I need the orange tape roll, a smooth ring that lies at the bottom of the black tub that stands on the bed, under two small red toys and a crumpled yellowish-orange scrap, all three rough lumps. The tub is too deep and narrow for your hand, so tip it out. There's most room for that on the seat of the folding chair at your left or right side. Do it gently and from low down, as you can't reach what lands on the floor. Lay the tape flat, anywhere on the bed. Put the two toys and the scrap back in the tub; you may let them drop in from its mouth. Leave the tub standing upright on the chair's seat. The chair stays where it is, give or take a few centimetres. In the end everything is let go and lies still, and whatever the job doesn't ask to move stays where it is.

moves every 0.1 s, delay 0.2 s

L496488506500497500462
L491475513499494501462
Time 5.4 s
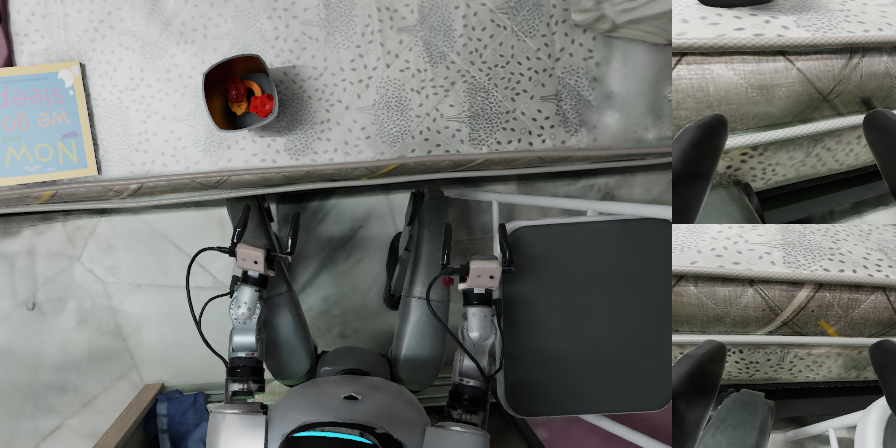C597 R558751219504539592600491500077e546714135 L470761226521532592598489481078e461723143

L486458521499491501475
L483450525498489501494
L480445527498488501500
L479445527497487501500
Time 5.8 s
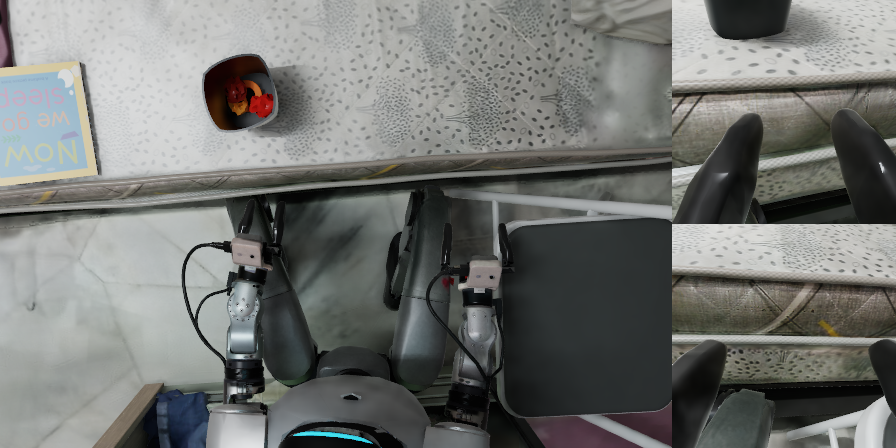C597 R558751219504539592600491500077e546714135 L468752230515533593599490488041e461724144

L479450525497488501500
L480455522496489501500
L482466521495490501500
L483473521494491502500
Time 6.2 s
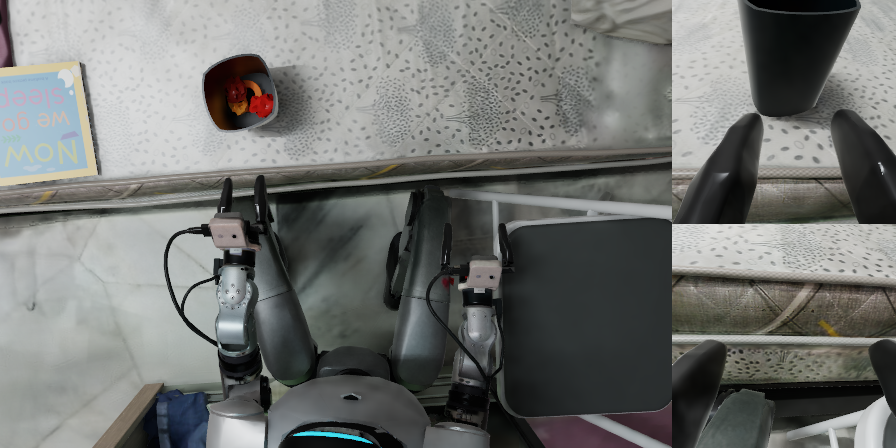C597 R558751219504539592600491500077e546714135 L461733241500534594600491503041e462726155

L484483525493493502500
L485488528492494501500
L487497530491495500500
L489503527492495500500
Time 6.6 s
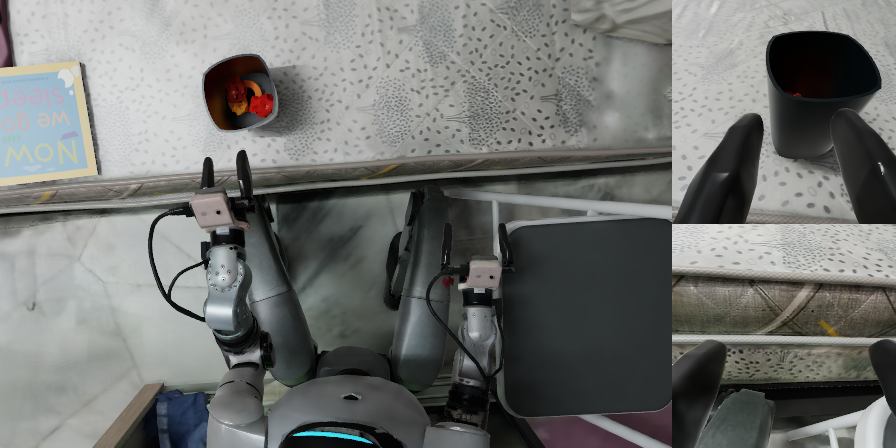C597 R558751219504539592600491500077e546714135 L456722251491537592599492513041e463725173

L490505523493496501500
L492502514496497501500
L493498513
L494497513499498501500
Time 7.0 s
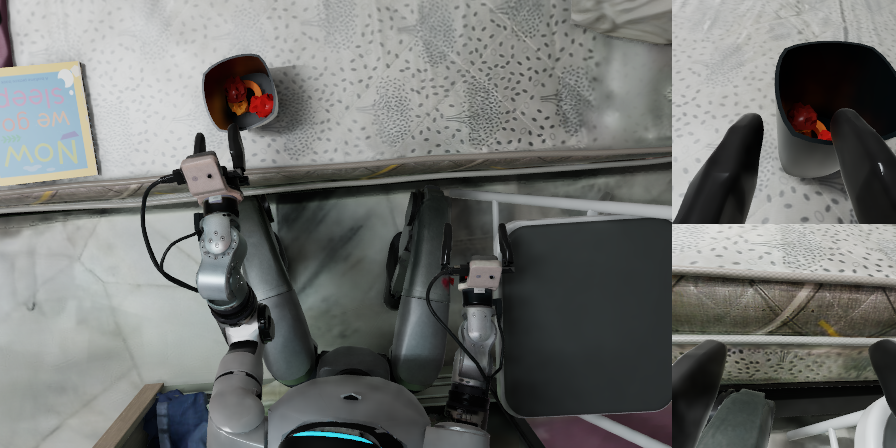C597 R558751219504539592600491500077e546714135 L454723259487546588598493518041e463721184

L494495515
L495495513499499500500
L494495511
L495495511500499500500
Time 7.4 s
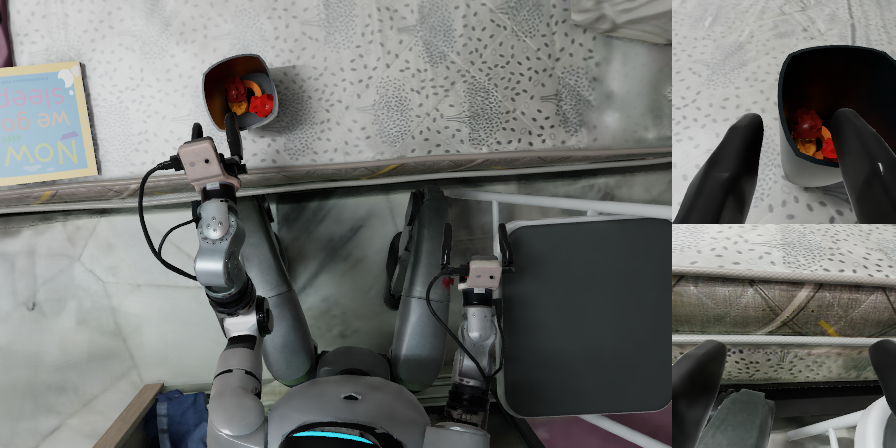C597 R558751219504539592600491500077e546714135 L453724263486549586598494520041e463719187

L495495511500498501500
L496493511
L496493507
L496493505
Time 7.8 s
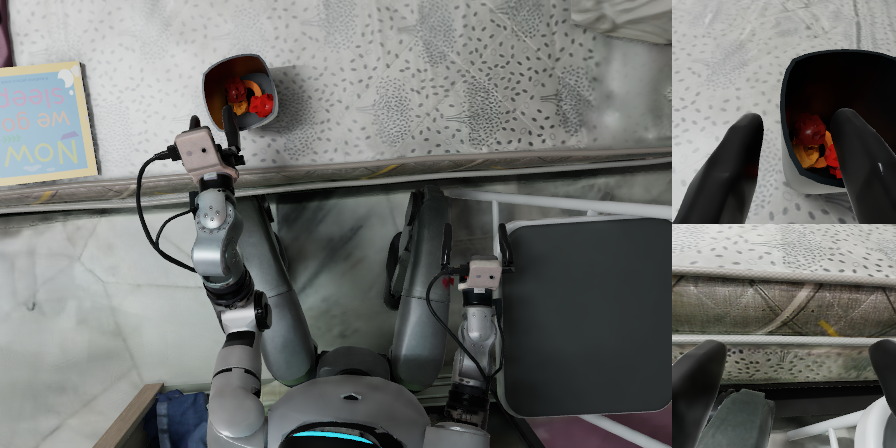C597 R558751219504539592600491500077e546714135 L452725265485551585598494521041e463717190

L497492504
L497492503
L497491503
L497491503
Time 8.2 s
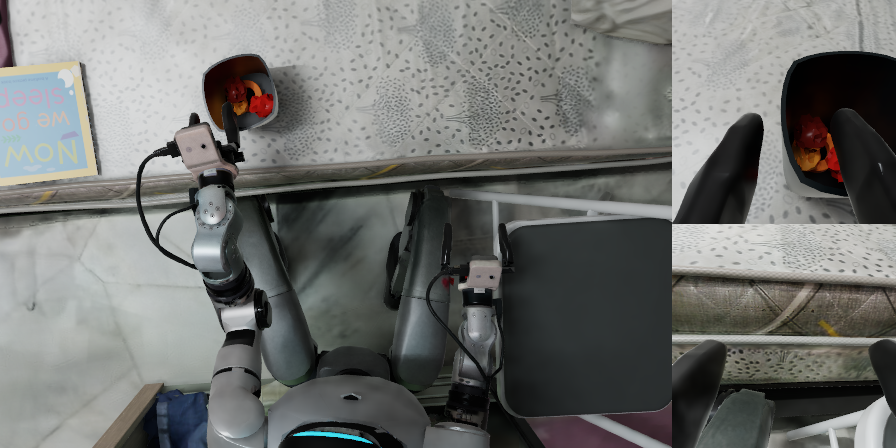C597 R558751219504539592600491500077e546714135 L452725266484551584597494522041e463717190

L498493503
L499495502
L499497501
hold
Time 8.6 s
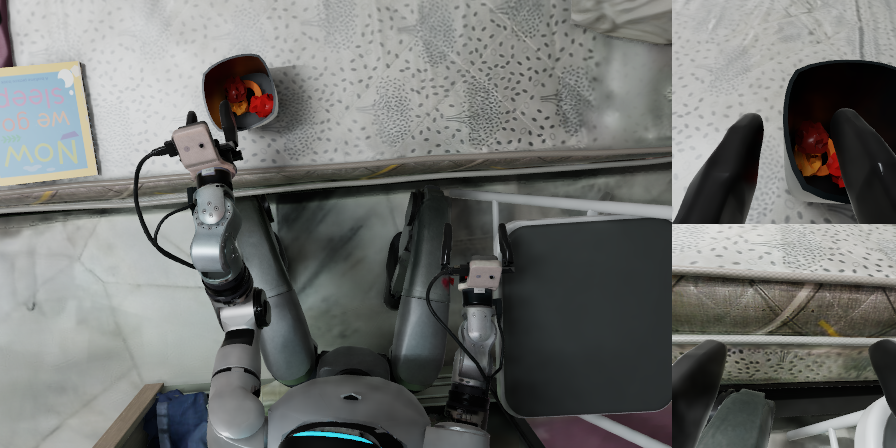C597 R558751219504539592600491500077e546714135 L451723267484550585597494522041e462716191

hold
hold
hold
L499508504496499499487
L498514507494498498487
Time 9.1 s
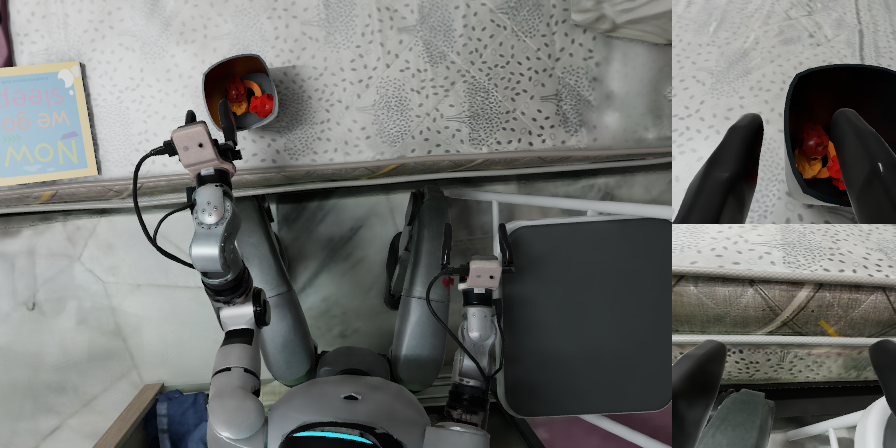C597 R558751219504539592600491500077e546714135 L451723267484549585597495522041e462716191

L497515506494498498493
L496516504494498499500
L497513504495498499500
L498512505495498499500
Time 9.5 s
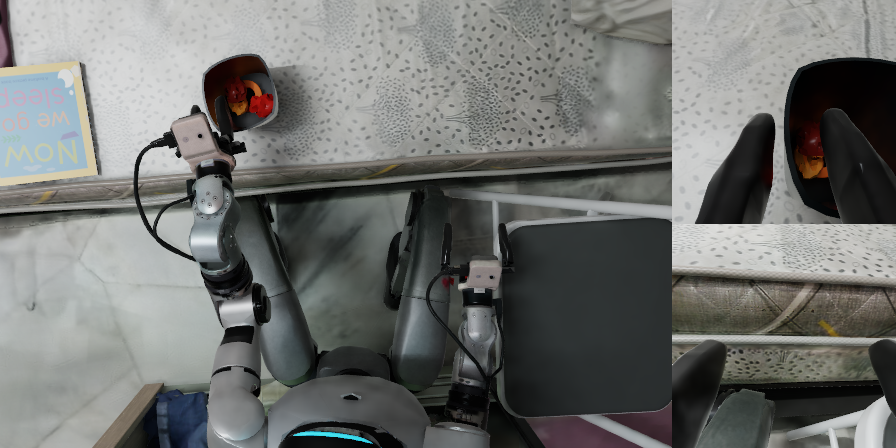C597 R558751219504539592600491500077e546714135 L450726269483554582597494524028e463714193

L498511504496499499500
L498510503496499499500
L498509503496499499500
L498508504496499499500
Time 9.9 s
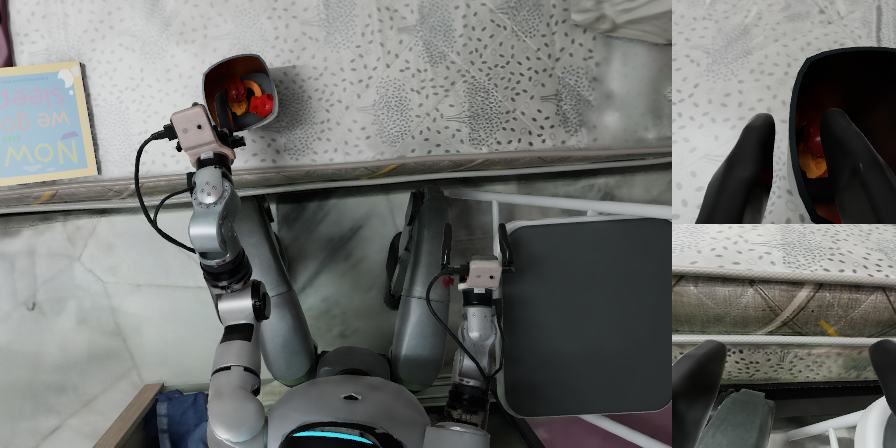C597 R558751219504539592600491500077e546714135 L450730270482559579596494526028e463713195

L498508503497499500500
L499505502498499500472
L500502501500499500472
L500501500500500500485
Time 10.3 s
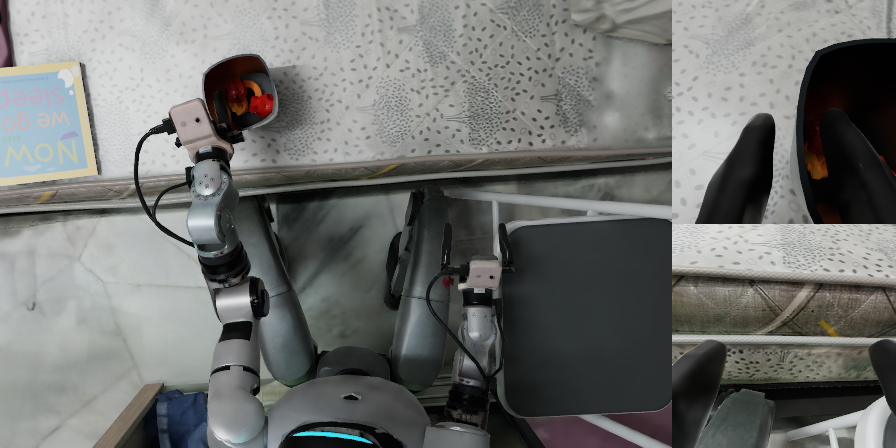C597 R558751219504539592600491500077e546714135 L449733271482562577596494527022e462712196

L500501500500500500494
L501501500500500500494
L500501500500500500494
hold
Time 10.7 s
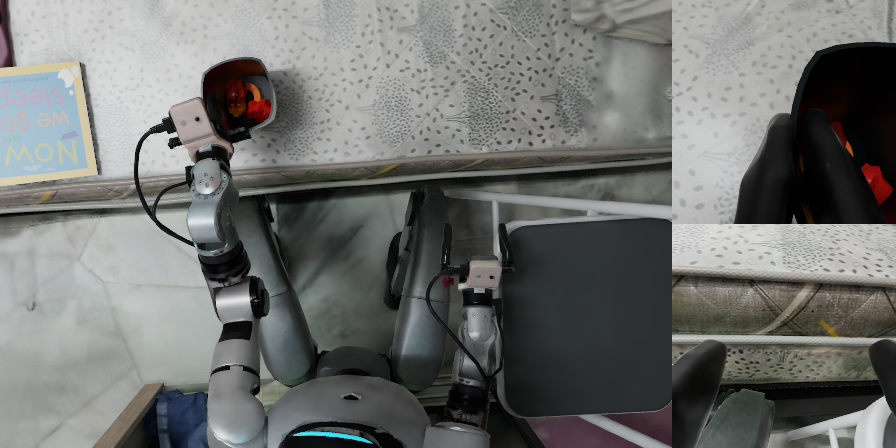C597 R558751219504539592600491500077e546714135 L449733271482562577596494527007e462712196

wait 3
L506487499499501500494
L512473499499503500494
L512475499
L524477501502505499494
L534481500502506499494
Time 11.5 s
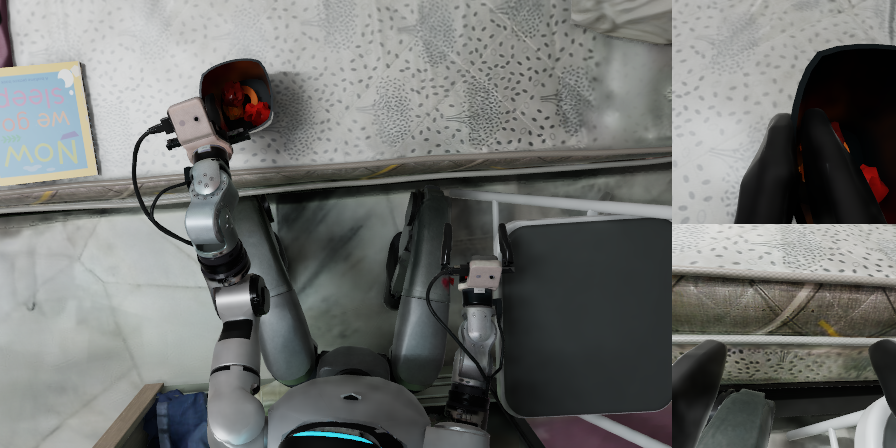C597 R558751219504539592600491500077e546714135 L449729271481563575596496527007e463710197

L546482501502508499494
L547486501502507499494
L546491500502507499494
L547491500503507499494
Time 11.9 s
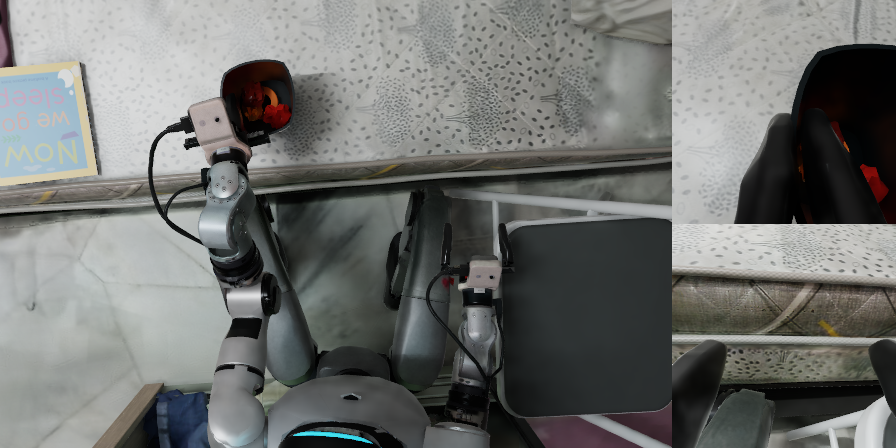C597 R558751219504539592600491500077e546714135 L457725270485564576597495523007e467709199

L548490500503507500494
L549490500503507500494
L548489501503507500494
L549491501503507499494
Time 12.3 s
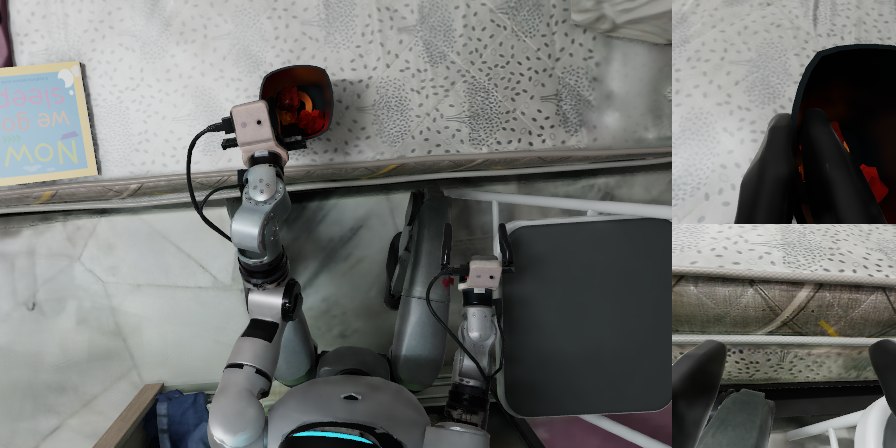C597 R558751219504539592600491500077e546714135 L473725269491564576599495516007e476709198

R502488508499499501462 L550491500502507499494
R503475516499498502462 L550490500503507499494
R503477514499499503475 L536490500503506500494
R503476515499499504494 L531491500503505500494
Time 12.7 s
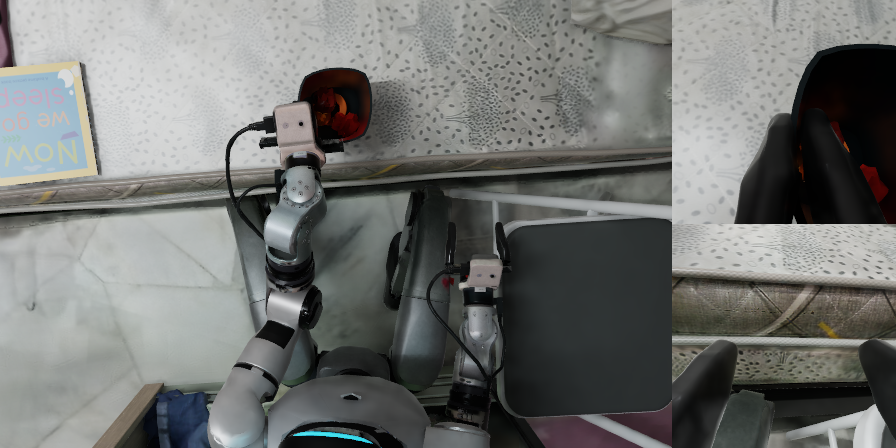C597 R558749221503539592600491501055e547714136 L488724269496564577599495510007e483707196

R505473517498498504500 L530491500502505500494
R506465522498497504500 L537491500502506498494
R504476514498499503500 L529491500502505498494
R504477514498499504500 L530491499503505499494
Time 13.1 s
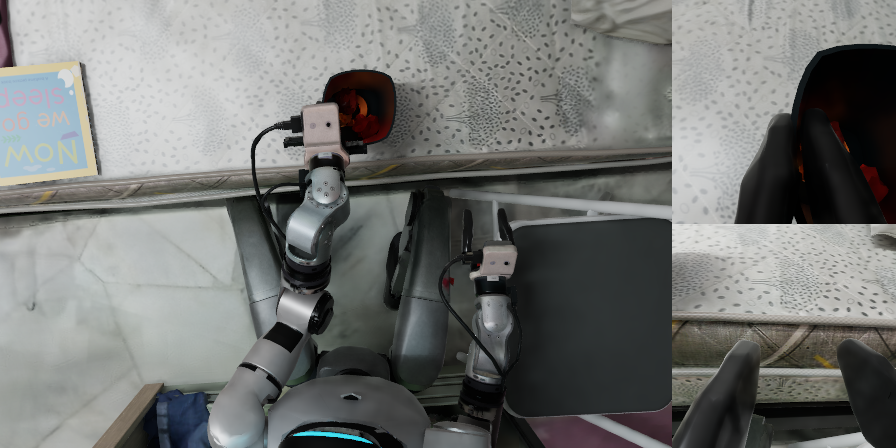C597 R559741226500540592600494503041e551714140 L495724269497564577600496507007e486706196

R505474517498499504500 L534491499503506499494
R505470520498498503500 L539490499503507499494
R504473521497498504500 L543490498502507499494
R502474523496498504500 L547491498502507499494
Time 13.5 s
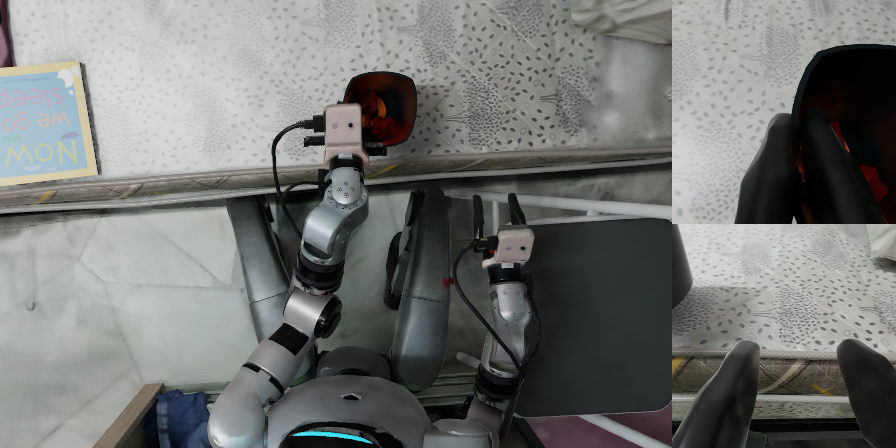C597 R560730234495541591600498506041e557714149 L504724268501564577600495502007e489703195

R499478529494499504500 L545503497502507498494
R497485530492499503500 L538515497502506498494
R494495529491499503500 L524516498502504499494
R493501525492500502500 L518510498502503499494
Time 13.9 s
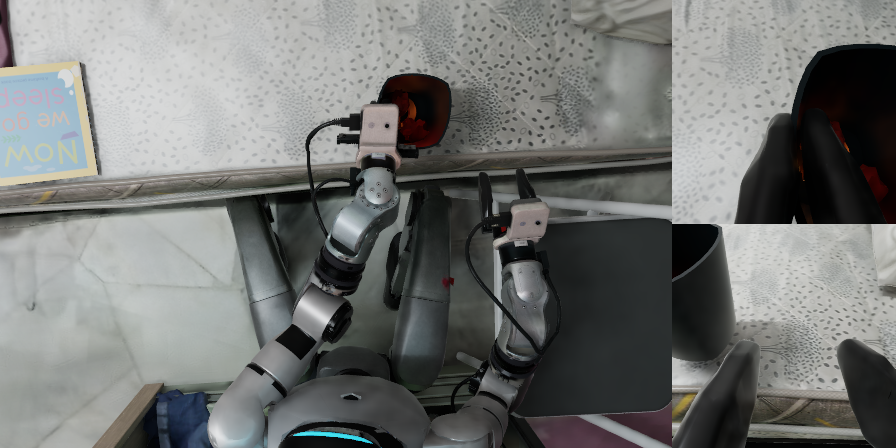C597 R559719244491544589600502510041e561712163 L516725268505563577600495497007e493700196

R491505521493500502500 L513505498502503499494
R495503513495500500500 L511499499503503499494
R496502512496500500500 L510497499503503499494
R497500512 L509496500502502499494
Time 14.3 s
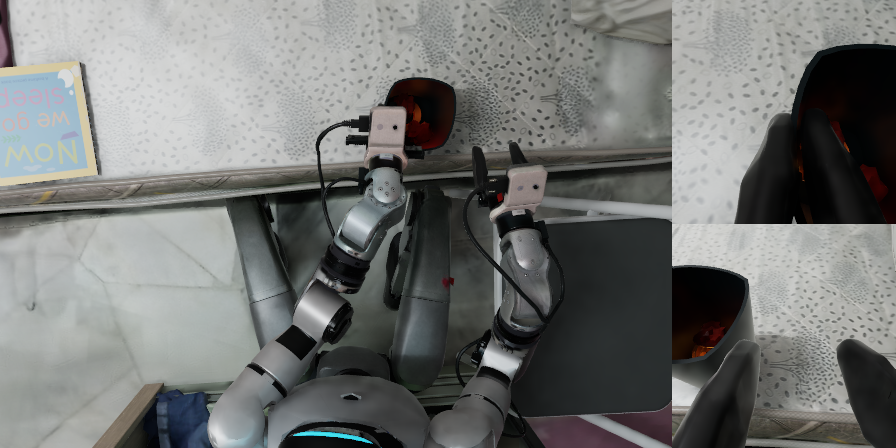C597 R556719252488550585599505511041e560709175 L518731268506564577600496496007e493700195

R497499513498501500500 L509496499
R498499511 L508497499
R497498510498500500500 L508498498
R498498510 L508498498
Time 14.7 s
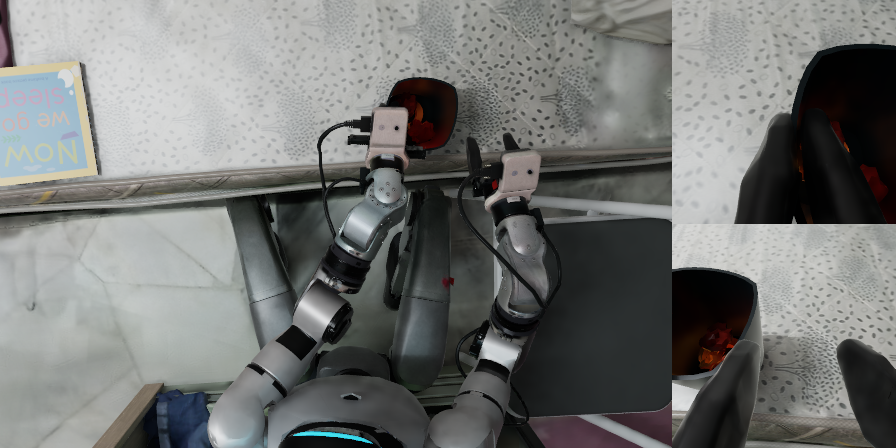C597 R554720256487554583599506511041e559707179 L519732268506563578600495496007e493700195

R498497510 L507499498
R499497510499500499500 L507500498
R499495508 L507499498501502499520
R500495506 L506499497500502500520
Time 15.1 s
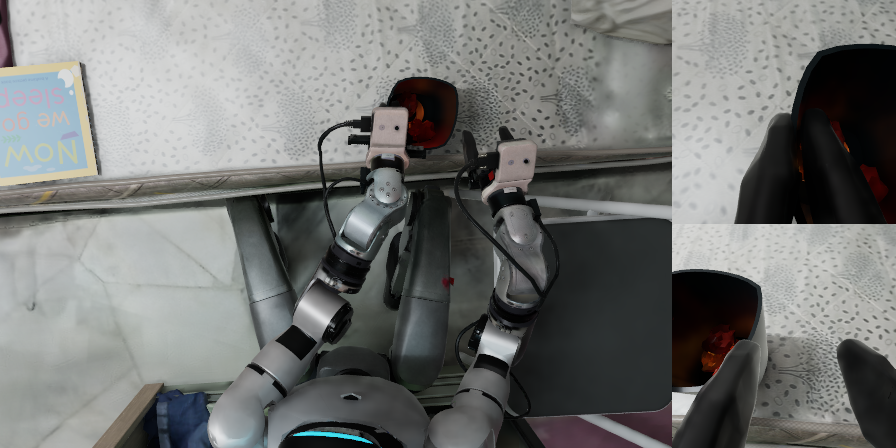C597 R553721258487556582599507511041e559706182 L519732268507562578600495496007e493700195

R502495504 L506498498500502500515
R502494504 L506496499
R502492504 L507496499
R501492504 L506497498
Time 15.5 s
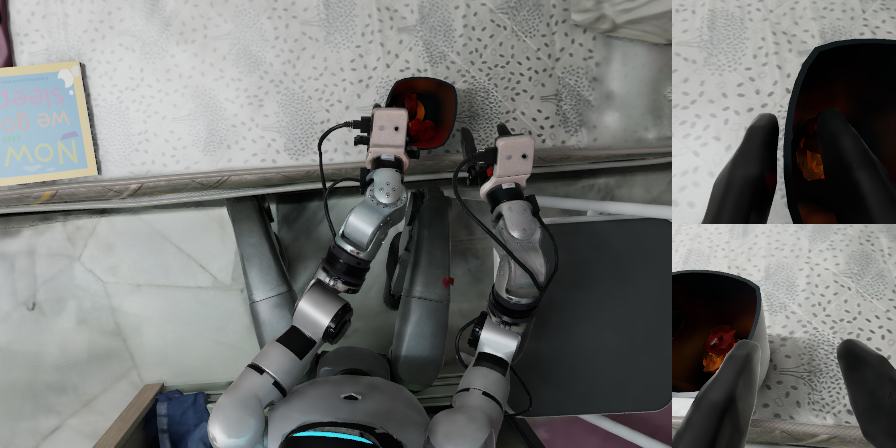C597 R553721259487557581599507511041e558705183 L519732268507563578600495496025e493701195

R501495503 L505497499
R502497501 L504498499
R501498501 L503499499
L502501499
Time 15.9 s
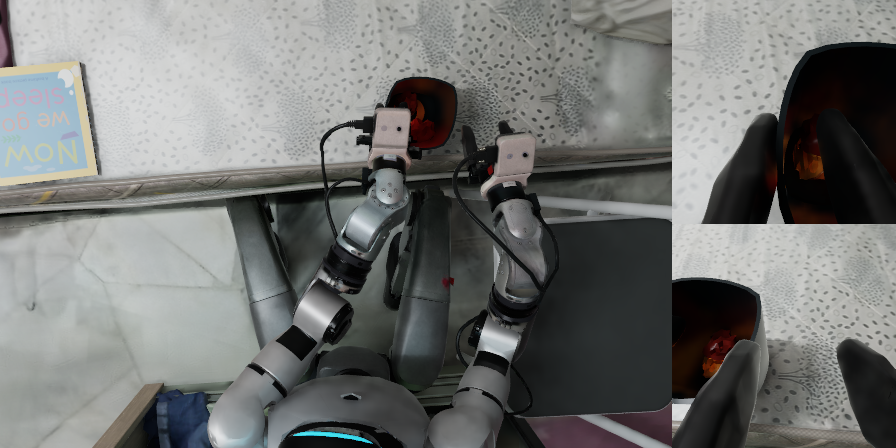C597 R553720260487556582599506511041e558705184 L520732268507562578600495495025e493700195

L501501499
hold
hold
hold
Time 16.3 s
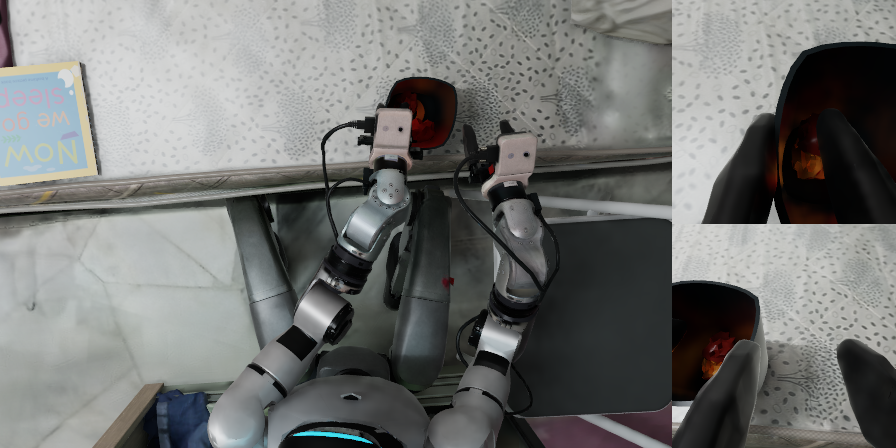C597 R553720260488556582599506511041e558705184 L521732268508562578600495494025e493700195

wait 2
L500485499
L500470499
L500473500
R494502502 L489475499502501500500
R489504505499501500500 L479476497503503501500
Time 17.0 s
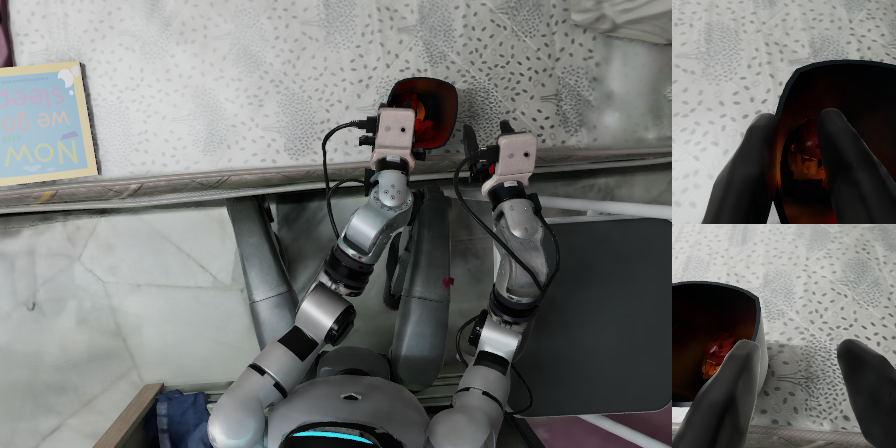C597 R553720260488556582599506511041e558705184 L521726268509562578600494494025e494699195

R489504505 L481478498503503501500
R485506507497500499500 L473485499504503502500
R481509509497500499500 L462495499505503503500
R481516512495500499500 L457495498506504503500
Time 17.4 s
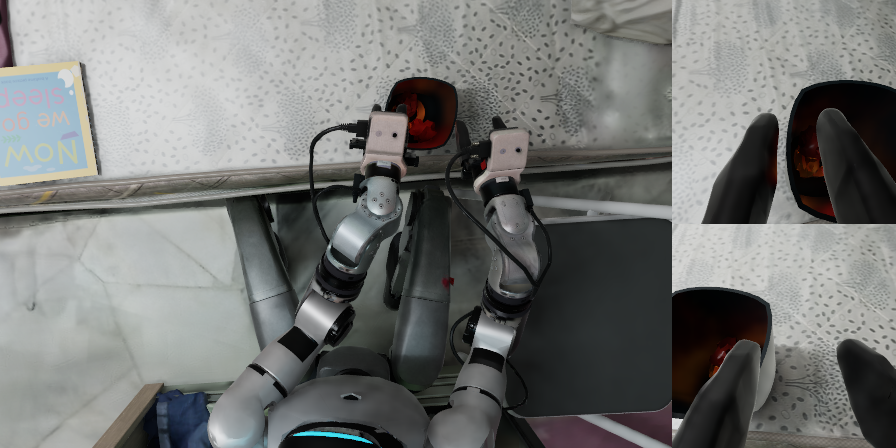C597 R550720262488556582599506510041e556705186 L517718266512560579599494489025e493701194

R488521511494500499500 L465492497507505502500
R494520511494500499500 L473493497505504502500
R495514506496499499500 L482496499503502501500
R496512505497499499500 L485497500502502501500
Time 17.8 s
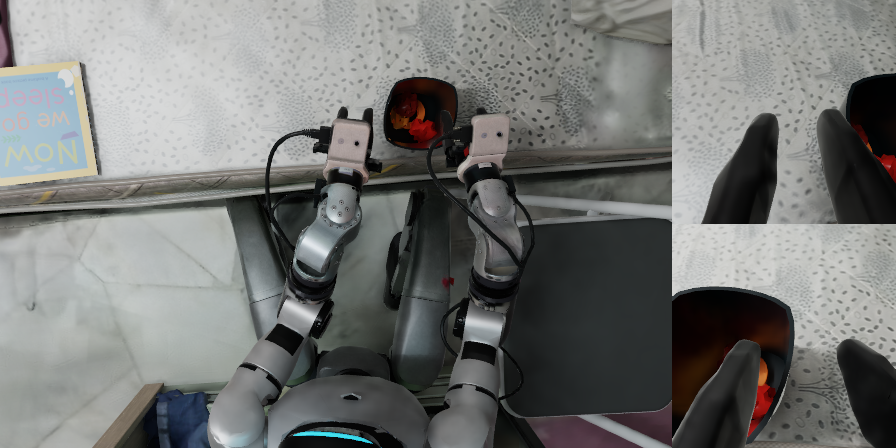C597 R545724265489561579599506509041e552704189 L505718265514556582599497485025e486708194

R496511505497499500500 L484500500502501501500
R496510506497499500500 L481500500502501502500
R496509505 L484500500
R496508504498499499500 L485500500
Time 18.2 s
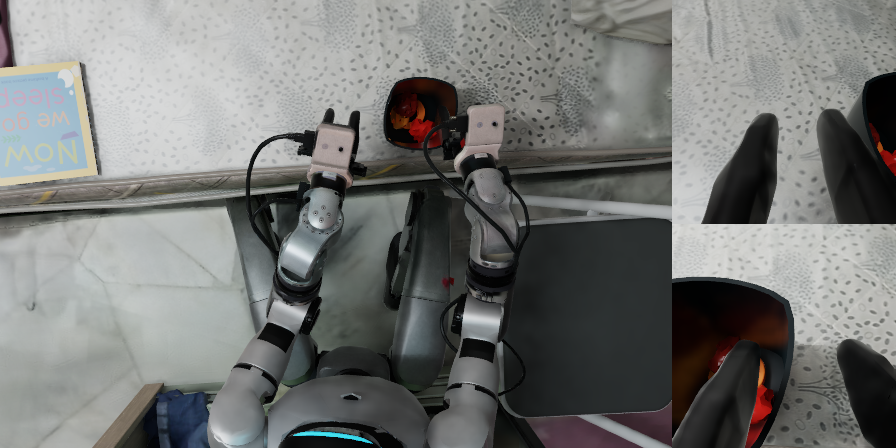C597 R545729267490564576599506508041e551702191 L501716265517553583598498482025e482710194

R496507504 L486501500501500501500
R496506504498498500500 L485501500
R496507504 L484501501502500501500
R497504503 L488501501
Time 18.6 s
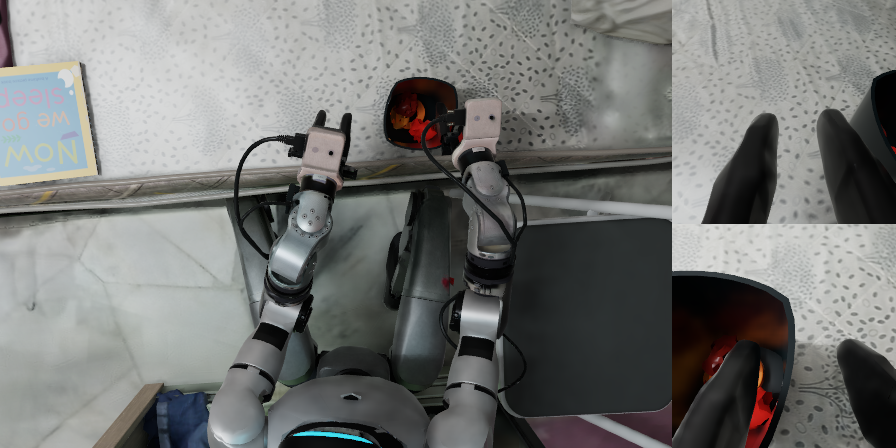C597 R545732268490567574599506508041e550701193 L498716264518552583598499480025e479711194

R498502502500499499460 L490501502
R497499501500499499460 L494500502
R497498501501499499473 L493501502
R498499501500499499493 L492501502
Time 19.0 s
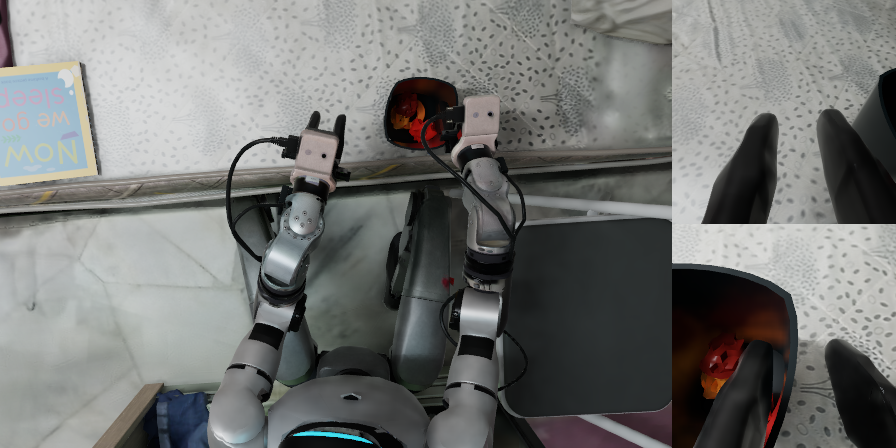C597 R545733269489568573599507509017e550700194 L496716264519551584598499478025e477712194

R497499501500499500495 L492501502
R497500500500499500494 L494501502
R499500500501500500494 L496500502
R498499500 L497501501
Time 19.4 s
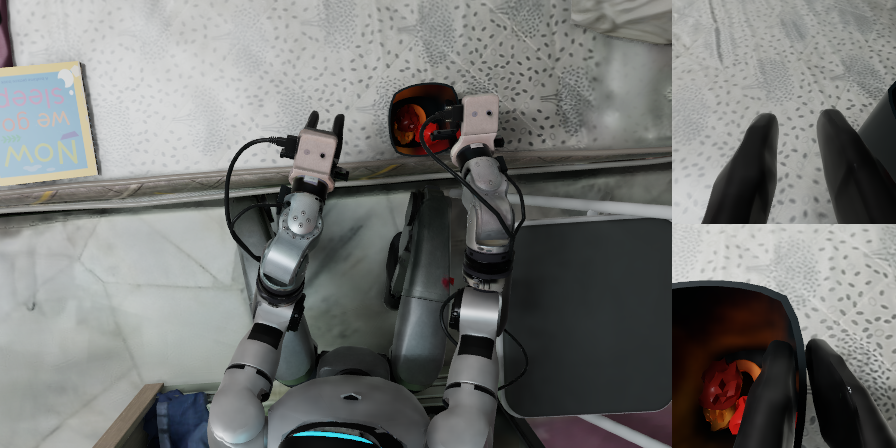C597 R544733269489568573599506509006e550700194 L496716264519551584598500478025e476712194

hold
hold
hold
hold
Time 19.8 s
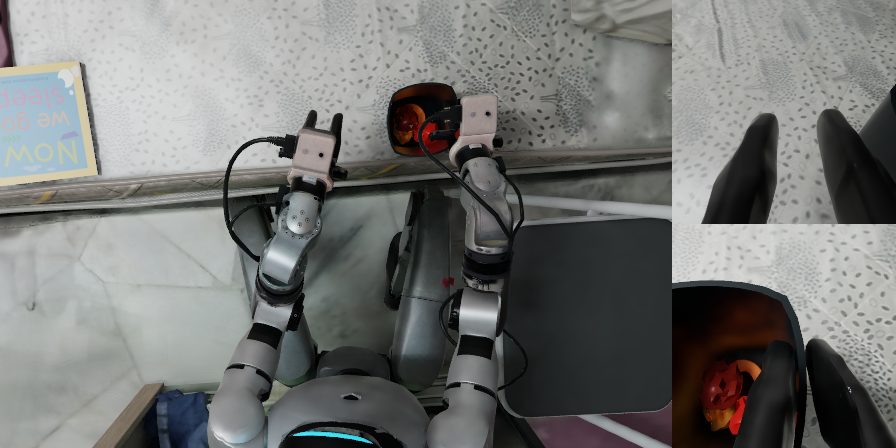C597 R544733269489567573599506510006e550700194 L495716264518551584598500479025e476712194

R506488494500501496494
R511476489499501491494
R518470482500502487494
R520470479501502487494
R522478474501502488494
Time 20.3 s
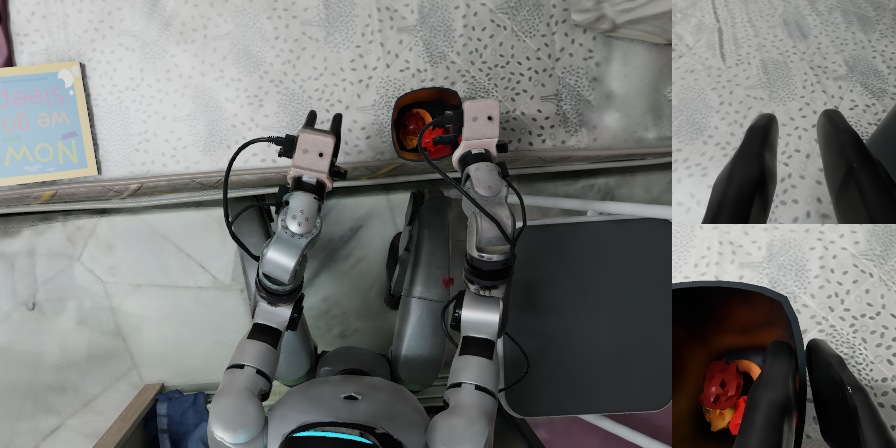C597 R547729266495569572600499509006e551701193 L495716264518551584598500479025e476712194

R525483473500502488494
R527487472500502488494
R527488472501502488494
R527490471501502488494
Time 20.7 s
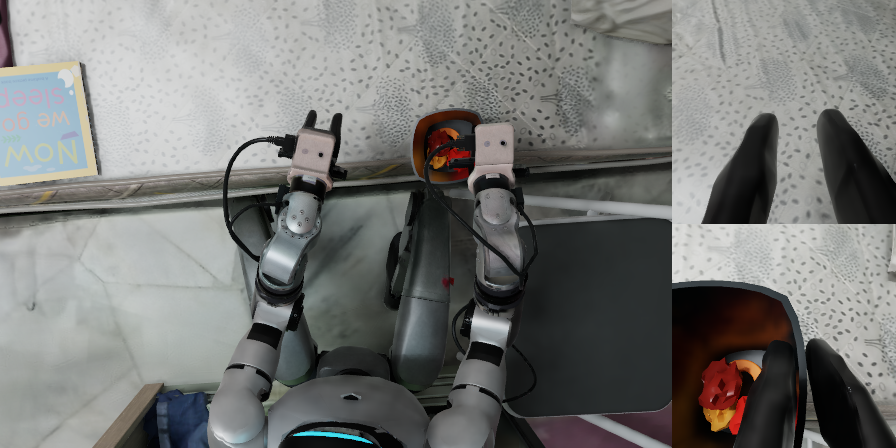C597 R555723258507569572598483507006e556702189 L495716264518551584598500479025e476712194

R527490471501502488494
R526490471501501489494
R523491472501501491494
R524491472501501491494
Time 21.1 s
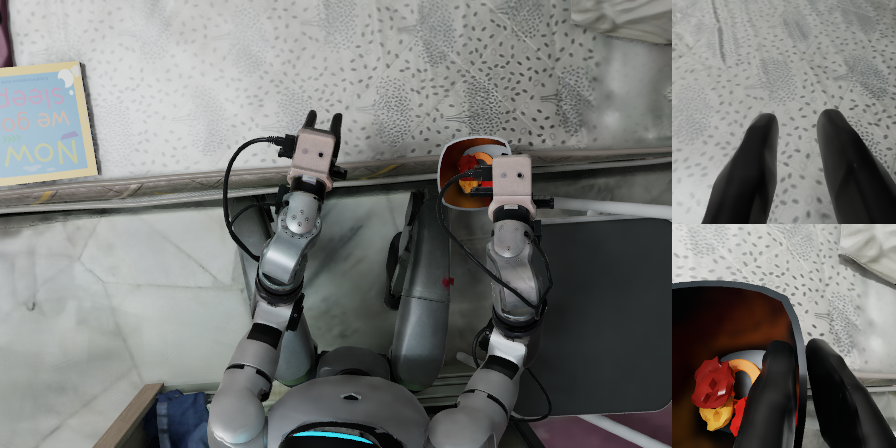C597 R565721247520567571594468504006e563703181 L495716264518551584598500479025e476712194

R526490472502502490494
R528491471502502489494
R528491471502503489494
R529490472503503489494
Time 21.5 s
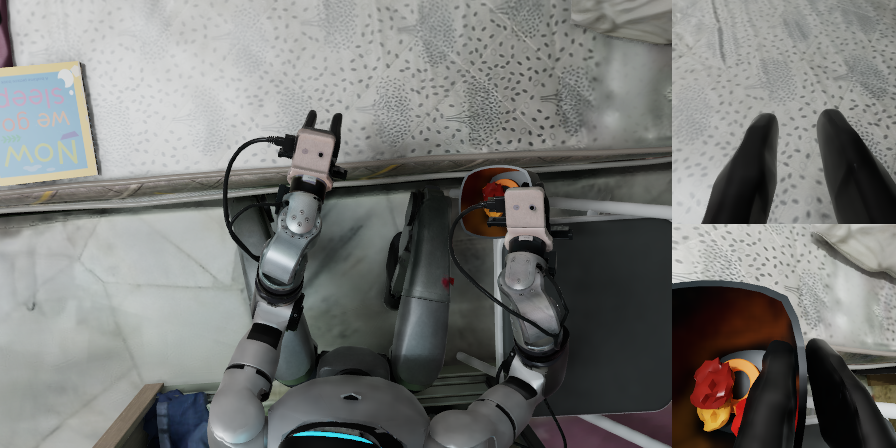C597 R573720236528565571590456505006e571701171 L495716264518551584598500479025e476712194

R529490472503503490494e518477459
R530490472504503489494e517472456
R528490474504503490494
R525491475505502491494
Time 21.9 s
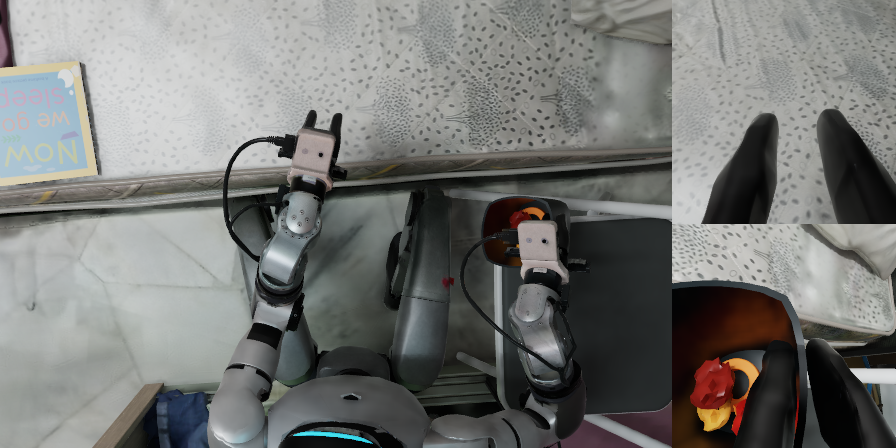C597 R582719224537562569583445504006e576696157 L495716264518551584598500479025e476712194

R530488475505503489494
R533487475506503487494
R532487476506502487494
R532488475505502487494
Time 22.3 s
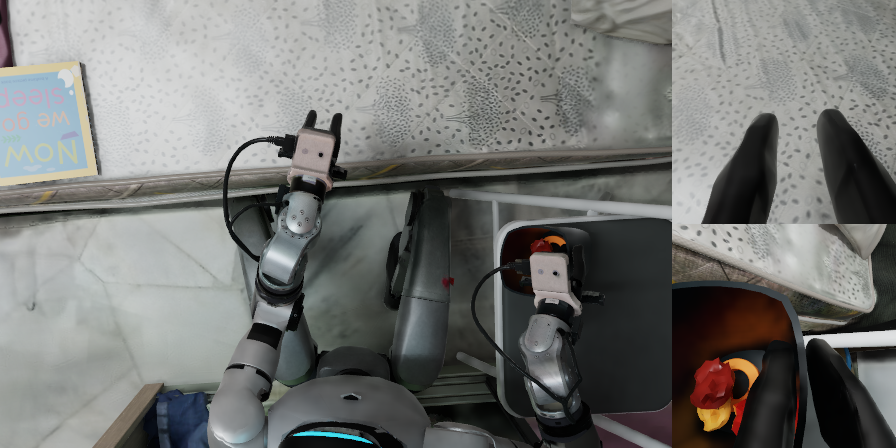C597 R589721213543559568579438503006e577688142 L495716264518551584598500479025e476712194

R532490474504502487494
R533491473504502487494
R533492471503502486494
R533493469502502486494
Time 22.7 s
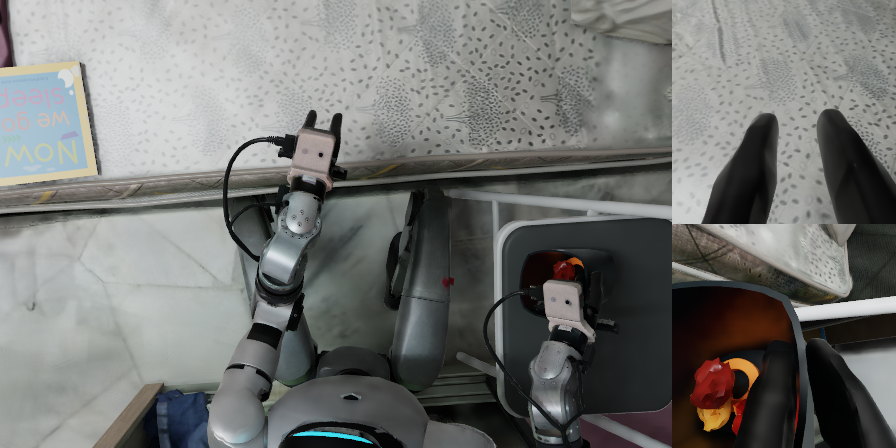C597 R597721203550553569572431501006e574683130 L495716264518551584598500479025e476712194

R533494469502502486494
R532496467501502486494
R532497465500502486494
R531498464499502487494
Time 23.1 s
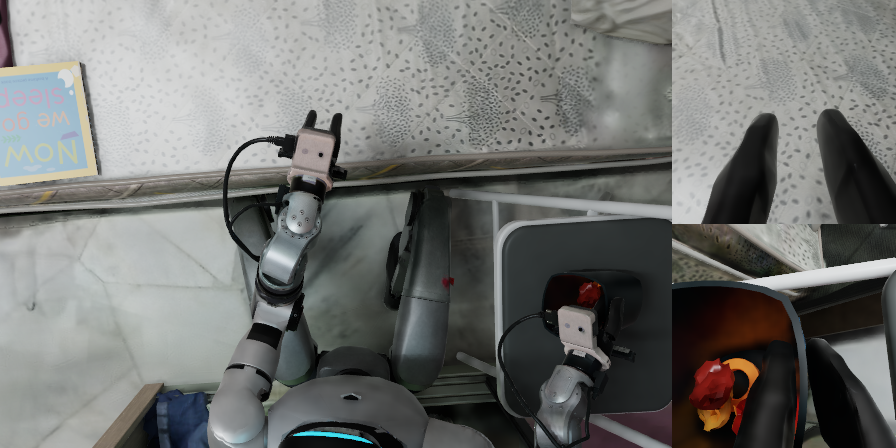C597 R606721193556545569564423498006e569680123 L495716264518551584598500479025e476712194

R532498462499502487494
R523497473498502490494
R522497473498502490494
R521497474498502491494
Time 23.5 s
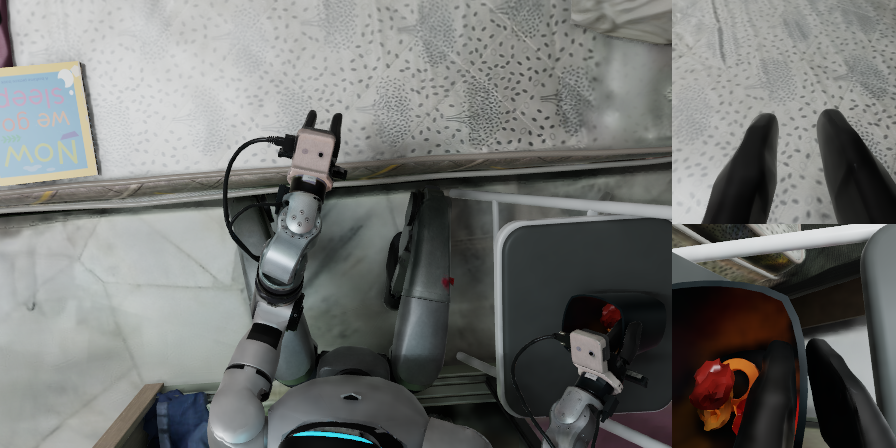C597 R614722183562538569556417496006e565679119 L495716264518551584598500479025e476712194

R524497470498503491494
R518496477498502493494
R515495480498502493494
R515495481498502493494
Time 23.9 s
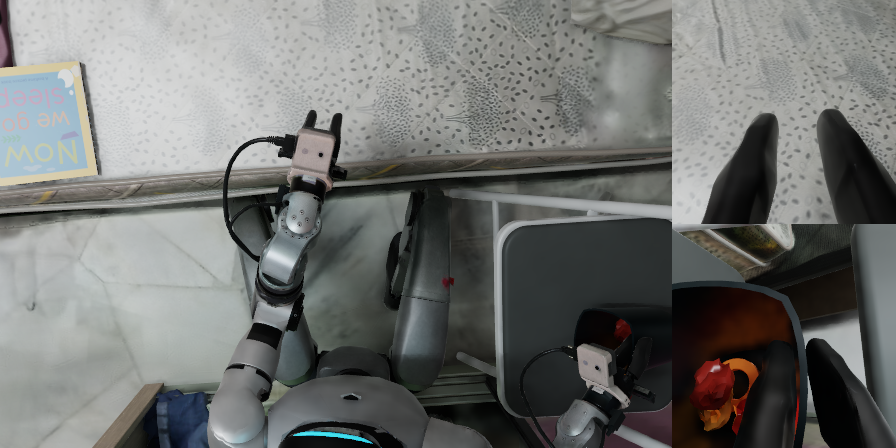C597 R619723177564534569551414496006e564680118 L495716264518551584598500479025e476712194

R516495480498503494494
R515495481498503494494
R514495482498503494494
R513495482498503494494
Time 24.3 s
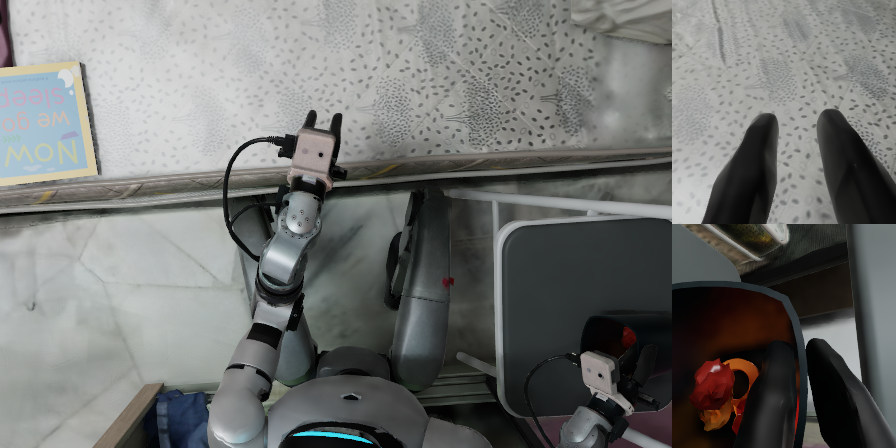C597 R621724174565532569548412496006e563681118 L495716264518551584598500479025e476712194

R513495481498503495494
R513494481498503495494
R512494484498503495494
R510494487498503496494
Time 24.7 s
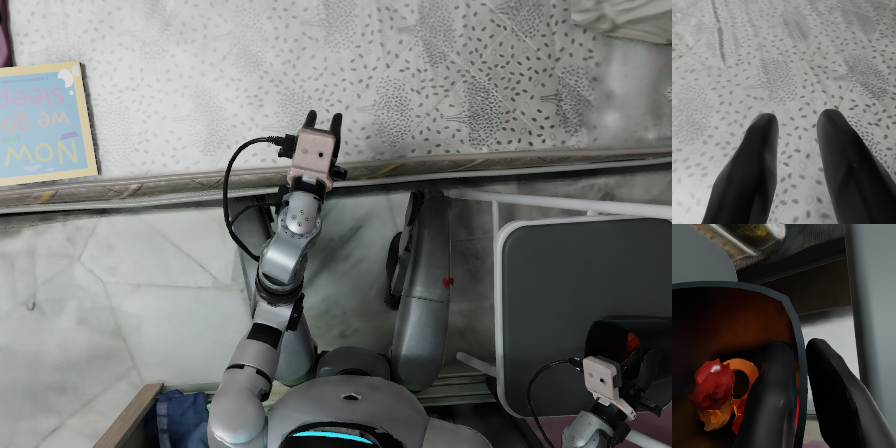C597 R623724172565530569546411496006e563682118 L495716264518551584598500479025e476712194

R509494488498503496494
R508493488498503497494
R508493488498503497494
R508493488498503497494
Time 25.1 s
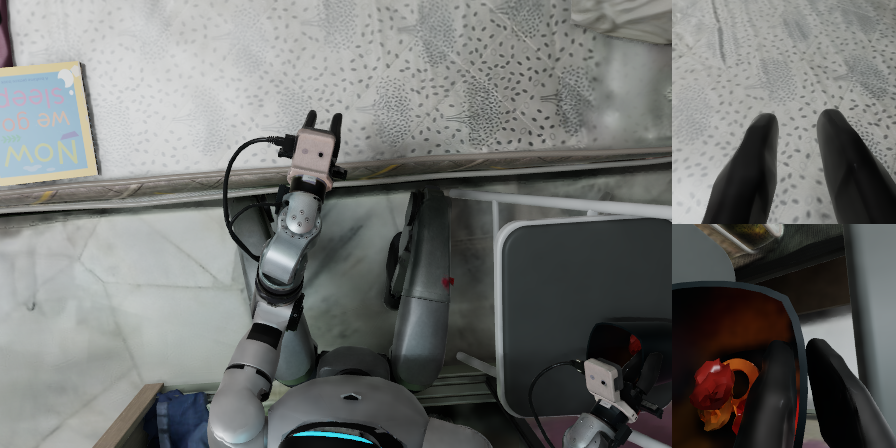C597 R623724171566530569545411496006e563682118 L495716264518551584598500479025e476712194

R508494491498503497494
R505496494499502497494
R503498497
R502499498
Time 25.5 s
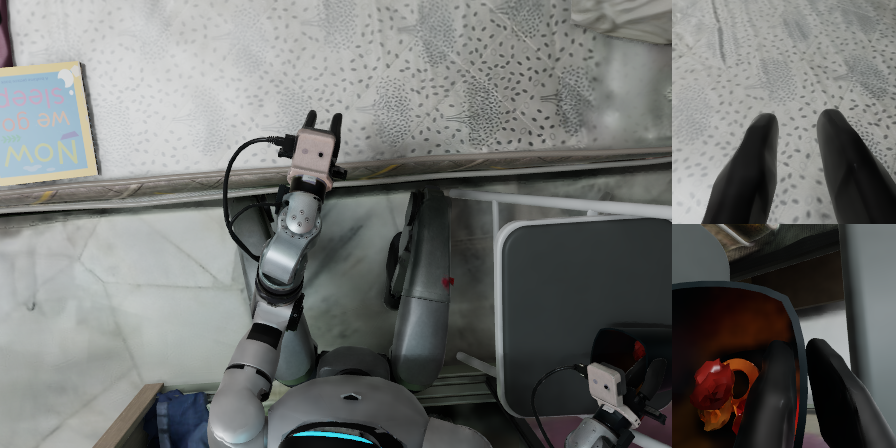C597 R625723169567529568543410496006e563681118 L495716264518551584598500479025e476712194

hold
hold
hold
hold
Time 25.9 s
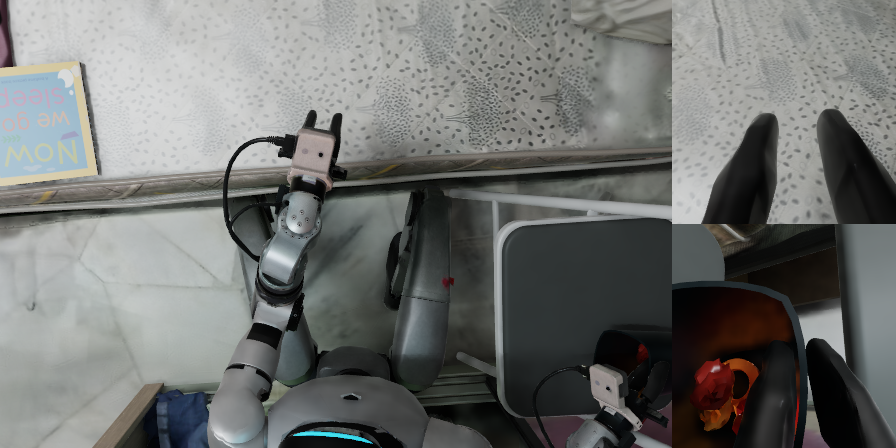C597 R626723168569529567542409496006e563681118 L495716264518551584598500479025e476712194

R496505500497499496494
R494510499495498491494
R489518498491496486494
R486523497490495483494
R485525495488495481494
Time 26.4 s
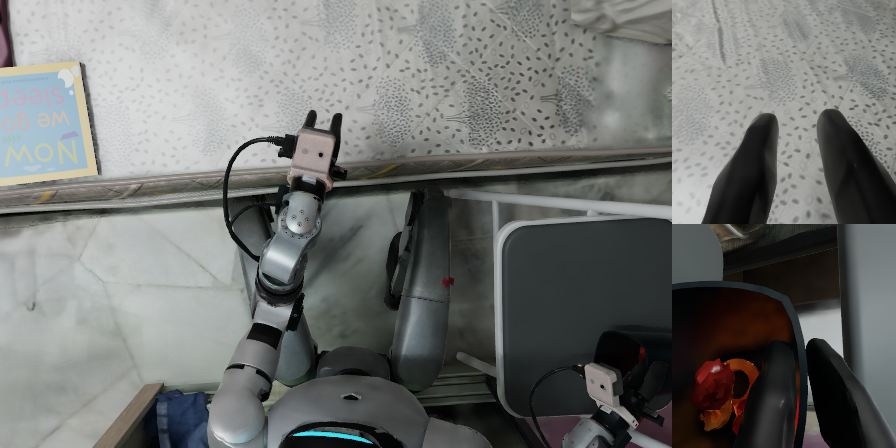C597 R625724168570526567535406500006e562683118 L495716264518551584598500479025e476712194

R485526495487495480494
R483521497486495480494
R482517499485495481494
R482512500486496482494
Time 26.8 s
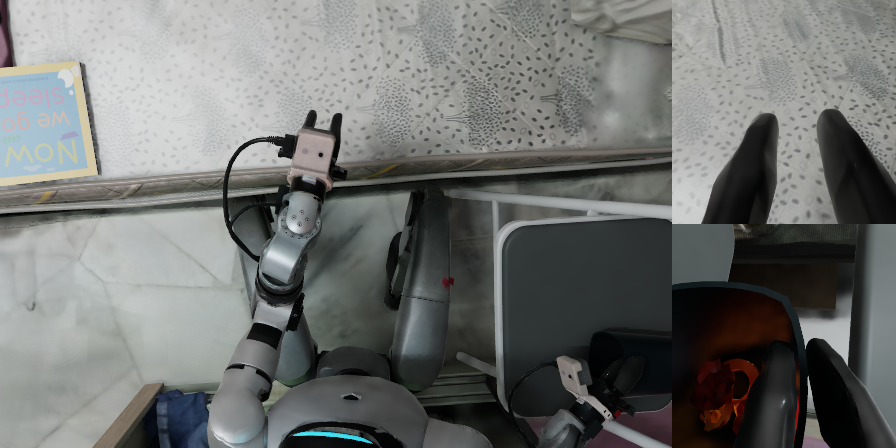C597 R620731167571519568514402513006e561688119 L495716264518551584598500479025e476712194

R482508503488496484494
R485505504491496487494
R488504504493497489494
R489503504495497491494
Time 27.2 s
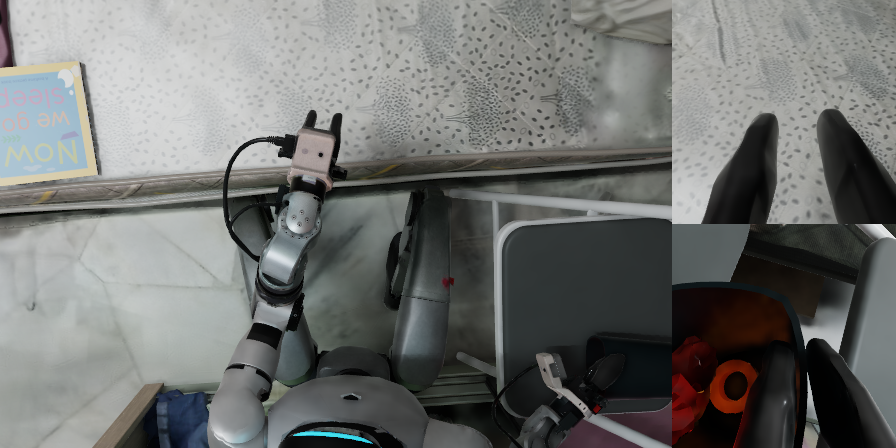C597 R616735166572515568495404527006e559692119 L495716264518551584598500479025e476712194

R490504503495498491494
R490504502495498491494
R490504503495498491494
R491504502495498490494
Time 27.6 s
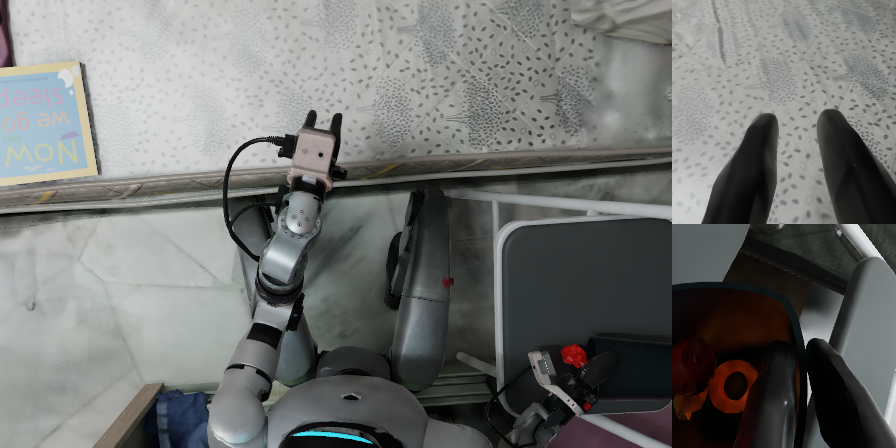C597 R613735167572510569481408533006e557694119 L495716264518551584598500479025e476712194

R491504503495498490494
R491505502495499490494
R491504502495499490494
R491504502496498490494
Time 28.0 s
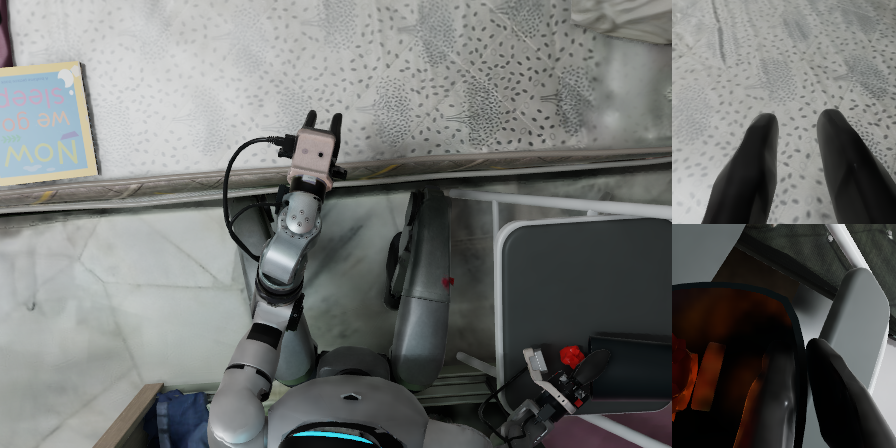C597 R611736167572506569471412537006e556697120 L495716264518551584598500479025e476712194

R490504503496498491494
R493504505496498490494
R495502507496499489494
R502500510497499489494
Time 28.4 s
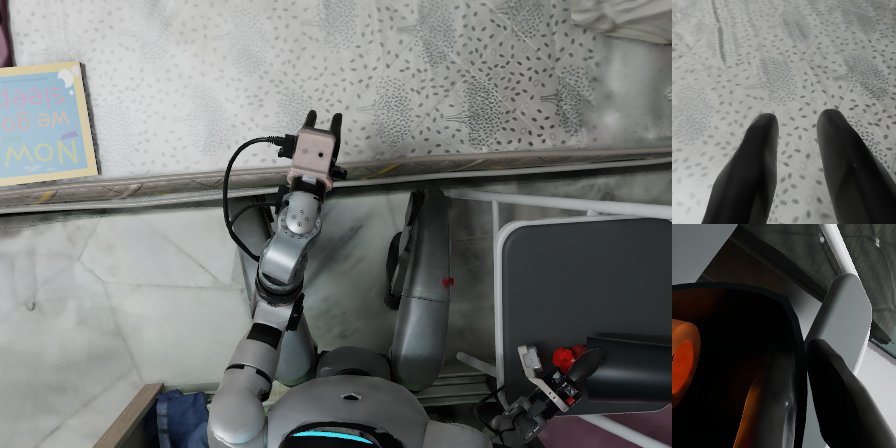C597 R609736167572500570461417540006e555700122 L495716264518551584598500479025e476712194

R506498512497499490494
R506492514498499491494
R505485514498499491494
R500480514498499493494
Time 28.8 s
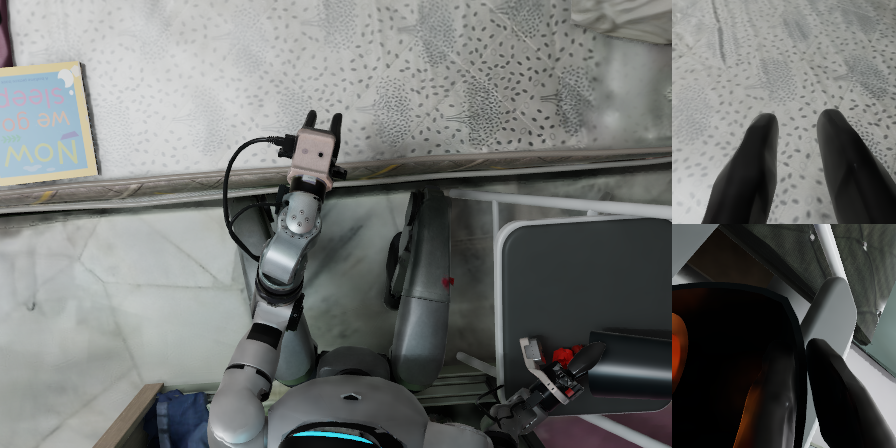C597 R610736170571493570451424542006e555703125 L495716264518551584598500479025e476712194

R497475515499499494494
R495484510499499497494
R495493508
R496500505
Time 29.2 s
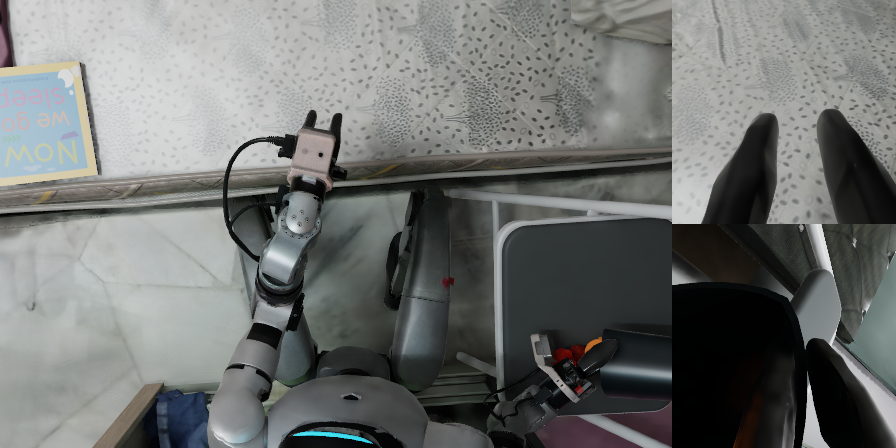C597 R612729173571489570445429544006e557701125 L495716264518551584598500479025e476712194

R496501504e496502499
R496501503e496503499
R497500503
R498500503
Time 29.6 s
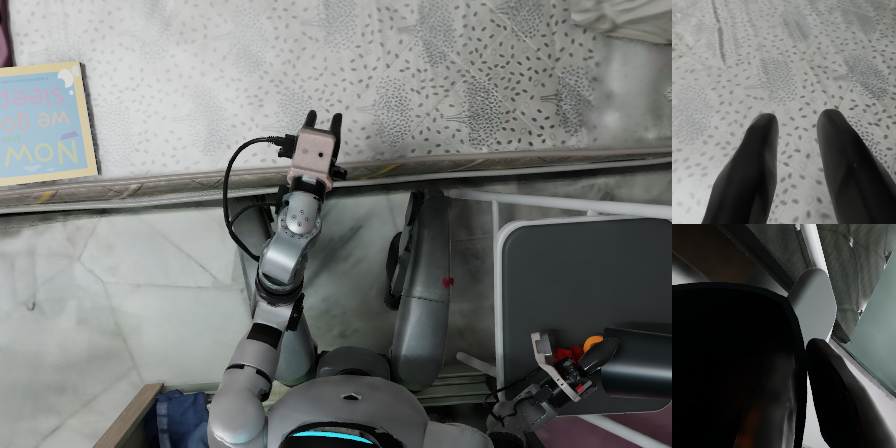C597 R611728174571489570445429544006e557700124 L495716264518551584598500479025e476712194

R498501501
hold
hold
hold
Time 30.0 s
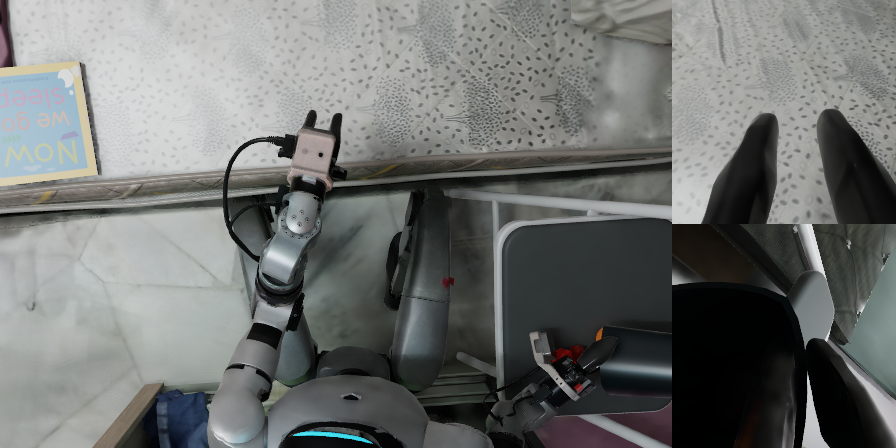C597 R611728175570489571444429544006e557701124 L495716264518551584598500479025e476712194

hold
hold
R498497504502501505494
R497493508504502510494
R494489514506503515494
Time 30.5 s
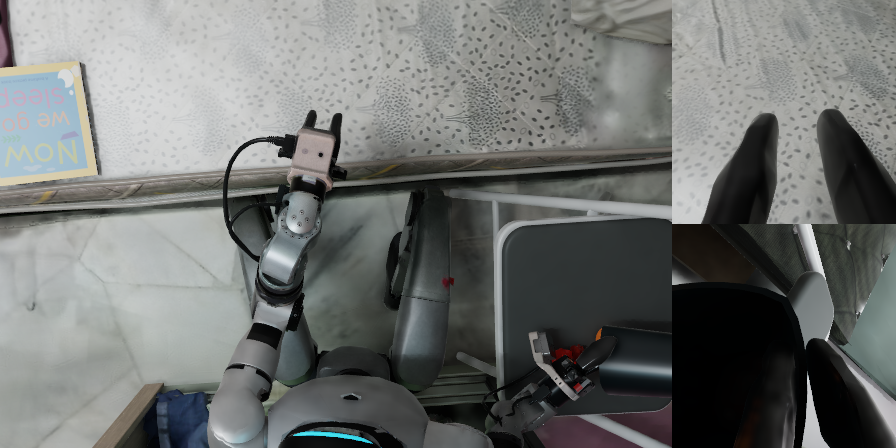C597 R610728175570489571444429544006e556701124 L495716264518551584598500479025e476712194

R493487518507503519494
R493487519508504521494
R494487518508504522494
R495488517508505523494
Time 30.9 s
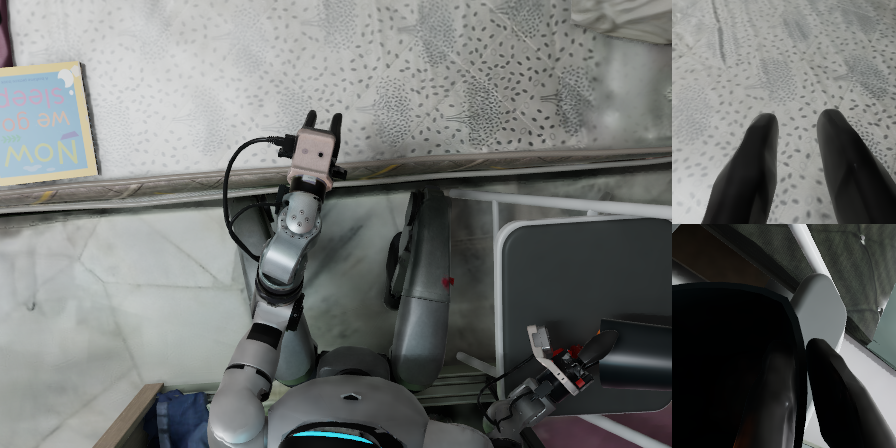C597 R609725179574498568460418542006e557697121 L495716264518551584598500479025e476712194

R496486517508504522494
R497487517509504522494
R497487516509504522494
R498488515508505522494
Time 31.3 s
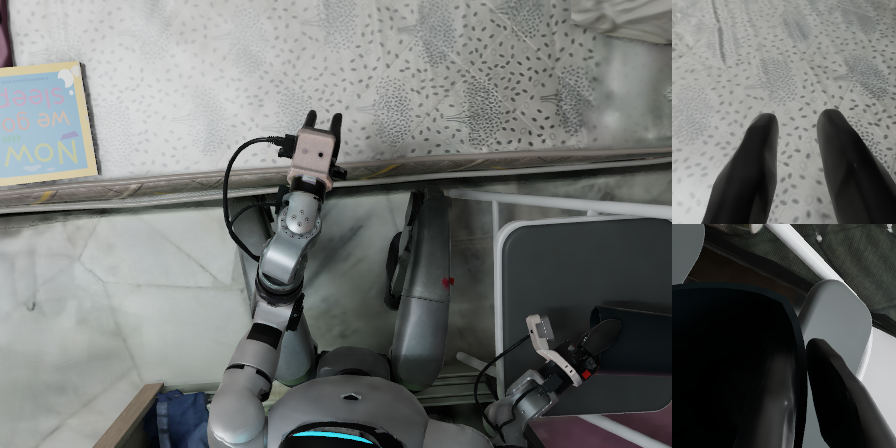C597 R607721185576513564485408536006e559694120 L495716264518551584598500479025e476712194

R499488516508504522494
R500489516509504522494
R500490516509504522494
R500491515509504521494
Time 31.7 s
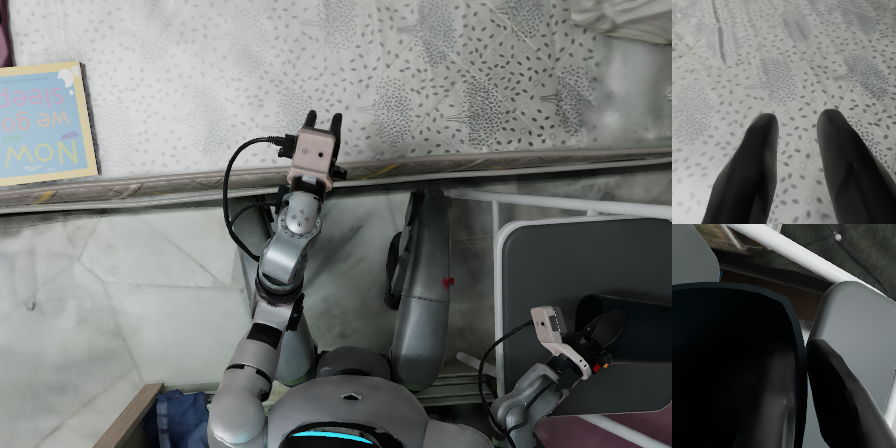C597 R606718189574528561512405529006e562693122 L495716264518551584598500479025e476712194

R501491515509504521494
R502492513508504521494
R502493513508503521494
R503494512508503521494
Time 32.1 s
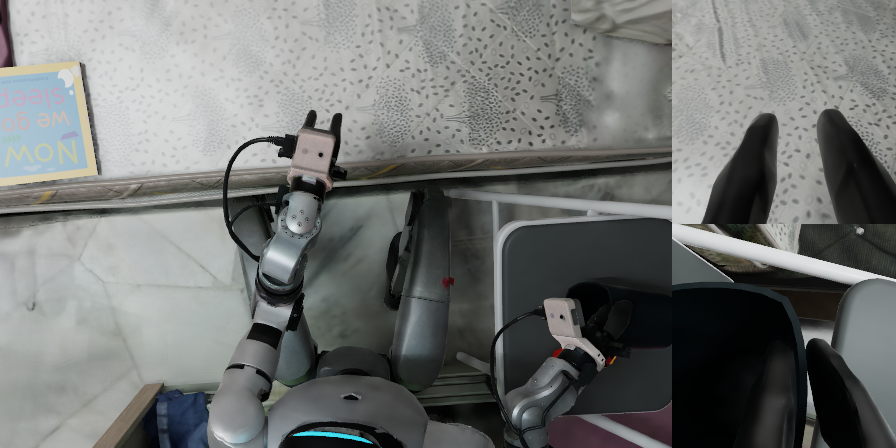C597 R607716194569541559538409519006e564694125 L495716264518551584598500479025e476712194

R503495512509503522494
R505497511509504522494
R505499510508504521494
R505500510508504521494
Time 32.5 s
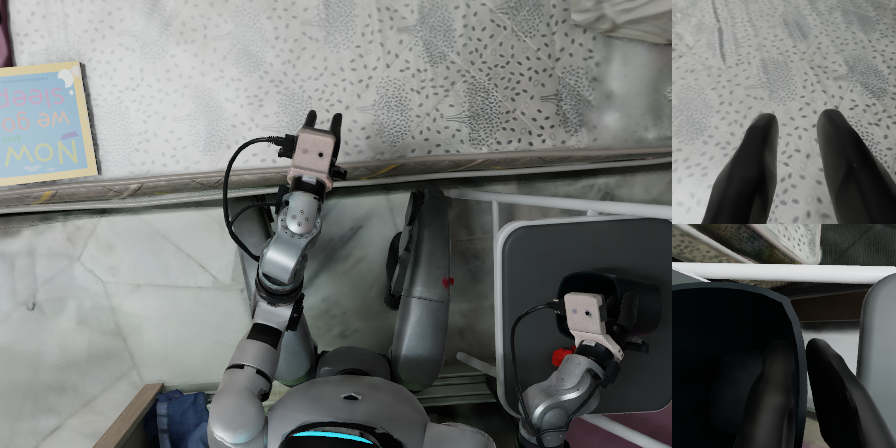C597 R608716197560553560561422509006e567697130 L495716264518551584598500479025e476712194

R505501510508504521494
R505502510509504522494
R505502509508504521494
R504503509508504521494
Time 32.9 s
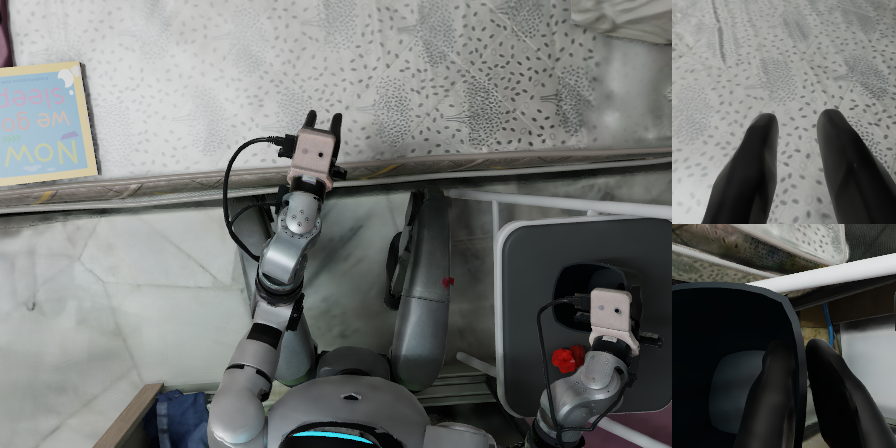C597 R609717200548562561580440498006e569699135 L495716264518551584598500479025e476712194

R503504510509503521494
R503505511509503522494
R503505511509503522494
R502507511510503521494
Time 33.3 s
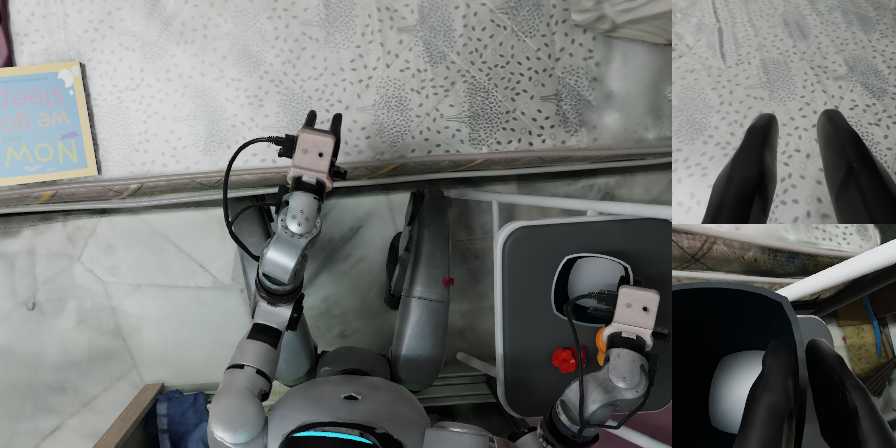C597 R611720202536568564592462489006e571700140 L495716264518551584598500479025e476712194

R502511509510503522494
R502514508509502518494
R502515506508501514494
R502512506507500510494
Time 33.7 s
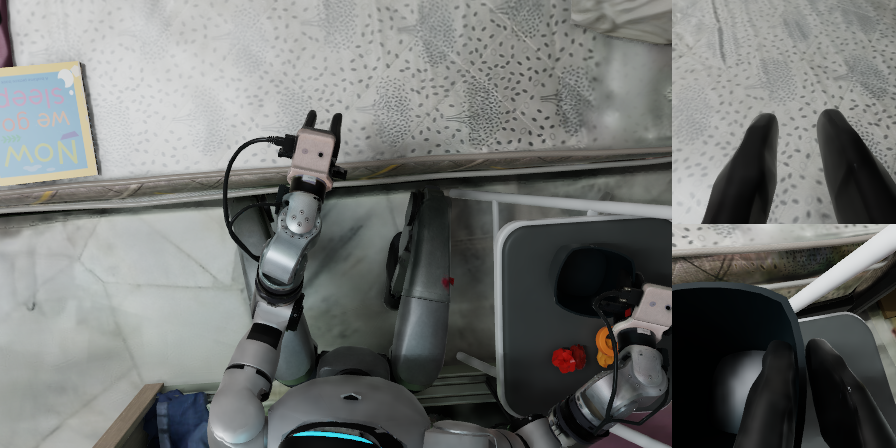C597 R612725203522570568597488480006e572701144 L495716264518551584598500479025e476712194

R500509506506499508494
R500503507506498505494
R498501508505498504494
R498500508505498503494
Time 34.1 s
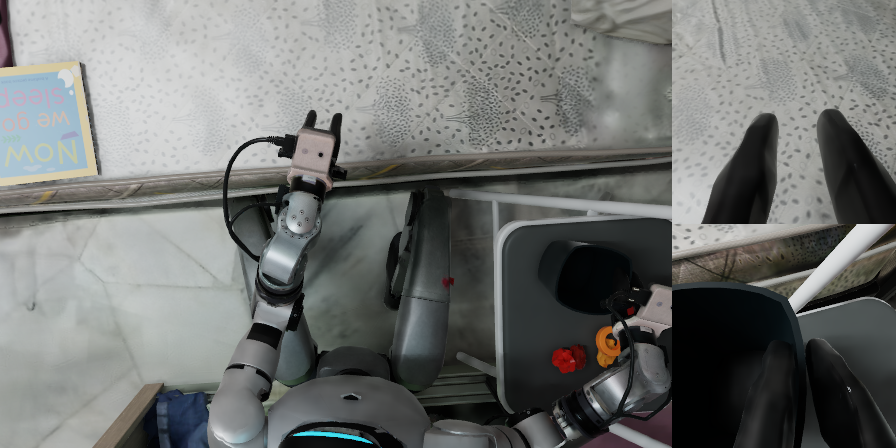C597 R613731203516570569597501476006e571702146 L495716264518551584598500479025e476712194

R498500508505498502494
R498501509505497501494
R497501509505497500494
R497500510504497500494
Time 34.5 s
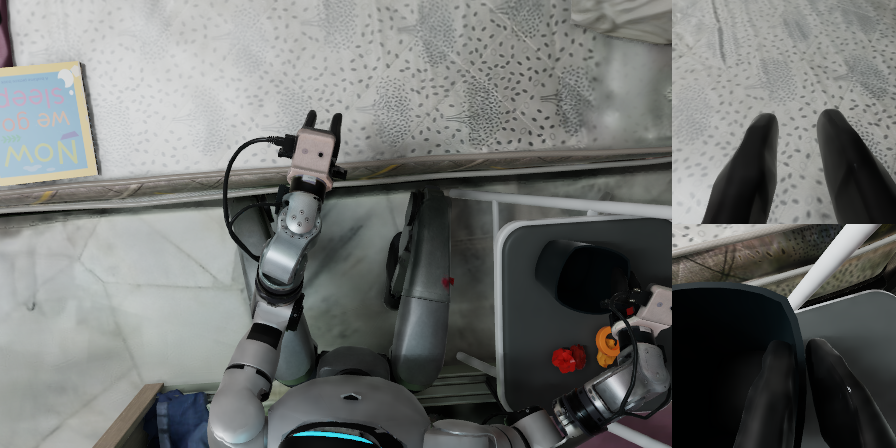C597 R614734202514570570597505475006e571703146 L495716264518551584598500479025e476712194

R497498509503497500494
R497498508503498501494
R497497507502498500494
R496497507502498500494
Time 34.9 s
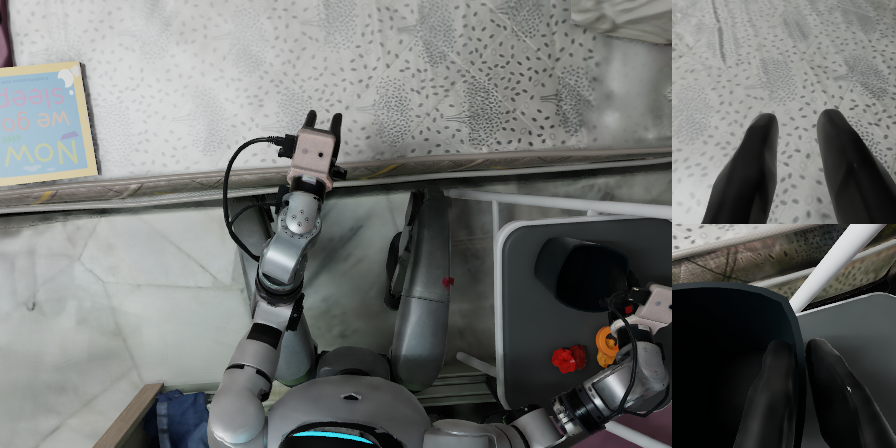C597 R614735203513569571597506476006e571703147 L495716264518551584598500479025e476712194

R496497507502498500494
R496497507502498500494
R497498506502498500494
R497498505
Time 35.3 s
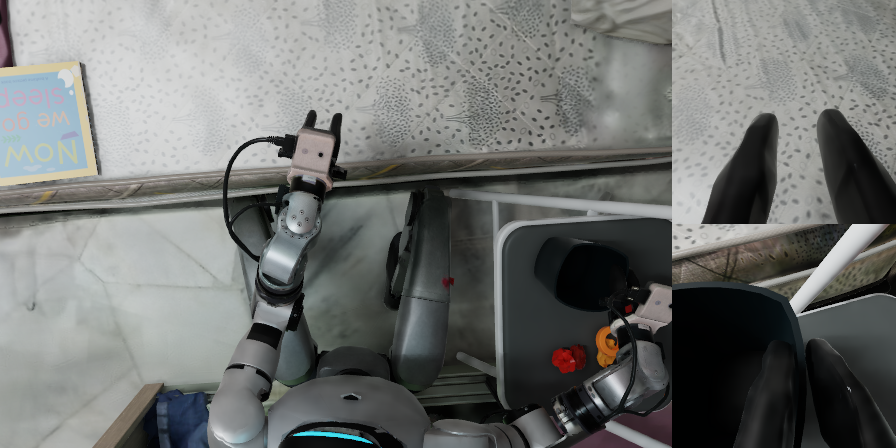C597 R614735203513569571597505477006e571703147 L495716264518551584598500479025e476712194

R499498503
R500498501
hold
hold
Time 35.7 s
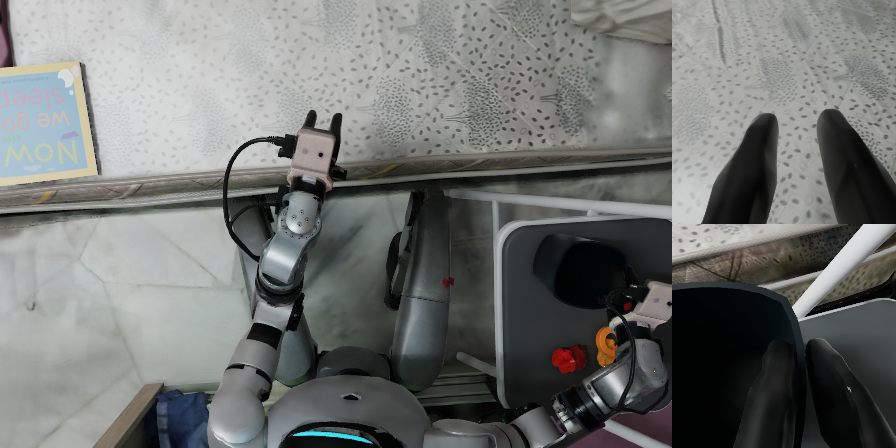C597 R613735204512568572597506478006e571703147 L495716264518551584598500479025e476712194

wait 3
R501499500501500500522
R501499500500500500522
R501500500500500500517
hold
R499502499
hold
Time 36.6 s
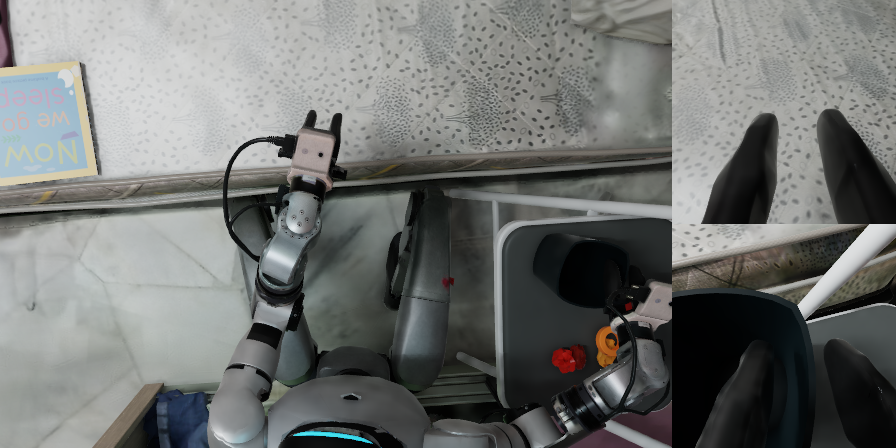C597 R613734205512567573598506479026e571703147 L495716264518551584598500479025e476712194

hold
R498489490
R497476482
R496467474500501500540
R496466472500502500540
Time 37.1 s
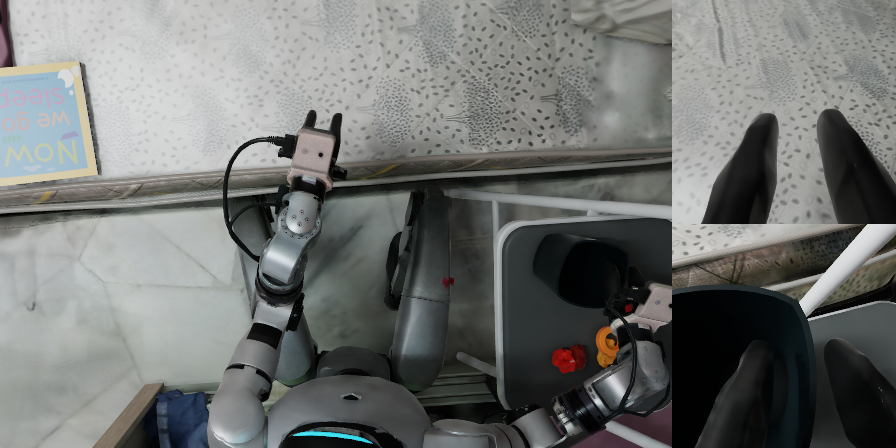C597 R613733203512568573597506479026e571702146 L495716264518551584598500479025e476712194

R494475468498504500538
R495484463496506500519
R495493461495507500508
R496498459495507501500
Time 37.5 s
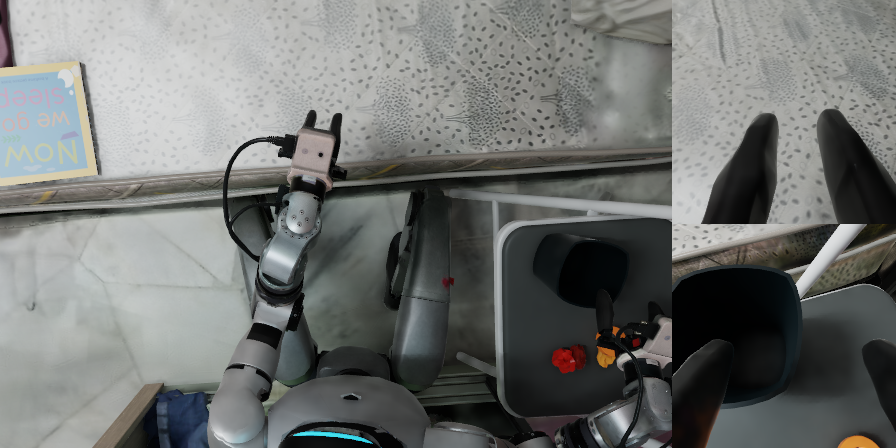C597 R611724194513569571597506476070e571699138 L495716264518551584598500479025e476712194

R496504460495507501500
R497508460494508500500
R497513461494508500500
R498516462494507499500
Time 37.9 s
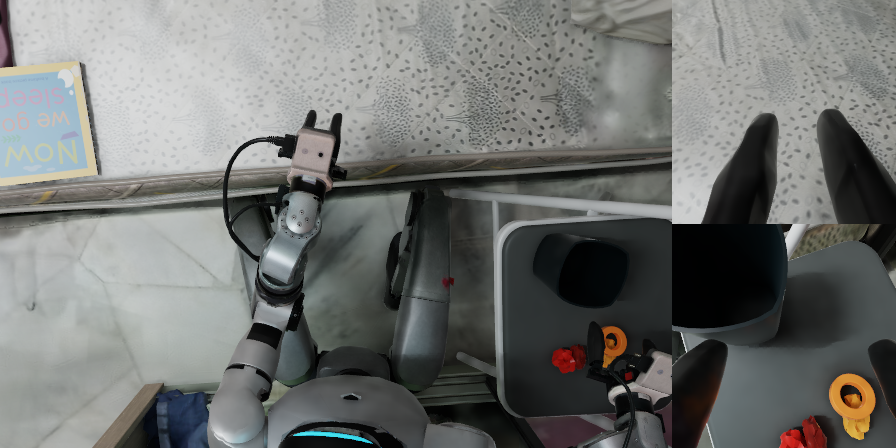C597 R609724178518575564594505468076e565697129 L495716264518551584598500479025e476712194

R500518464494506499500
R501517468494506498500
R501516473494505498500
R501511481496504499500
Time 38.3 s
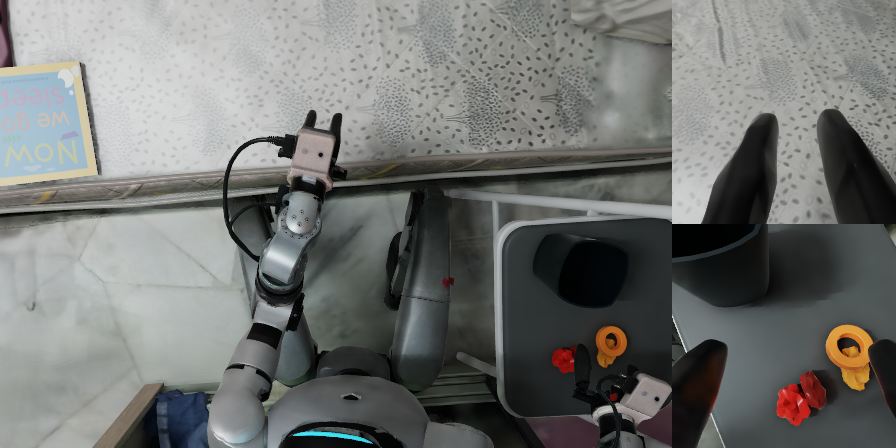C597 R607729168520578559592505462076e559698124 L495716264518551584598500479025e476712194

R502509483496503499500
R502508483496503499500
R501509481496504499500
R502508483496503499500
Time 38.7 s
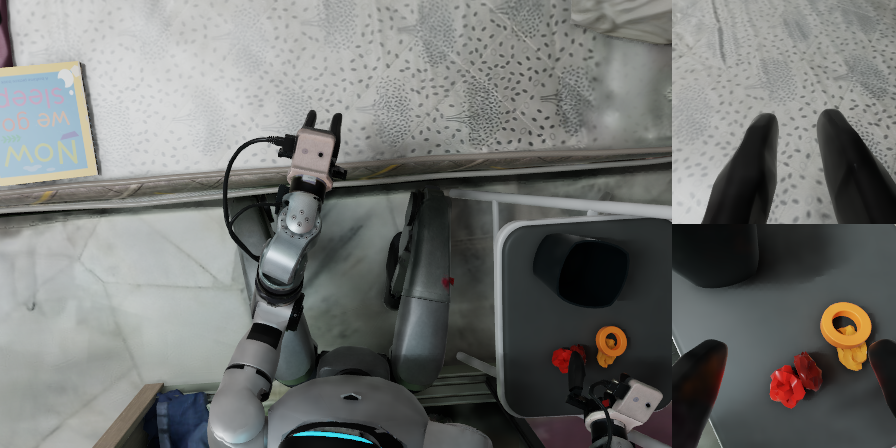C597 R606734163523580556591503458076e556699122 L495716264518551584598500479025e476712194

R502507484496503499500
R502506484496503499500
R501506484496503499500
R501506484497503500500
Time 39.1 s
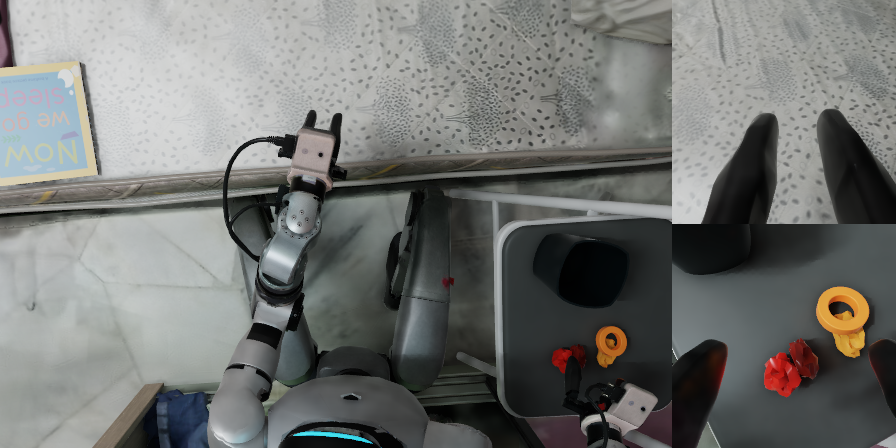C597 R606736160524581554590503457076e554699121 L495716264518551584598500479025e476712194

R501505487497503500500
R502503489497502500500
R501501490497502499500
R502501491497502499500
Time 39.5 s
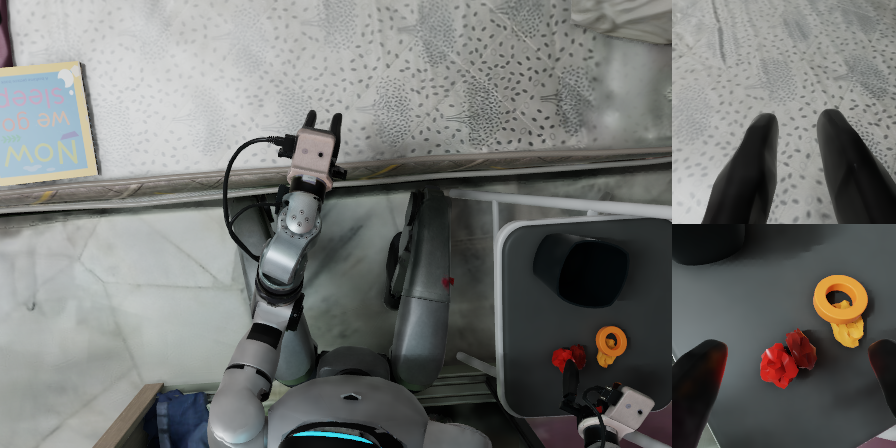C597 R606737158524581553590502456076e554699121 L495716264518551584598500479025e476712194

R502500491498502499500
R502500492
R502500493
R501500495
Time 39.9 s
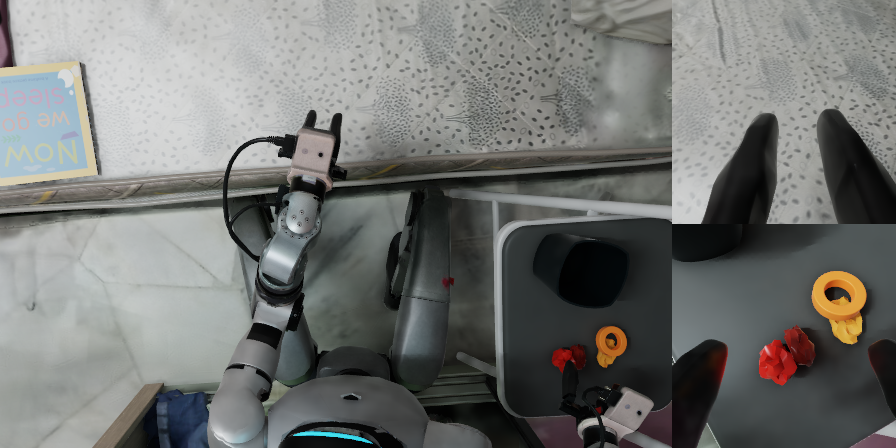C597 R606738157525582552589502455076e553699121 L495716264518551584598500479025e476712194

R501500497
hold
hold
hold
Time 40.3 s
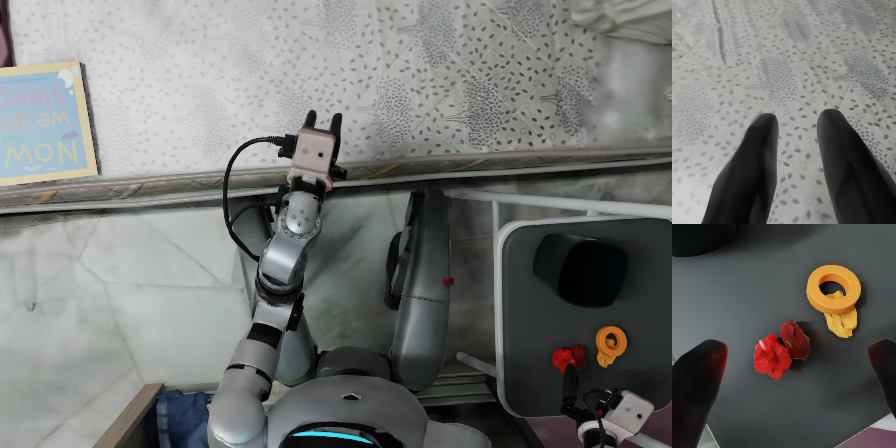C597 R606738156526582551589501454076e553699120 L495716264518551584598500479025e476712194

hold
R506504503499501500496
R512509506498503501500
R519515509497506502500
R522520510496508503500
R524522510495509504500
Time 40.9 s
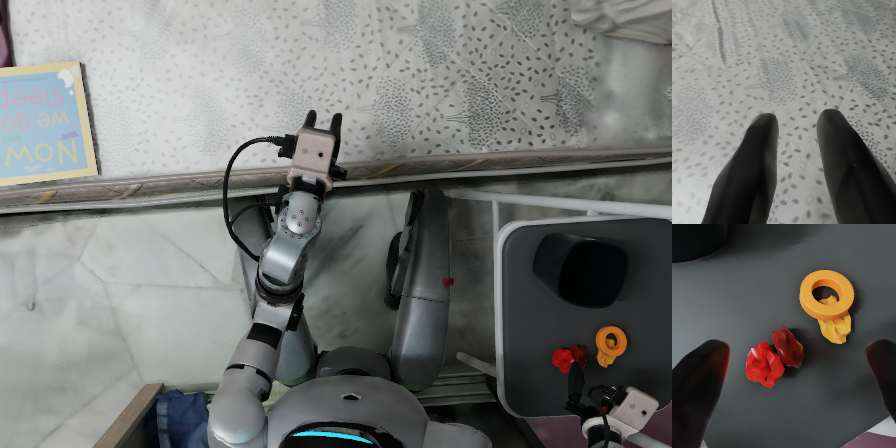C597 R609739157527582550588500452074e556700123 L495716264518551584598500479025e476712194

R525523509495509504500
R521525508496508503500
R518527507496507503500
R510519505497503501500
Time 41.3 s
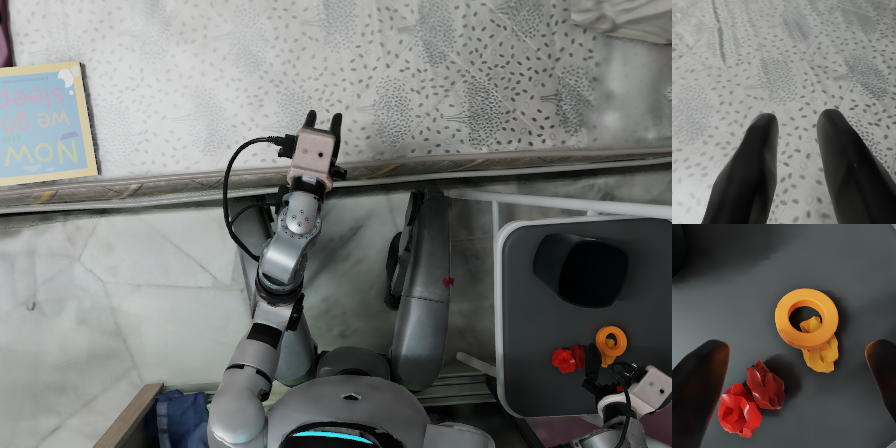C597 R618746161529585544583501444074e563701130 L495716264518551584598500479025e476712194

R507517505
R504517506499500500500
R504517508
R504510506
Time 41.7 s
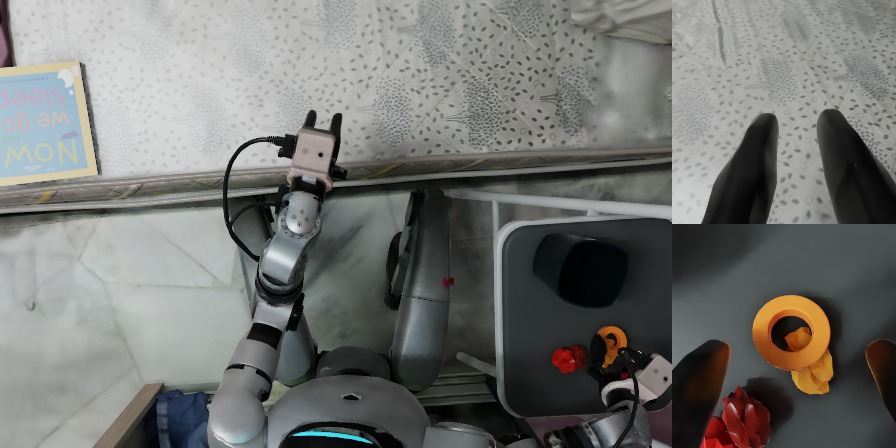C597 R622753163530587540579501439074e567702136 L495716264518551584598500479025e476712194

R503508505
R502507506
R502508507
R502508507
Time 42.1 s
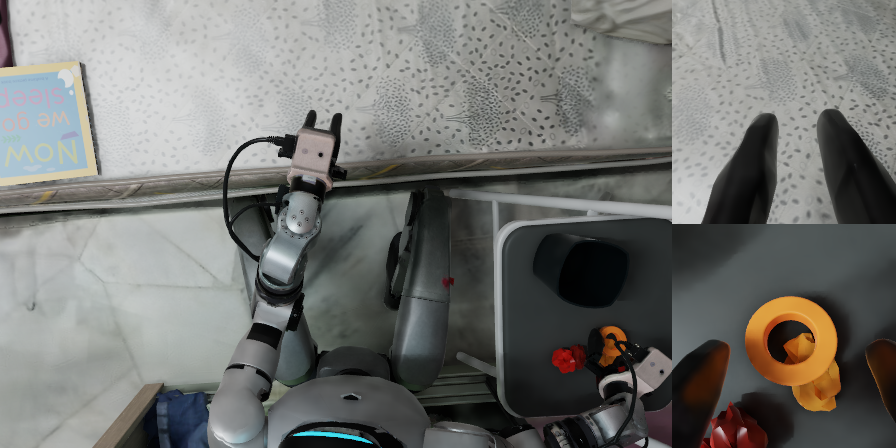C597 R623757163530587539579501438074e568703139 L495716264518551584598500479025e476712194

R502508508
R502507508
R502505507
R501502506499498500494
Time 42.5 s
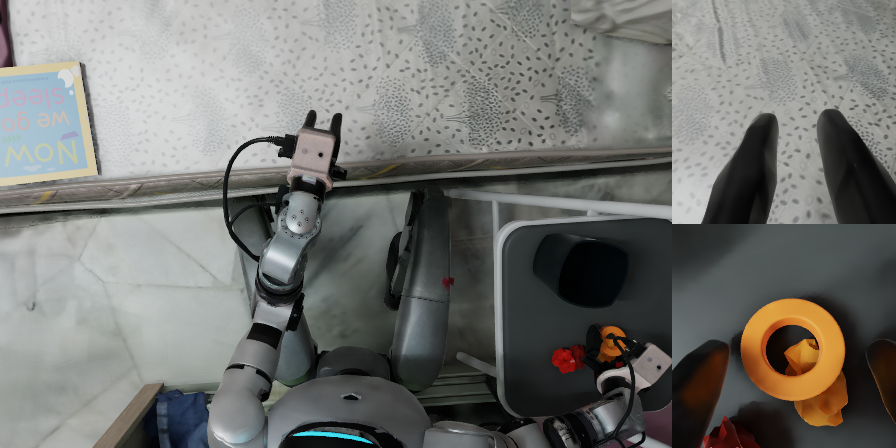C597 R623760164530587540579501438074e568704141 L495716264518551584598500479025e476712194

R501500505500498500494
R501499506500498500488
R500499506500498500488
R500499507500498499488
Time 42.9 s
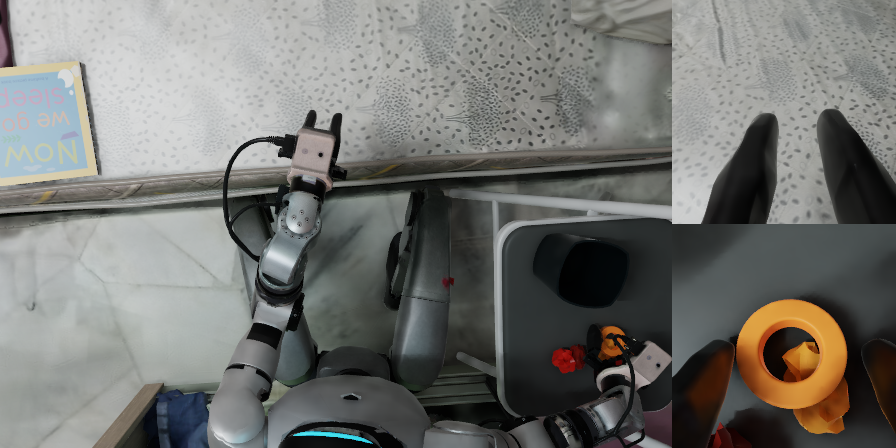C597 R624761164530587539578501438067e569703142 L495716264518551584598500479025e476712194

R500499505500498499488
R500500503500499500488
R499501501500500500488
R500500501500500500494
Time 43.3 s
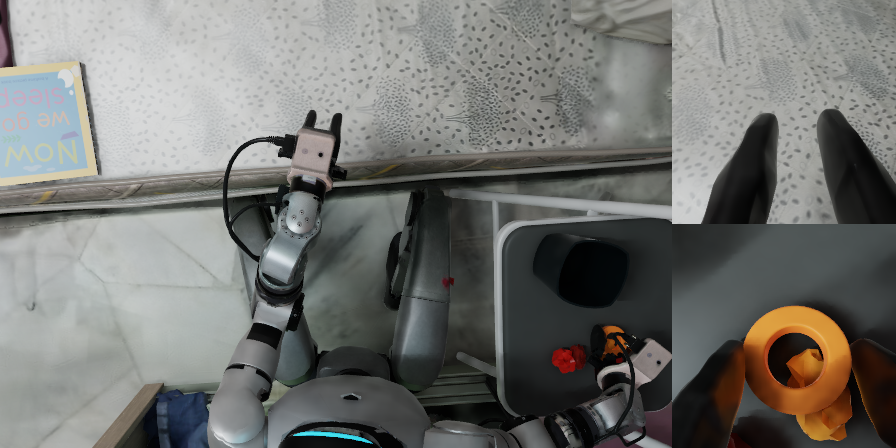C597 R624761165530587539580500439054e569703143 L495716264518551584598500479025e476712194

R500500501500500500494
R499501500500500501494
R500500500500500500504
hold
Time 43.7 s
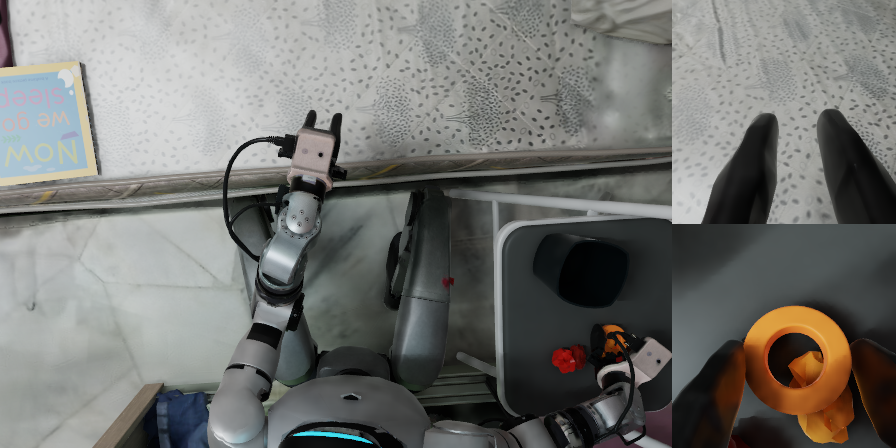C597 R624761166530587539580500440053e569703143 L495716264518551584598500479025e476712194

hold
R500485500500500500507
R500470500
R498450504504497498500
R495439511509495497500
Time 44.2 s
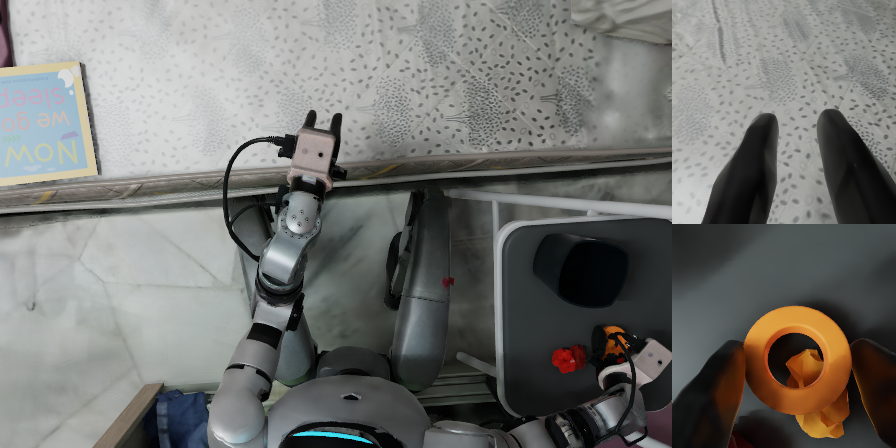C597 R624758165530587538580499440053e569703141 L495716264518551584598500479025e476712194

R494431516514491494500
R492431519516489493500
R492429519517488491500
R492429519517488491500
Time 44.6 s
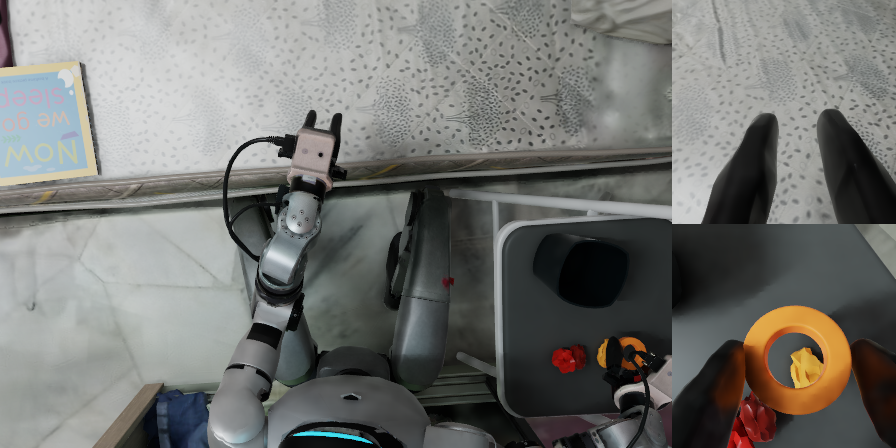C597 R622739167530583547584501446053e568699134 L495716264518551584598500479025e476712194

R495451512512492494500
R499474506507496497500
R500491501503500499500
R501494499
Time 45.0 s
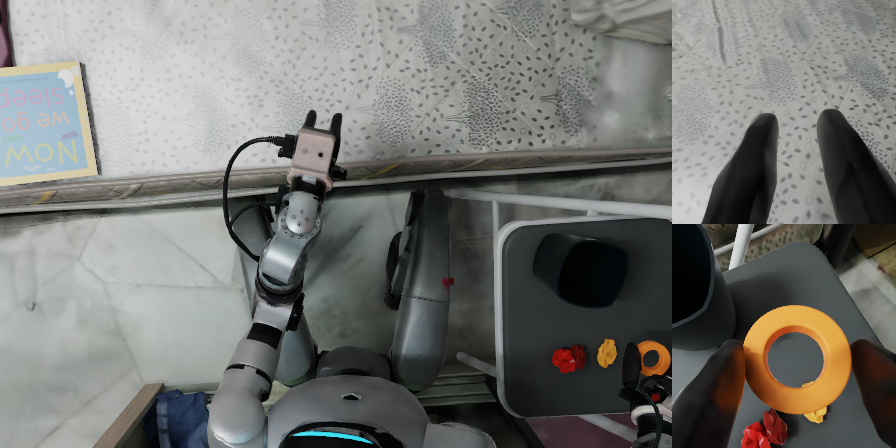C597 R620721172529572563590501457053e568695129 L495716264518551584598500479025e476712194

R502495499
R502497498
R501498498
R501499499
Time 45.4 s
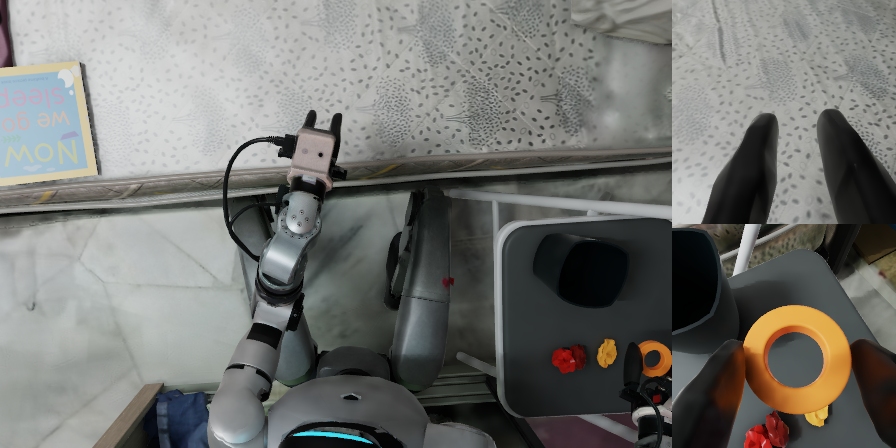C597 R620719173529571564590501457053e568695129 L495716264518551584598500479025e476712194

hold
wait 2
R494500507
R488500515501499500500
R480499525502498499500
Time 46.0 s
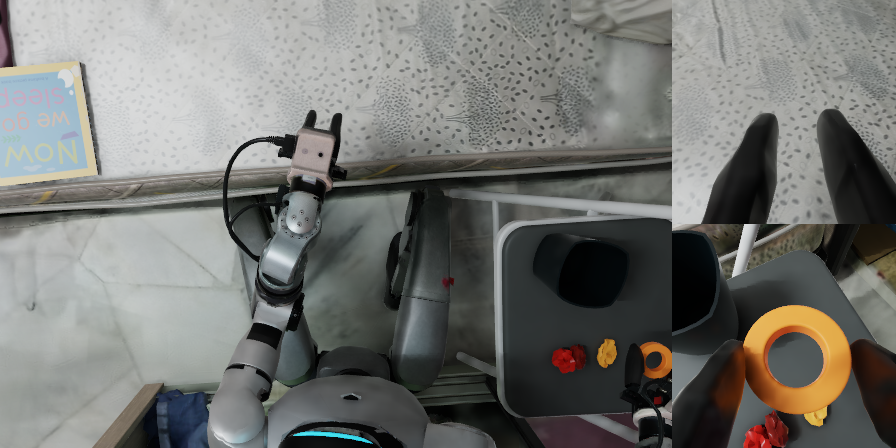C597 R620719172530570564590502456053e567695129 L495716264518551584598500479025e476712194

R476500531502497499500
R473500534501497499500
R473501534501497499500
R473501533
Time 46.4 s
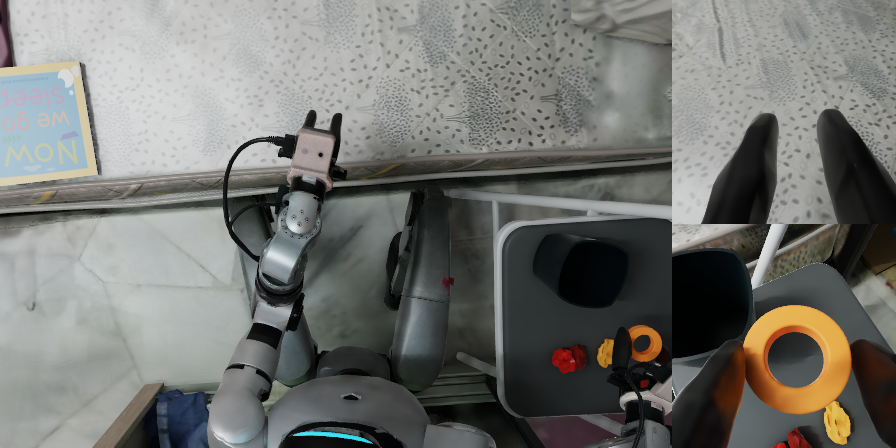C597 R614718181530568567591502458053e566699132 L495716264518551584598500479025e476712194

R472502533501498500500
R472502532501498499500
R473503532501498499500
R473502532500498499500
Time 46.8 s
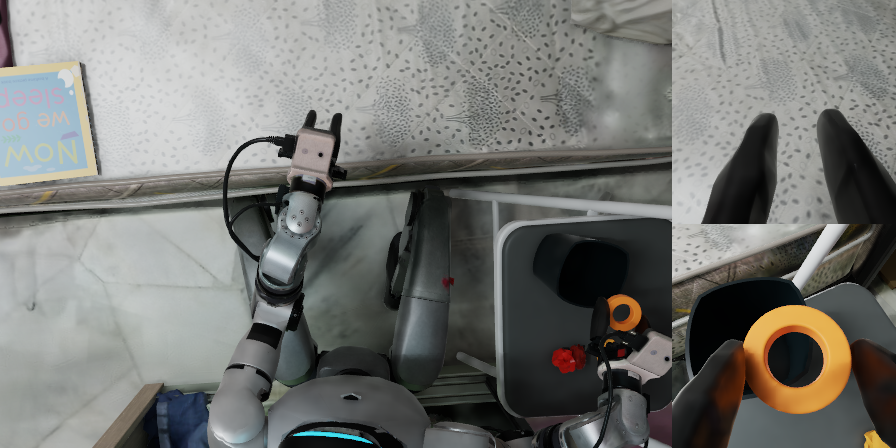C597 R605718193529566570592502460053e566704138 L495716264518551584598500479025e476712194

R474502532500498498500
R470502534500497500500
R466501537501496501500e507498515
R464499538502494502500
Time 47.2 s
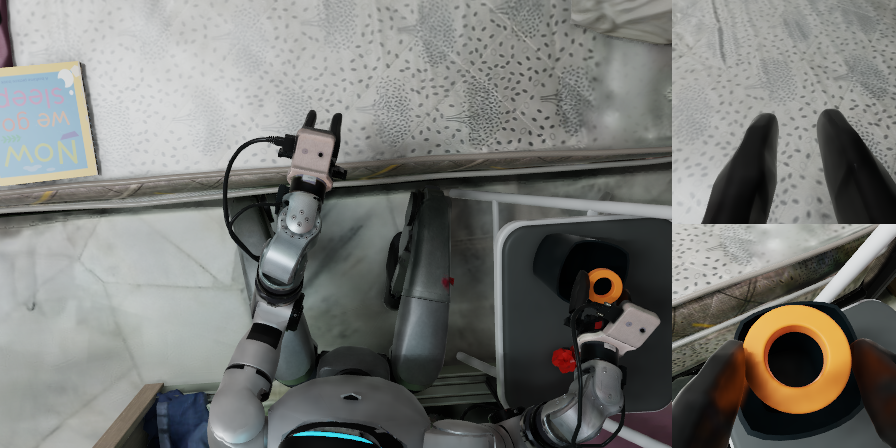C597 R598718203531564571592499460053e566707145 L495716264518551584598500479025e476712194

R465501538503495501500
R468502536502495500500
R468506534501495500500
R469507534500495500500
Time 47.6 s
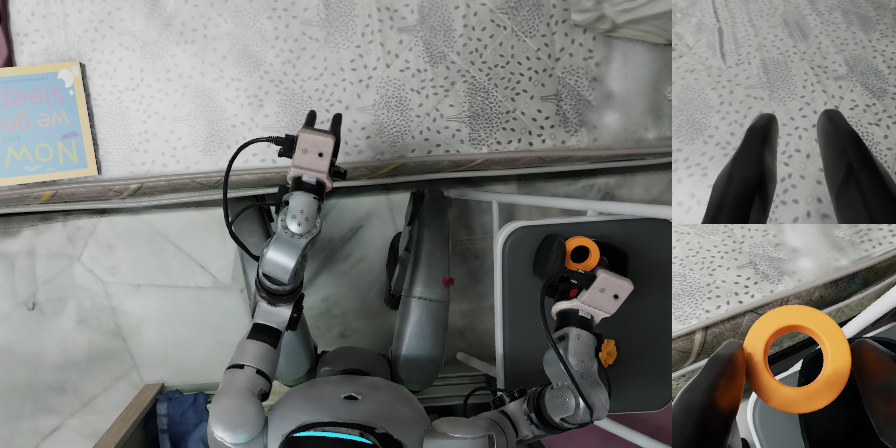C597 R588717215530561573593500463053e566708152 L495716264518551584598500479025e476712194

R469509534500495500500e497502516
R471511533500495499500e500499510
R470513534501494499500
R467516535502493500500
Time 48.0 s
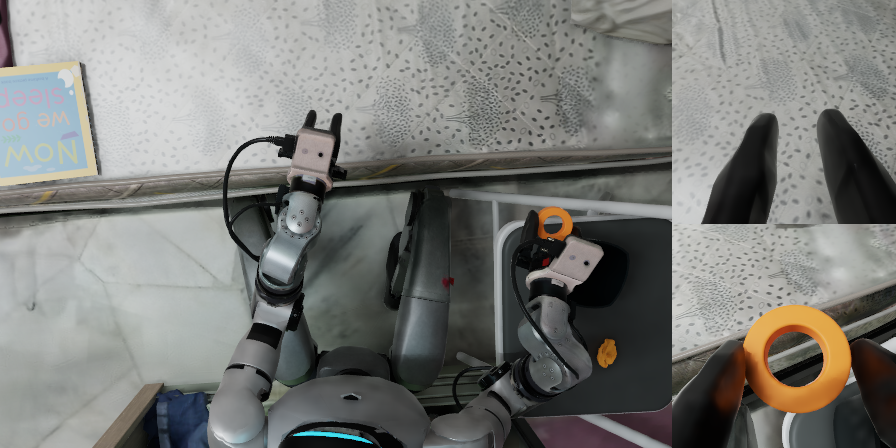C597 R580719224527561575594501466053e563711160 L495716264518551584598500479025e476712194

R471516533501494499500
R471518532501494499500
R471518532501493499500
R471519531501493498500
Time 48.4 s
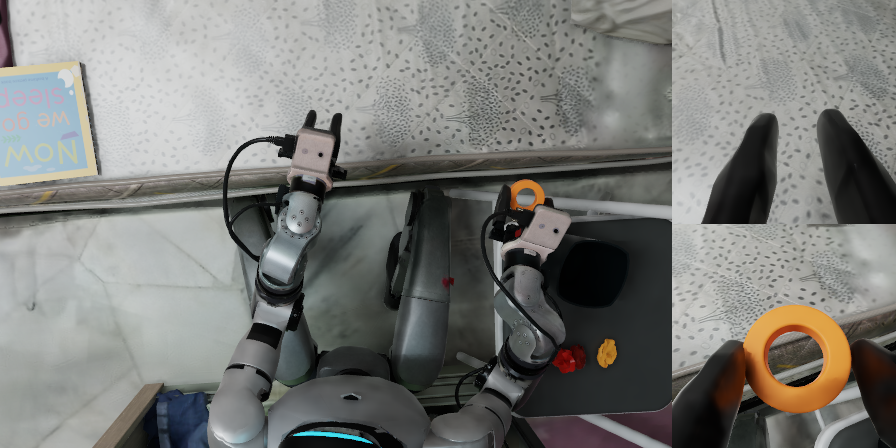C597 R571725234523561576596500471053e563711163 L495716264518551584598500479025e476712194

R471518532501493498500
R471518532502493499500
R471518532502493499500
R471518531502493498500
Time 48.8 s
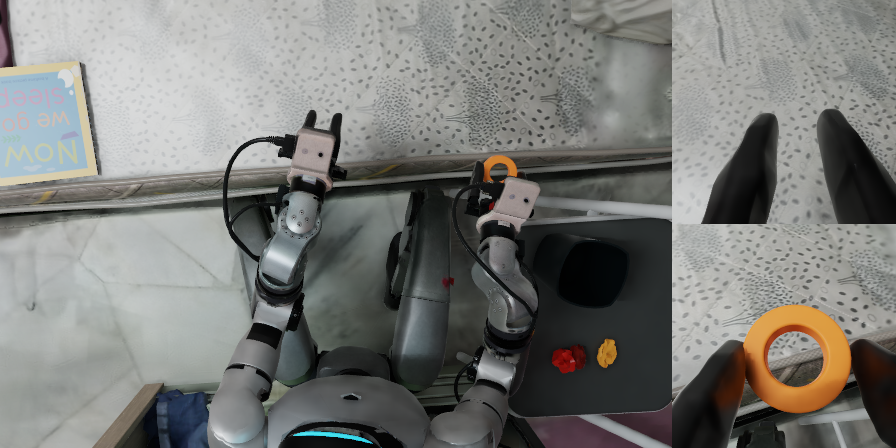C597 R563733243518561577597500477053e560712168 L495716264518551584598500479025e476712194

R470517532502492498500
R470517532502492498500
R472515530502493498500
R479509522502494498500
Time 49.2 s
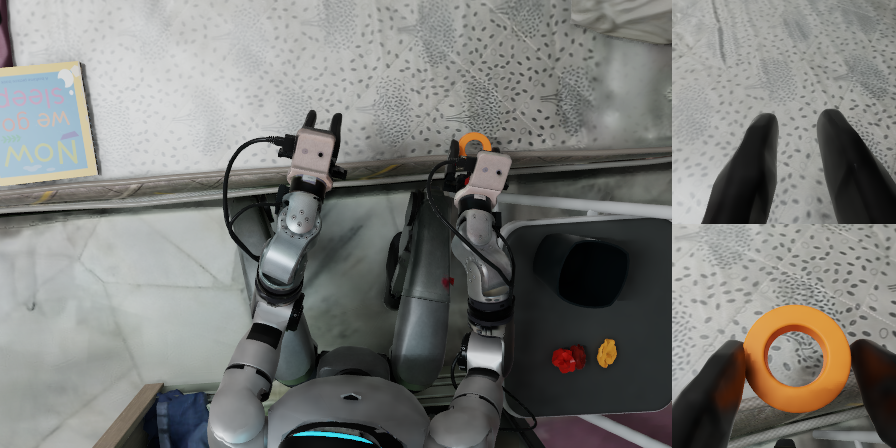C597 R555741253513562578599501483053e556712175 L495716264518551584598500479025e476712194

R485510516502495498500
R488510513503496498500
R487511513503496498500
R488507512504496498500
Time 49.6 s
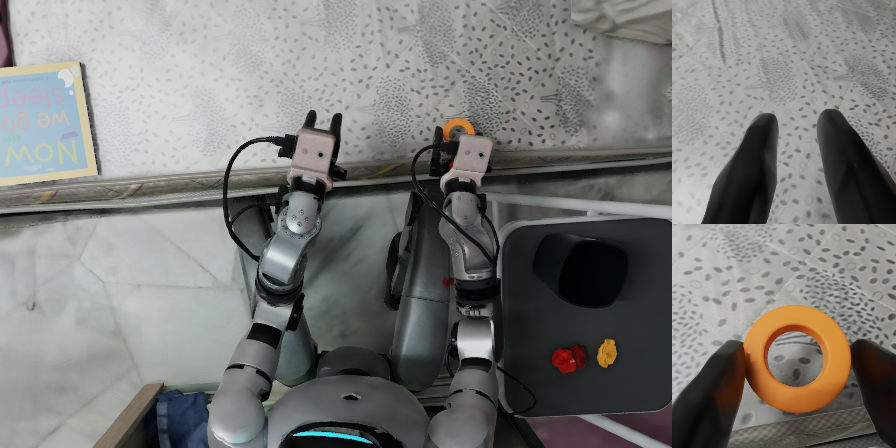C597 R549749259509563577599501487053e552711180 L495716264518551584598500479025e476712194

R489503511503496498500
R490500510503496498500
R490499510503496498500
R490497509504496498500
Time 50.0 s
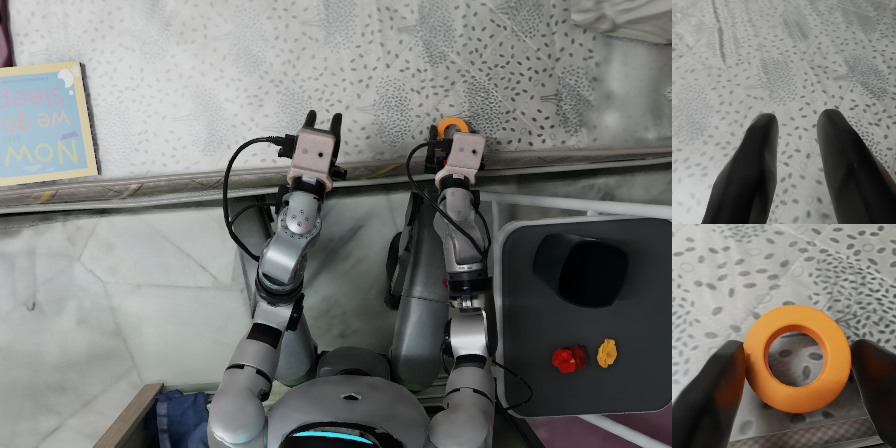C597 R549755260509563577599501488053e550711182 L495716264518551584598500479025e476712194

R490497509504496498500
R490496510504496498500
R490498509503496498500
R489495509503496498500
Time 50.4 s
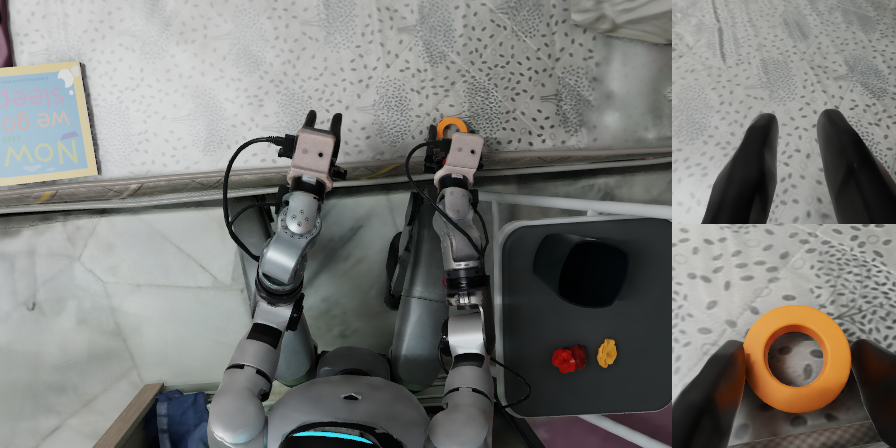C597 R549757260509562578599501488053e549711182 L495716264518551584598500479025e476712194

R489494507502496498500
R489494506501496498500
R489494506501496498500
R489494506501496498500
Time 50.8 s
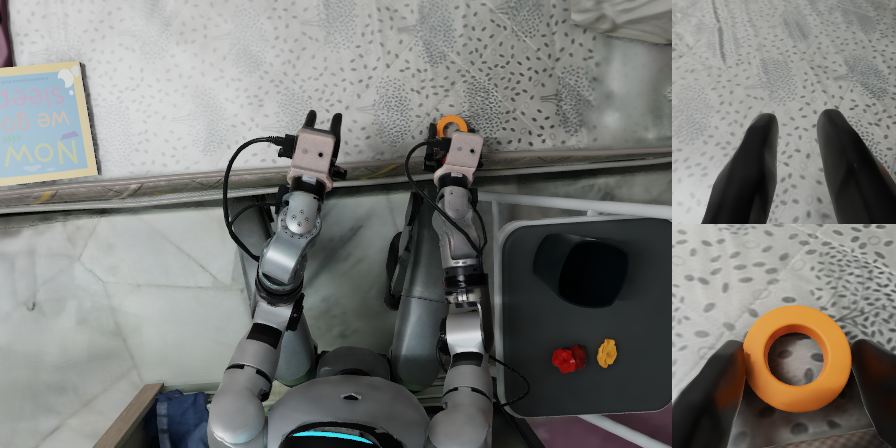C597 R549758260509561579599501488053e548711183 L495716264518551584598500479025e476712194

R489494506501496498500
R491494505502497499500
R495495505
R497495504
R499496503
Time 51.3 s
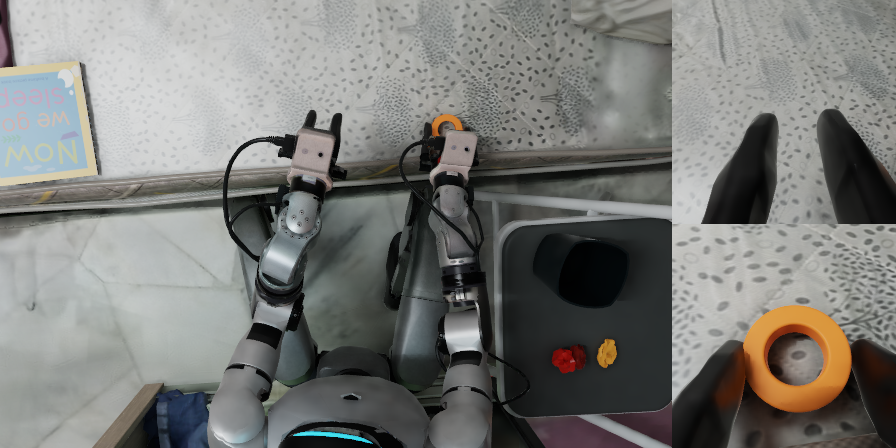C597 R546758261508561579600499490053e547711183 L495716264518551584598500479025e476712194

R500498501
hold
hold
hold
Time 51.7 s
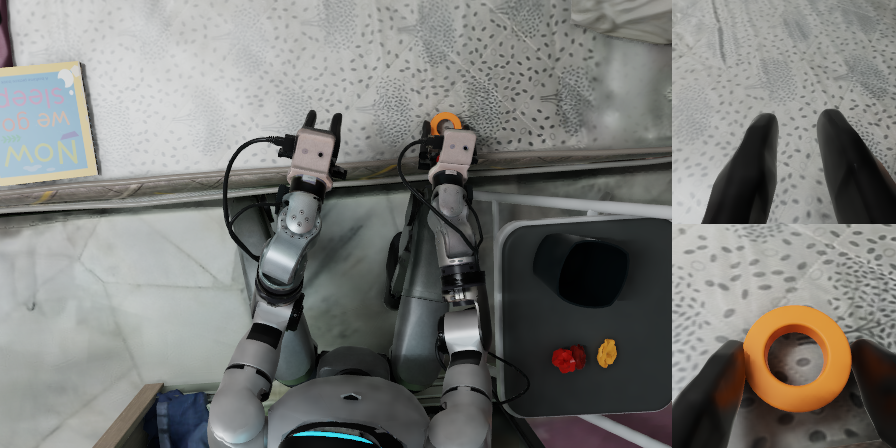C597 R546757262508560580600499491053e547710184 L495716264518551584598500479025e476712194

hold
R501500500500500500518
R501500500500500500518
R501501500499500500512
hold
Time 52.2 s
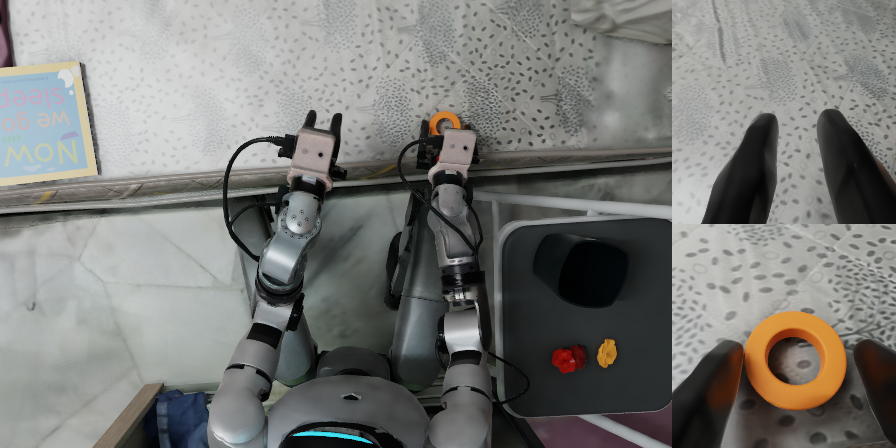C597 R546756262508560580600499491064e547710184 L495716264518551584598500479025e476712194

hold
hold
hold
R500486494
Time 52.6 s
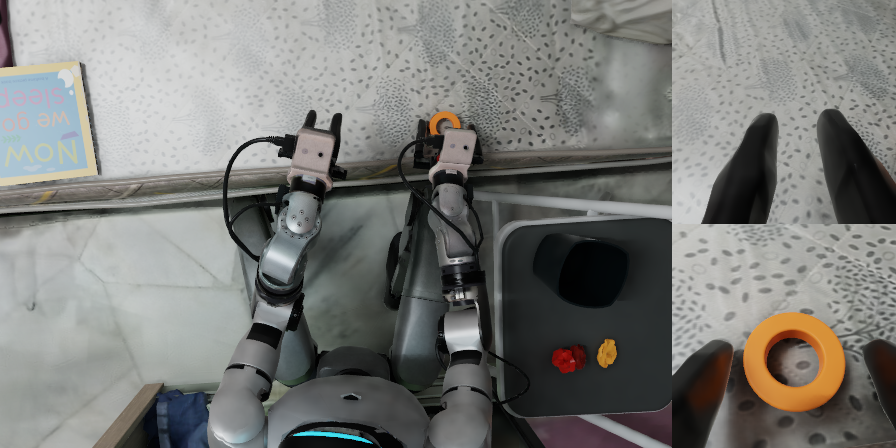C597 R546756262508560580600499491070e548710183 L495716264518551584598500479025e476712194

R499472489
R501458483
R501453480501500502500
R510460477501501501500
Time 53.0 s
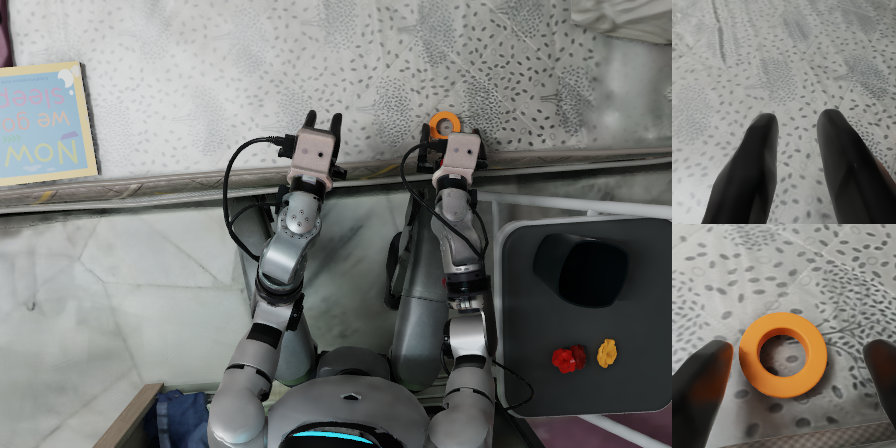C597 R547751259509560579600498491070e550711180 L495716264518551584598500479025e476712194

R516469476501502502500
R522476475500503501500
R524478475500503502500
R524478475501503502500
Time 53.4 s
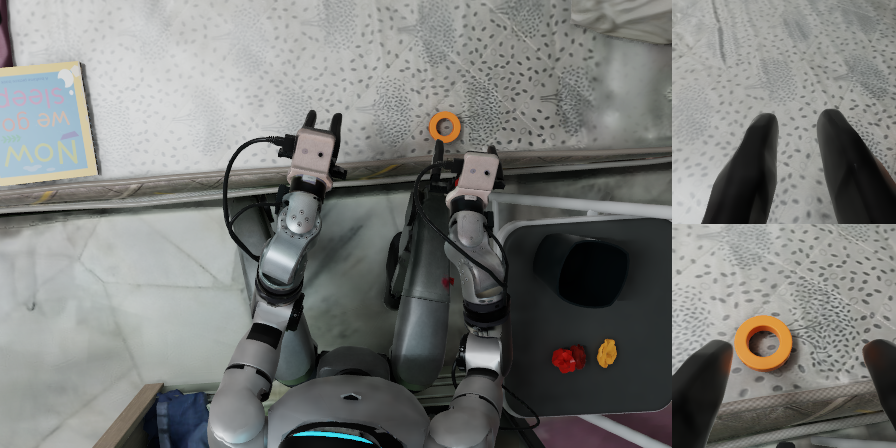C597 R552739252510560579599498489070e556712174 L495716264518551584598500479025e476712194

R525479475501503502500
R525479475501503501500
R526478475500503501500
R526479474500503501500
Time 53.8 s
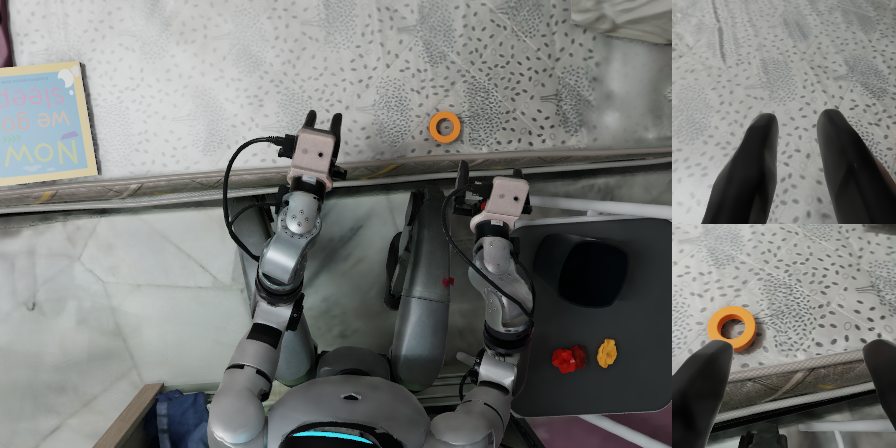C597 R560732243512560579599498486070e561711167 L495716264518551584598500479025e476712194

R526480474500503501500
R526482472499501500500
R526483470
R524486468497496499500
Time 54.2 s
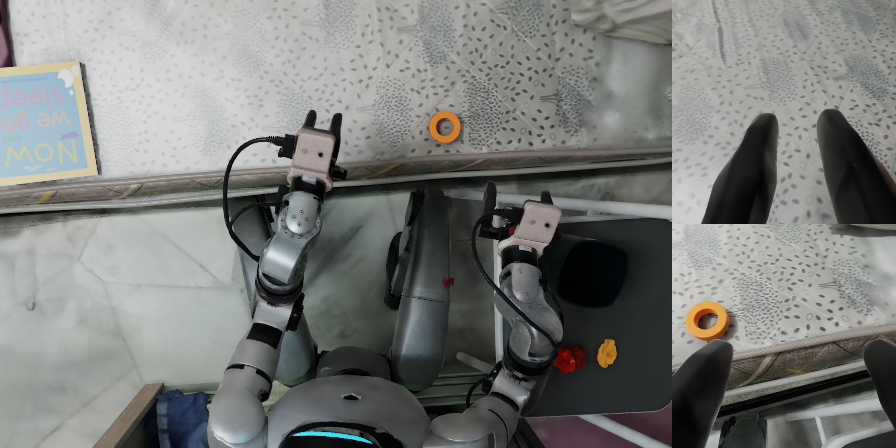C597 R569725235515560579598498483070e566709161 L495716264518551584598500479025e476712194

R522488467497494498500
R521490466496491497500
R520491466496489497500e515463457
R522492466496487494500e510459457
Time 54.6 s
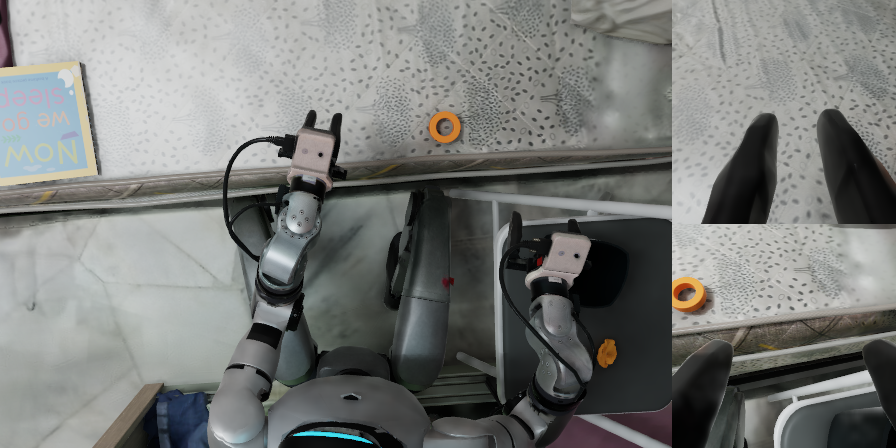C597 R577721224512564576599495489070e572702151 L495716264518551584598500479025e476712194

R521492467496485493500
R521493467496484493500
R523492467496484492500
R524493466496483491500
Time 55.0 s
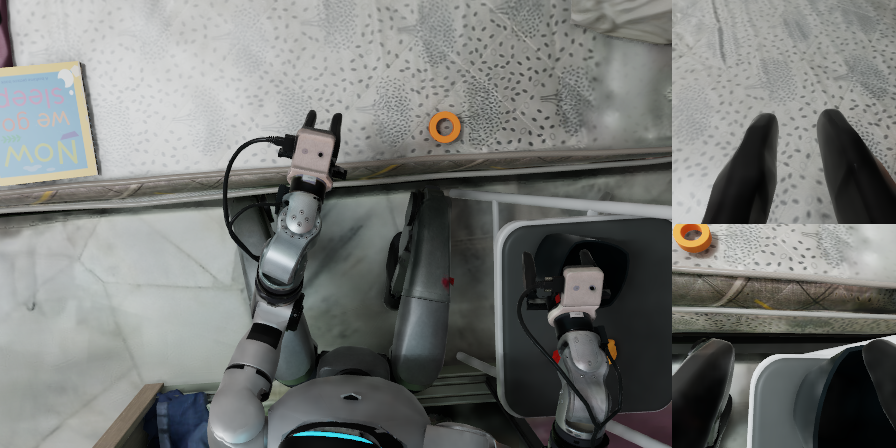C597 R582721210501570571599491508070e575689136 L495716264518551584598500479025e476712194

R524493465495483490500
R524494465494483490500
R524495463494483490500
R525496462493483490500
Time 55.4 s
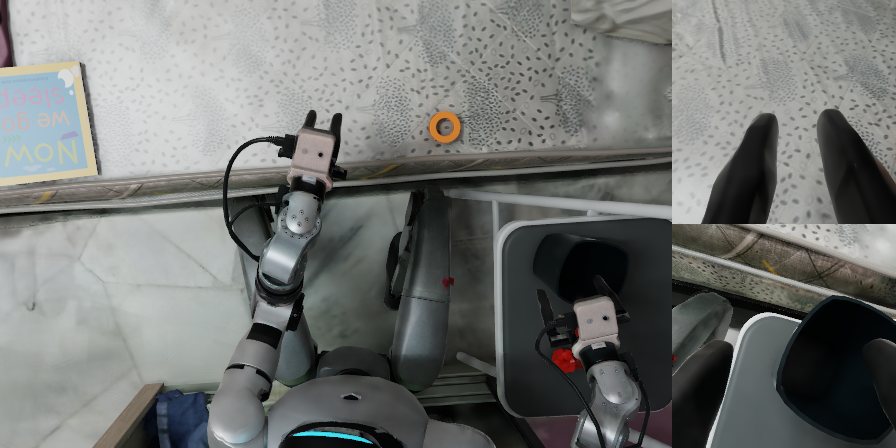C597 R587721198491575565594485530070e573680128 L495716264518551584598500479025e476712194

R524497460493483490500
R524499459492483490500
R523500458492483490500
R521504460491482490500
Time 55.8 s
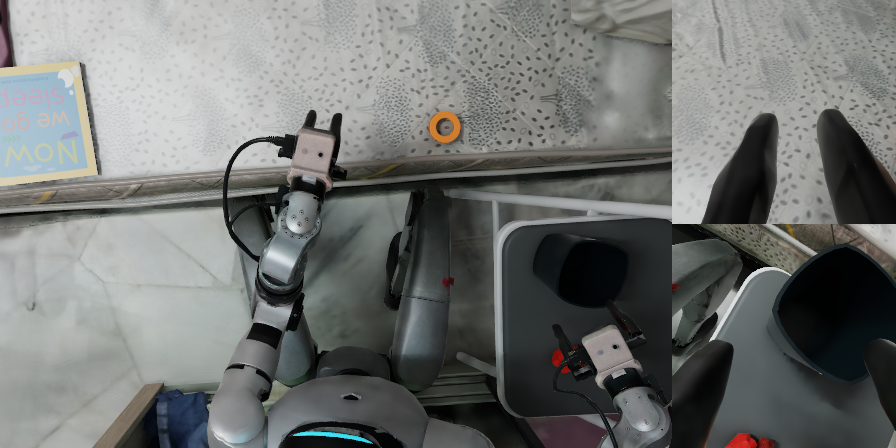C597 R593721186484581556583481552070e572676125 L495716264518551584598500479025e476712194

R519508462490482490500
R515513466490482490500
R513516468489482491500
R510520472489482491500
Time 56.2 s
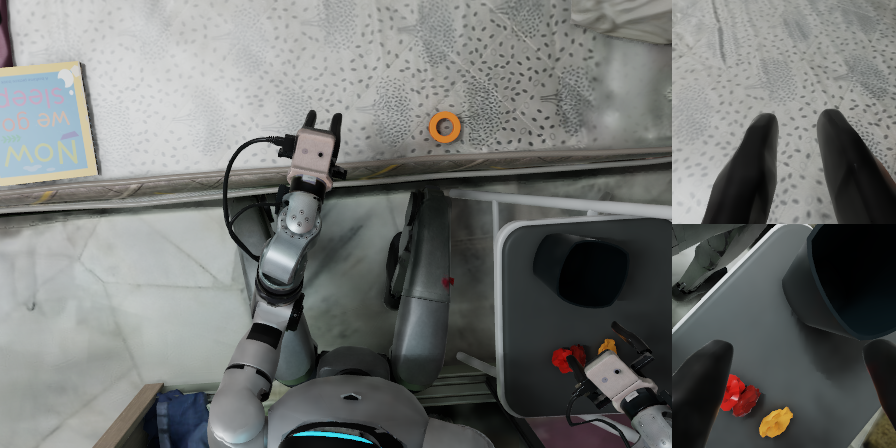C597 R598723176480587545566478572070e572677126 L495716264518551584598500479025e476712194

R508522474489482491500e507496509
R506524475489482491500e506497508
R506524477489482491500
R505526477490482492500
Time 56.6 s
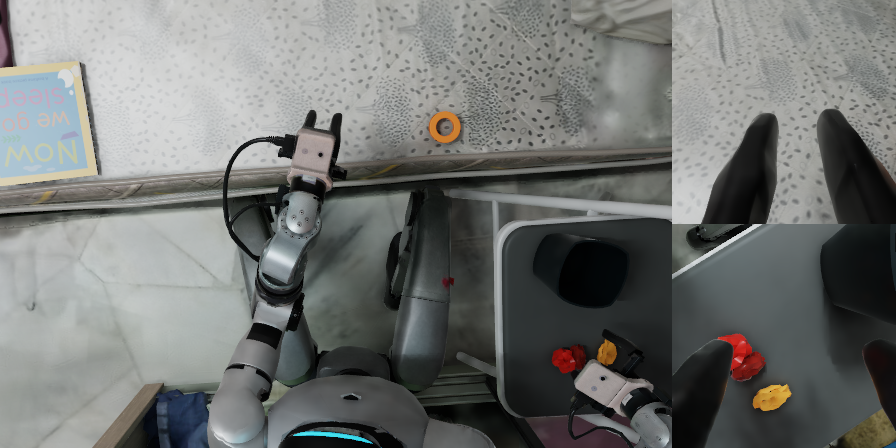C597 R600730169480593530544481588070e574678129 L495716264518551584598500479025e476712194

R505526477489482492500
R505517480491489494500
R505514480492490494500
R505513482493491494500
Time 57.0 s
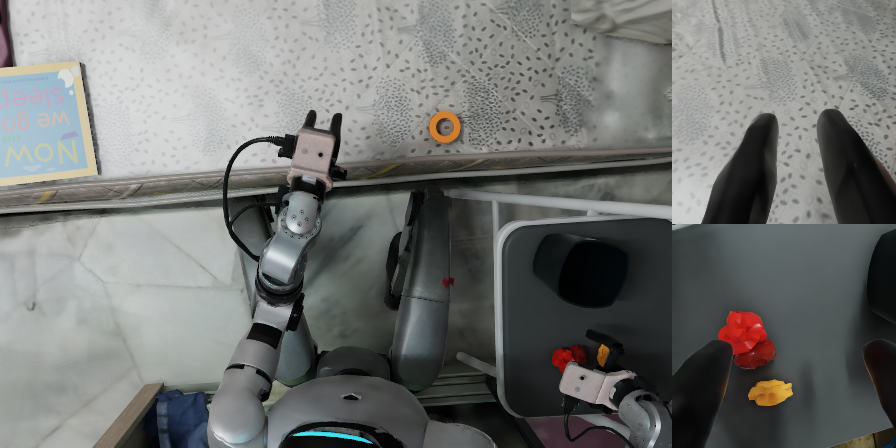C597 R601739165484597517521487597070e576680133 L495716264518551584598500479025e476712194

R505514483493490495500
R504510485494495497500
R504508485494496497500
R504506486495497497500
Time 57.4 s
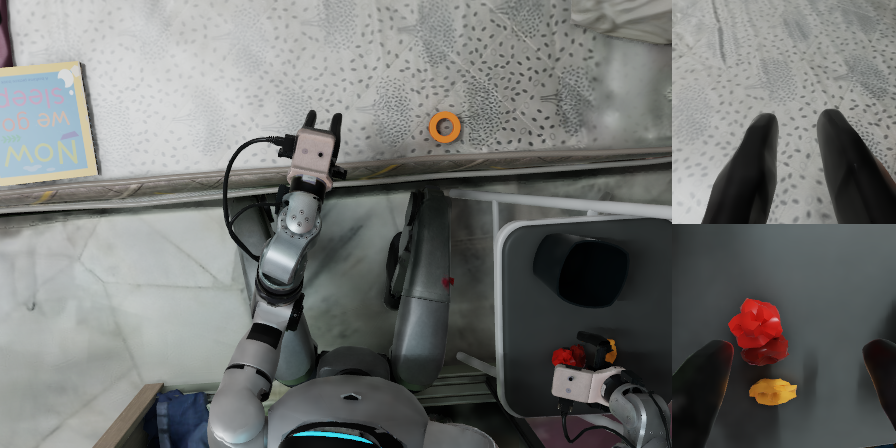C597 R601744162488599509507492599070e576682134 L495716264518551584598500479025e476712194

R503507486495496497500
R503507486496496497500
R503507486496496497500
R503507487495496497500
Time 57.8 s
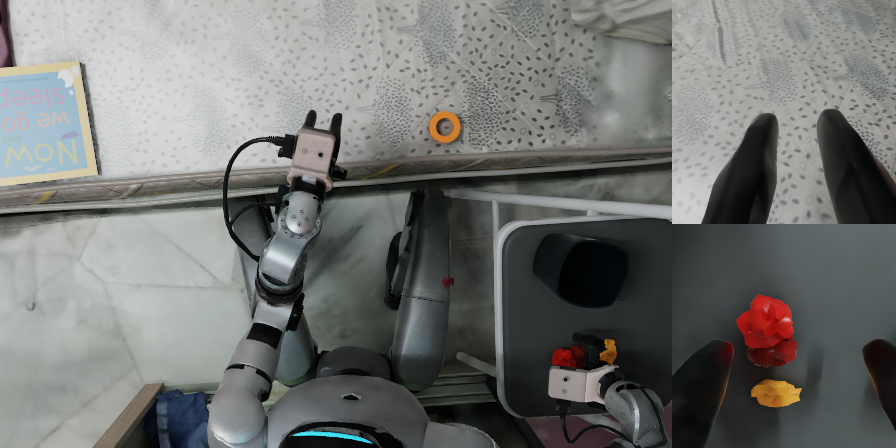C597 R602747161490599505500495600070e576683135 L495716264518551584598500479025e476712194

R503505488496498498500
R503502489497500499500
R502500490
R502499490498502499500
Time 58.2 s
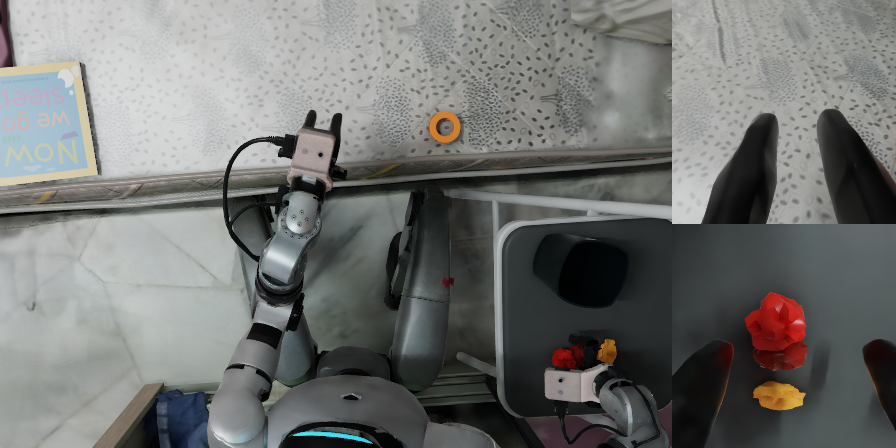C597 R602749159493600501493498600070e576684135 L495716264518551584598500479025e476712194

R503499491498503499500
R503499491498503499500
R503498494
R502498496
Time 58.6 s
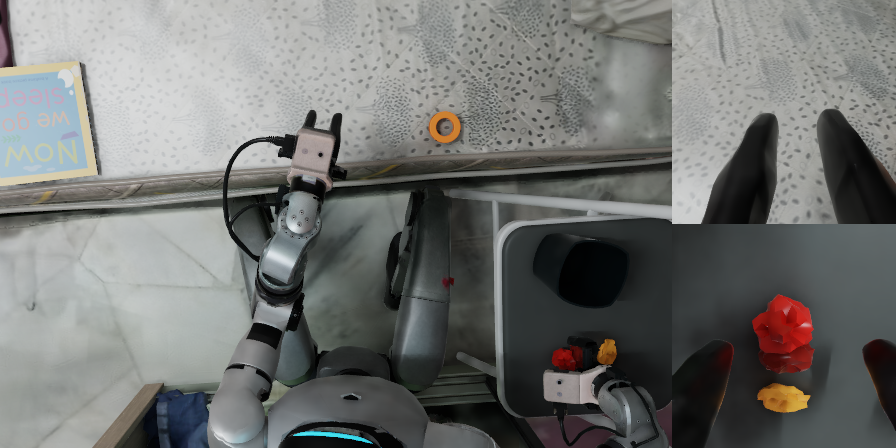C597 R602750158493600500493500600070e576684135 L495716264518551584598500479025e476712194

R502499498
hold
hold
hold
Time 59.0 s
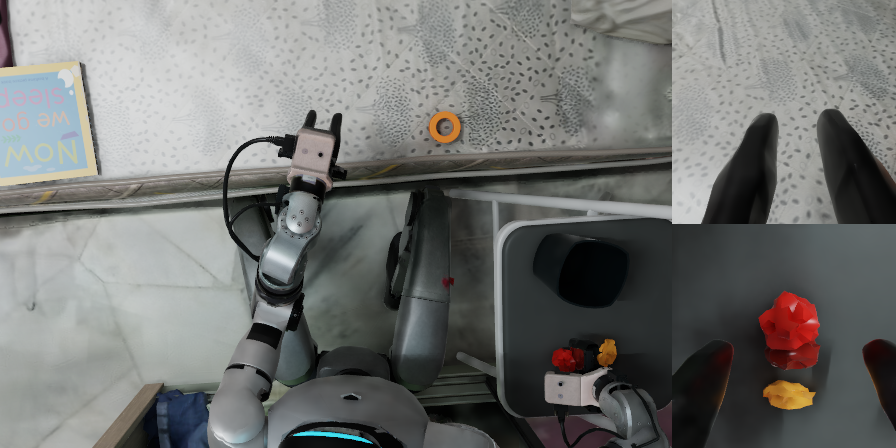C597 R603749157493600499494500600070e576684135 L495716264518551584598500479025e476712194

hold
R498509499500500500494
R497516498500500500494
R497516496500500500492
R498515494
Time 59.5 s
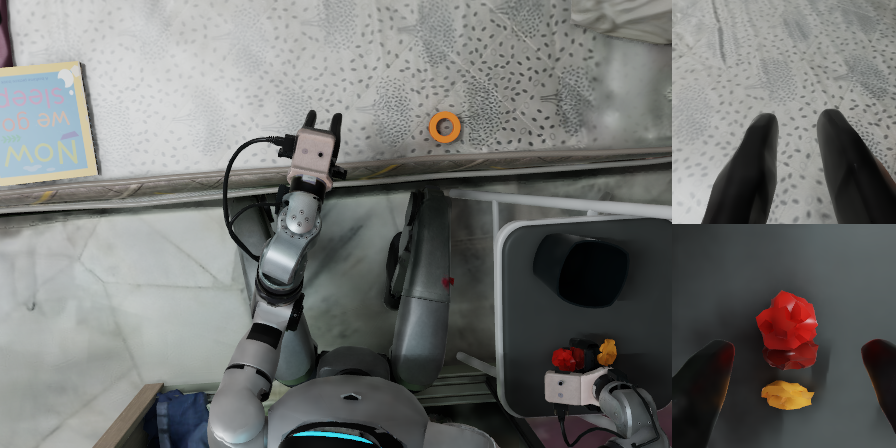C597 R602750158493600500494499600067e576684135 L495716264518551584598500479025e476712194

R499514495
R499515496
R499513496
R497511496
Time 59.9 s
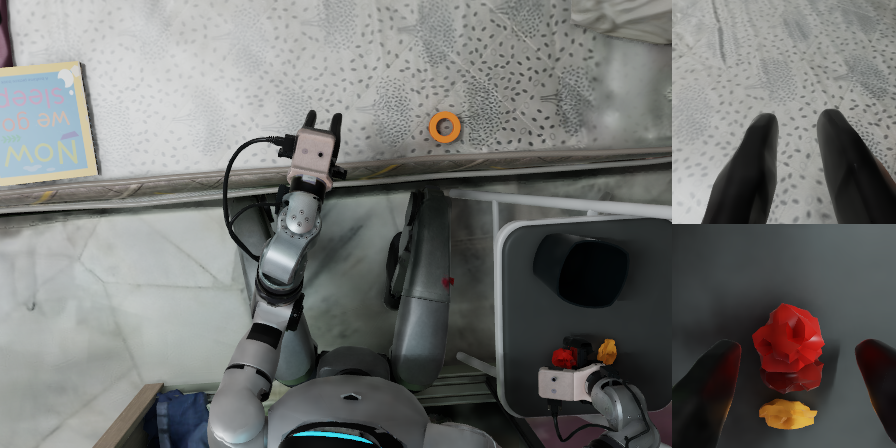C597 R602755157494600501494498600062e576687136 L495716264518551584598500479025e476712194

R497510496
R498510496
R499510497
R499507497498500500494
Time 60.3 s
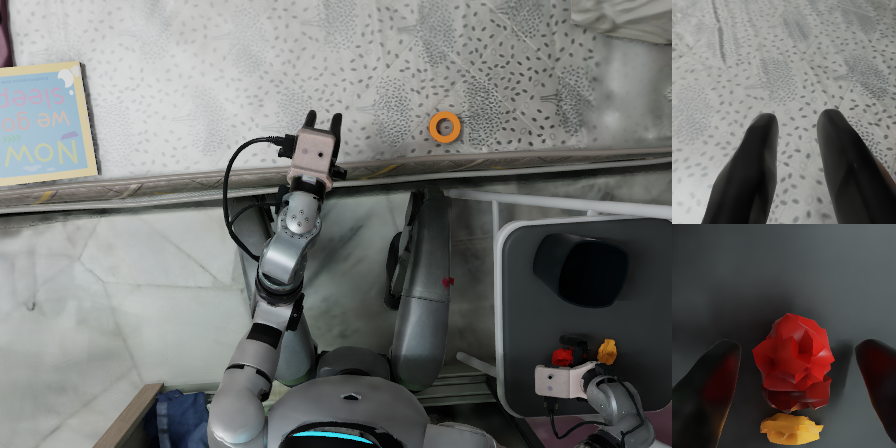C597 R602758157493600501494499600061e575689137 L495716264518551584598500479025e476712194

R499505497498500500494
R499503497499500500488
R499502497499500500488
R499502498499500501488
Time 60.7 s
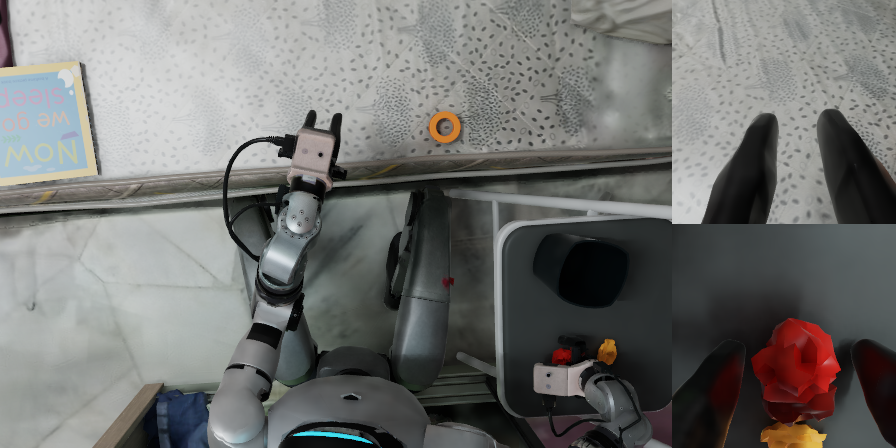C597 R602760157494600500495499600055e575690138 L495716264518551584598500479025e476712194

R499502497499500501488
R499501497499500500488
R499500499500500500488
R500500499500500500494
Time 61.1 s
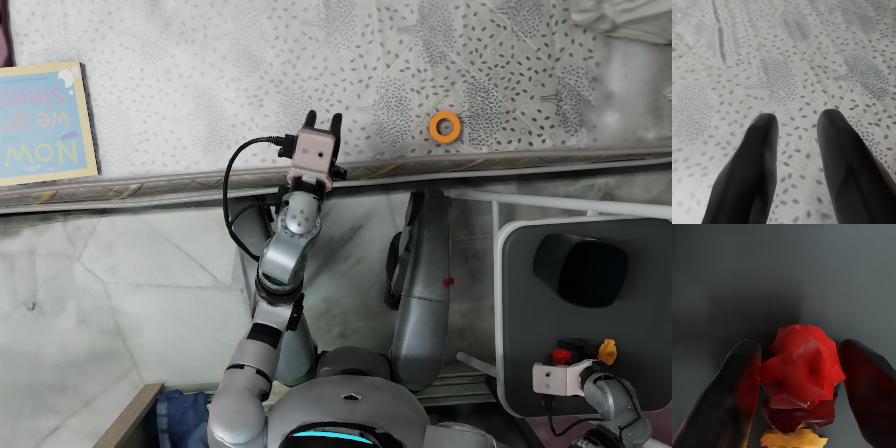C597 R602761156493600500495500600040e576690138 L495716264518551584598500479025e476712194

R500500501500500500494
R500500501500500500494
R500500501501500500504
hold
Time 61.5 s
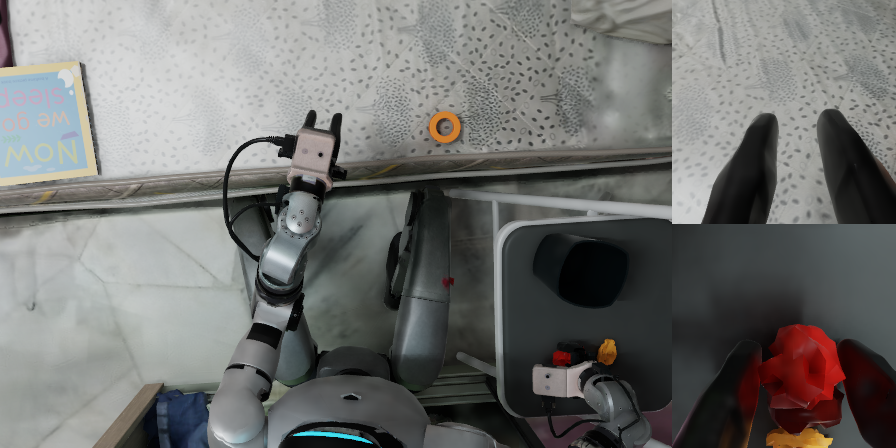C597 R602761156493600499495501600039e575690138 L495716264518551584598500479025e476712194

hold
R500485501500500500506
R500470501
R499459507504507503500
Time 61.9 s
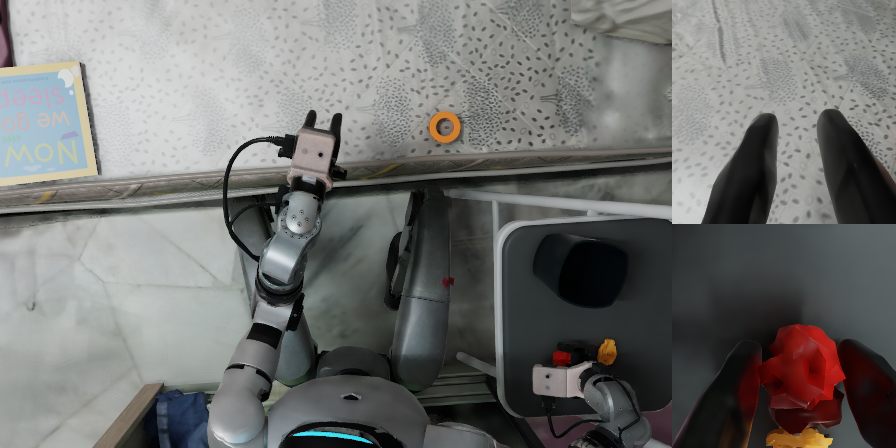C597 R602760155493600499495501600039e575689137 L495716264518551584598500479025e476712194

R499456515509514505500
R499463517511519507500
R499469518511520508500
R500474517511521508500
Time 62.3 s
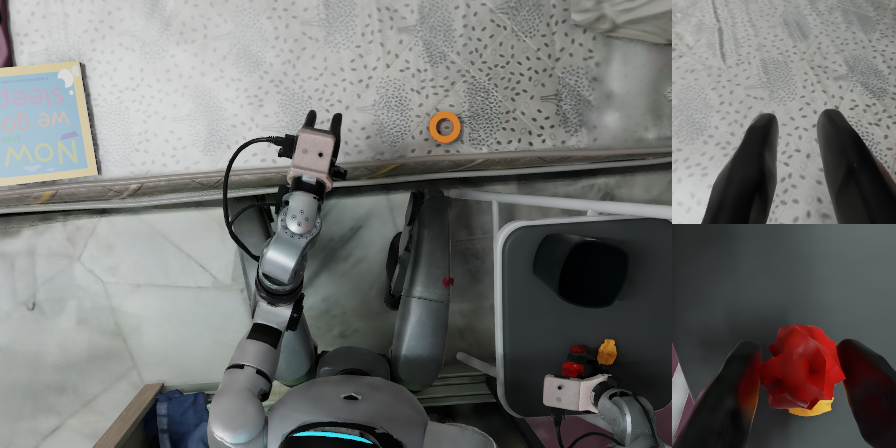C597 R601748155490600501505499600039e575684133 L495716264518551584598500479025e476712194

R500476514511522508500
R500476513510522508500
R500476514511521508500
R500475513510521508500
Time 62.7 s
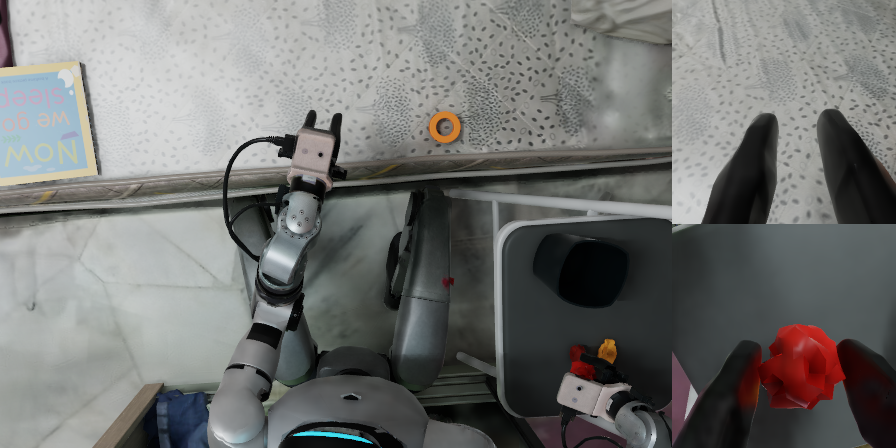C597 R601740158483598514529491595039e575680130 L495716264518551584598500479025e476712194

R500475513511521508500
R500475513510522508500
R500475513511522508500e494485491
R500475513510522508500e494484491
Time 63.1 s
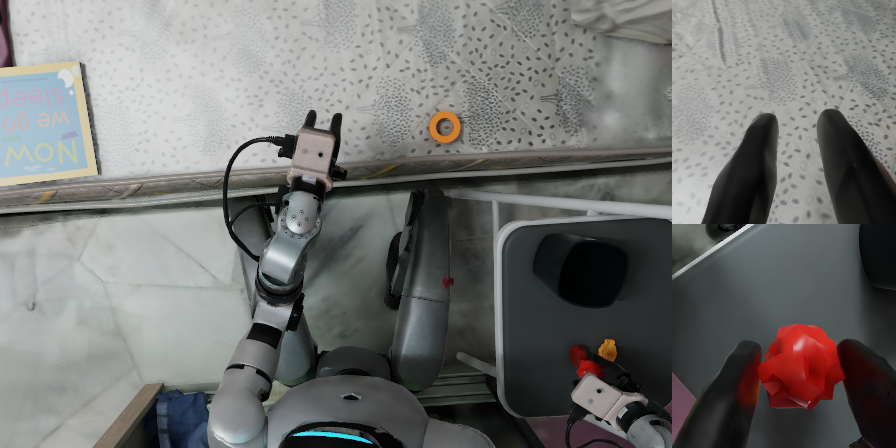C597 R601734161480594526549487586039e573678128 L495716264518551584598500479025e476712194

R501476515511521508500
R501478519511521507500
R501479519511522507500
R500482522510522508500
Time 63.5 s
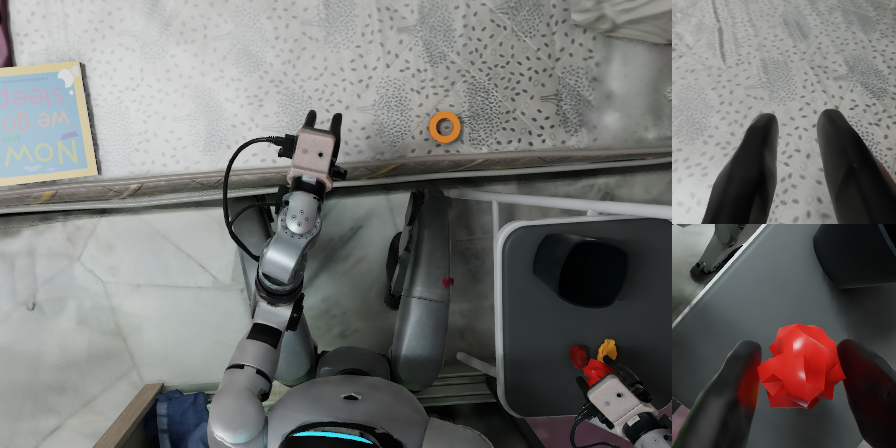C597 R600726165480589542572485568039e571673124 L495716264518551584598500479025e476712194

R500484525510522508500
R500487528510522508500
R500489529510522508500
R500492532509522508500
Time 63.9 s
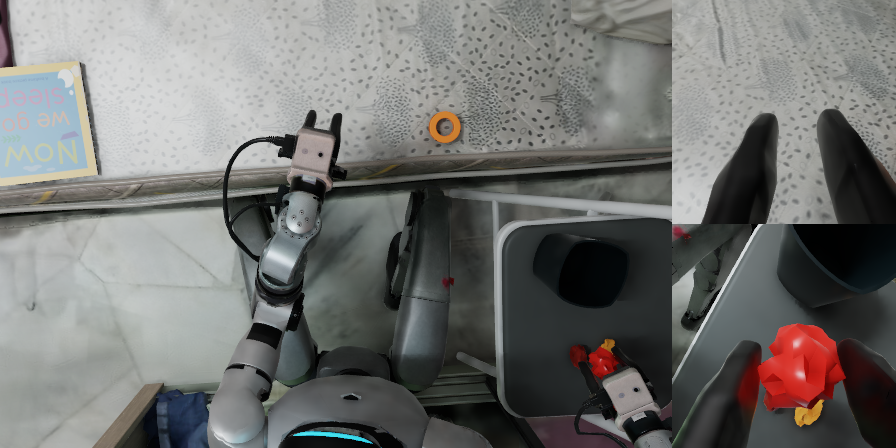C597 R600721172484582555588486546039e570671123 L495716264518551584598500479025e476712194

R500494534509522508500
R500496537509521508500
R499496537509521508500
R499500534507518507500
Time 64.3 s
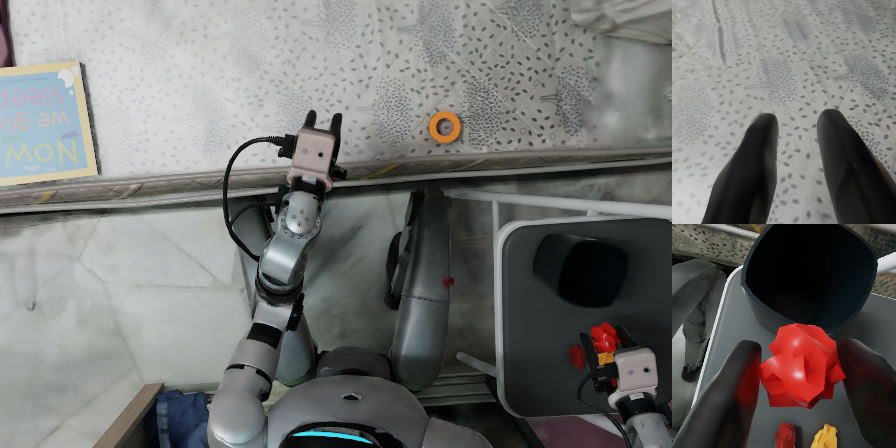C597 R599719183492575566597491521039e570671123 L495716264518551584598500479025e476712194

R498504529505514506500
R499506524504511505500
R499504514502507503500
R499505510501504502500
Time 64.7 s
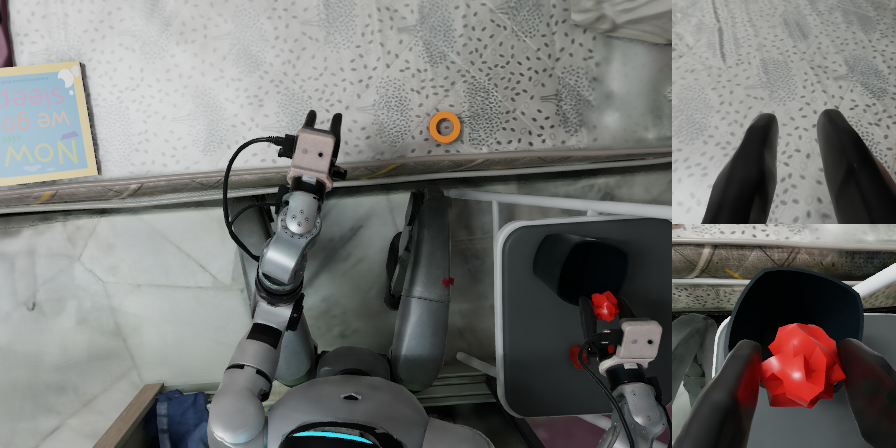C597 R599720194500569572600497503039e573674126 L495716264518551584598500479025e476712194

R499505509
R499505511
R501504508
R501503507
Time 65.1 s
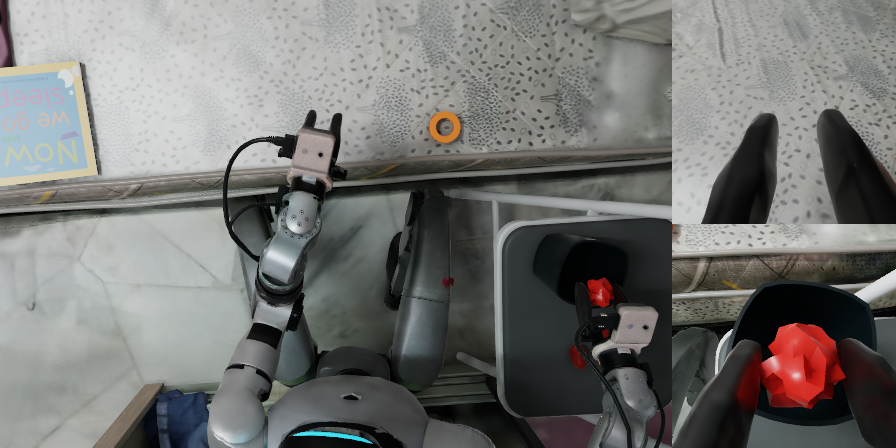C597 R598722199502568573600499497039e574677129 L495716264518551584598500479025e476712194

R501503507
R501503508
R501503507
R502501505
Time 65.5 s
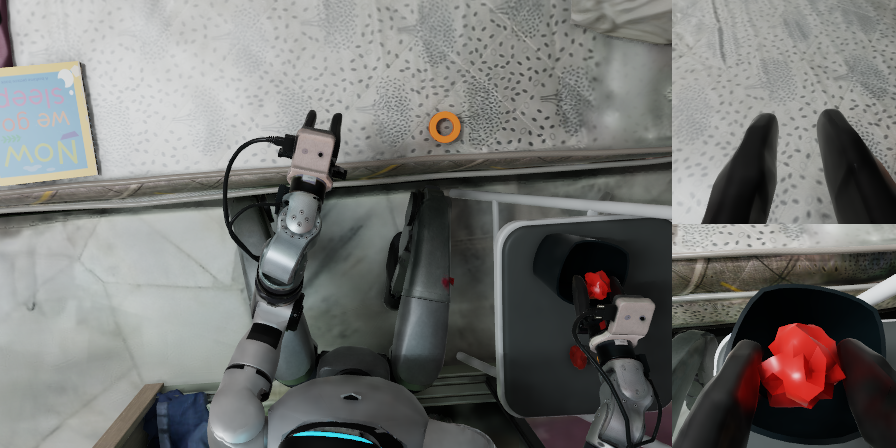C597 R598725202502568573600500497039e575678131 L495716264518551584598500479025e476712194

R502499503
R502497502
R501496502
R501496503
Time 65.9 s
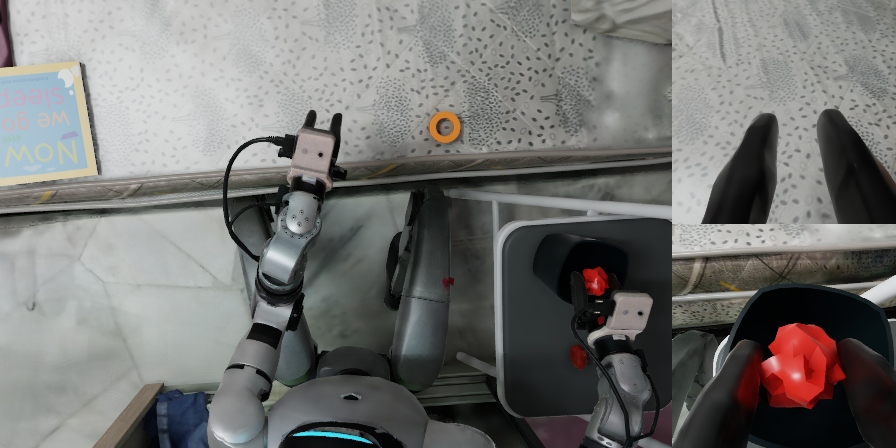C597 R598726202502569573600501496039e576679132 L495716264518551584598500479025e476712194

R501495503
R501496503
R501497502
R500498501
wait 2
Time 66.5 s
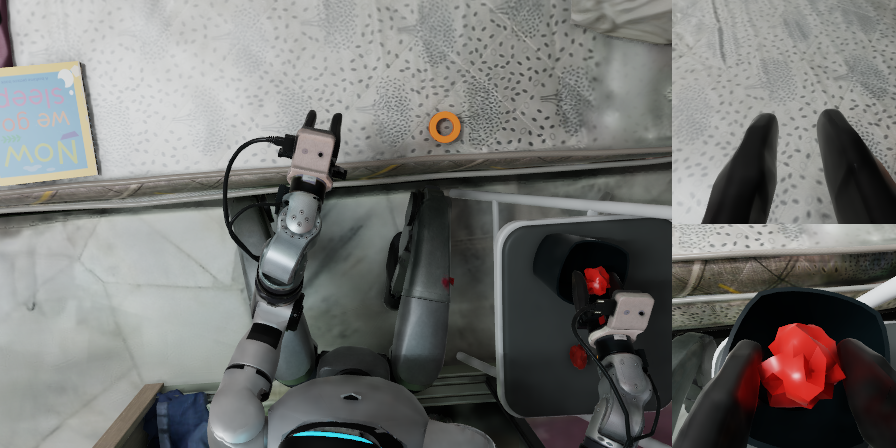C597 R598725203503568573600500496039e576679132 L495716264518551584598500479025e476712194

hold
hold
R500500501501500500520
R500500500500500500520
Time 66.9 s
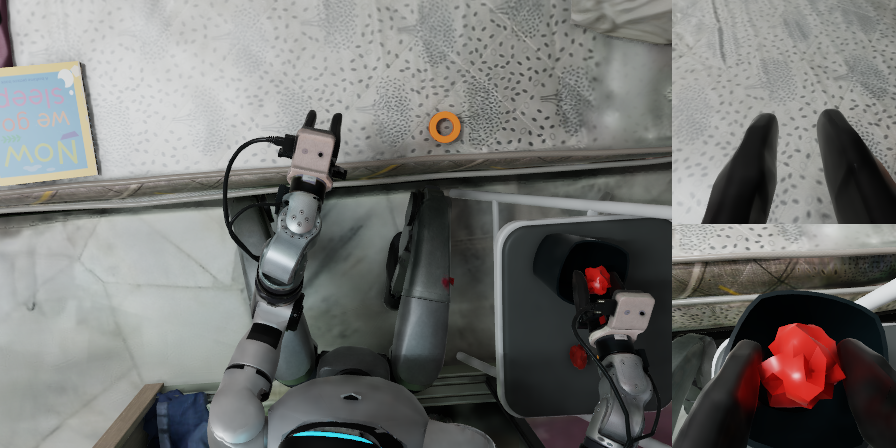C597 R598725203503568574600500496039e576679132 L495716264518551584598500479025e476712194

R500501500500501500514
hold
hold
hold
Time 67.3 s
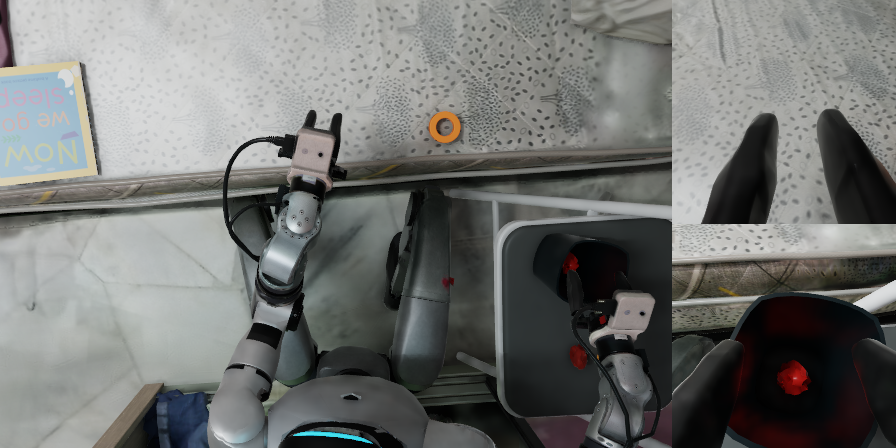C597 R598725203503567574600499496058e576679132 L495716264518551584598500479025e476712194

hold
R501495493498500501500
R503488488497499500500
R505482479495499500480
R506480475495498500480
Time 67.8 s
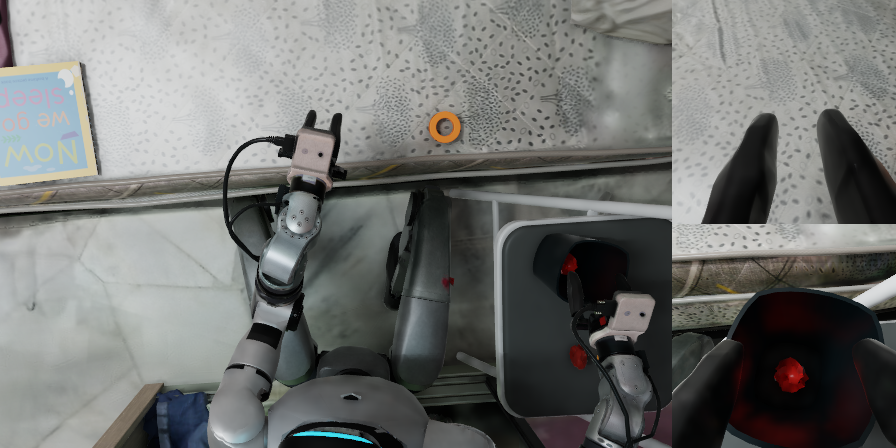C597 R599725201504569572600499495058e575678131 L495716264518551584598500479025e476712194

R507485470493498501487
R508490469492498500500
R510496466491498499500
R511500464491499499500
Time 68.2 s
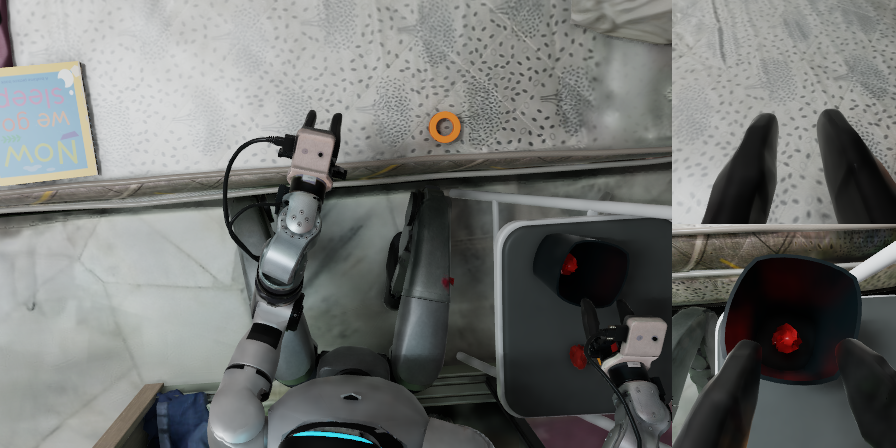C597 R600720192501575566600500498039e573672128 L495716264518551584598500479025e476712194

R511504464491499499500
R512508464490499499500
R511515465490498499500
R510521465489499499500
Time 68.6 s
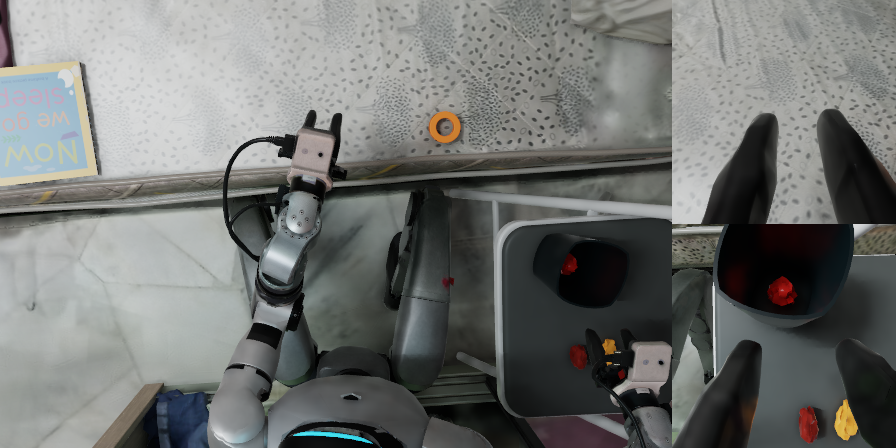C597 R602721180499582558600501501039e571668125 L495716264518551584598500479025e476712194

R508527468490499499500
R507530471490499499500
R507533473490499500500
R506535473490500500500
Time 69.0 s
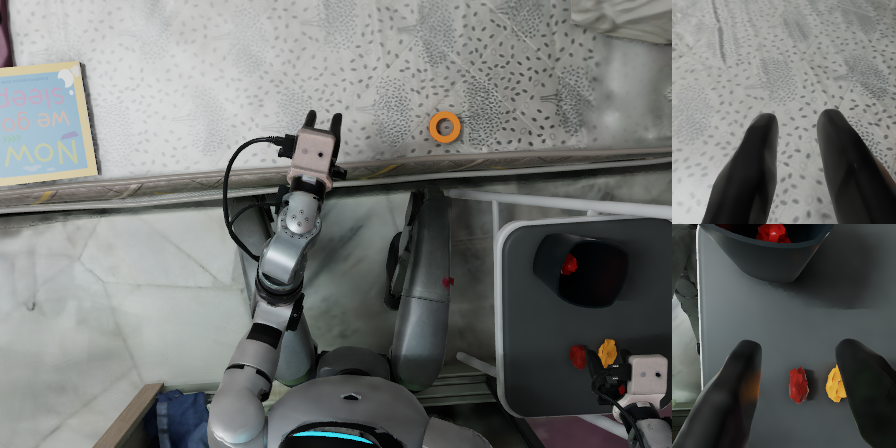C597 R605727170499587548600500503039e571668125 L495716264518551584598500479025e476712194

R505534474490500500500
R504530476491500500500
R504524479492500500500
R503516484494500500500
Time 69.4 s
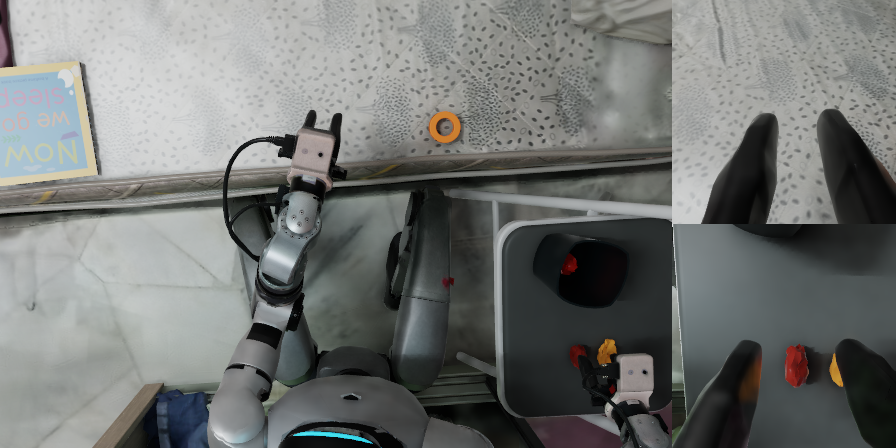C597 R607738164498591541600500505039e573673126 L495716264518551584598500479025e476712194

R502513486495500500500
R501512487496500500500
R501512487496500500500
R501510488496500500500
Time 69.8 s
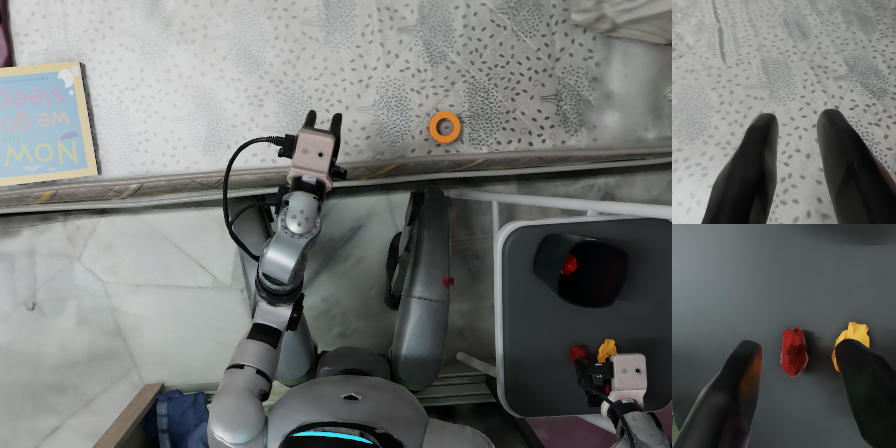C597 R608744161498593536600500505039e573676127 L495716264518551584598500479025e476712194

R501509489496500500500
R501509489496500500500
R501509489496500500500
R501508490496500500500
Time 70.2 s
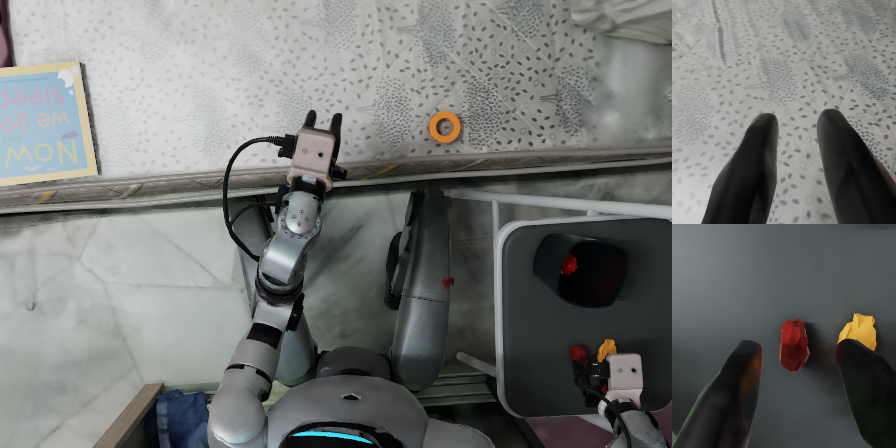C597 R608746159498594534600500505039e573678128 L495716264518551584598500479025e476712194

R501505491
R500503492
R500502493
R500502494
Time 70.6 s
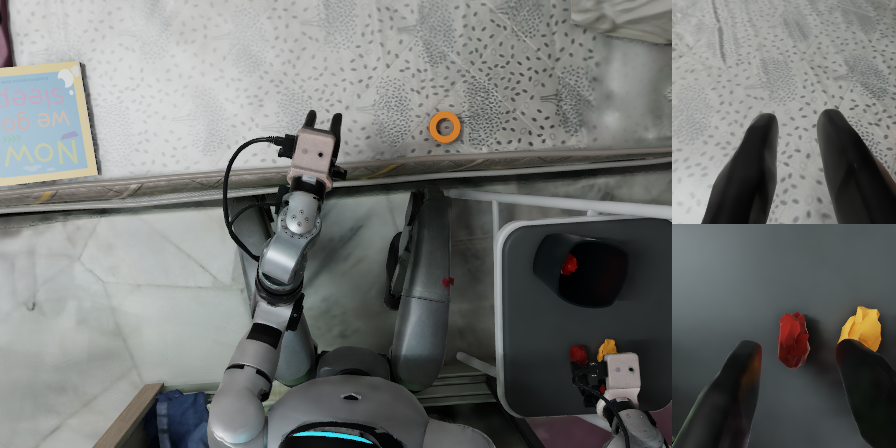C597 R608749158498595532600500505039e574679129 L495716264518551584598500479025e476712194

R500502494
R500501494
R500501496
R500501497
R500500498
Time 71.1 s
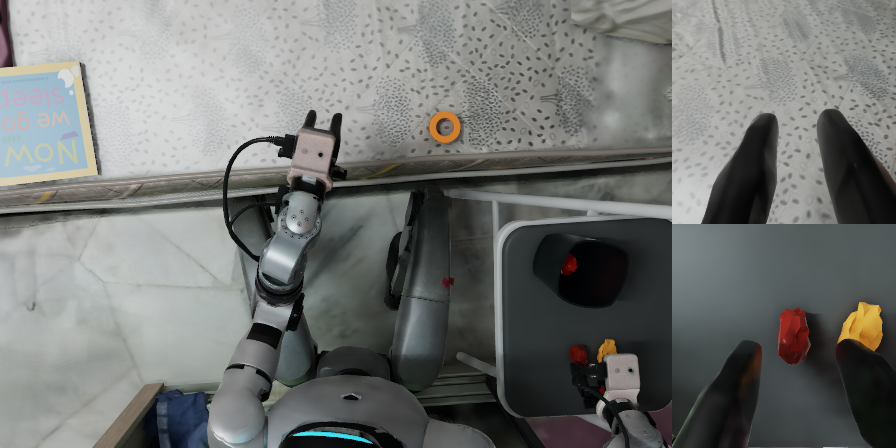C597 R608749157498595531600500505039e574680129 L495716264518551584598500479025e476712194

hold
hold
hold
hold
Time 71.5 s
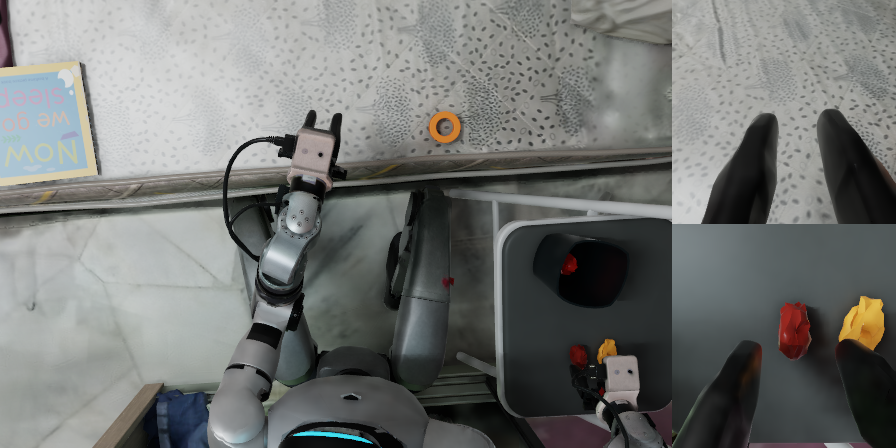C597 R608749156498595530600500505039e573679129 L495716264518551584598500479025e476712194

R501509501501500500504
R501517501
R500517499
R500515497
R500514499
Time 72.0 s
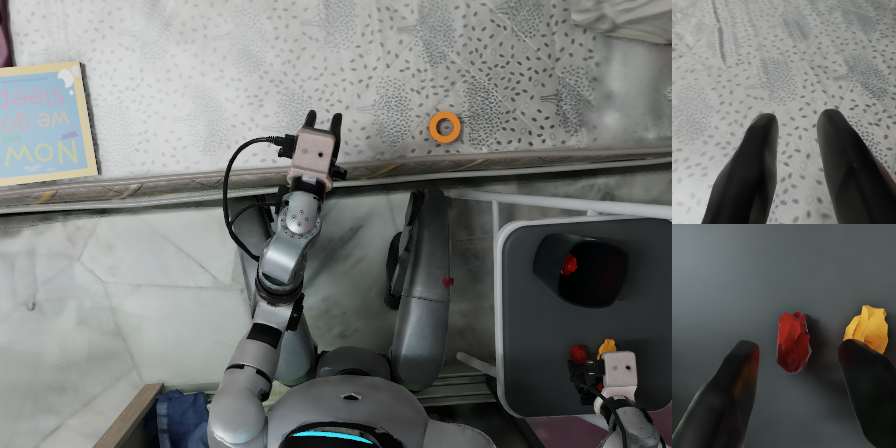C597 R609752158498595532600500505042e574682130 L495716264518551584598500479025e476712194

R500514501
R499512499
R499510499
R499510500
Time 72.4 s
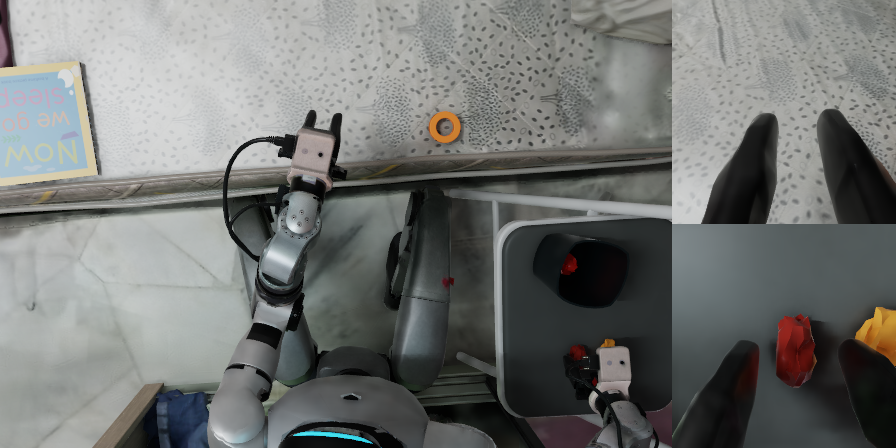C597 R609757158498595532600501505042e574686132 L495716264518551584598500479025e476712194

R500509500
R500509500
R499506500499500500494
R499504500499499500494
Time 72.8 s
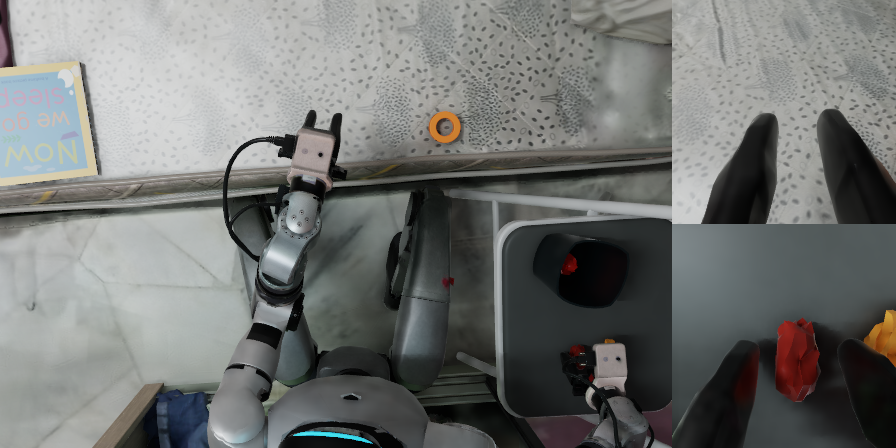C597 R609760158498595532600501505042e574688133 L495716264518551584598500479025e476712194

R499502500499499500488
R499502499499500500488
R499501500500500500488
R499501500500500500488
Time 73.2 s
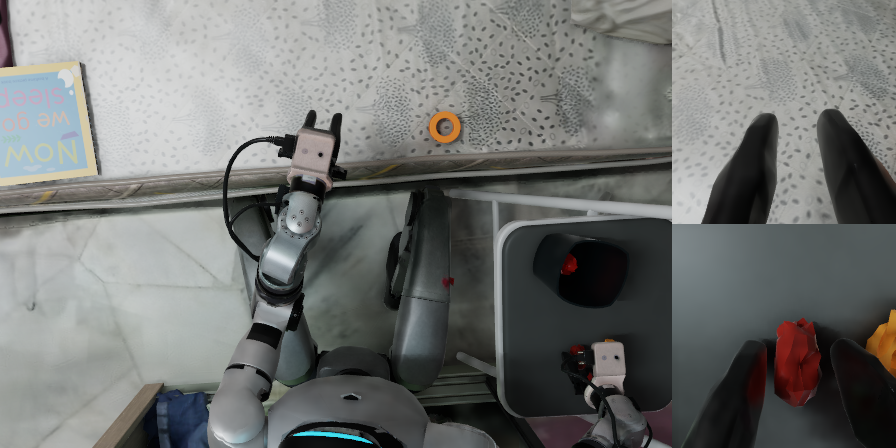C597 R609761158498595531600501505031e574689134 L495716264518551584598500479025e476712194

R499501499500500500488
R499501500500500500488
R499501500500500500494
R500501499499500500494
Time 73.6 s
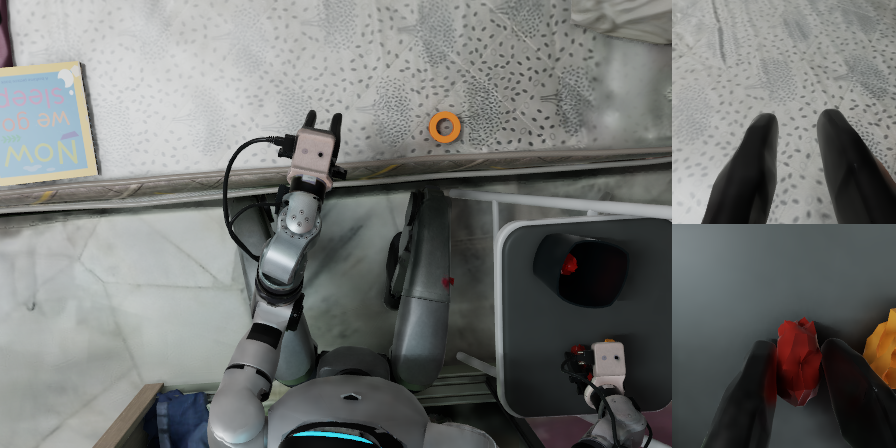C597 R609761158498595531600500505023e574689134 L495716264518551584598500479025e476712194

R500501499499500500494
R500501499500500500504
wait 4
R499485501500500500506
R499470501
R499449509506501501500
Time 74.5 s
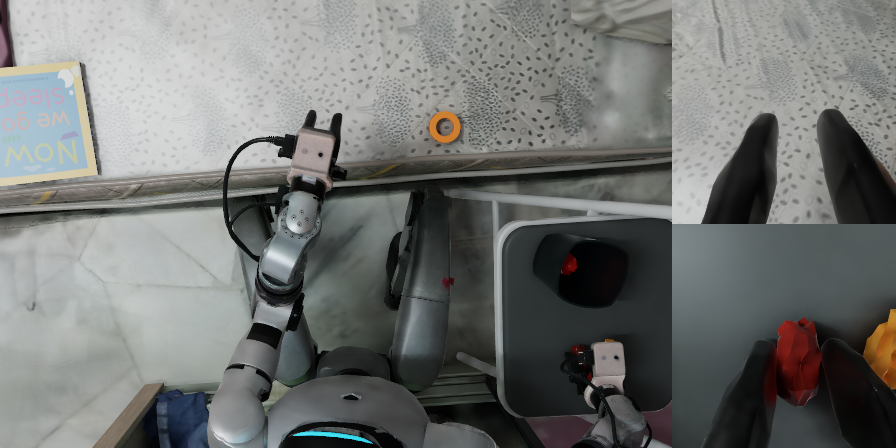C597 R609761157498595530600500506023e574688133 L495716264518551584598500479025e476712194

R499436526514501500500
R497430533520502500500
R496429538524502500500
R496435542525502499500
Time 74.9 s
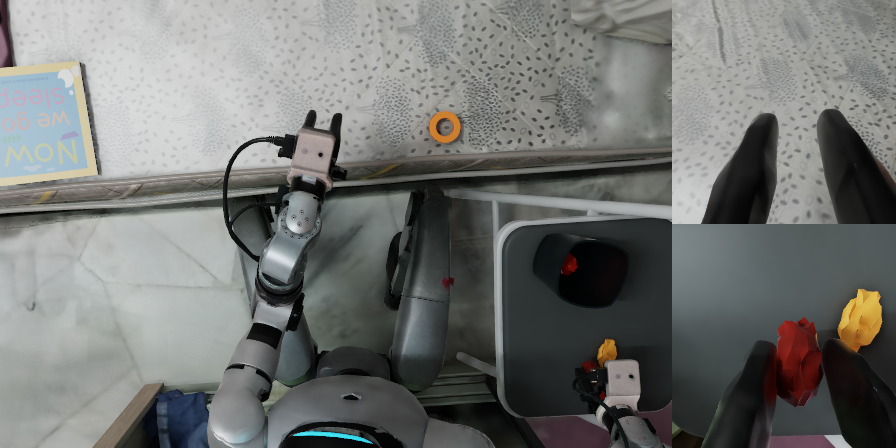C597 R608748155499595531600500503023e573678127 L495716264518551584598500479025e476712194

R496441542523502499500
R495455544520502499500
R494465544517502499500
R493477544514501499500
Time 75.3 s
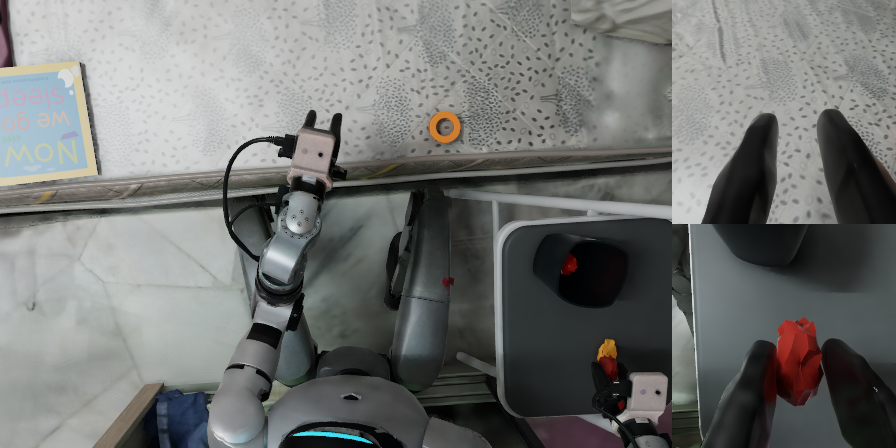C597 R606726167500584554600500500023e569669122 L495716264518551584598500479025e476712194

R492484545513501500500
R491490546511501500500
R490492545510501500500
R493495529506501500500
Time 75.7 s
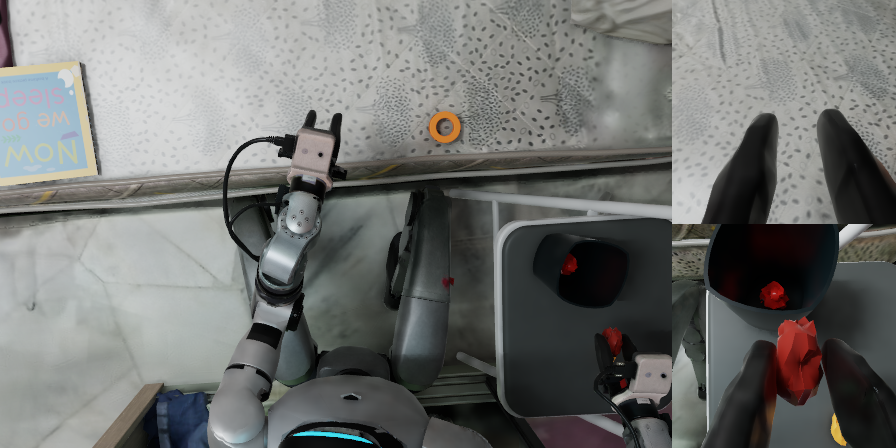C597 R604720179502576565600499498023e570669123 L495716264518551584598500479025e476712194

R494498525506501500500
R495501525505501500500
R493501528505499500500
R495500518503499500500
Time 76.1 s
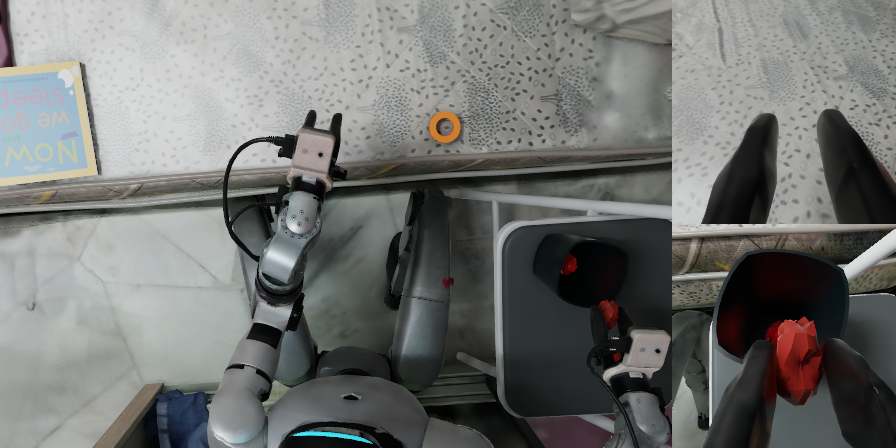C597 R601720192504570571600499496023e572673126 L495716264518551584598500479025e476712194

R497501514
R497502513
R497502514
R498502511
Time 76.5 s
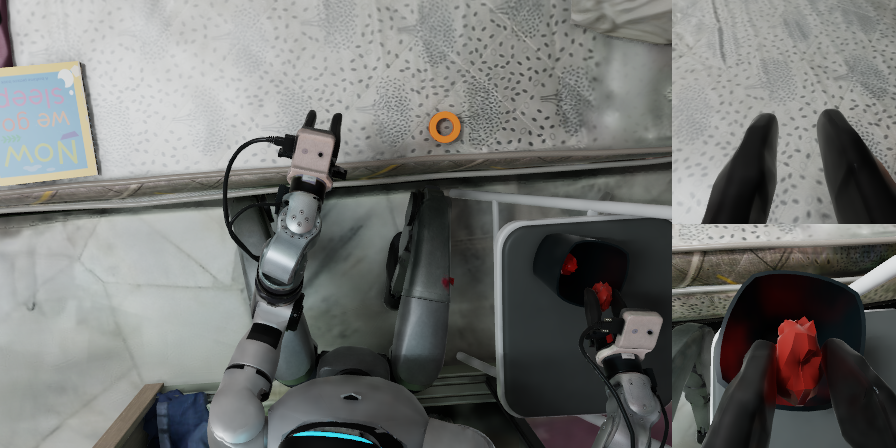C597 R600722197503569572600499496023e574675129 L495716264518551584598500479025e476712194

R499500511
R499500510
R499500511
R499500511
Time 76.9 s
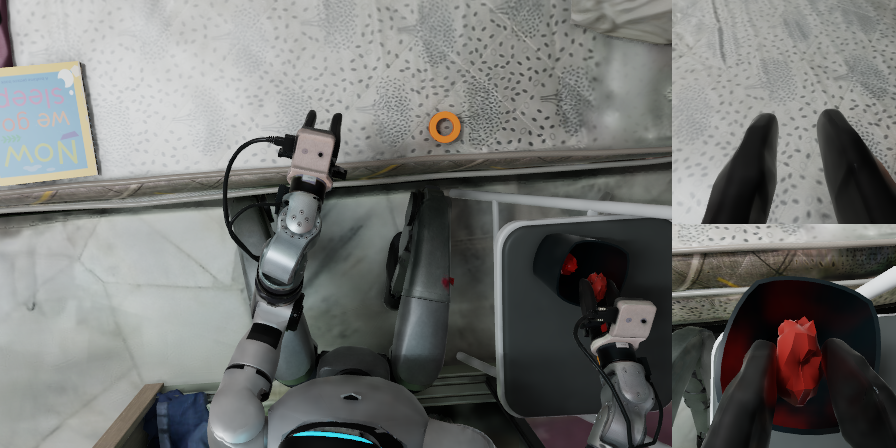C597 R599725200503569572600499496023e575677131 L495716264518551584598500479025e476712194

R500497509
R500496506
R501494504
R500493505
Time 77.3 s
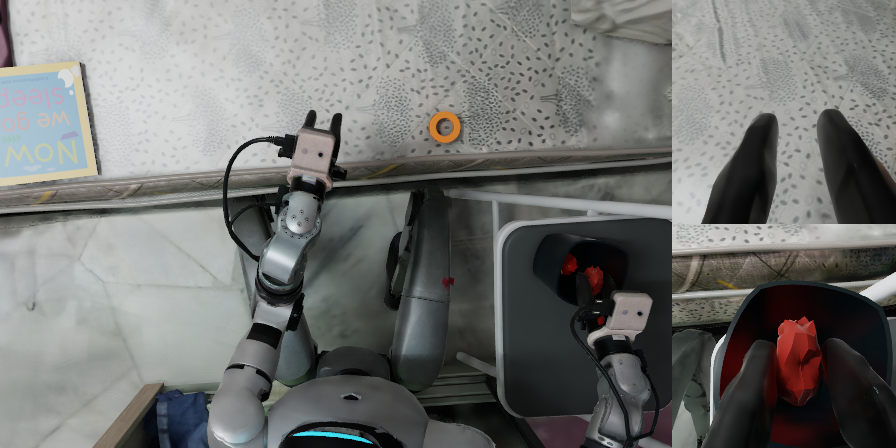C597 R598726202503569572600500496023e576678132 L495716264518551584598500479025e476712194

R500493505503500500500
R500493505503500500500
R500494505
R500495504
R500497502
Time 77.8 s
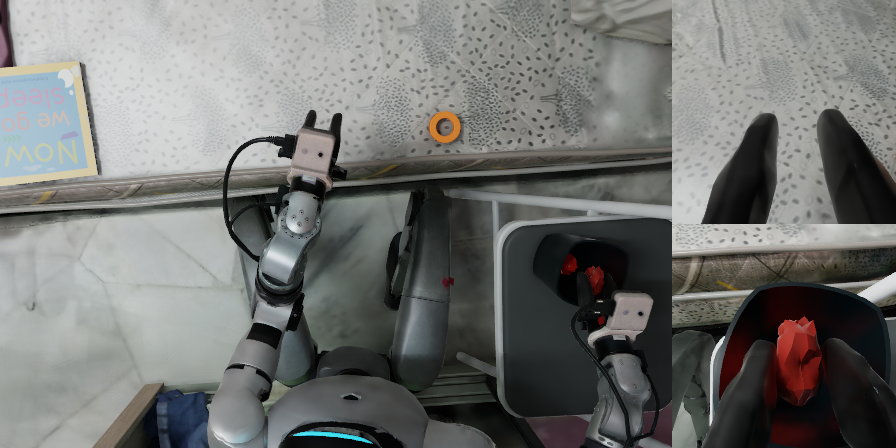C597 R599726202503569573600500495023e576678132 L495716264518551584598500479025e476712194

R500498501
hold
hold
hold
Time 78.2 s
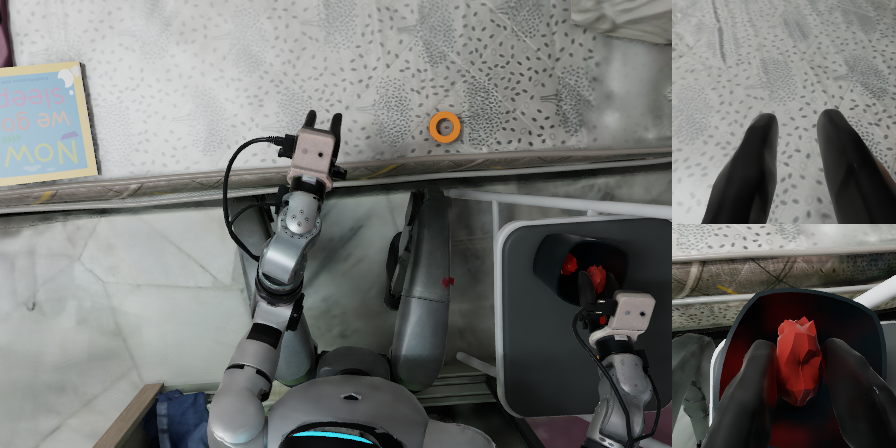C597 R599725203504568573600500495023e576678132 L495716264518551584598500479025e476712194

R500500501500500500522
R500500500500500500522
R500500500500500500514
hold
hold
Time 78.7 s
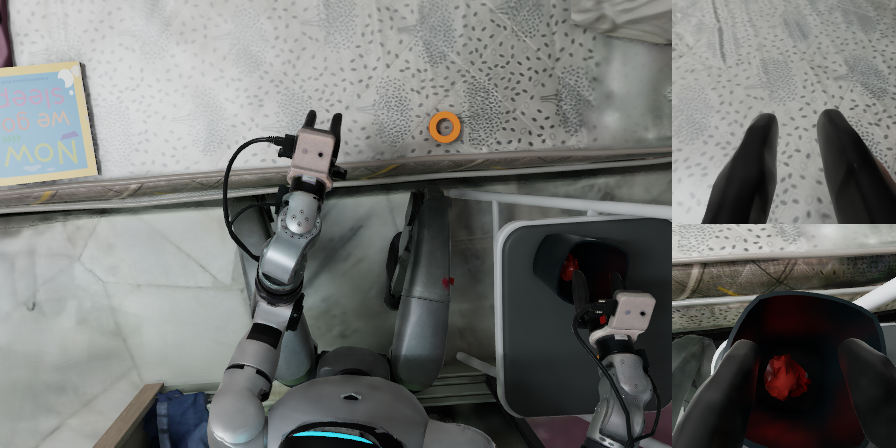C597 R599725203504567574600500495043e576678132 L495716264518551584598500479025e476712194

hold
hold
R502494494499502500500
R505488488499504500500
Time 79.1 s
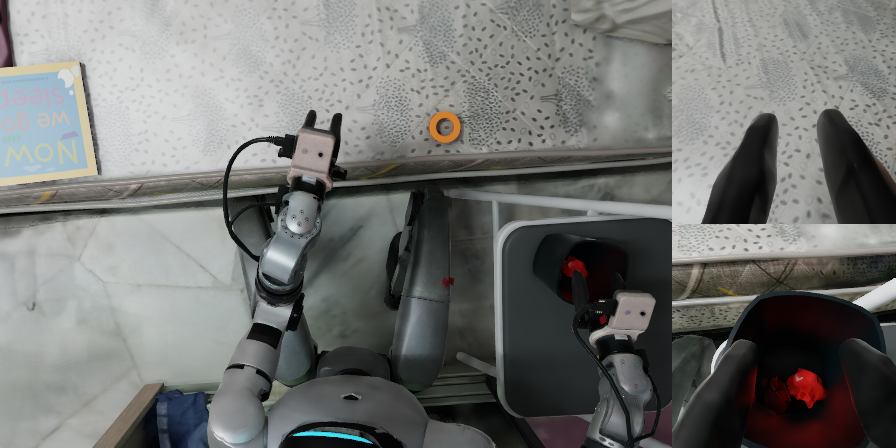C597 R599725203504567574600500495043e576678132 L495716264518551584598500479025e476712194

R509484478499508501517
R512483473499512501517
R514488468498514501510
R514493467498515501500
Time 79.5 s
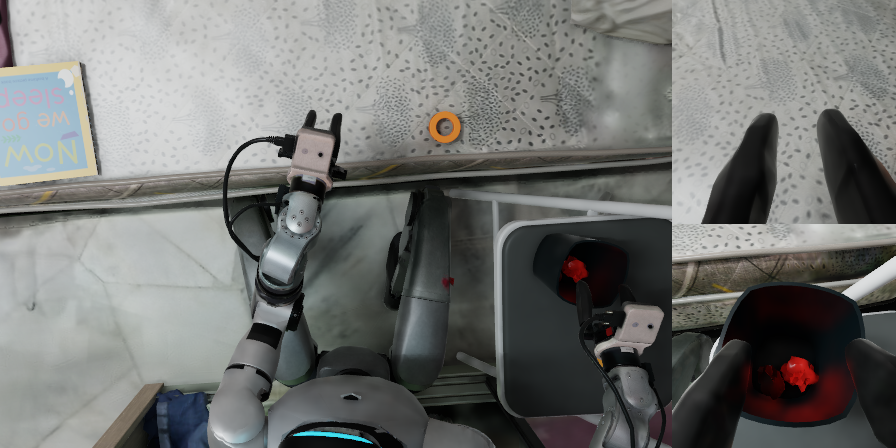C597 R601721198508569572599500489054e574675129 L495716264518551584598500479025e476712194

R515499464498516501500
R516502463497517501500
R516507463497516502500
R515511463497516502500
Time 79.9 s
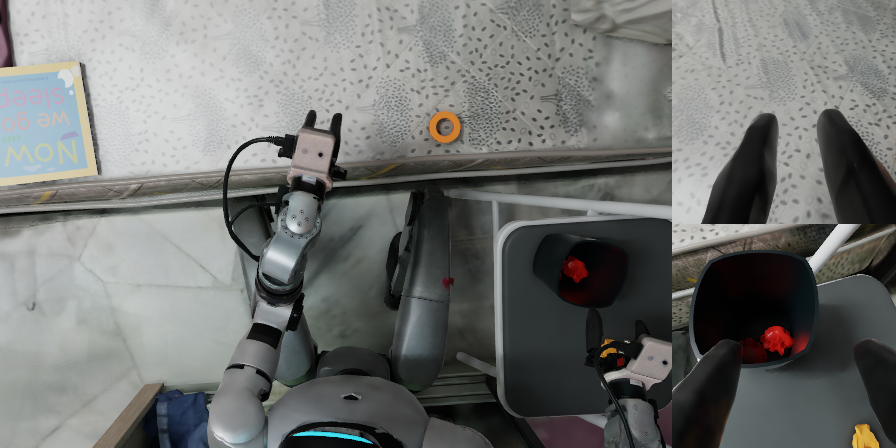C597 R606719186520570568596501472060e569673122 L495716264518551584598500479025e476712194

R515517464497516502500
R514523463496516501500
R513529467496515501500
R512532469495514500500
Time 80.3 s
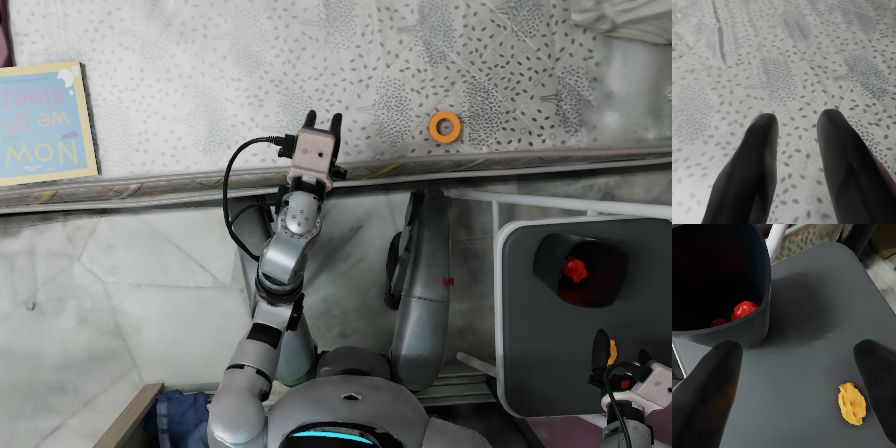C597 R610723176529572563589503455060e565674119 L495716264518551584598500479025e476712194

R511535470495513501500
R510536470495512501500
R509534472495511501500
R507530474495510500500
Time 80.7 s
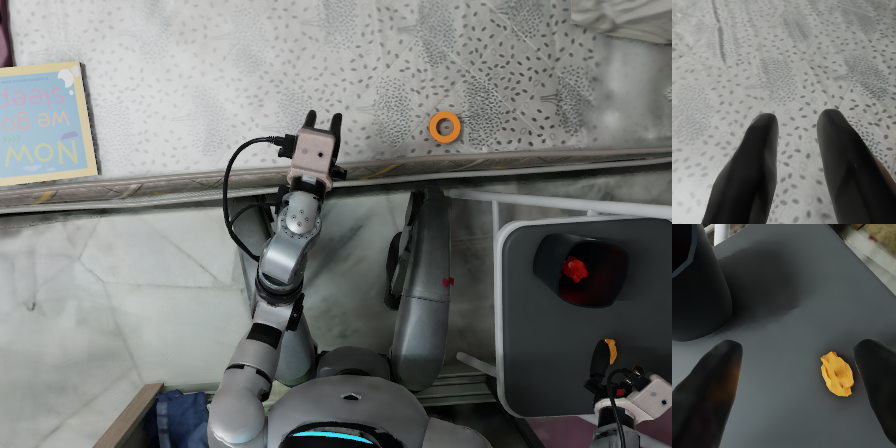C597 R614733167538573556581503441060e563680118 L495716264518551584598500479025e476712194

R506525477495508500500
R503516483496505500500
R503513485496504500500
R502512487497504500500
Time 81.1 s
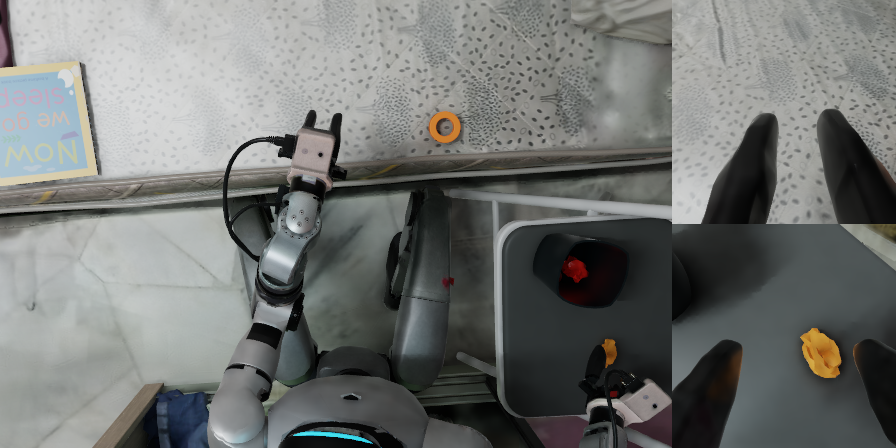C597 R617742161543575550574502432060e562685118 L495716264518551584598500479025e476712194

R502513487497504501500
R502512487497503500500
R501511488497502500500
R501510489497502500500
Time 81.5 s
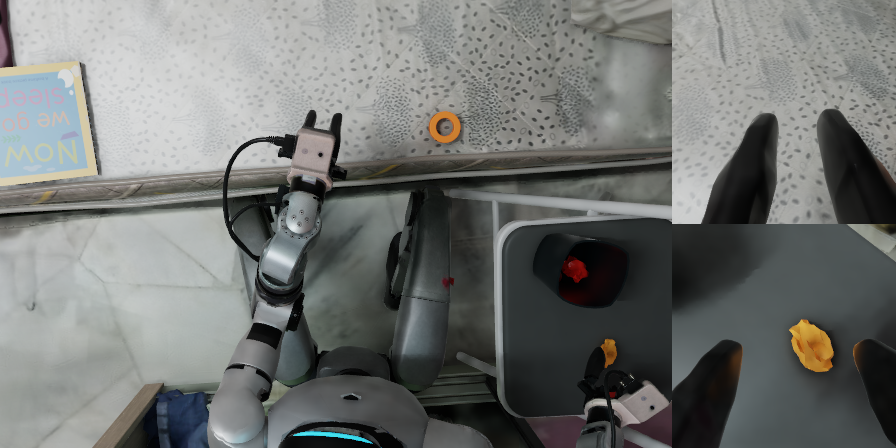C597 R618745159545576547571502429060e562687119 L495716264518551584598500479025e476712194

R500510489497502501500
R500509489497503501500
R499507491497502501500
R499505493
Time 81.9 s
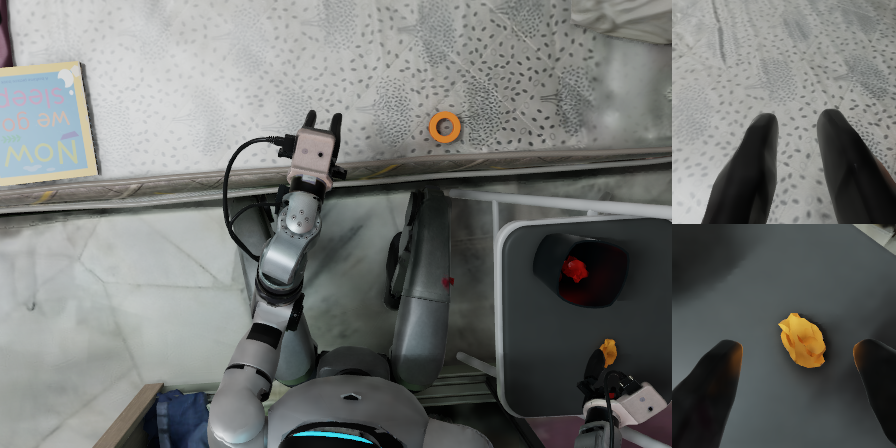C597 R619747157547576545568502427060e562688120 L495716264518551584598500479025e476712194

R498504494
R498503494
R498503494
R498503494
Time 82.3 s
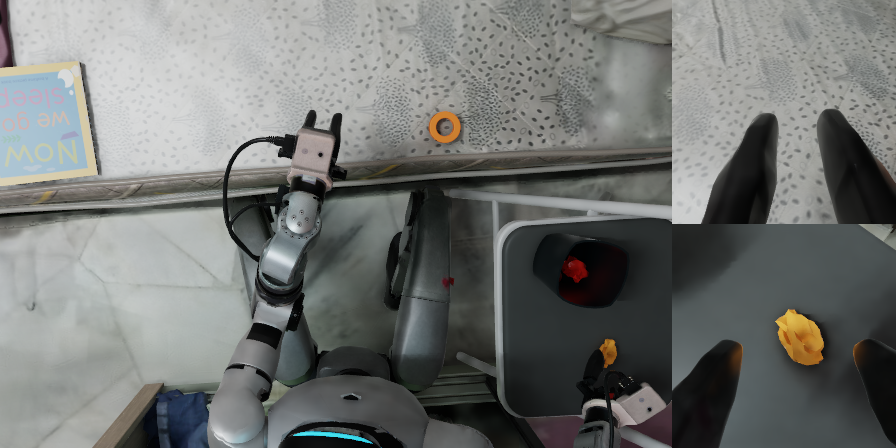C597 R619748157547576545568502426060e562689120 L495716264518551584598500479025e476712194

R499503495
R499502496
R499501497
hold
hold
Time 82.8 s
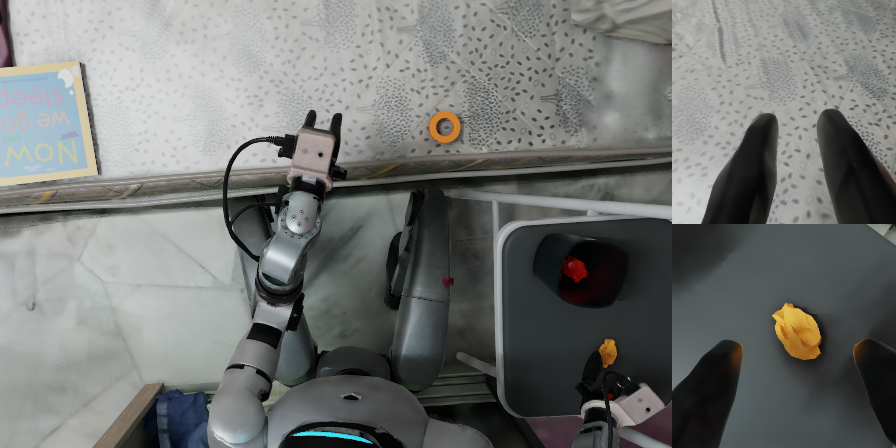C597 R618749155547577543568501426060e562689120 L495716264518551584598500479025e476712194

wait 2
R503507501
R506513503
R509519504
R510519504
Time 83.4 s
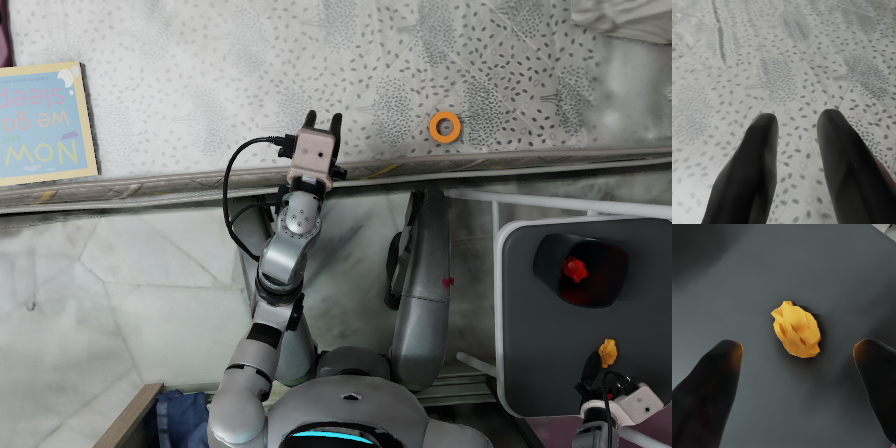C597 R619750155546577543567501426060e562690121 L495716264518551584598500479025e476712194

R509517503
R506511501
R505508501
R504508503
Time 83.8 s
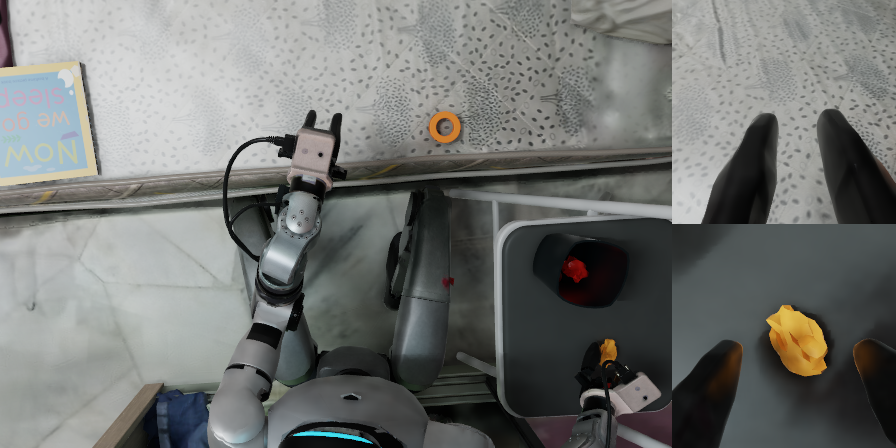C597 R621757157546577543567501426060e564694125 L495716264518551584598500479025e476712194

R504508504
R504507504
R504507504
R504507504
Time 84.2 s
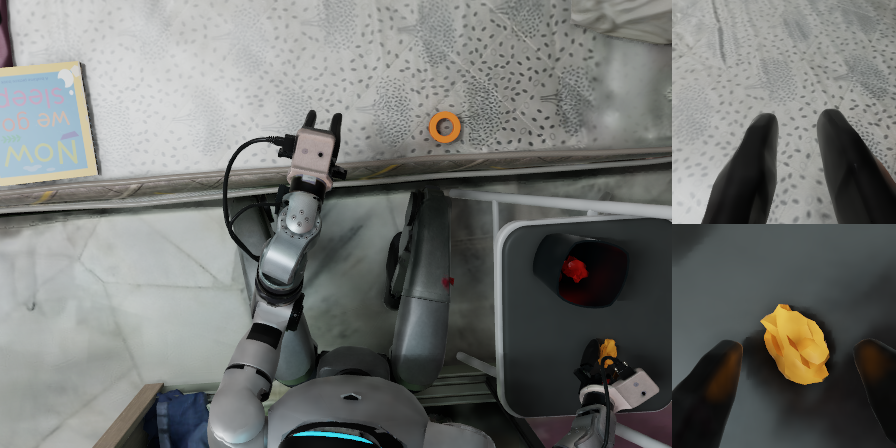C597 R622760157547578543567501426060e565696128 L495716264518551584598500479025e476712194

R504506504
R503503503500499499494
R502501502500499499494
R500501502500499500488
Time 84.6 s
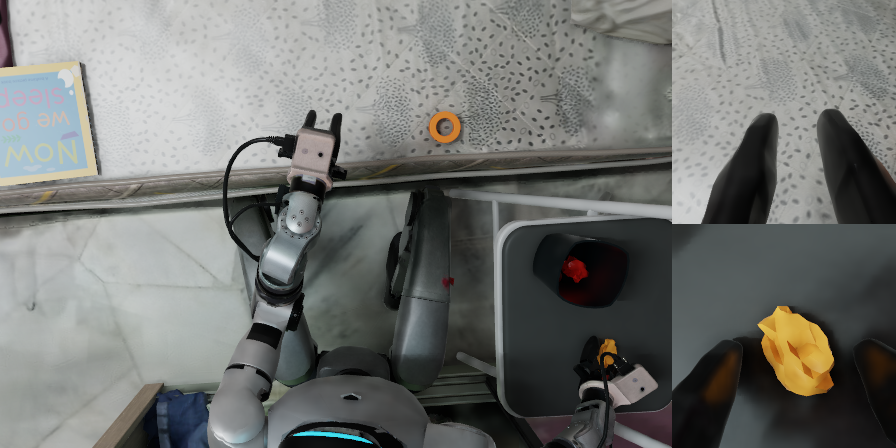C597 R623762158547577543567501426059e566698130 L495716264518551584598500479025e476712194

R500501502500499500488
R500501502500499500488
R500501502500499500488
R500500501499500500488
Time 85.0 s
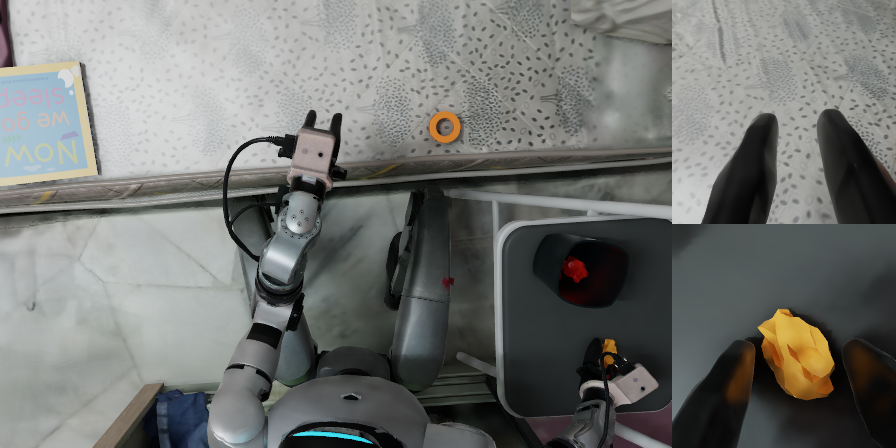C597 R623762159547577543568501426044e566698131 L495716264518551584598500479025e476712194

R500500500499500500488
R500500501500500500488
R499501500500500500488
R499501500500500500488
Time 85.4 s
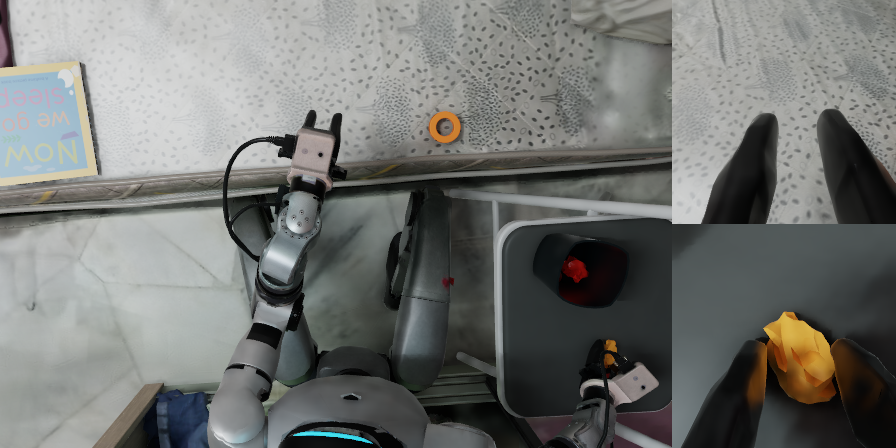C597 R624762159547577543568500426033e566698131 L495716264518551584598500479025e476712194

R499501500500500500494
R499501500500500501494
R499501500500500501494
R499501500500500501504
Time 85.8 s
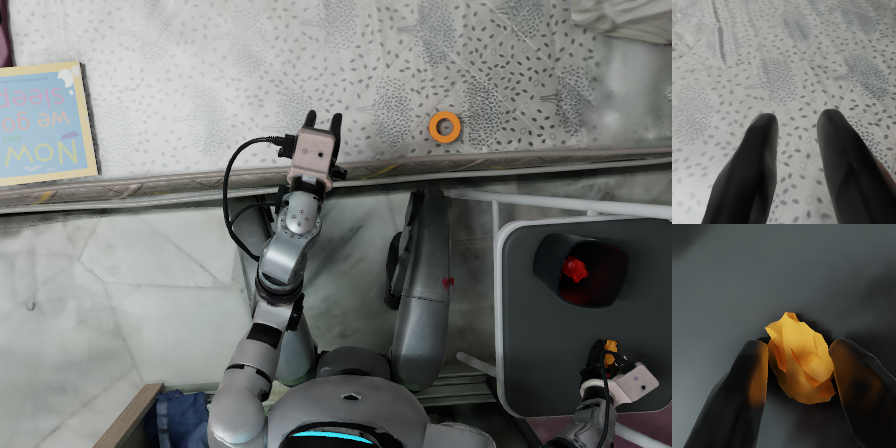C597 R624762159547577543568500426032e566698130 L495716264518551584598500479025e476712194

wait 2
R499486500500500500508
R500472500
R498452508503496499500
R498438522507492496500
R494433531510486495500
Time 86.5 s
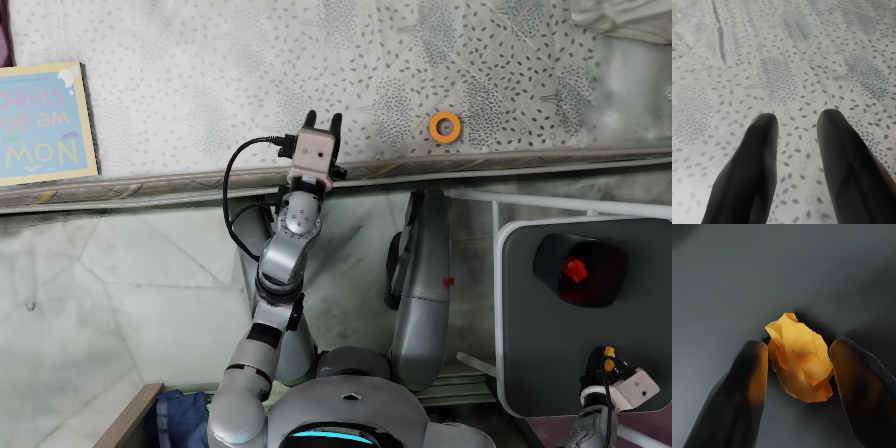C597 R622760156546579541568499426033e566696128 L495716264518551584598500479025e476712194

R491434536512484494500
R490435537513482493500
R489437536512483493500
R489447536511484493500
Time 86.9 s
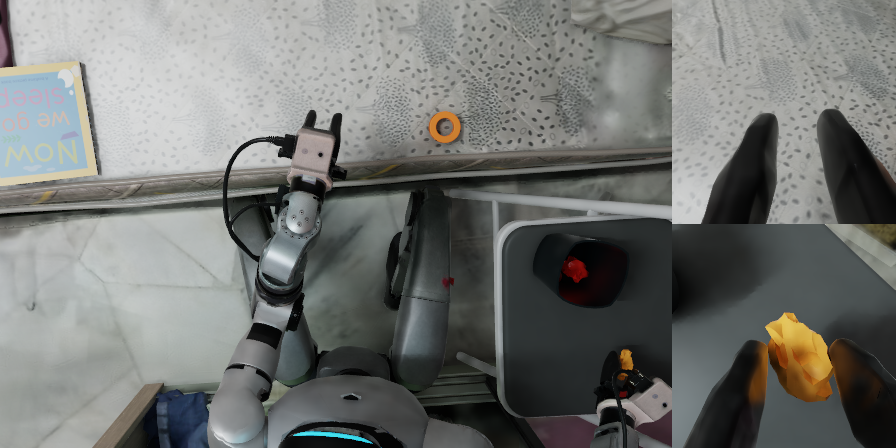C597 R619738163542574552578500437033e565684120 L495716264518551584598500479025e476712194

R488456536510487494500
R486468536509489495500
R485474537508489495500
R484482537507491495500
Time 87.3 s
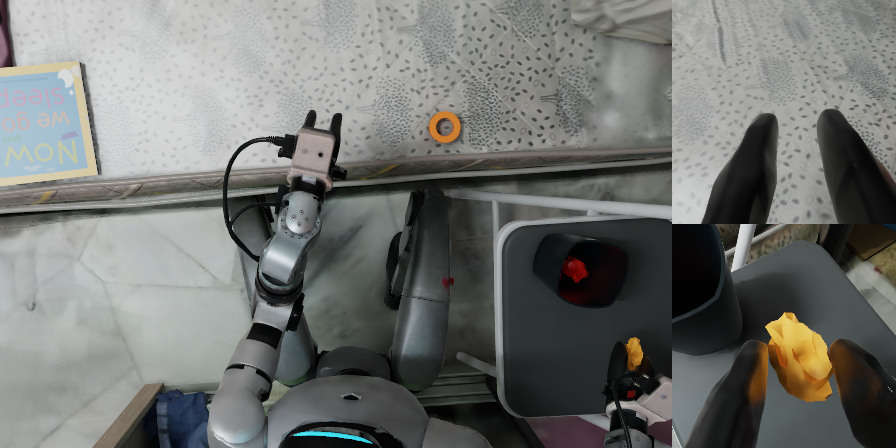C597 R614724173535567566588502452032e564678118 L495716264518551584598500479025e476712194

R484487538507491496500
R483491539506492496500
R482493538505492497500
R488494525504495497500
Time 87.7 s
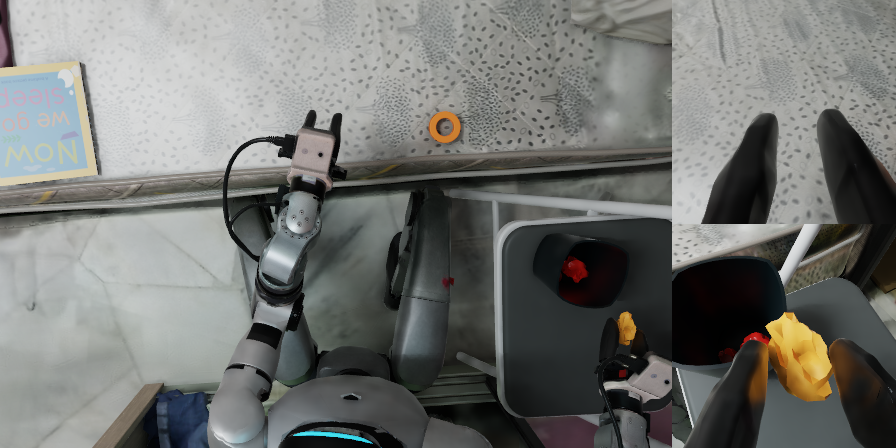C597 R608720185529561573593501462032e566678119 L495716264518551584598500479025e476712194

R490497522504497498500
R491500521504498498500
R490500523504497498500
R493498515503498498500
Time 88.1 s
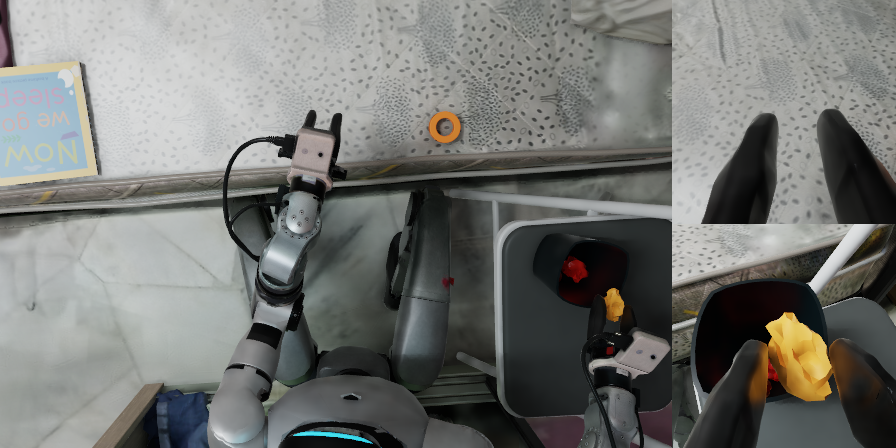C597 R604720193526560576595500467032e568680122 L495716264518551584598500479025e476712194

R496499512502499498500
R497500512502499498500
R497501512502499498500
R498501510
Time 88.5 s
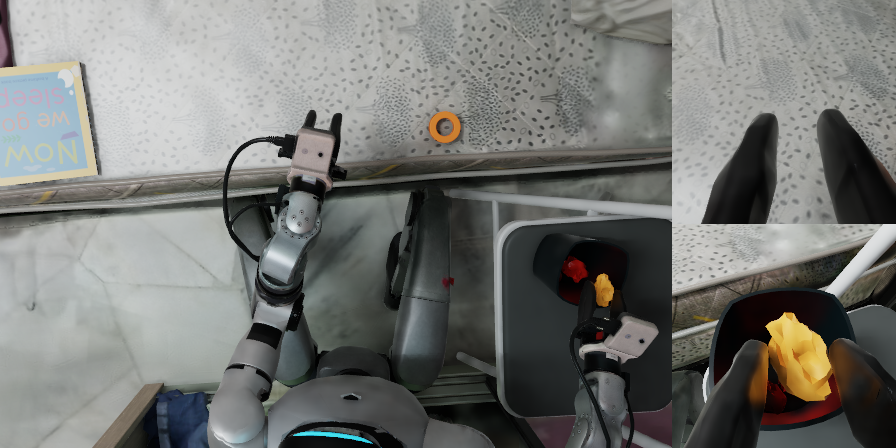C597 R601723199524558578595501469032e569683124 L495716264518551584598500479025e476712194

R499500509502500498500
R499499509502500498500
R499499509502500498500
R499498509503500498500
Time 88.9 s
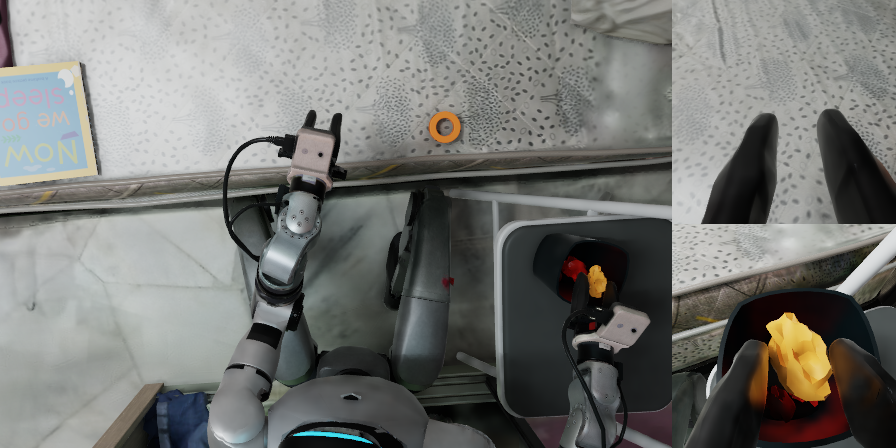C597 R599725201524559577595501470032e570685126 L495716264518551584598500479025e476712194

R500496507503499498500
R502494505503500498500
R503493504503500498500
R502492504503500498500
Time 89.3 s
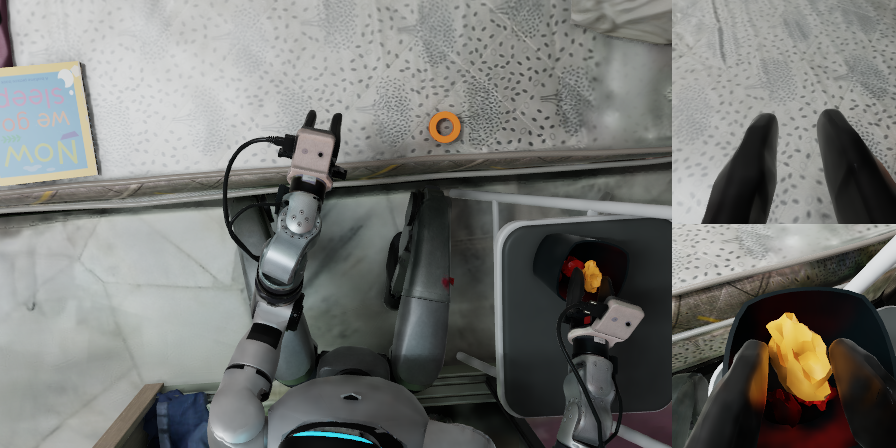C597 R598727202524559577595501470032e571686127 L495716264518551584598500479025e476712194

R502492504503500498500
R502492505503500498500
R502493504503500498500
R501495503
R501496502
hold
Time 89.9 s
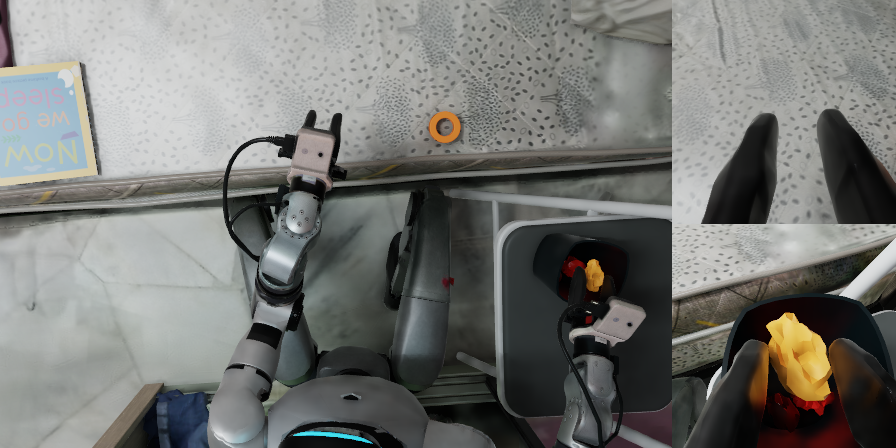C597 R599725203524557578595500470032e571686127 L495716264518551584598500479025e476712194

hold
hold
hold
R500500500500500500520
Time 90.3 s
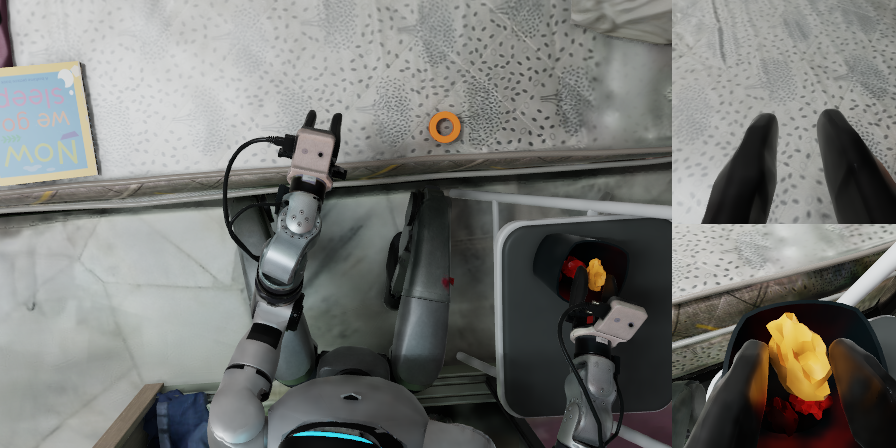C597 R599725203525556579595500470032e571686127 L495716264518551584598500479025e476712194

R500500500500500500520
R500501500500500500513
hold
hold
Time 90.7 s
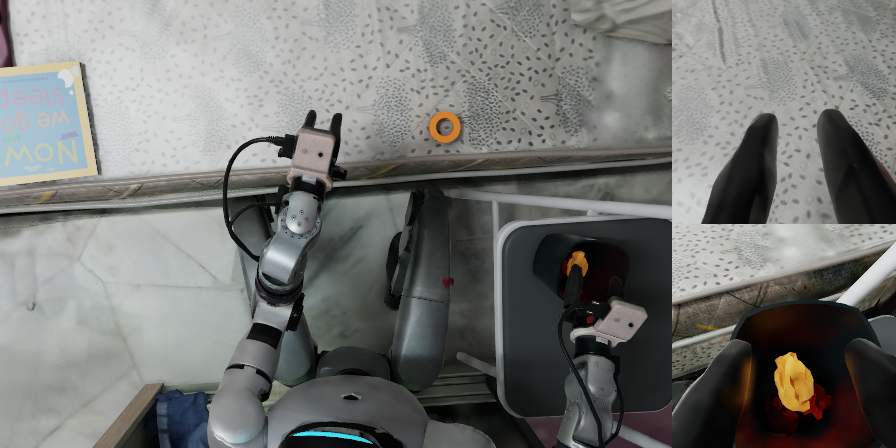C597 R599725204525556579595500470050e571686127 L495716264518551584598500479025e476712194

hold
hold
R505496496
R511492494502500500500
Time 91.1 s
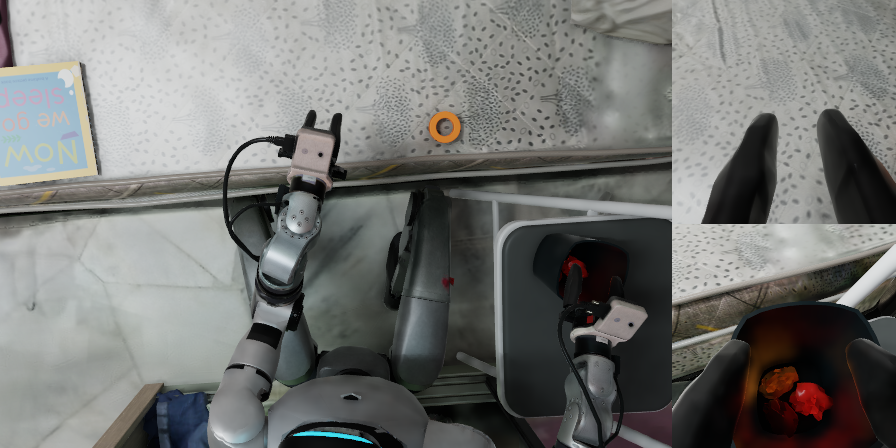C597 R599725204525556579595500470051e571686127 L495716264518551584598500479025e476712194

R518485491504500499500
R523480490506500498500
R526478488506500497500
R527478488506501497500
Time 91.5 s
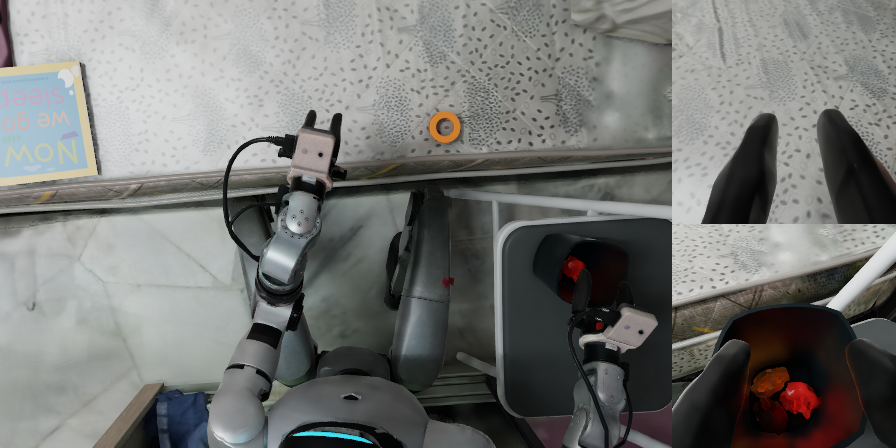C597 R602722201525554580595500470051e570685126 L495716264518551584598500479025e476712194

R518485492504501498500
R510491496
R503496499
R502497499
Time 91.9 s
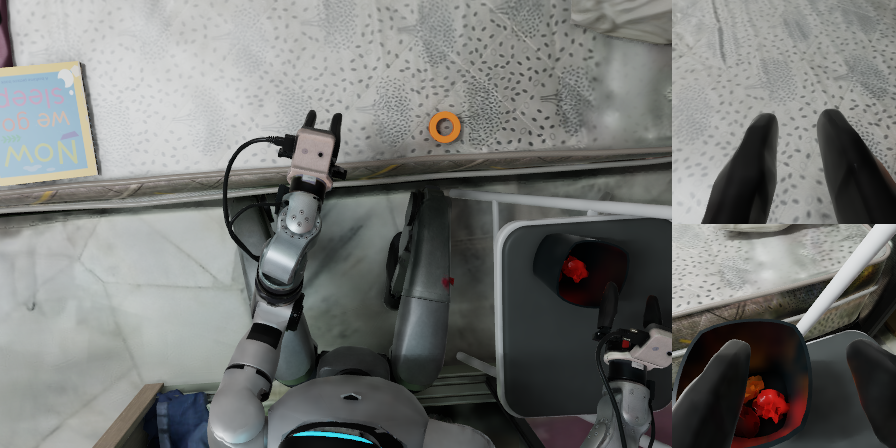C597 R609717198526549583595500470051e570683125 L495716264518551584598500479025e476712194

R502498499
R501498499
hold
hold
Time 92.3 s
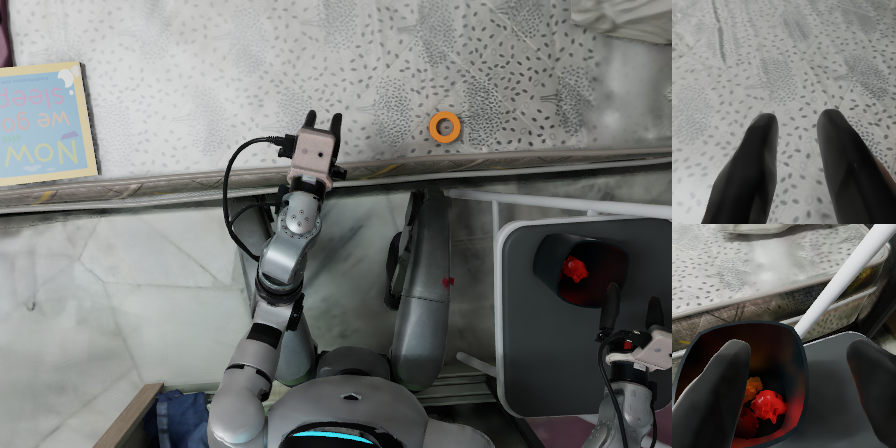C597 R610716198526549583595500470051e570683125 L495716264518551584598500479025e476712194

hold
hold
hold
hold
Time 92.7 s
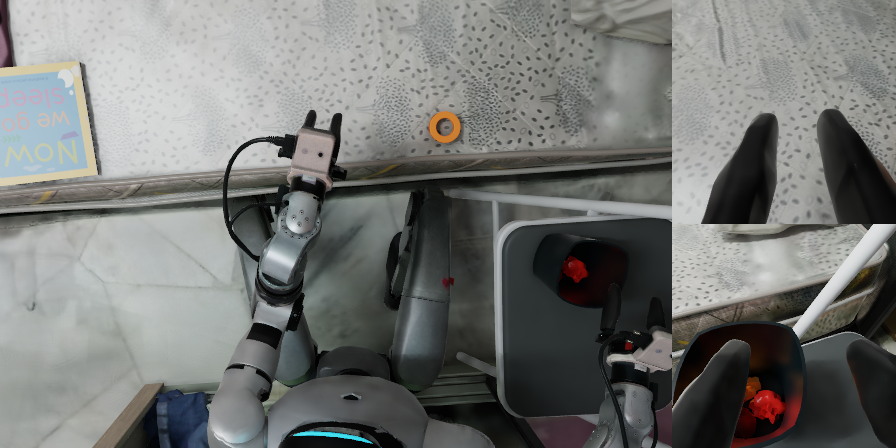C597 R610716198527549583595500469051e570683125 L495716264518551584598500479025e476712194

hold
hold
hold
hold
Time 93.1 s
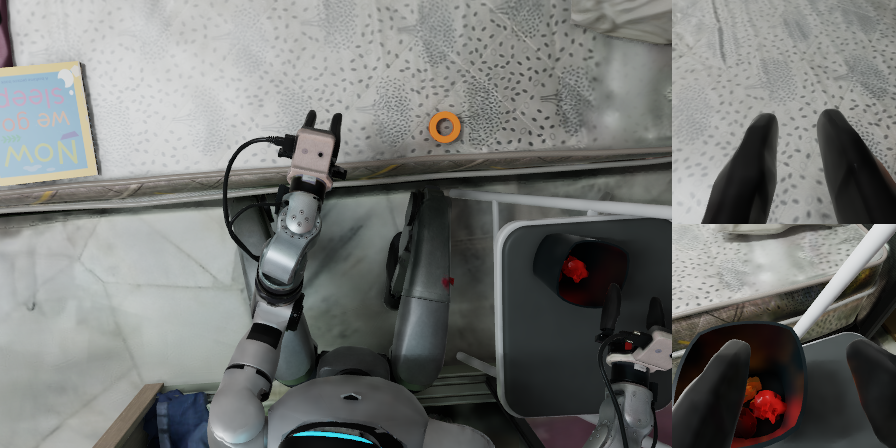C597 R610716198527549583595500470051e570683125 L495716264518551584598500479025e476712194

hold
hold
hold
hold
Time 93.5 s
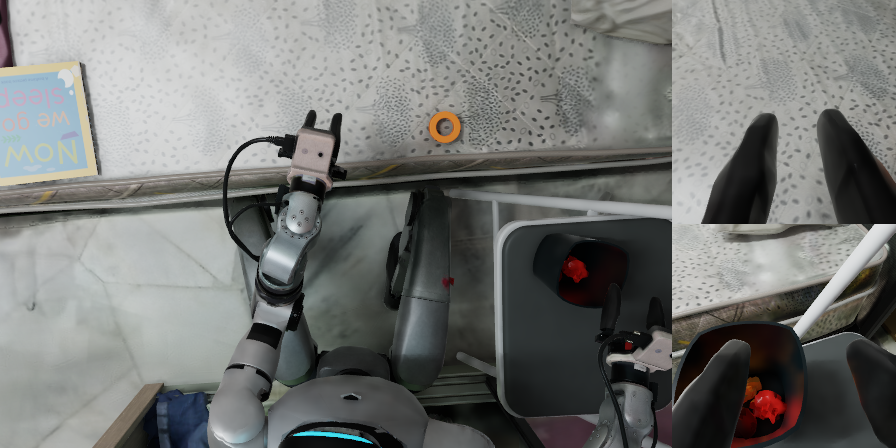C597 R610716198527549583595500470051e570683125 L495716264518551584598500479025e476712194

hold
hold
hold
hold
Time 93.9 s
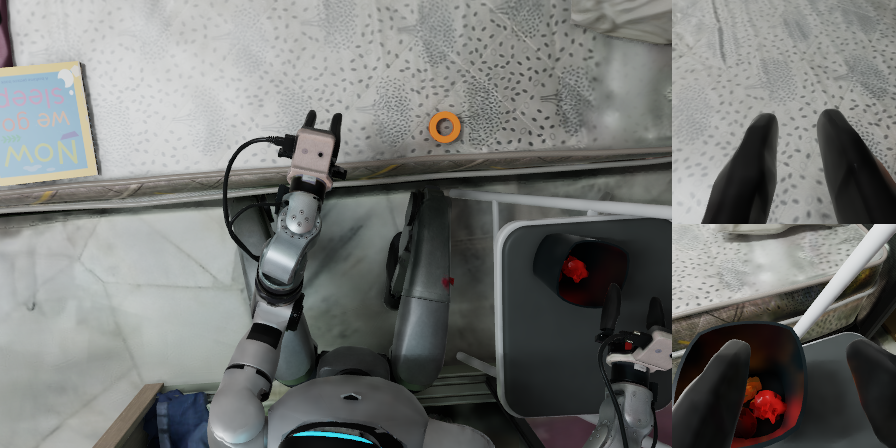C597 R610716198527549583595500470051e570683125 L495716264518551584598500479025e476712194

done
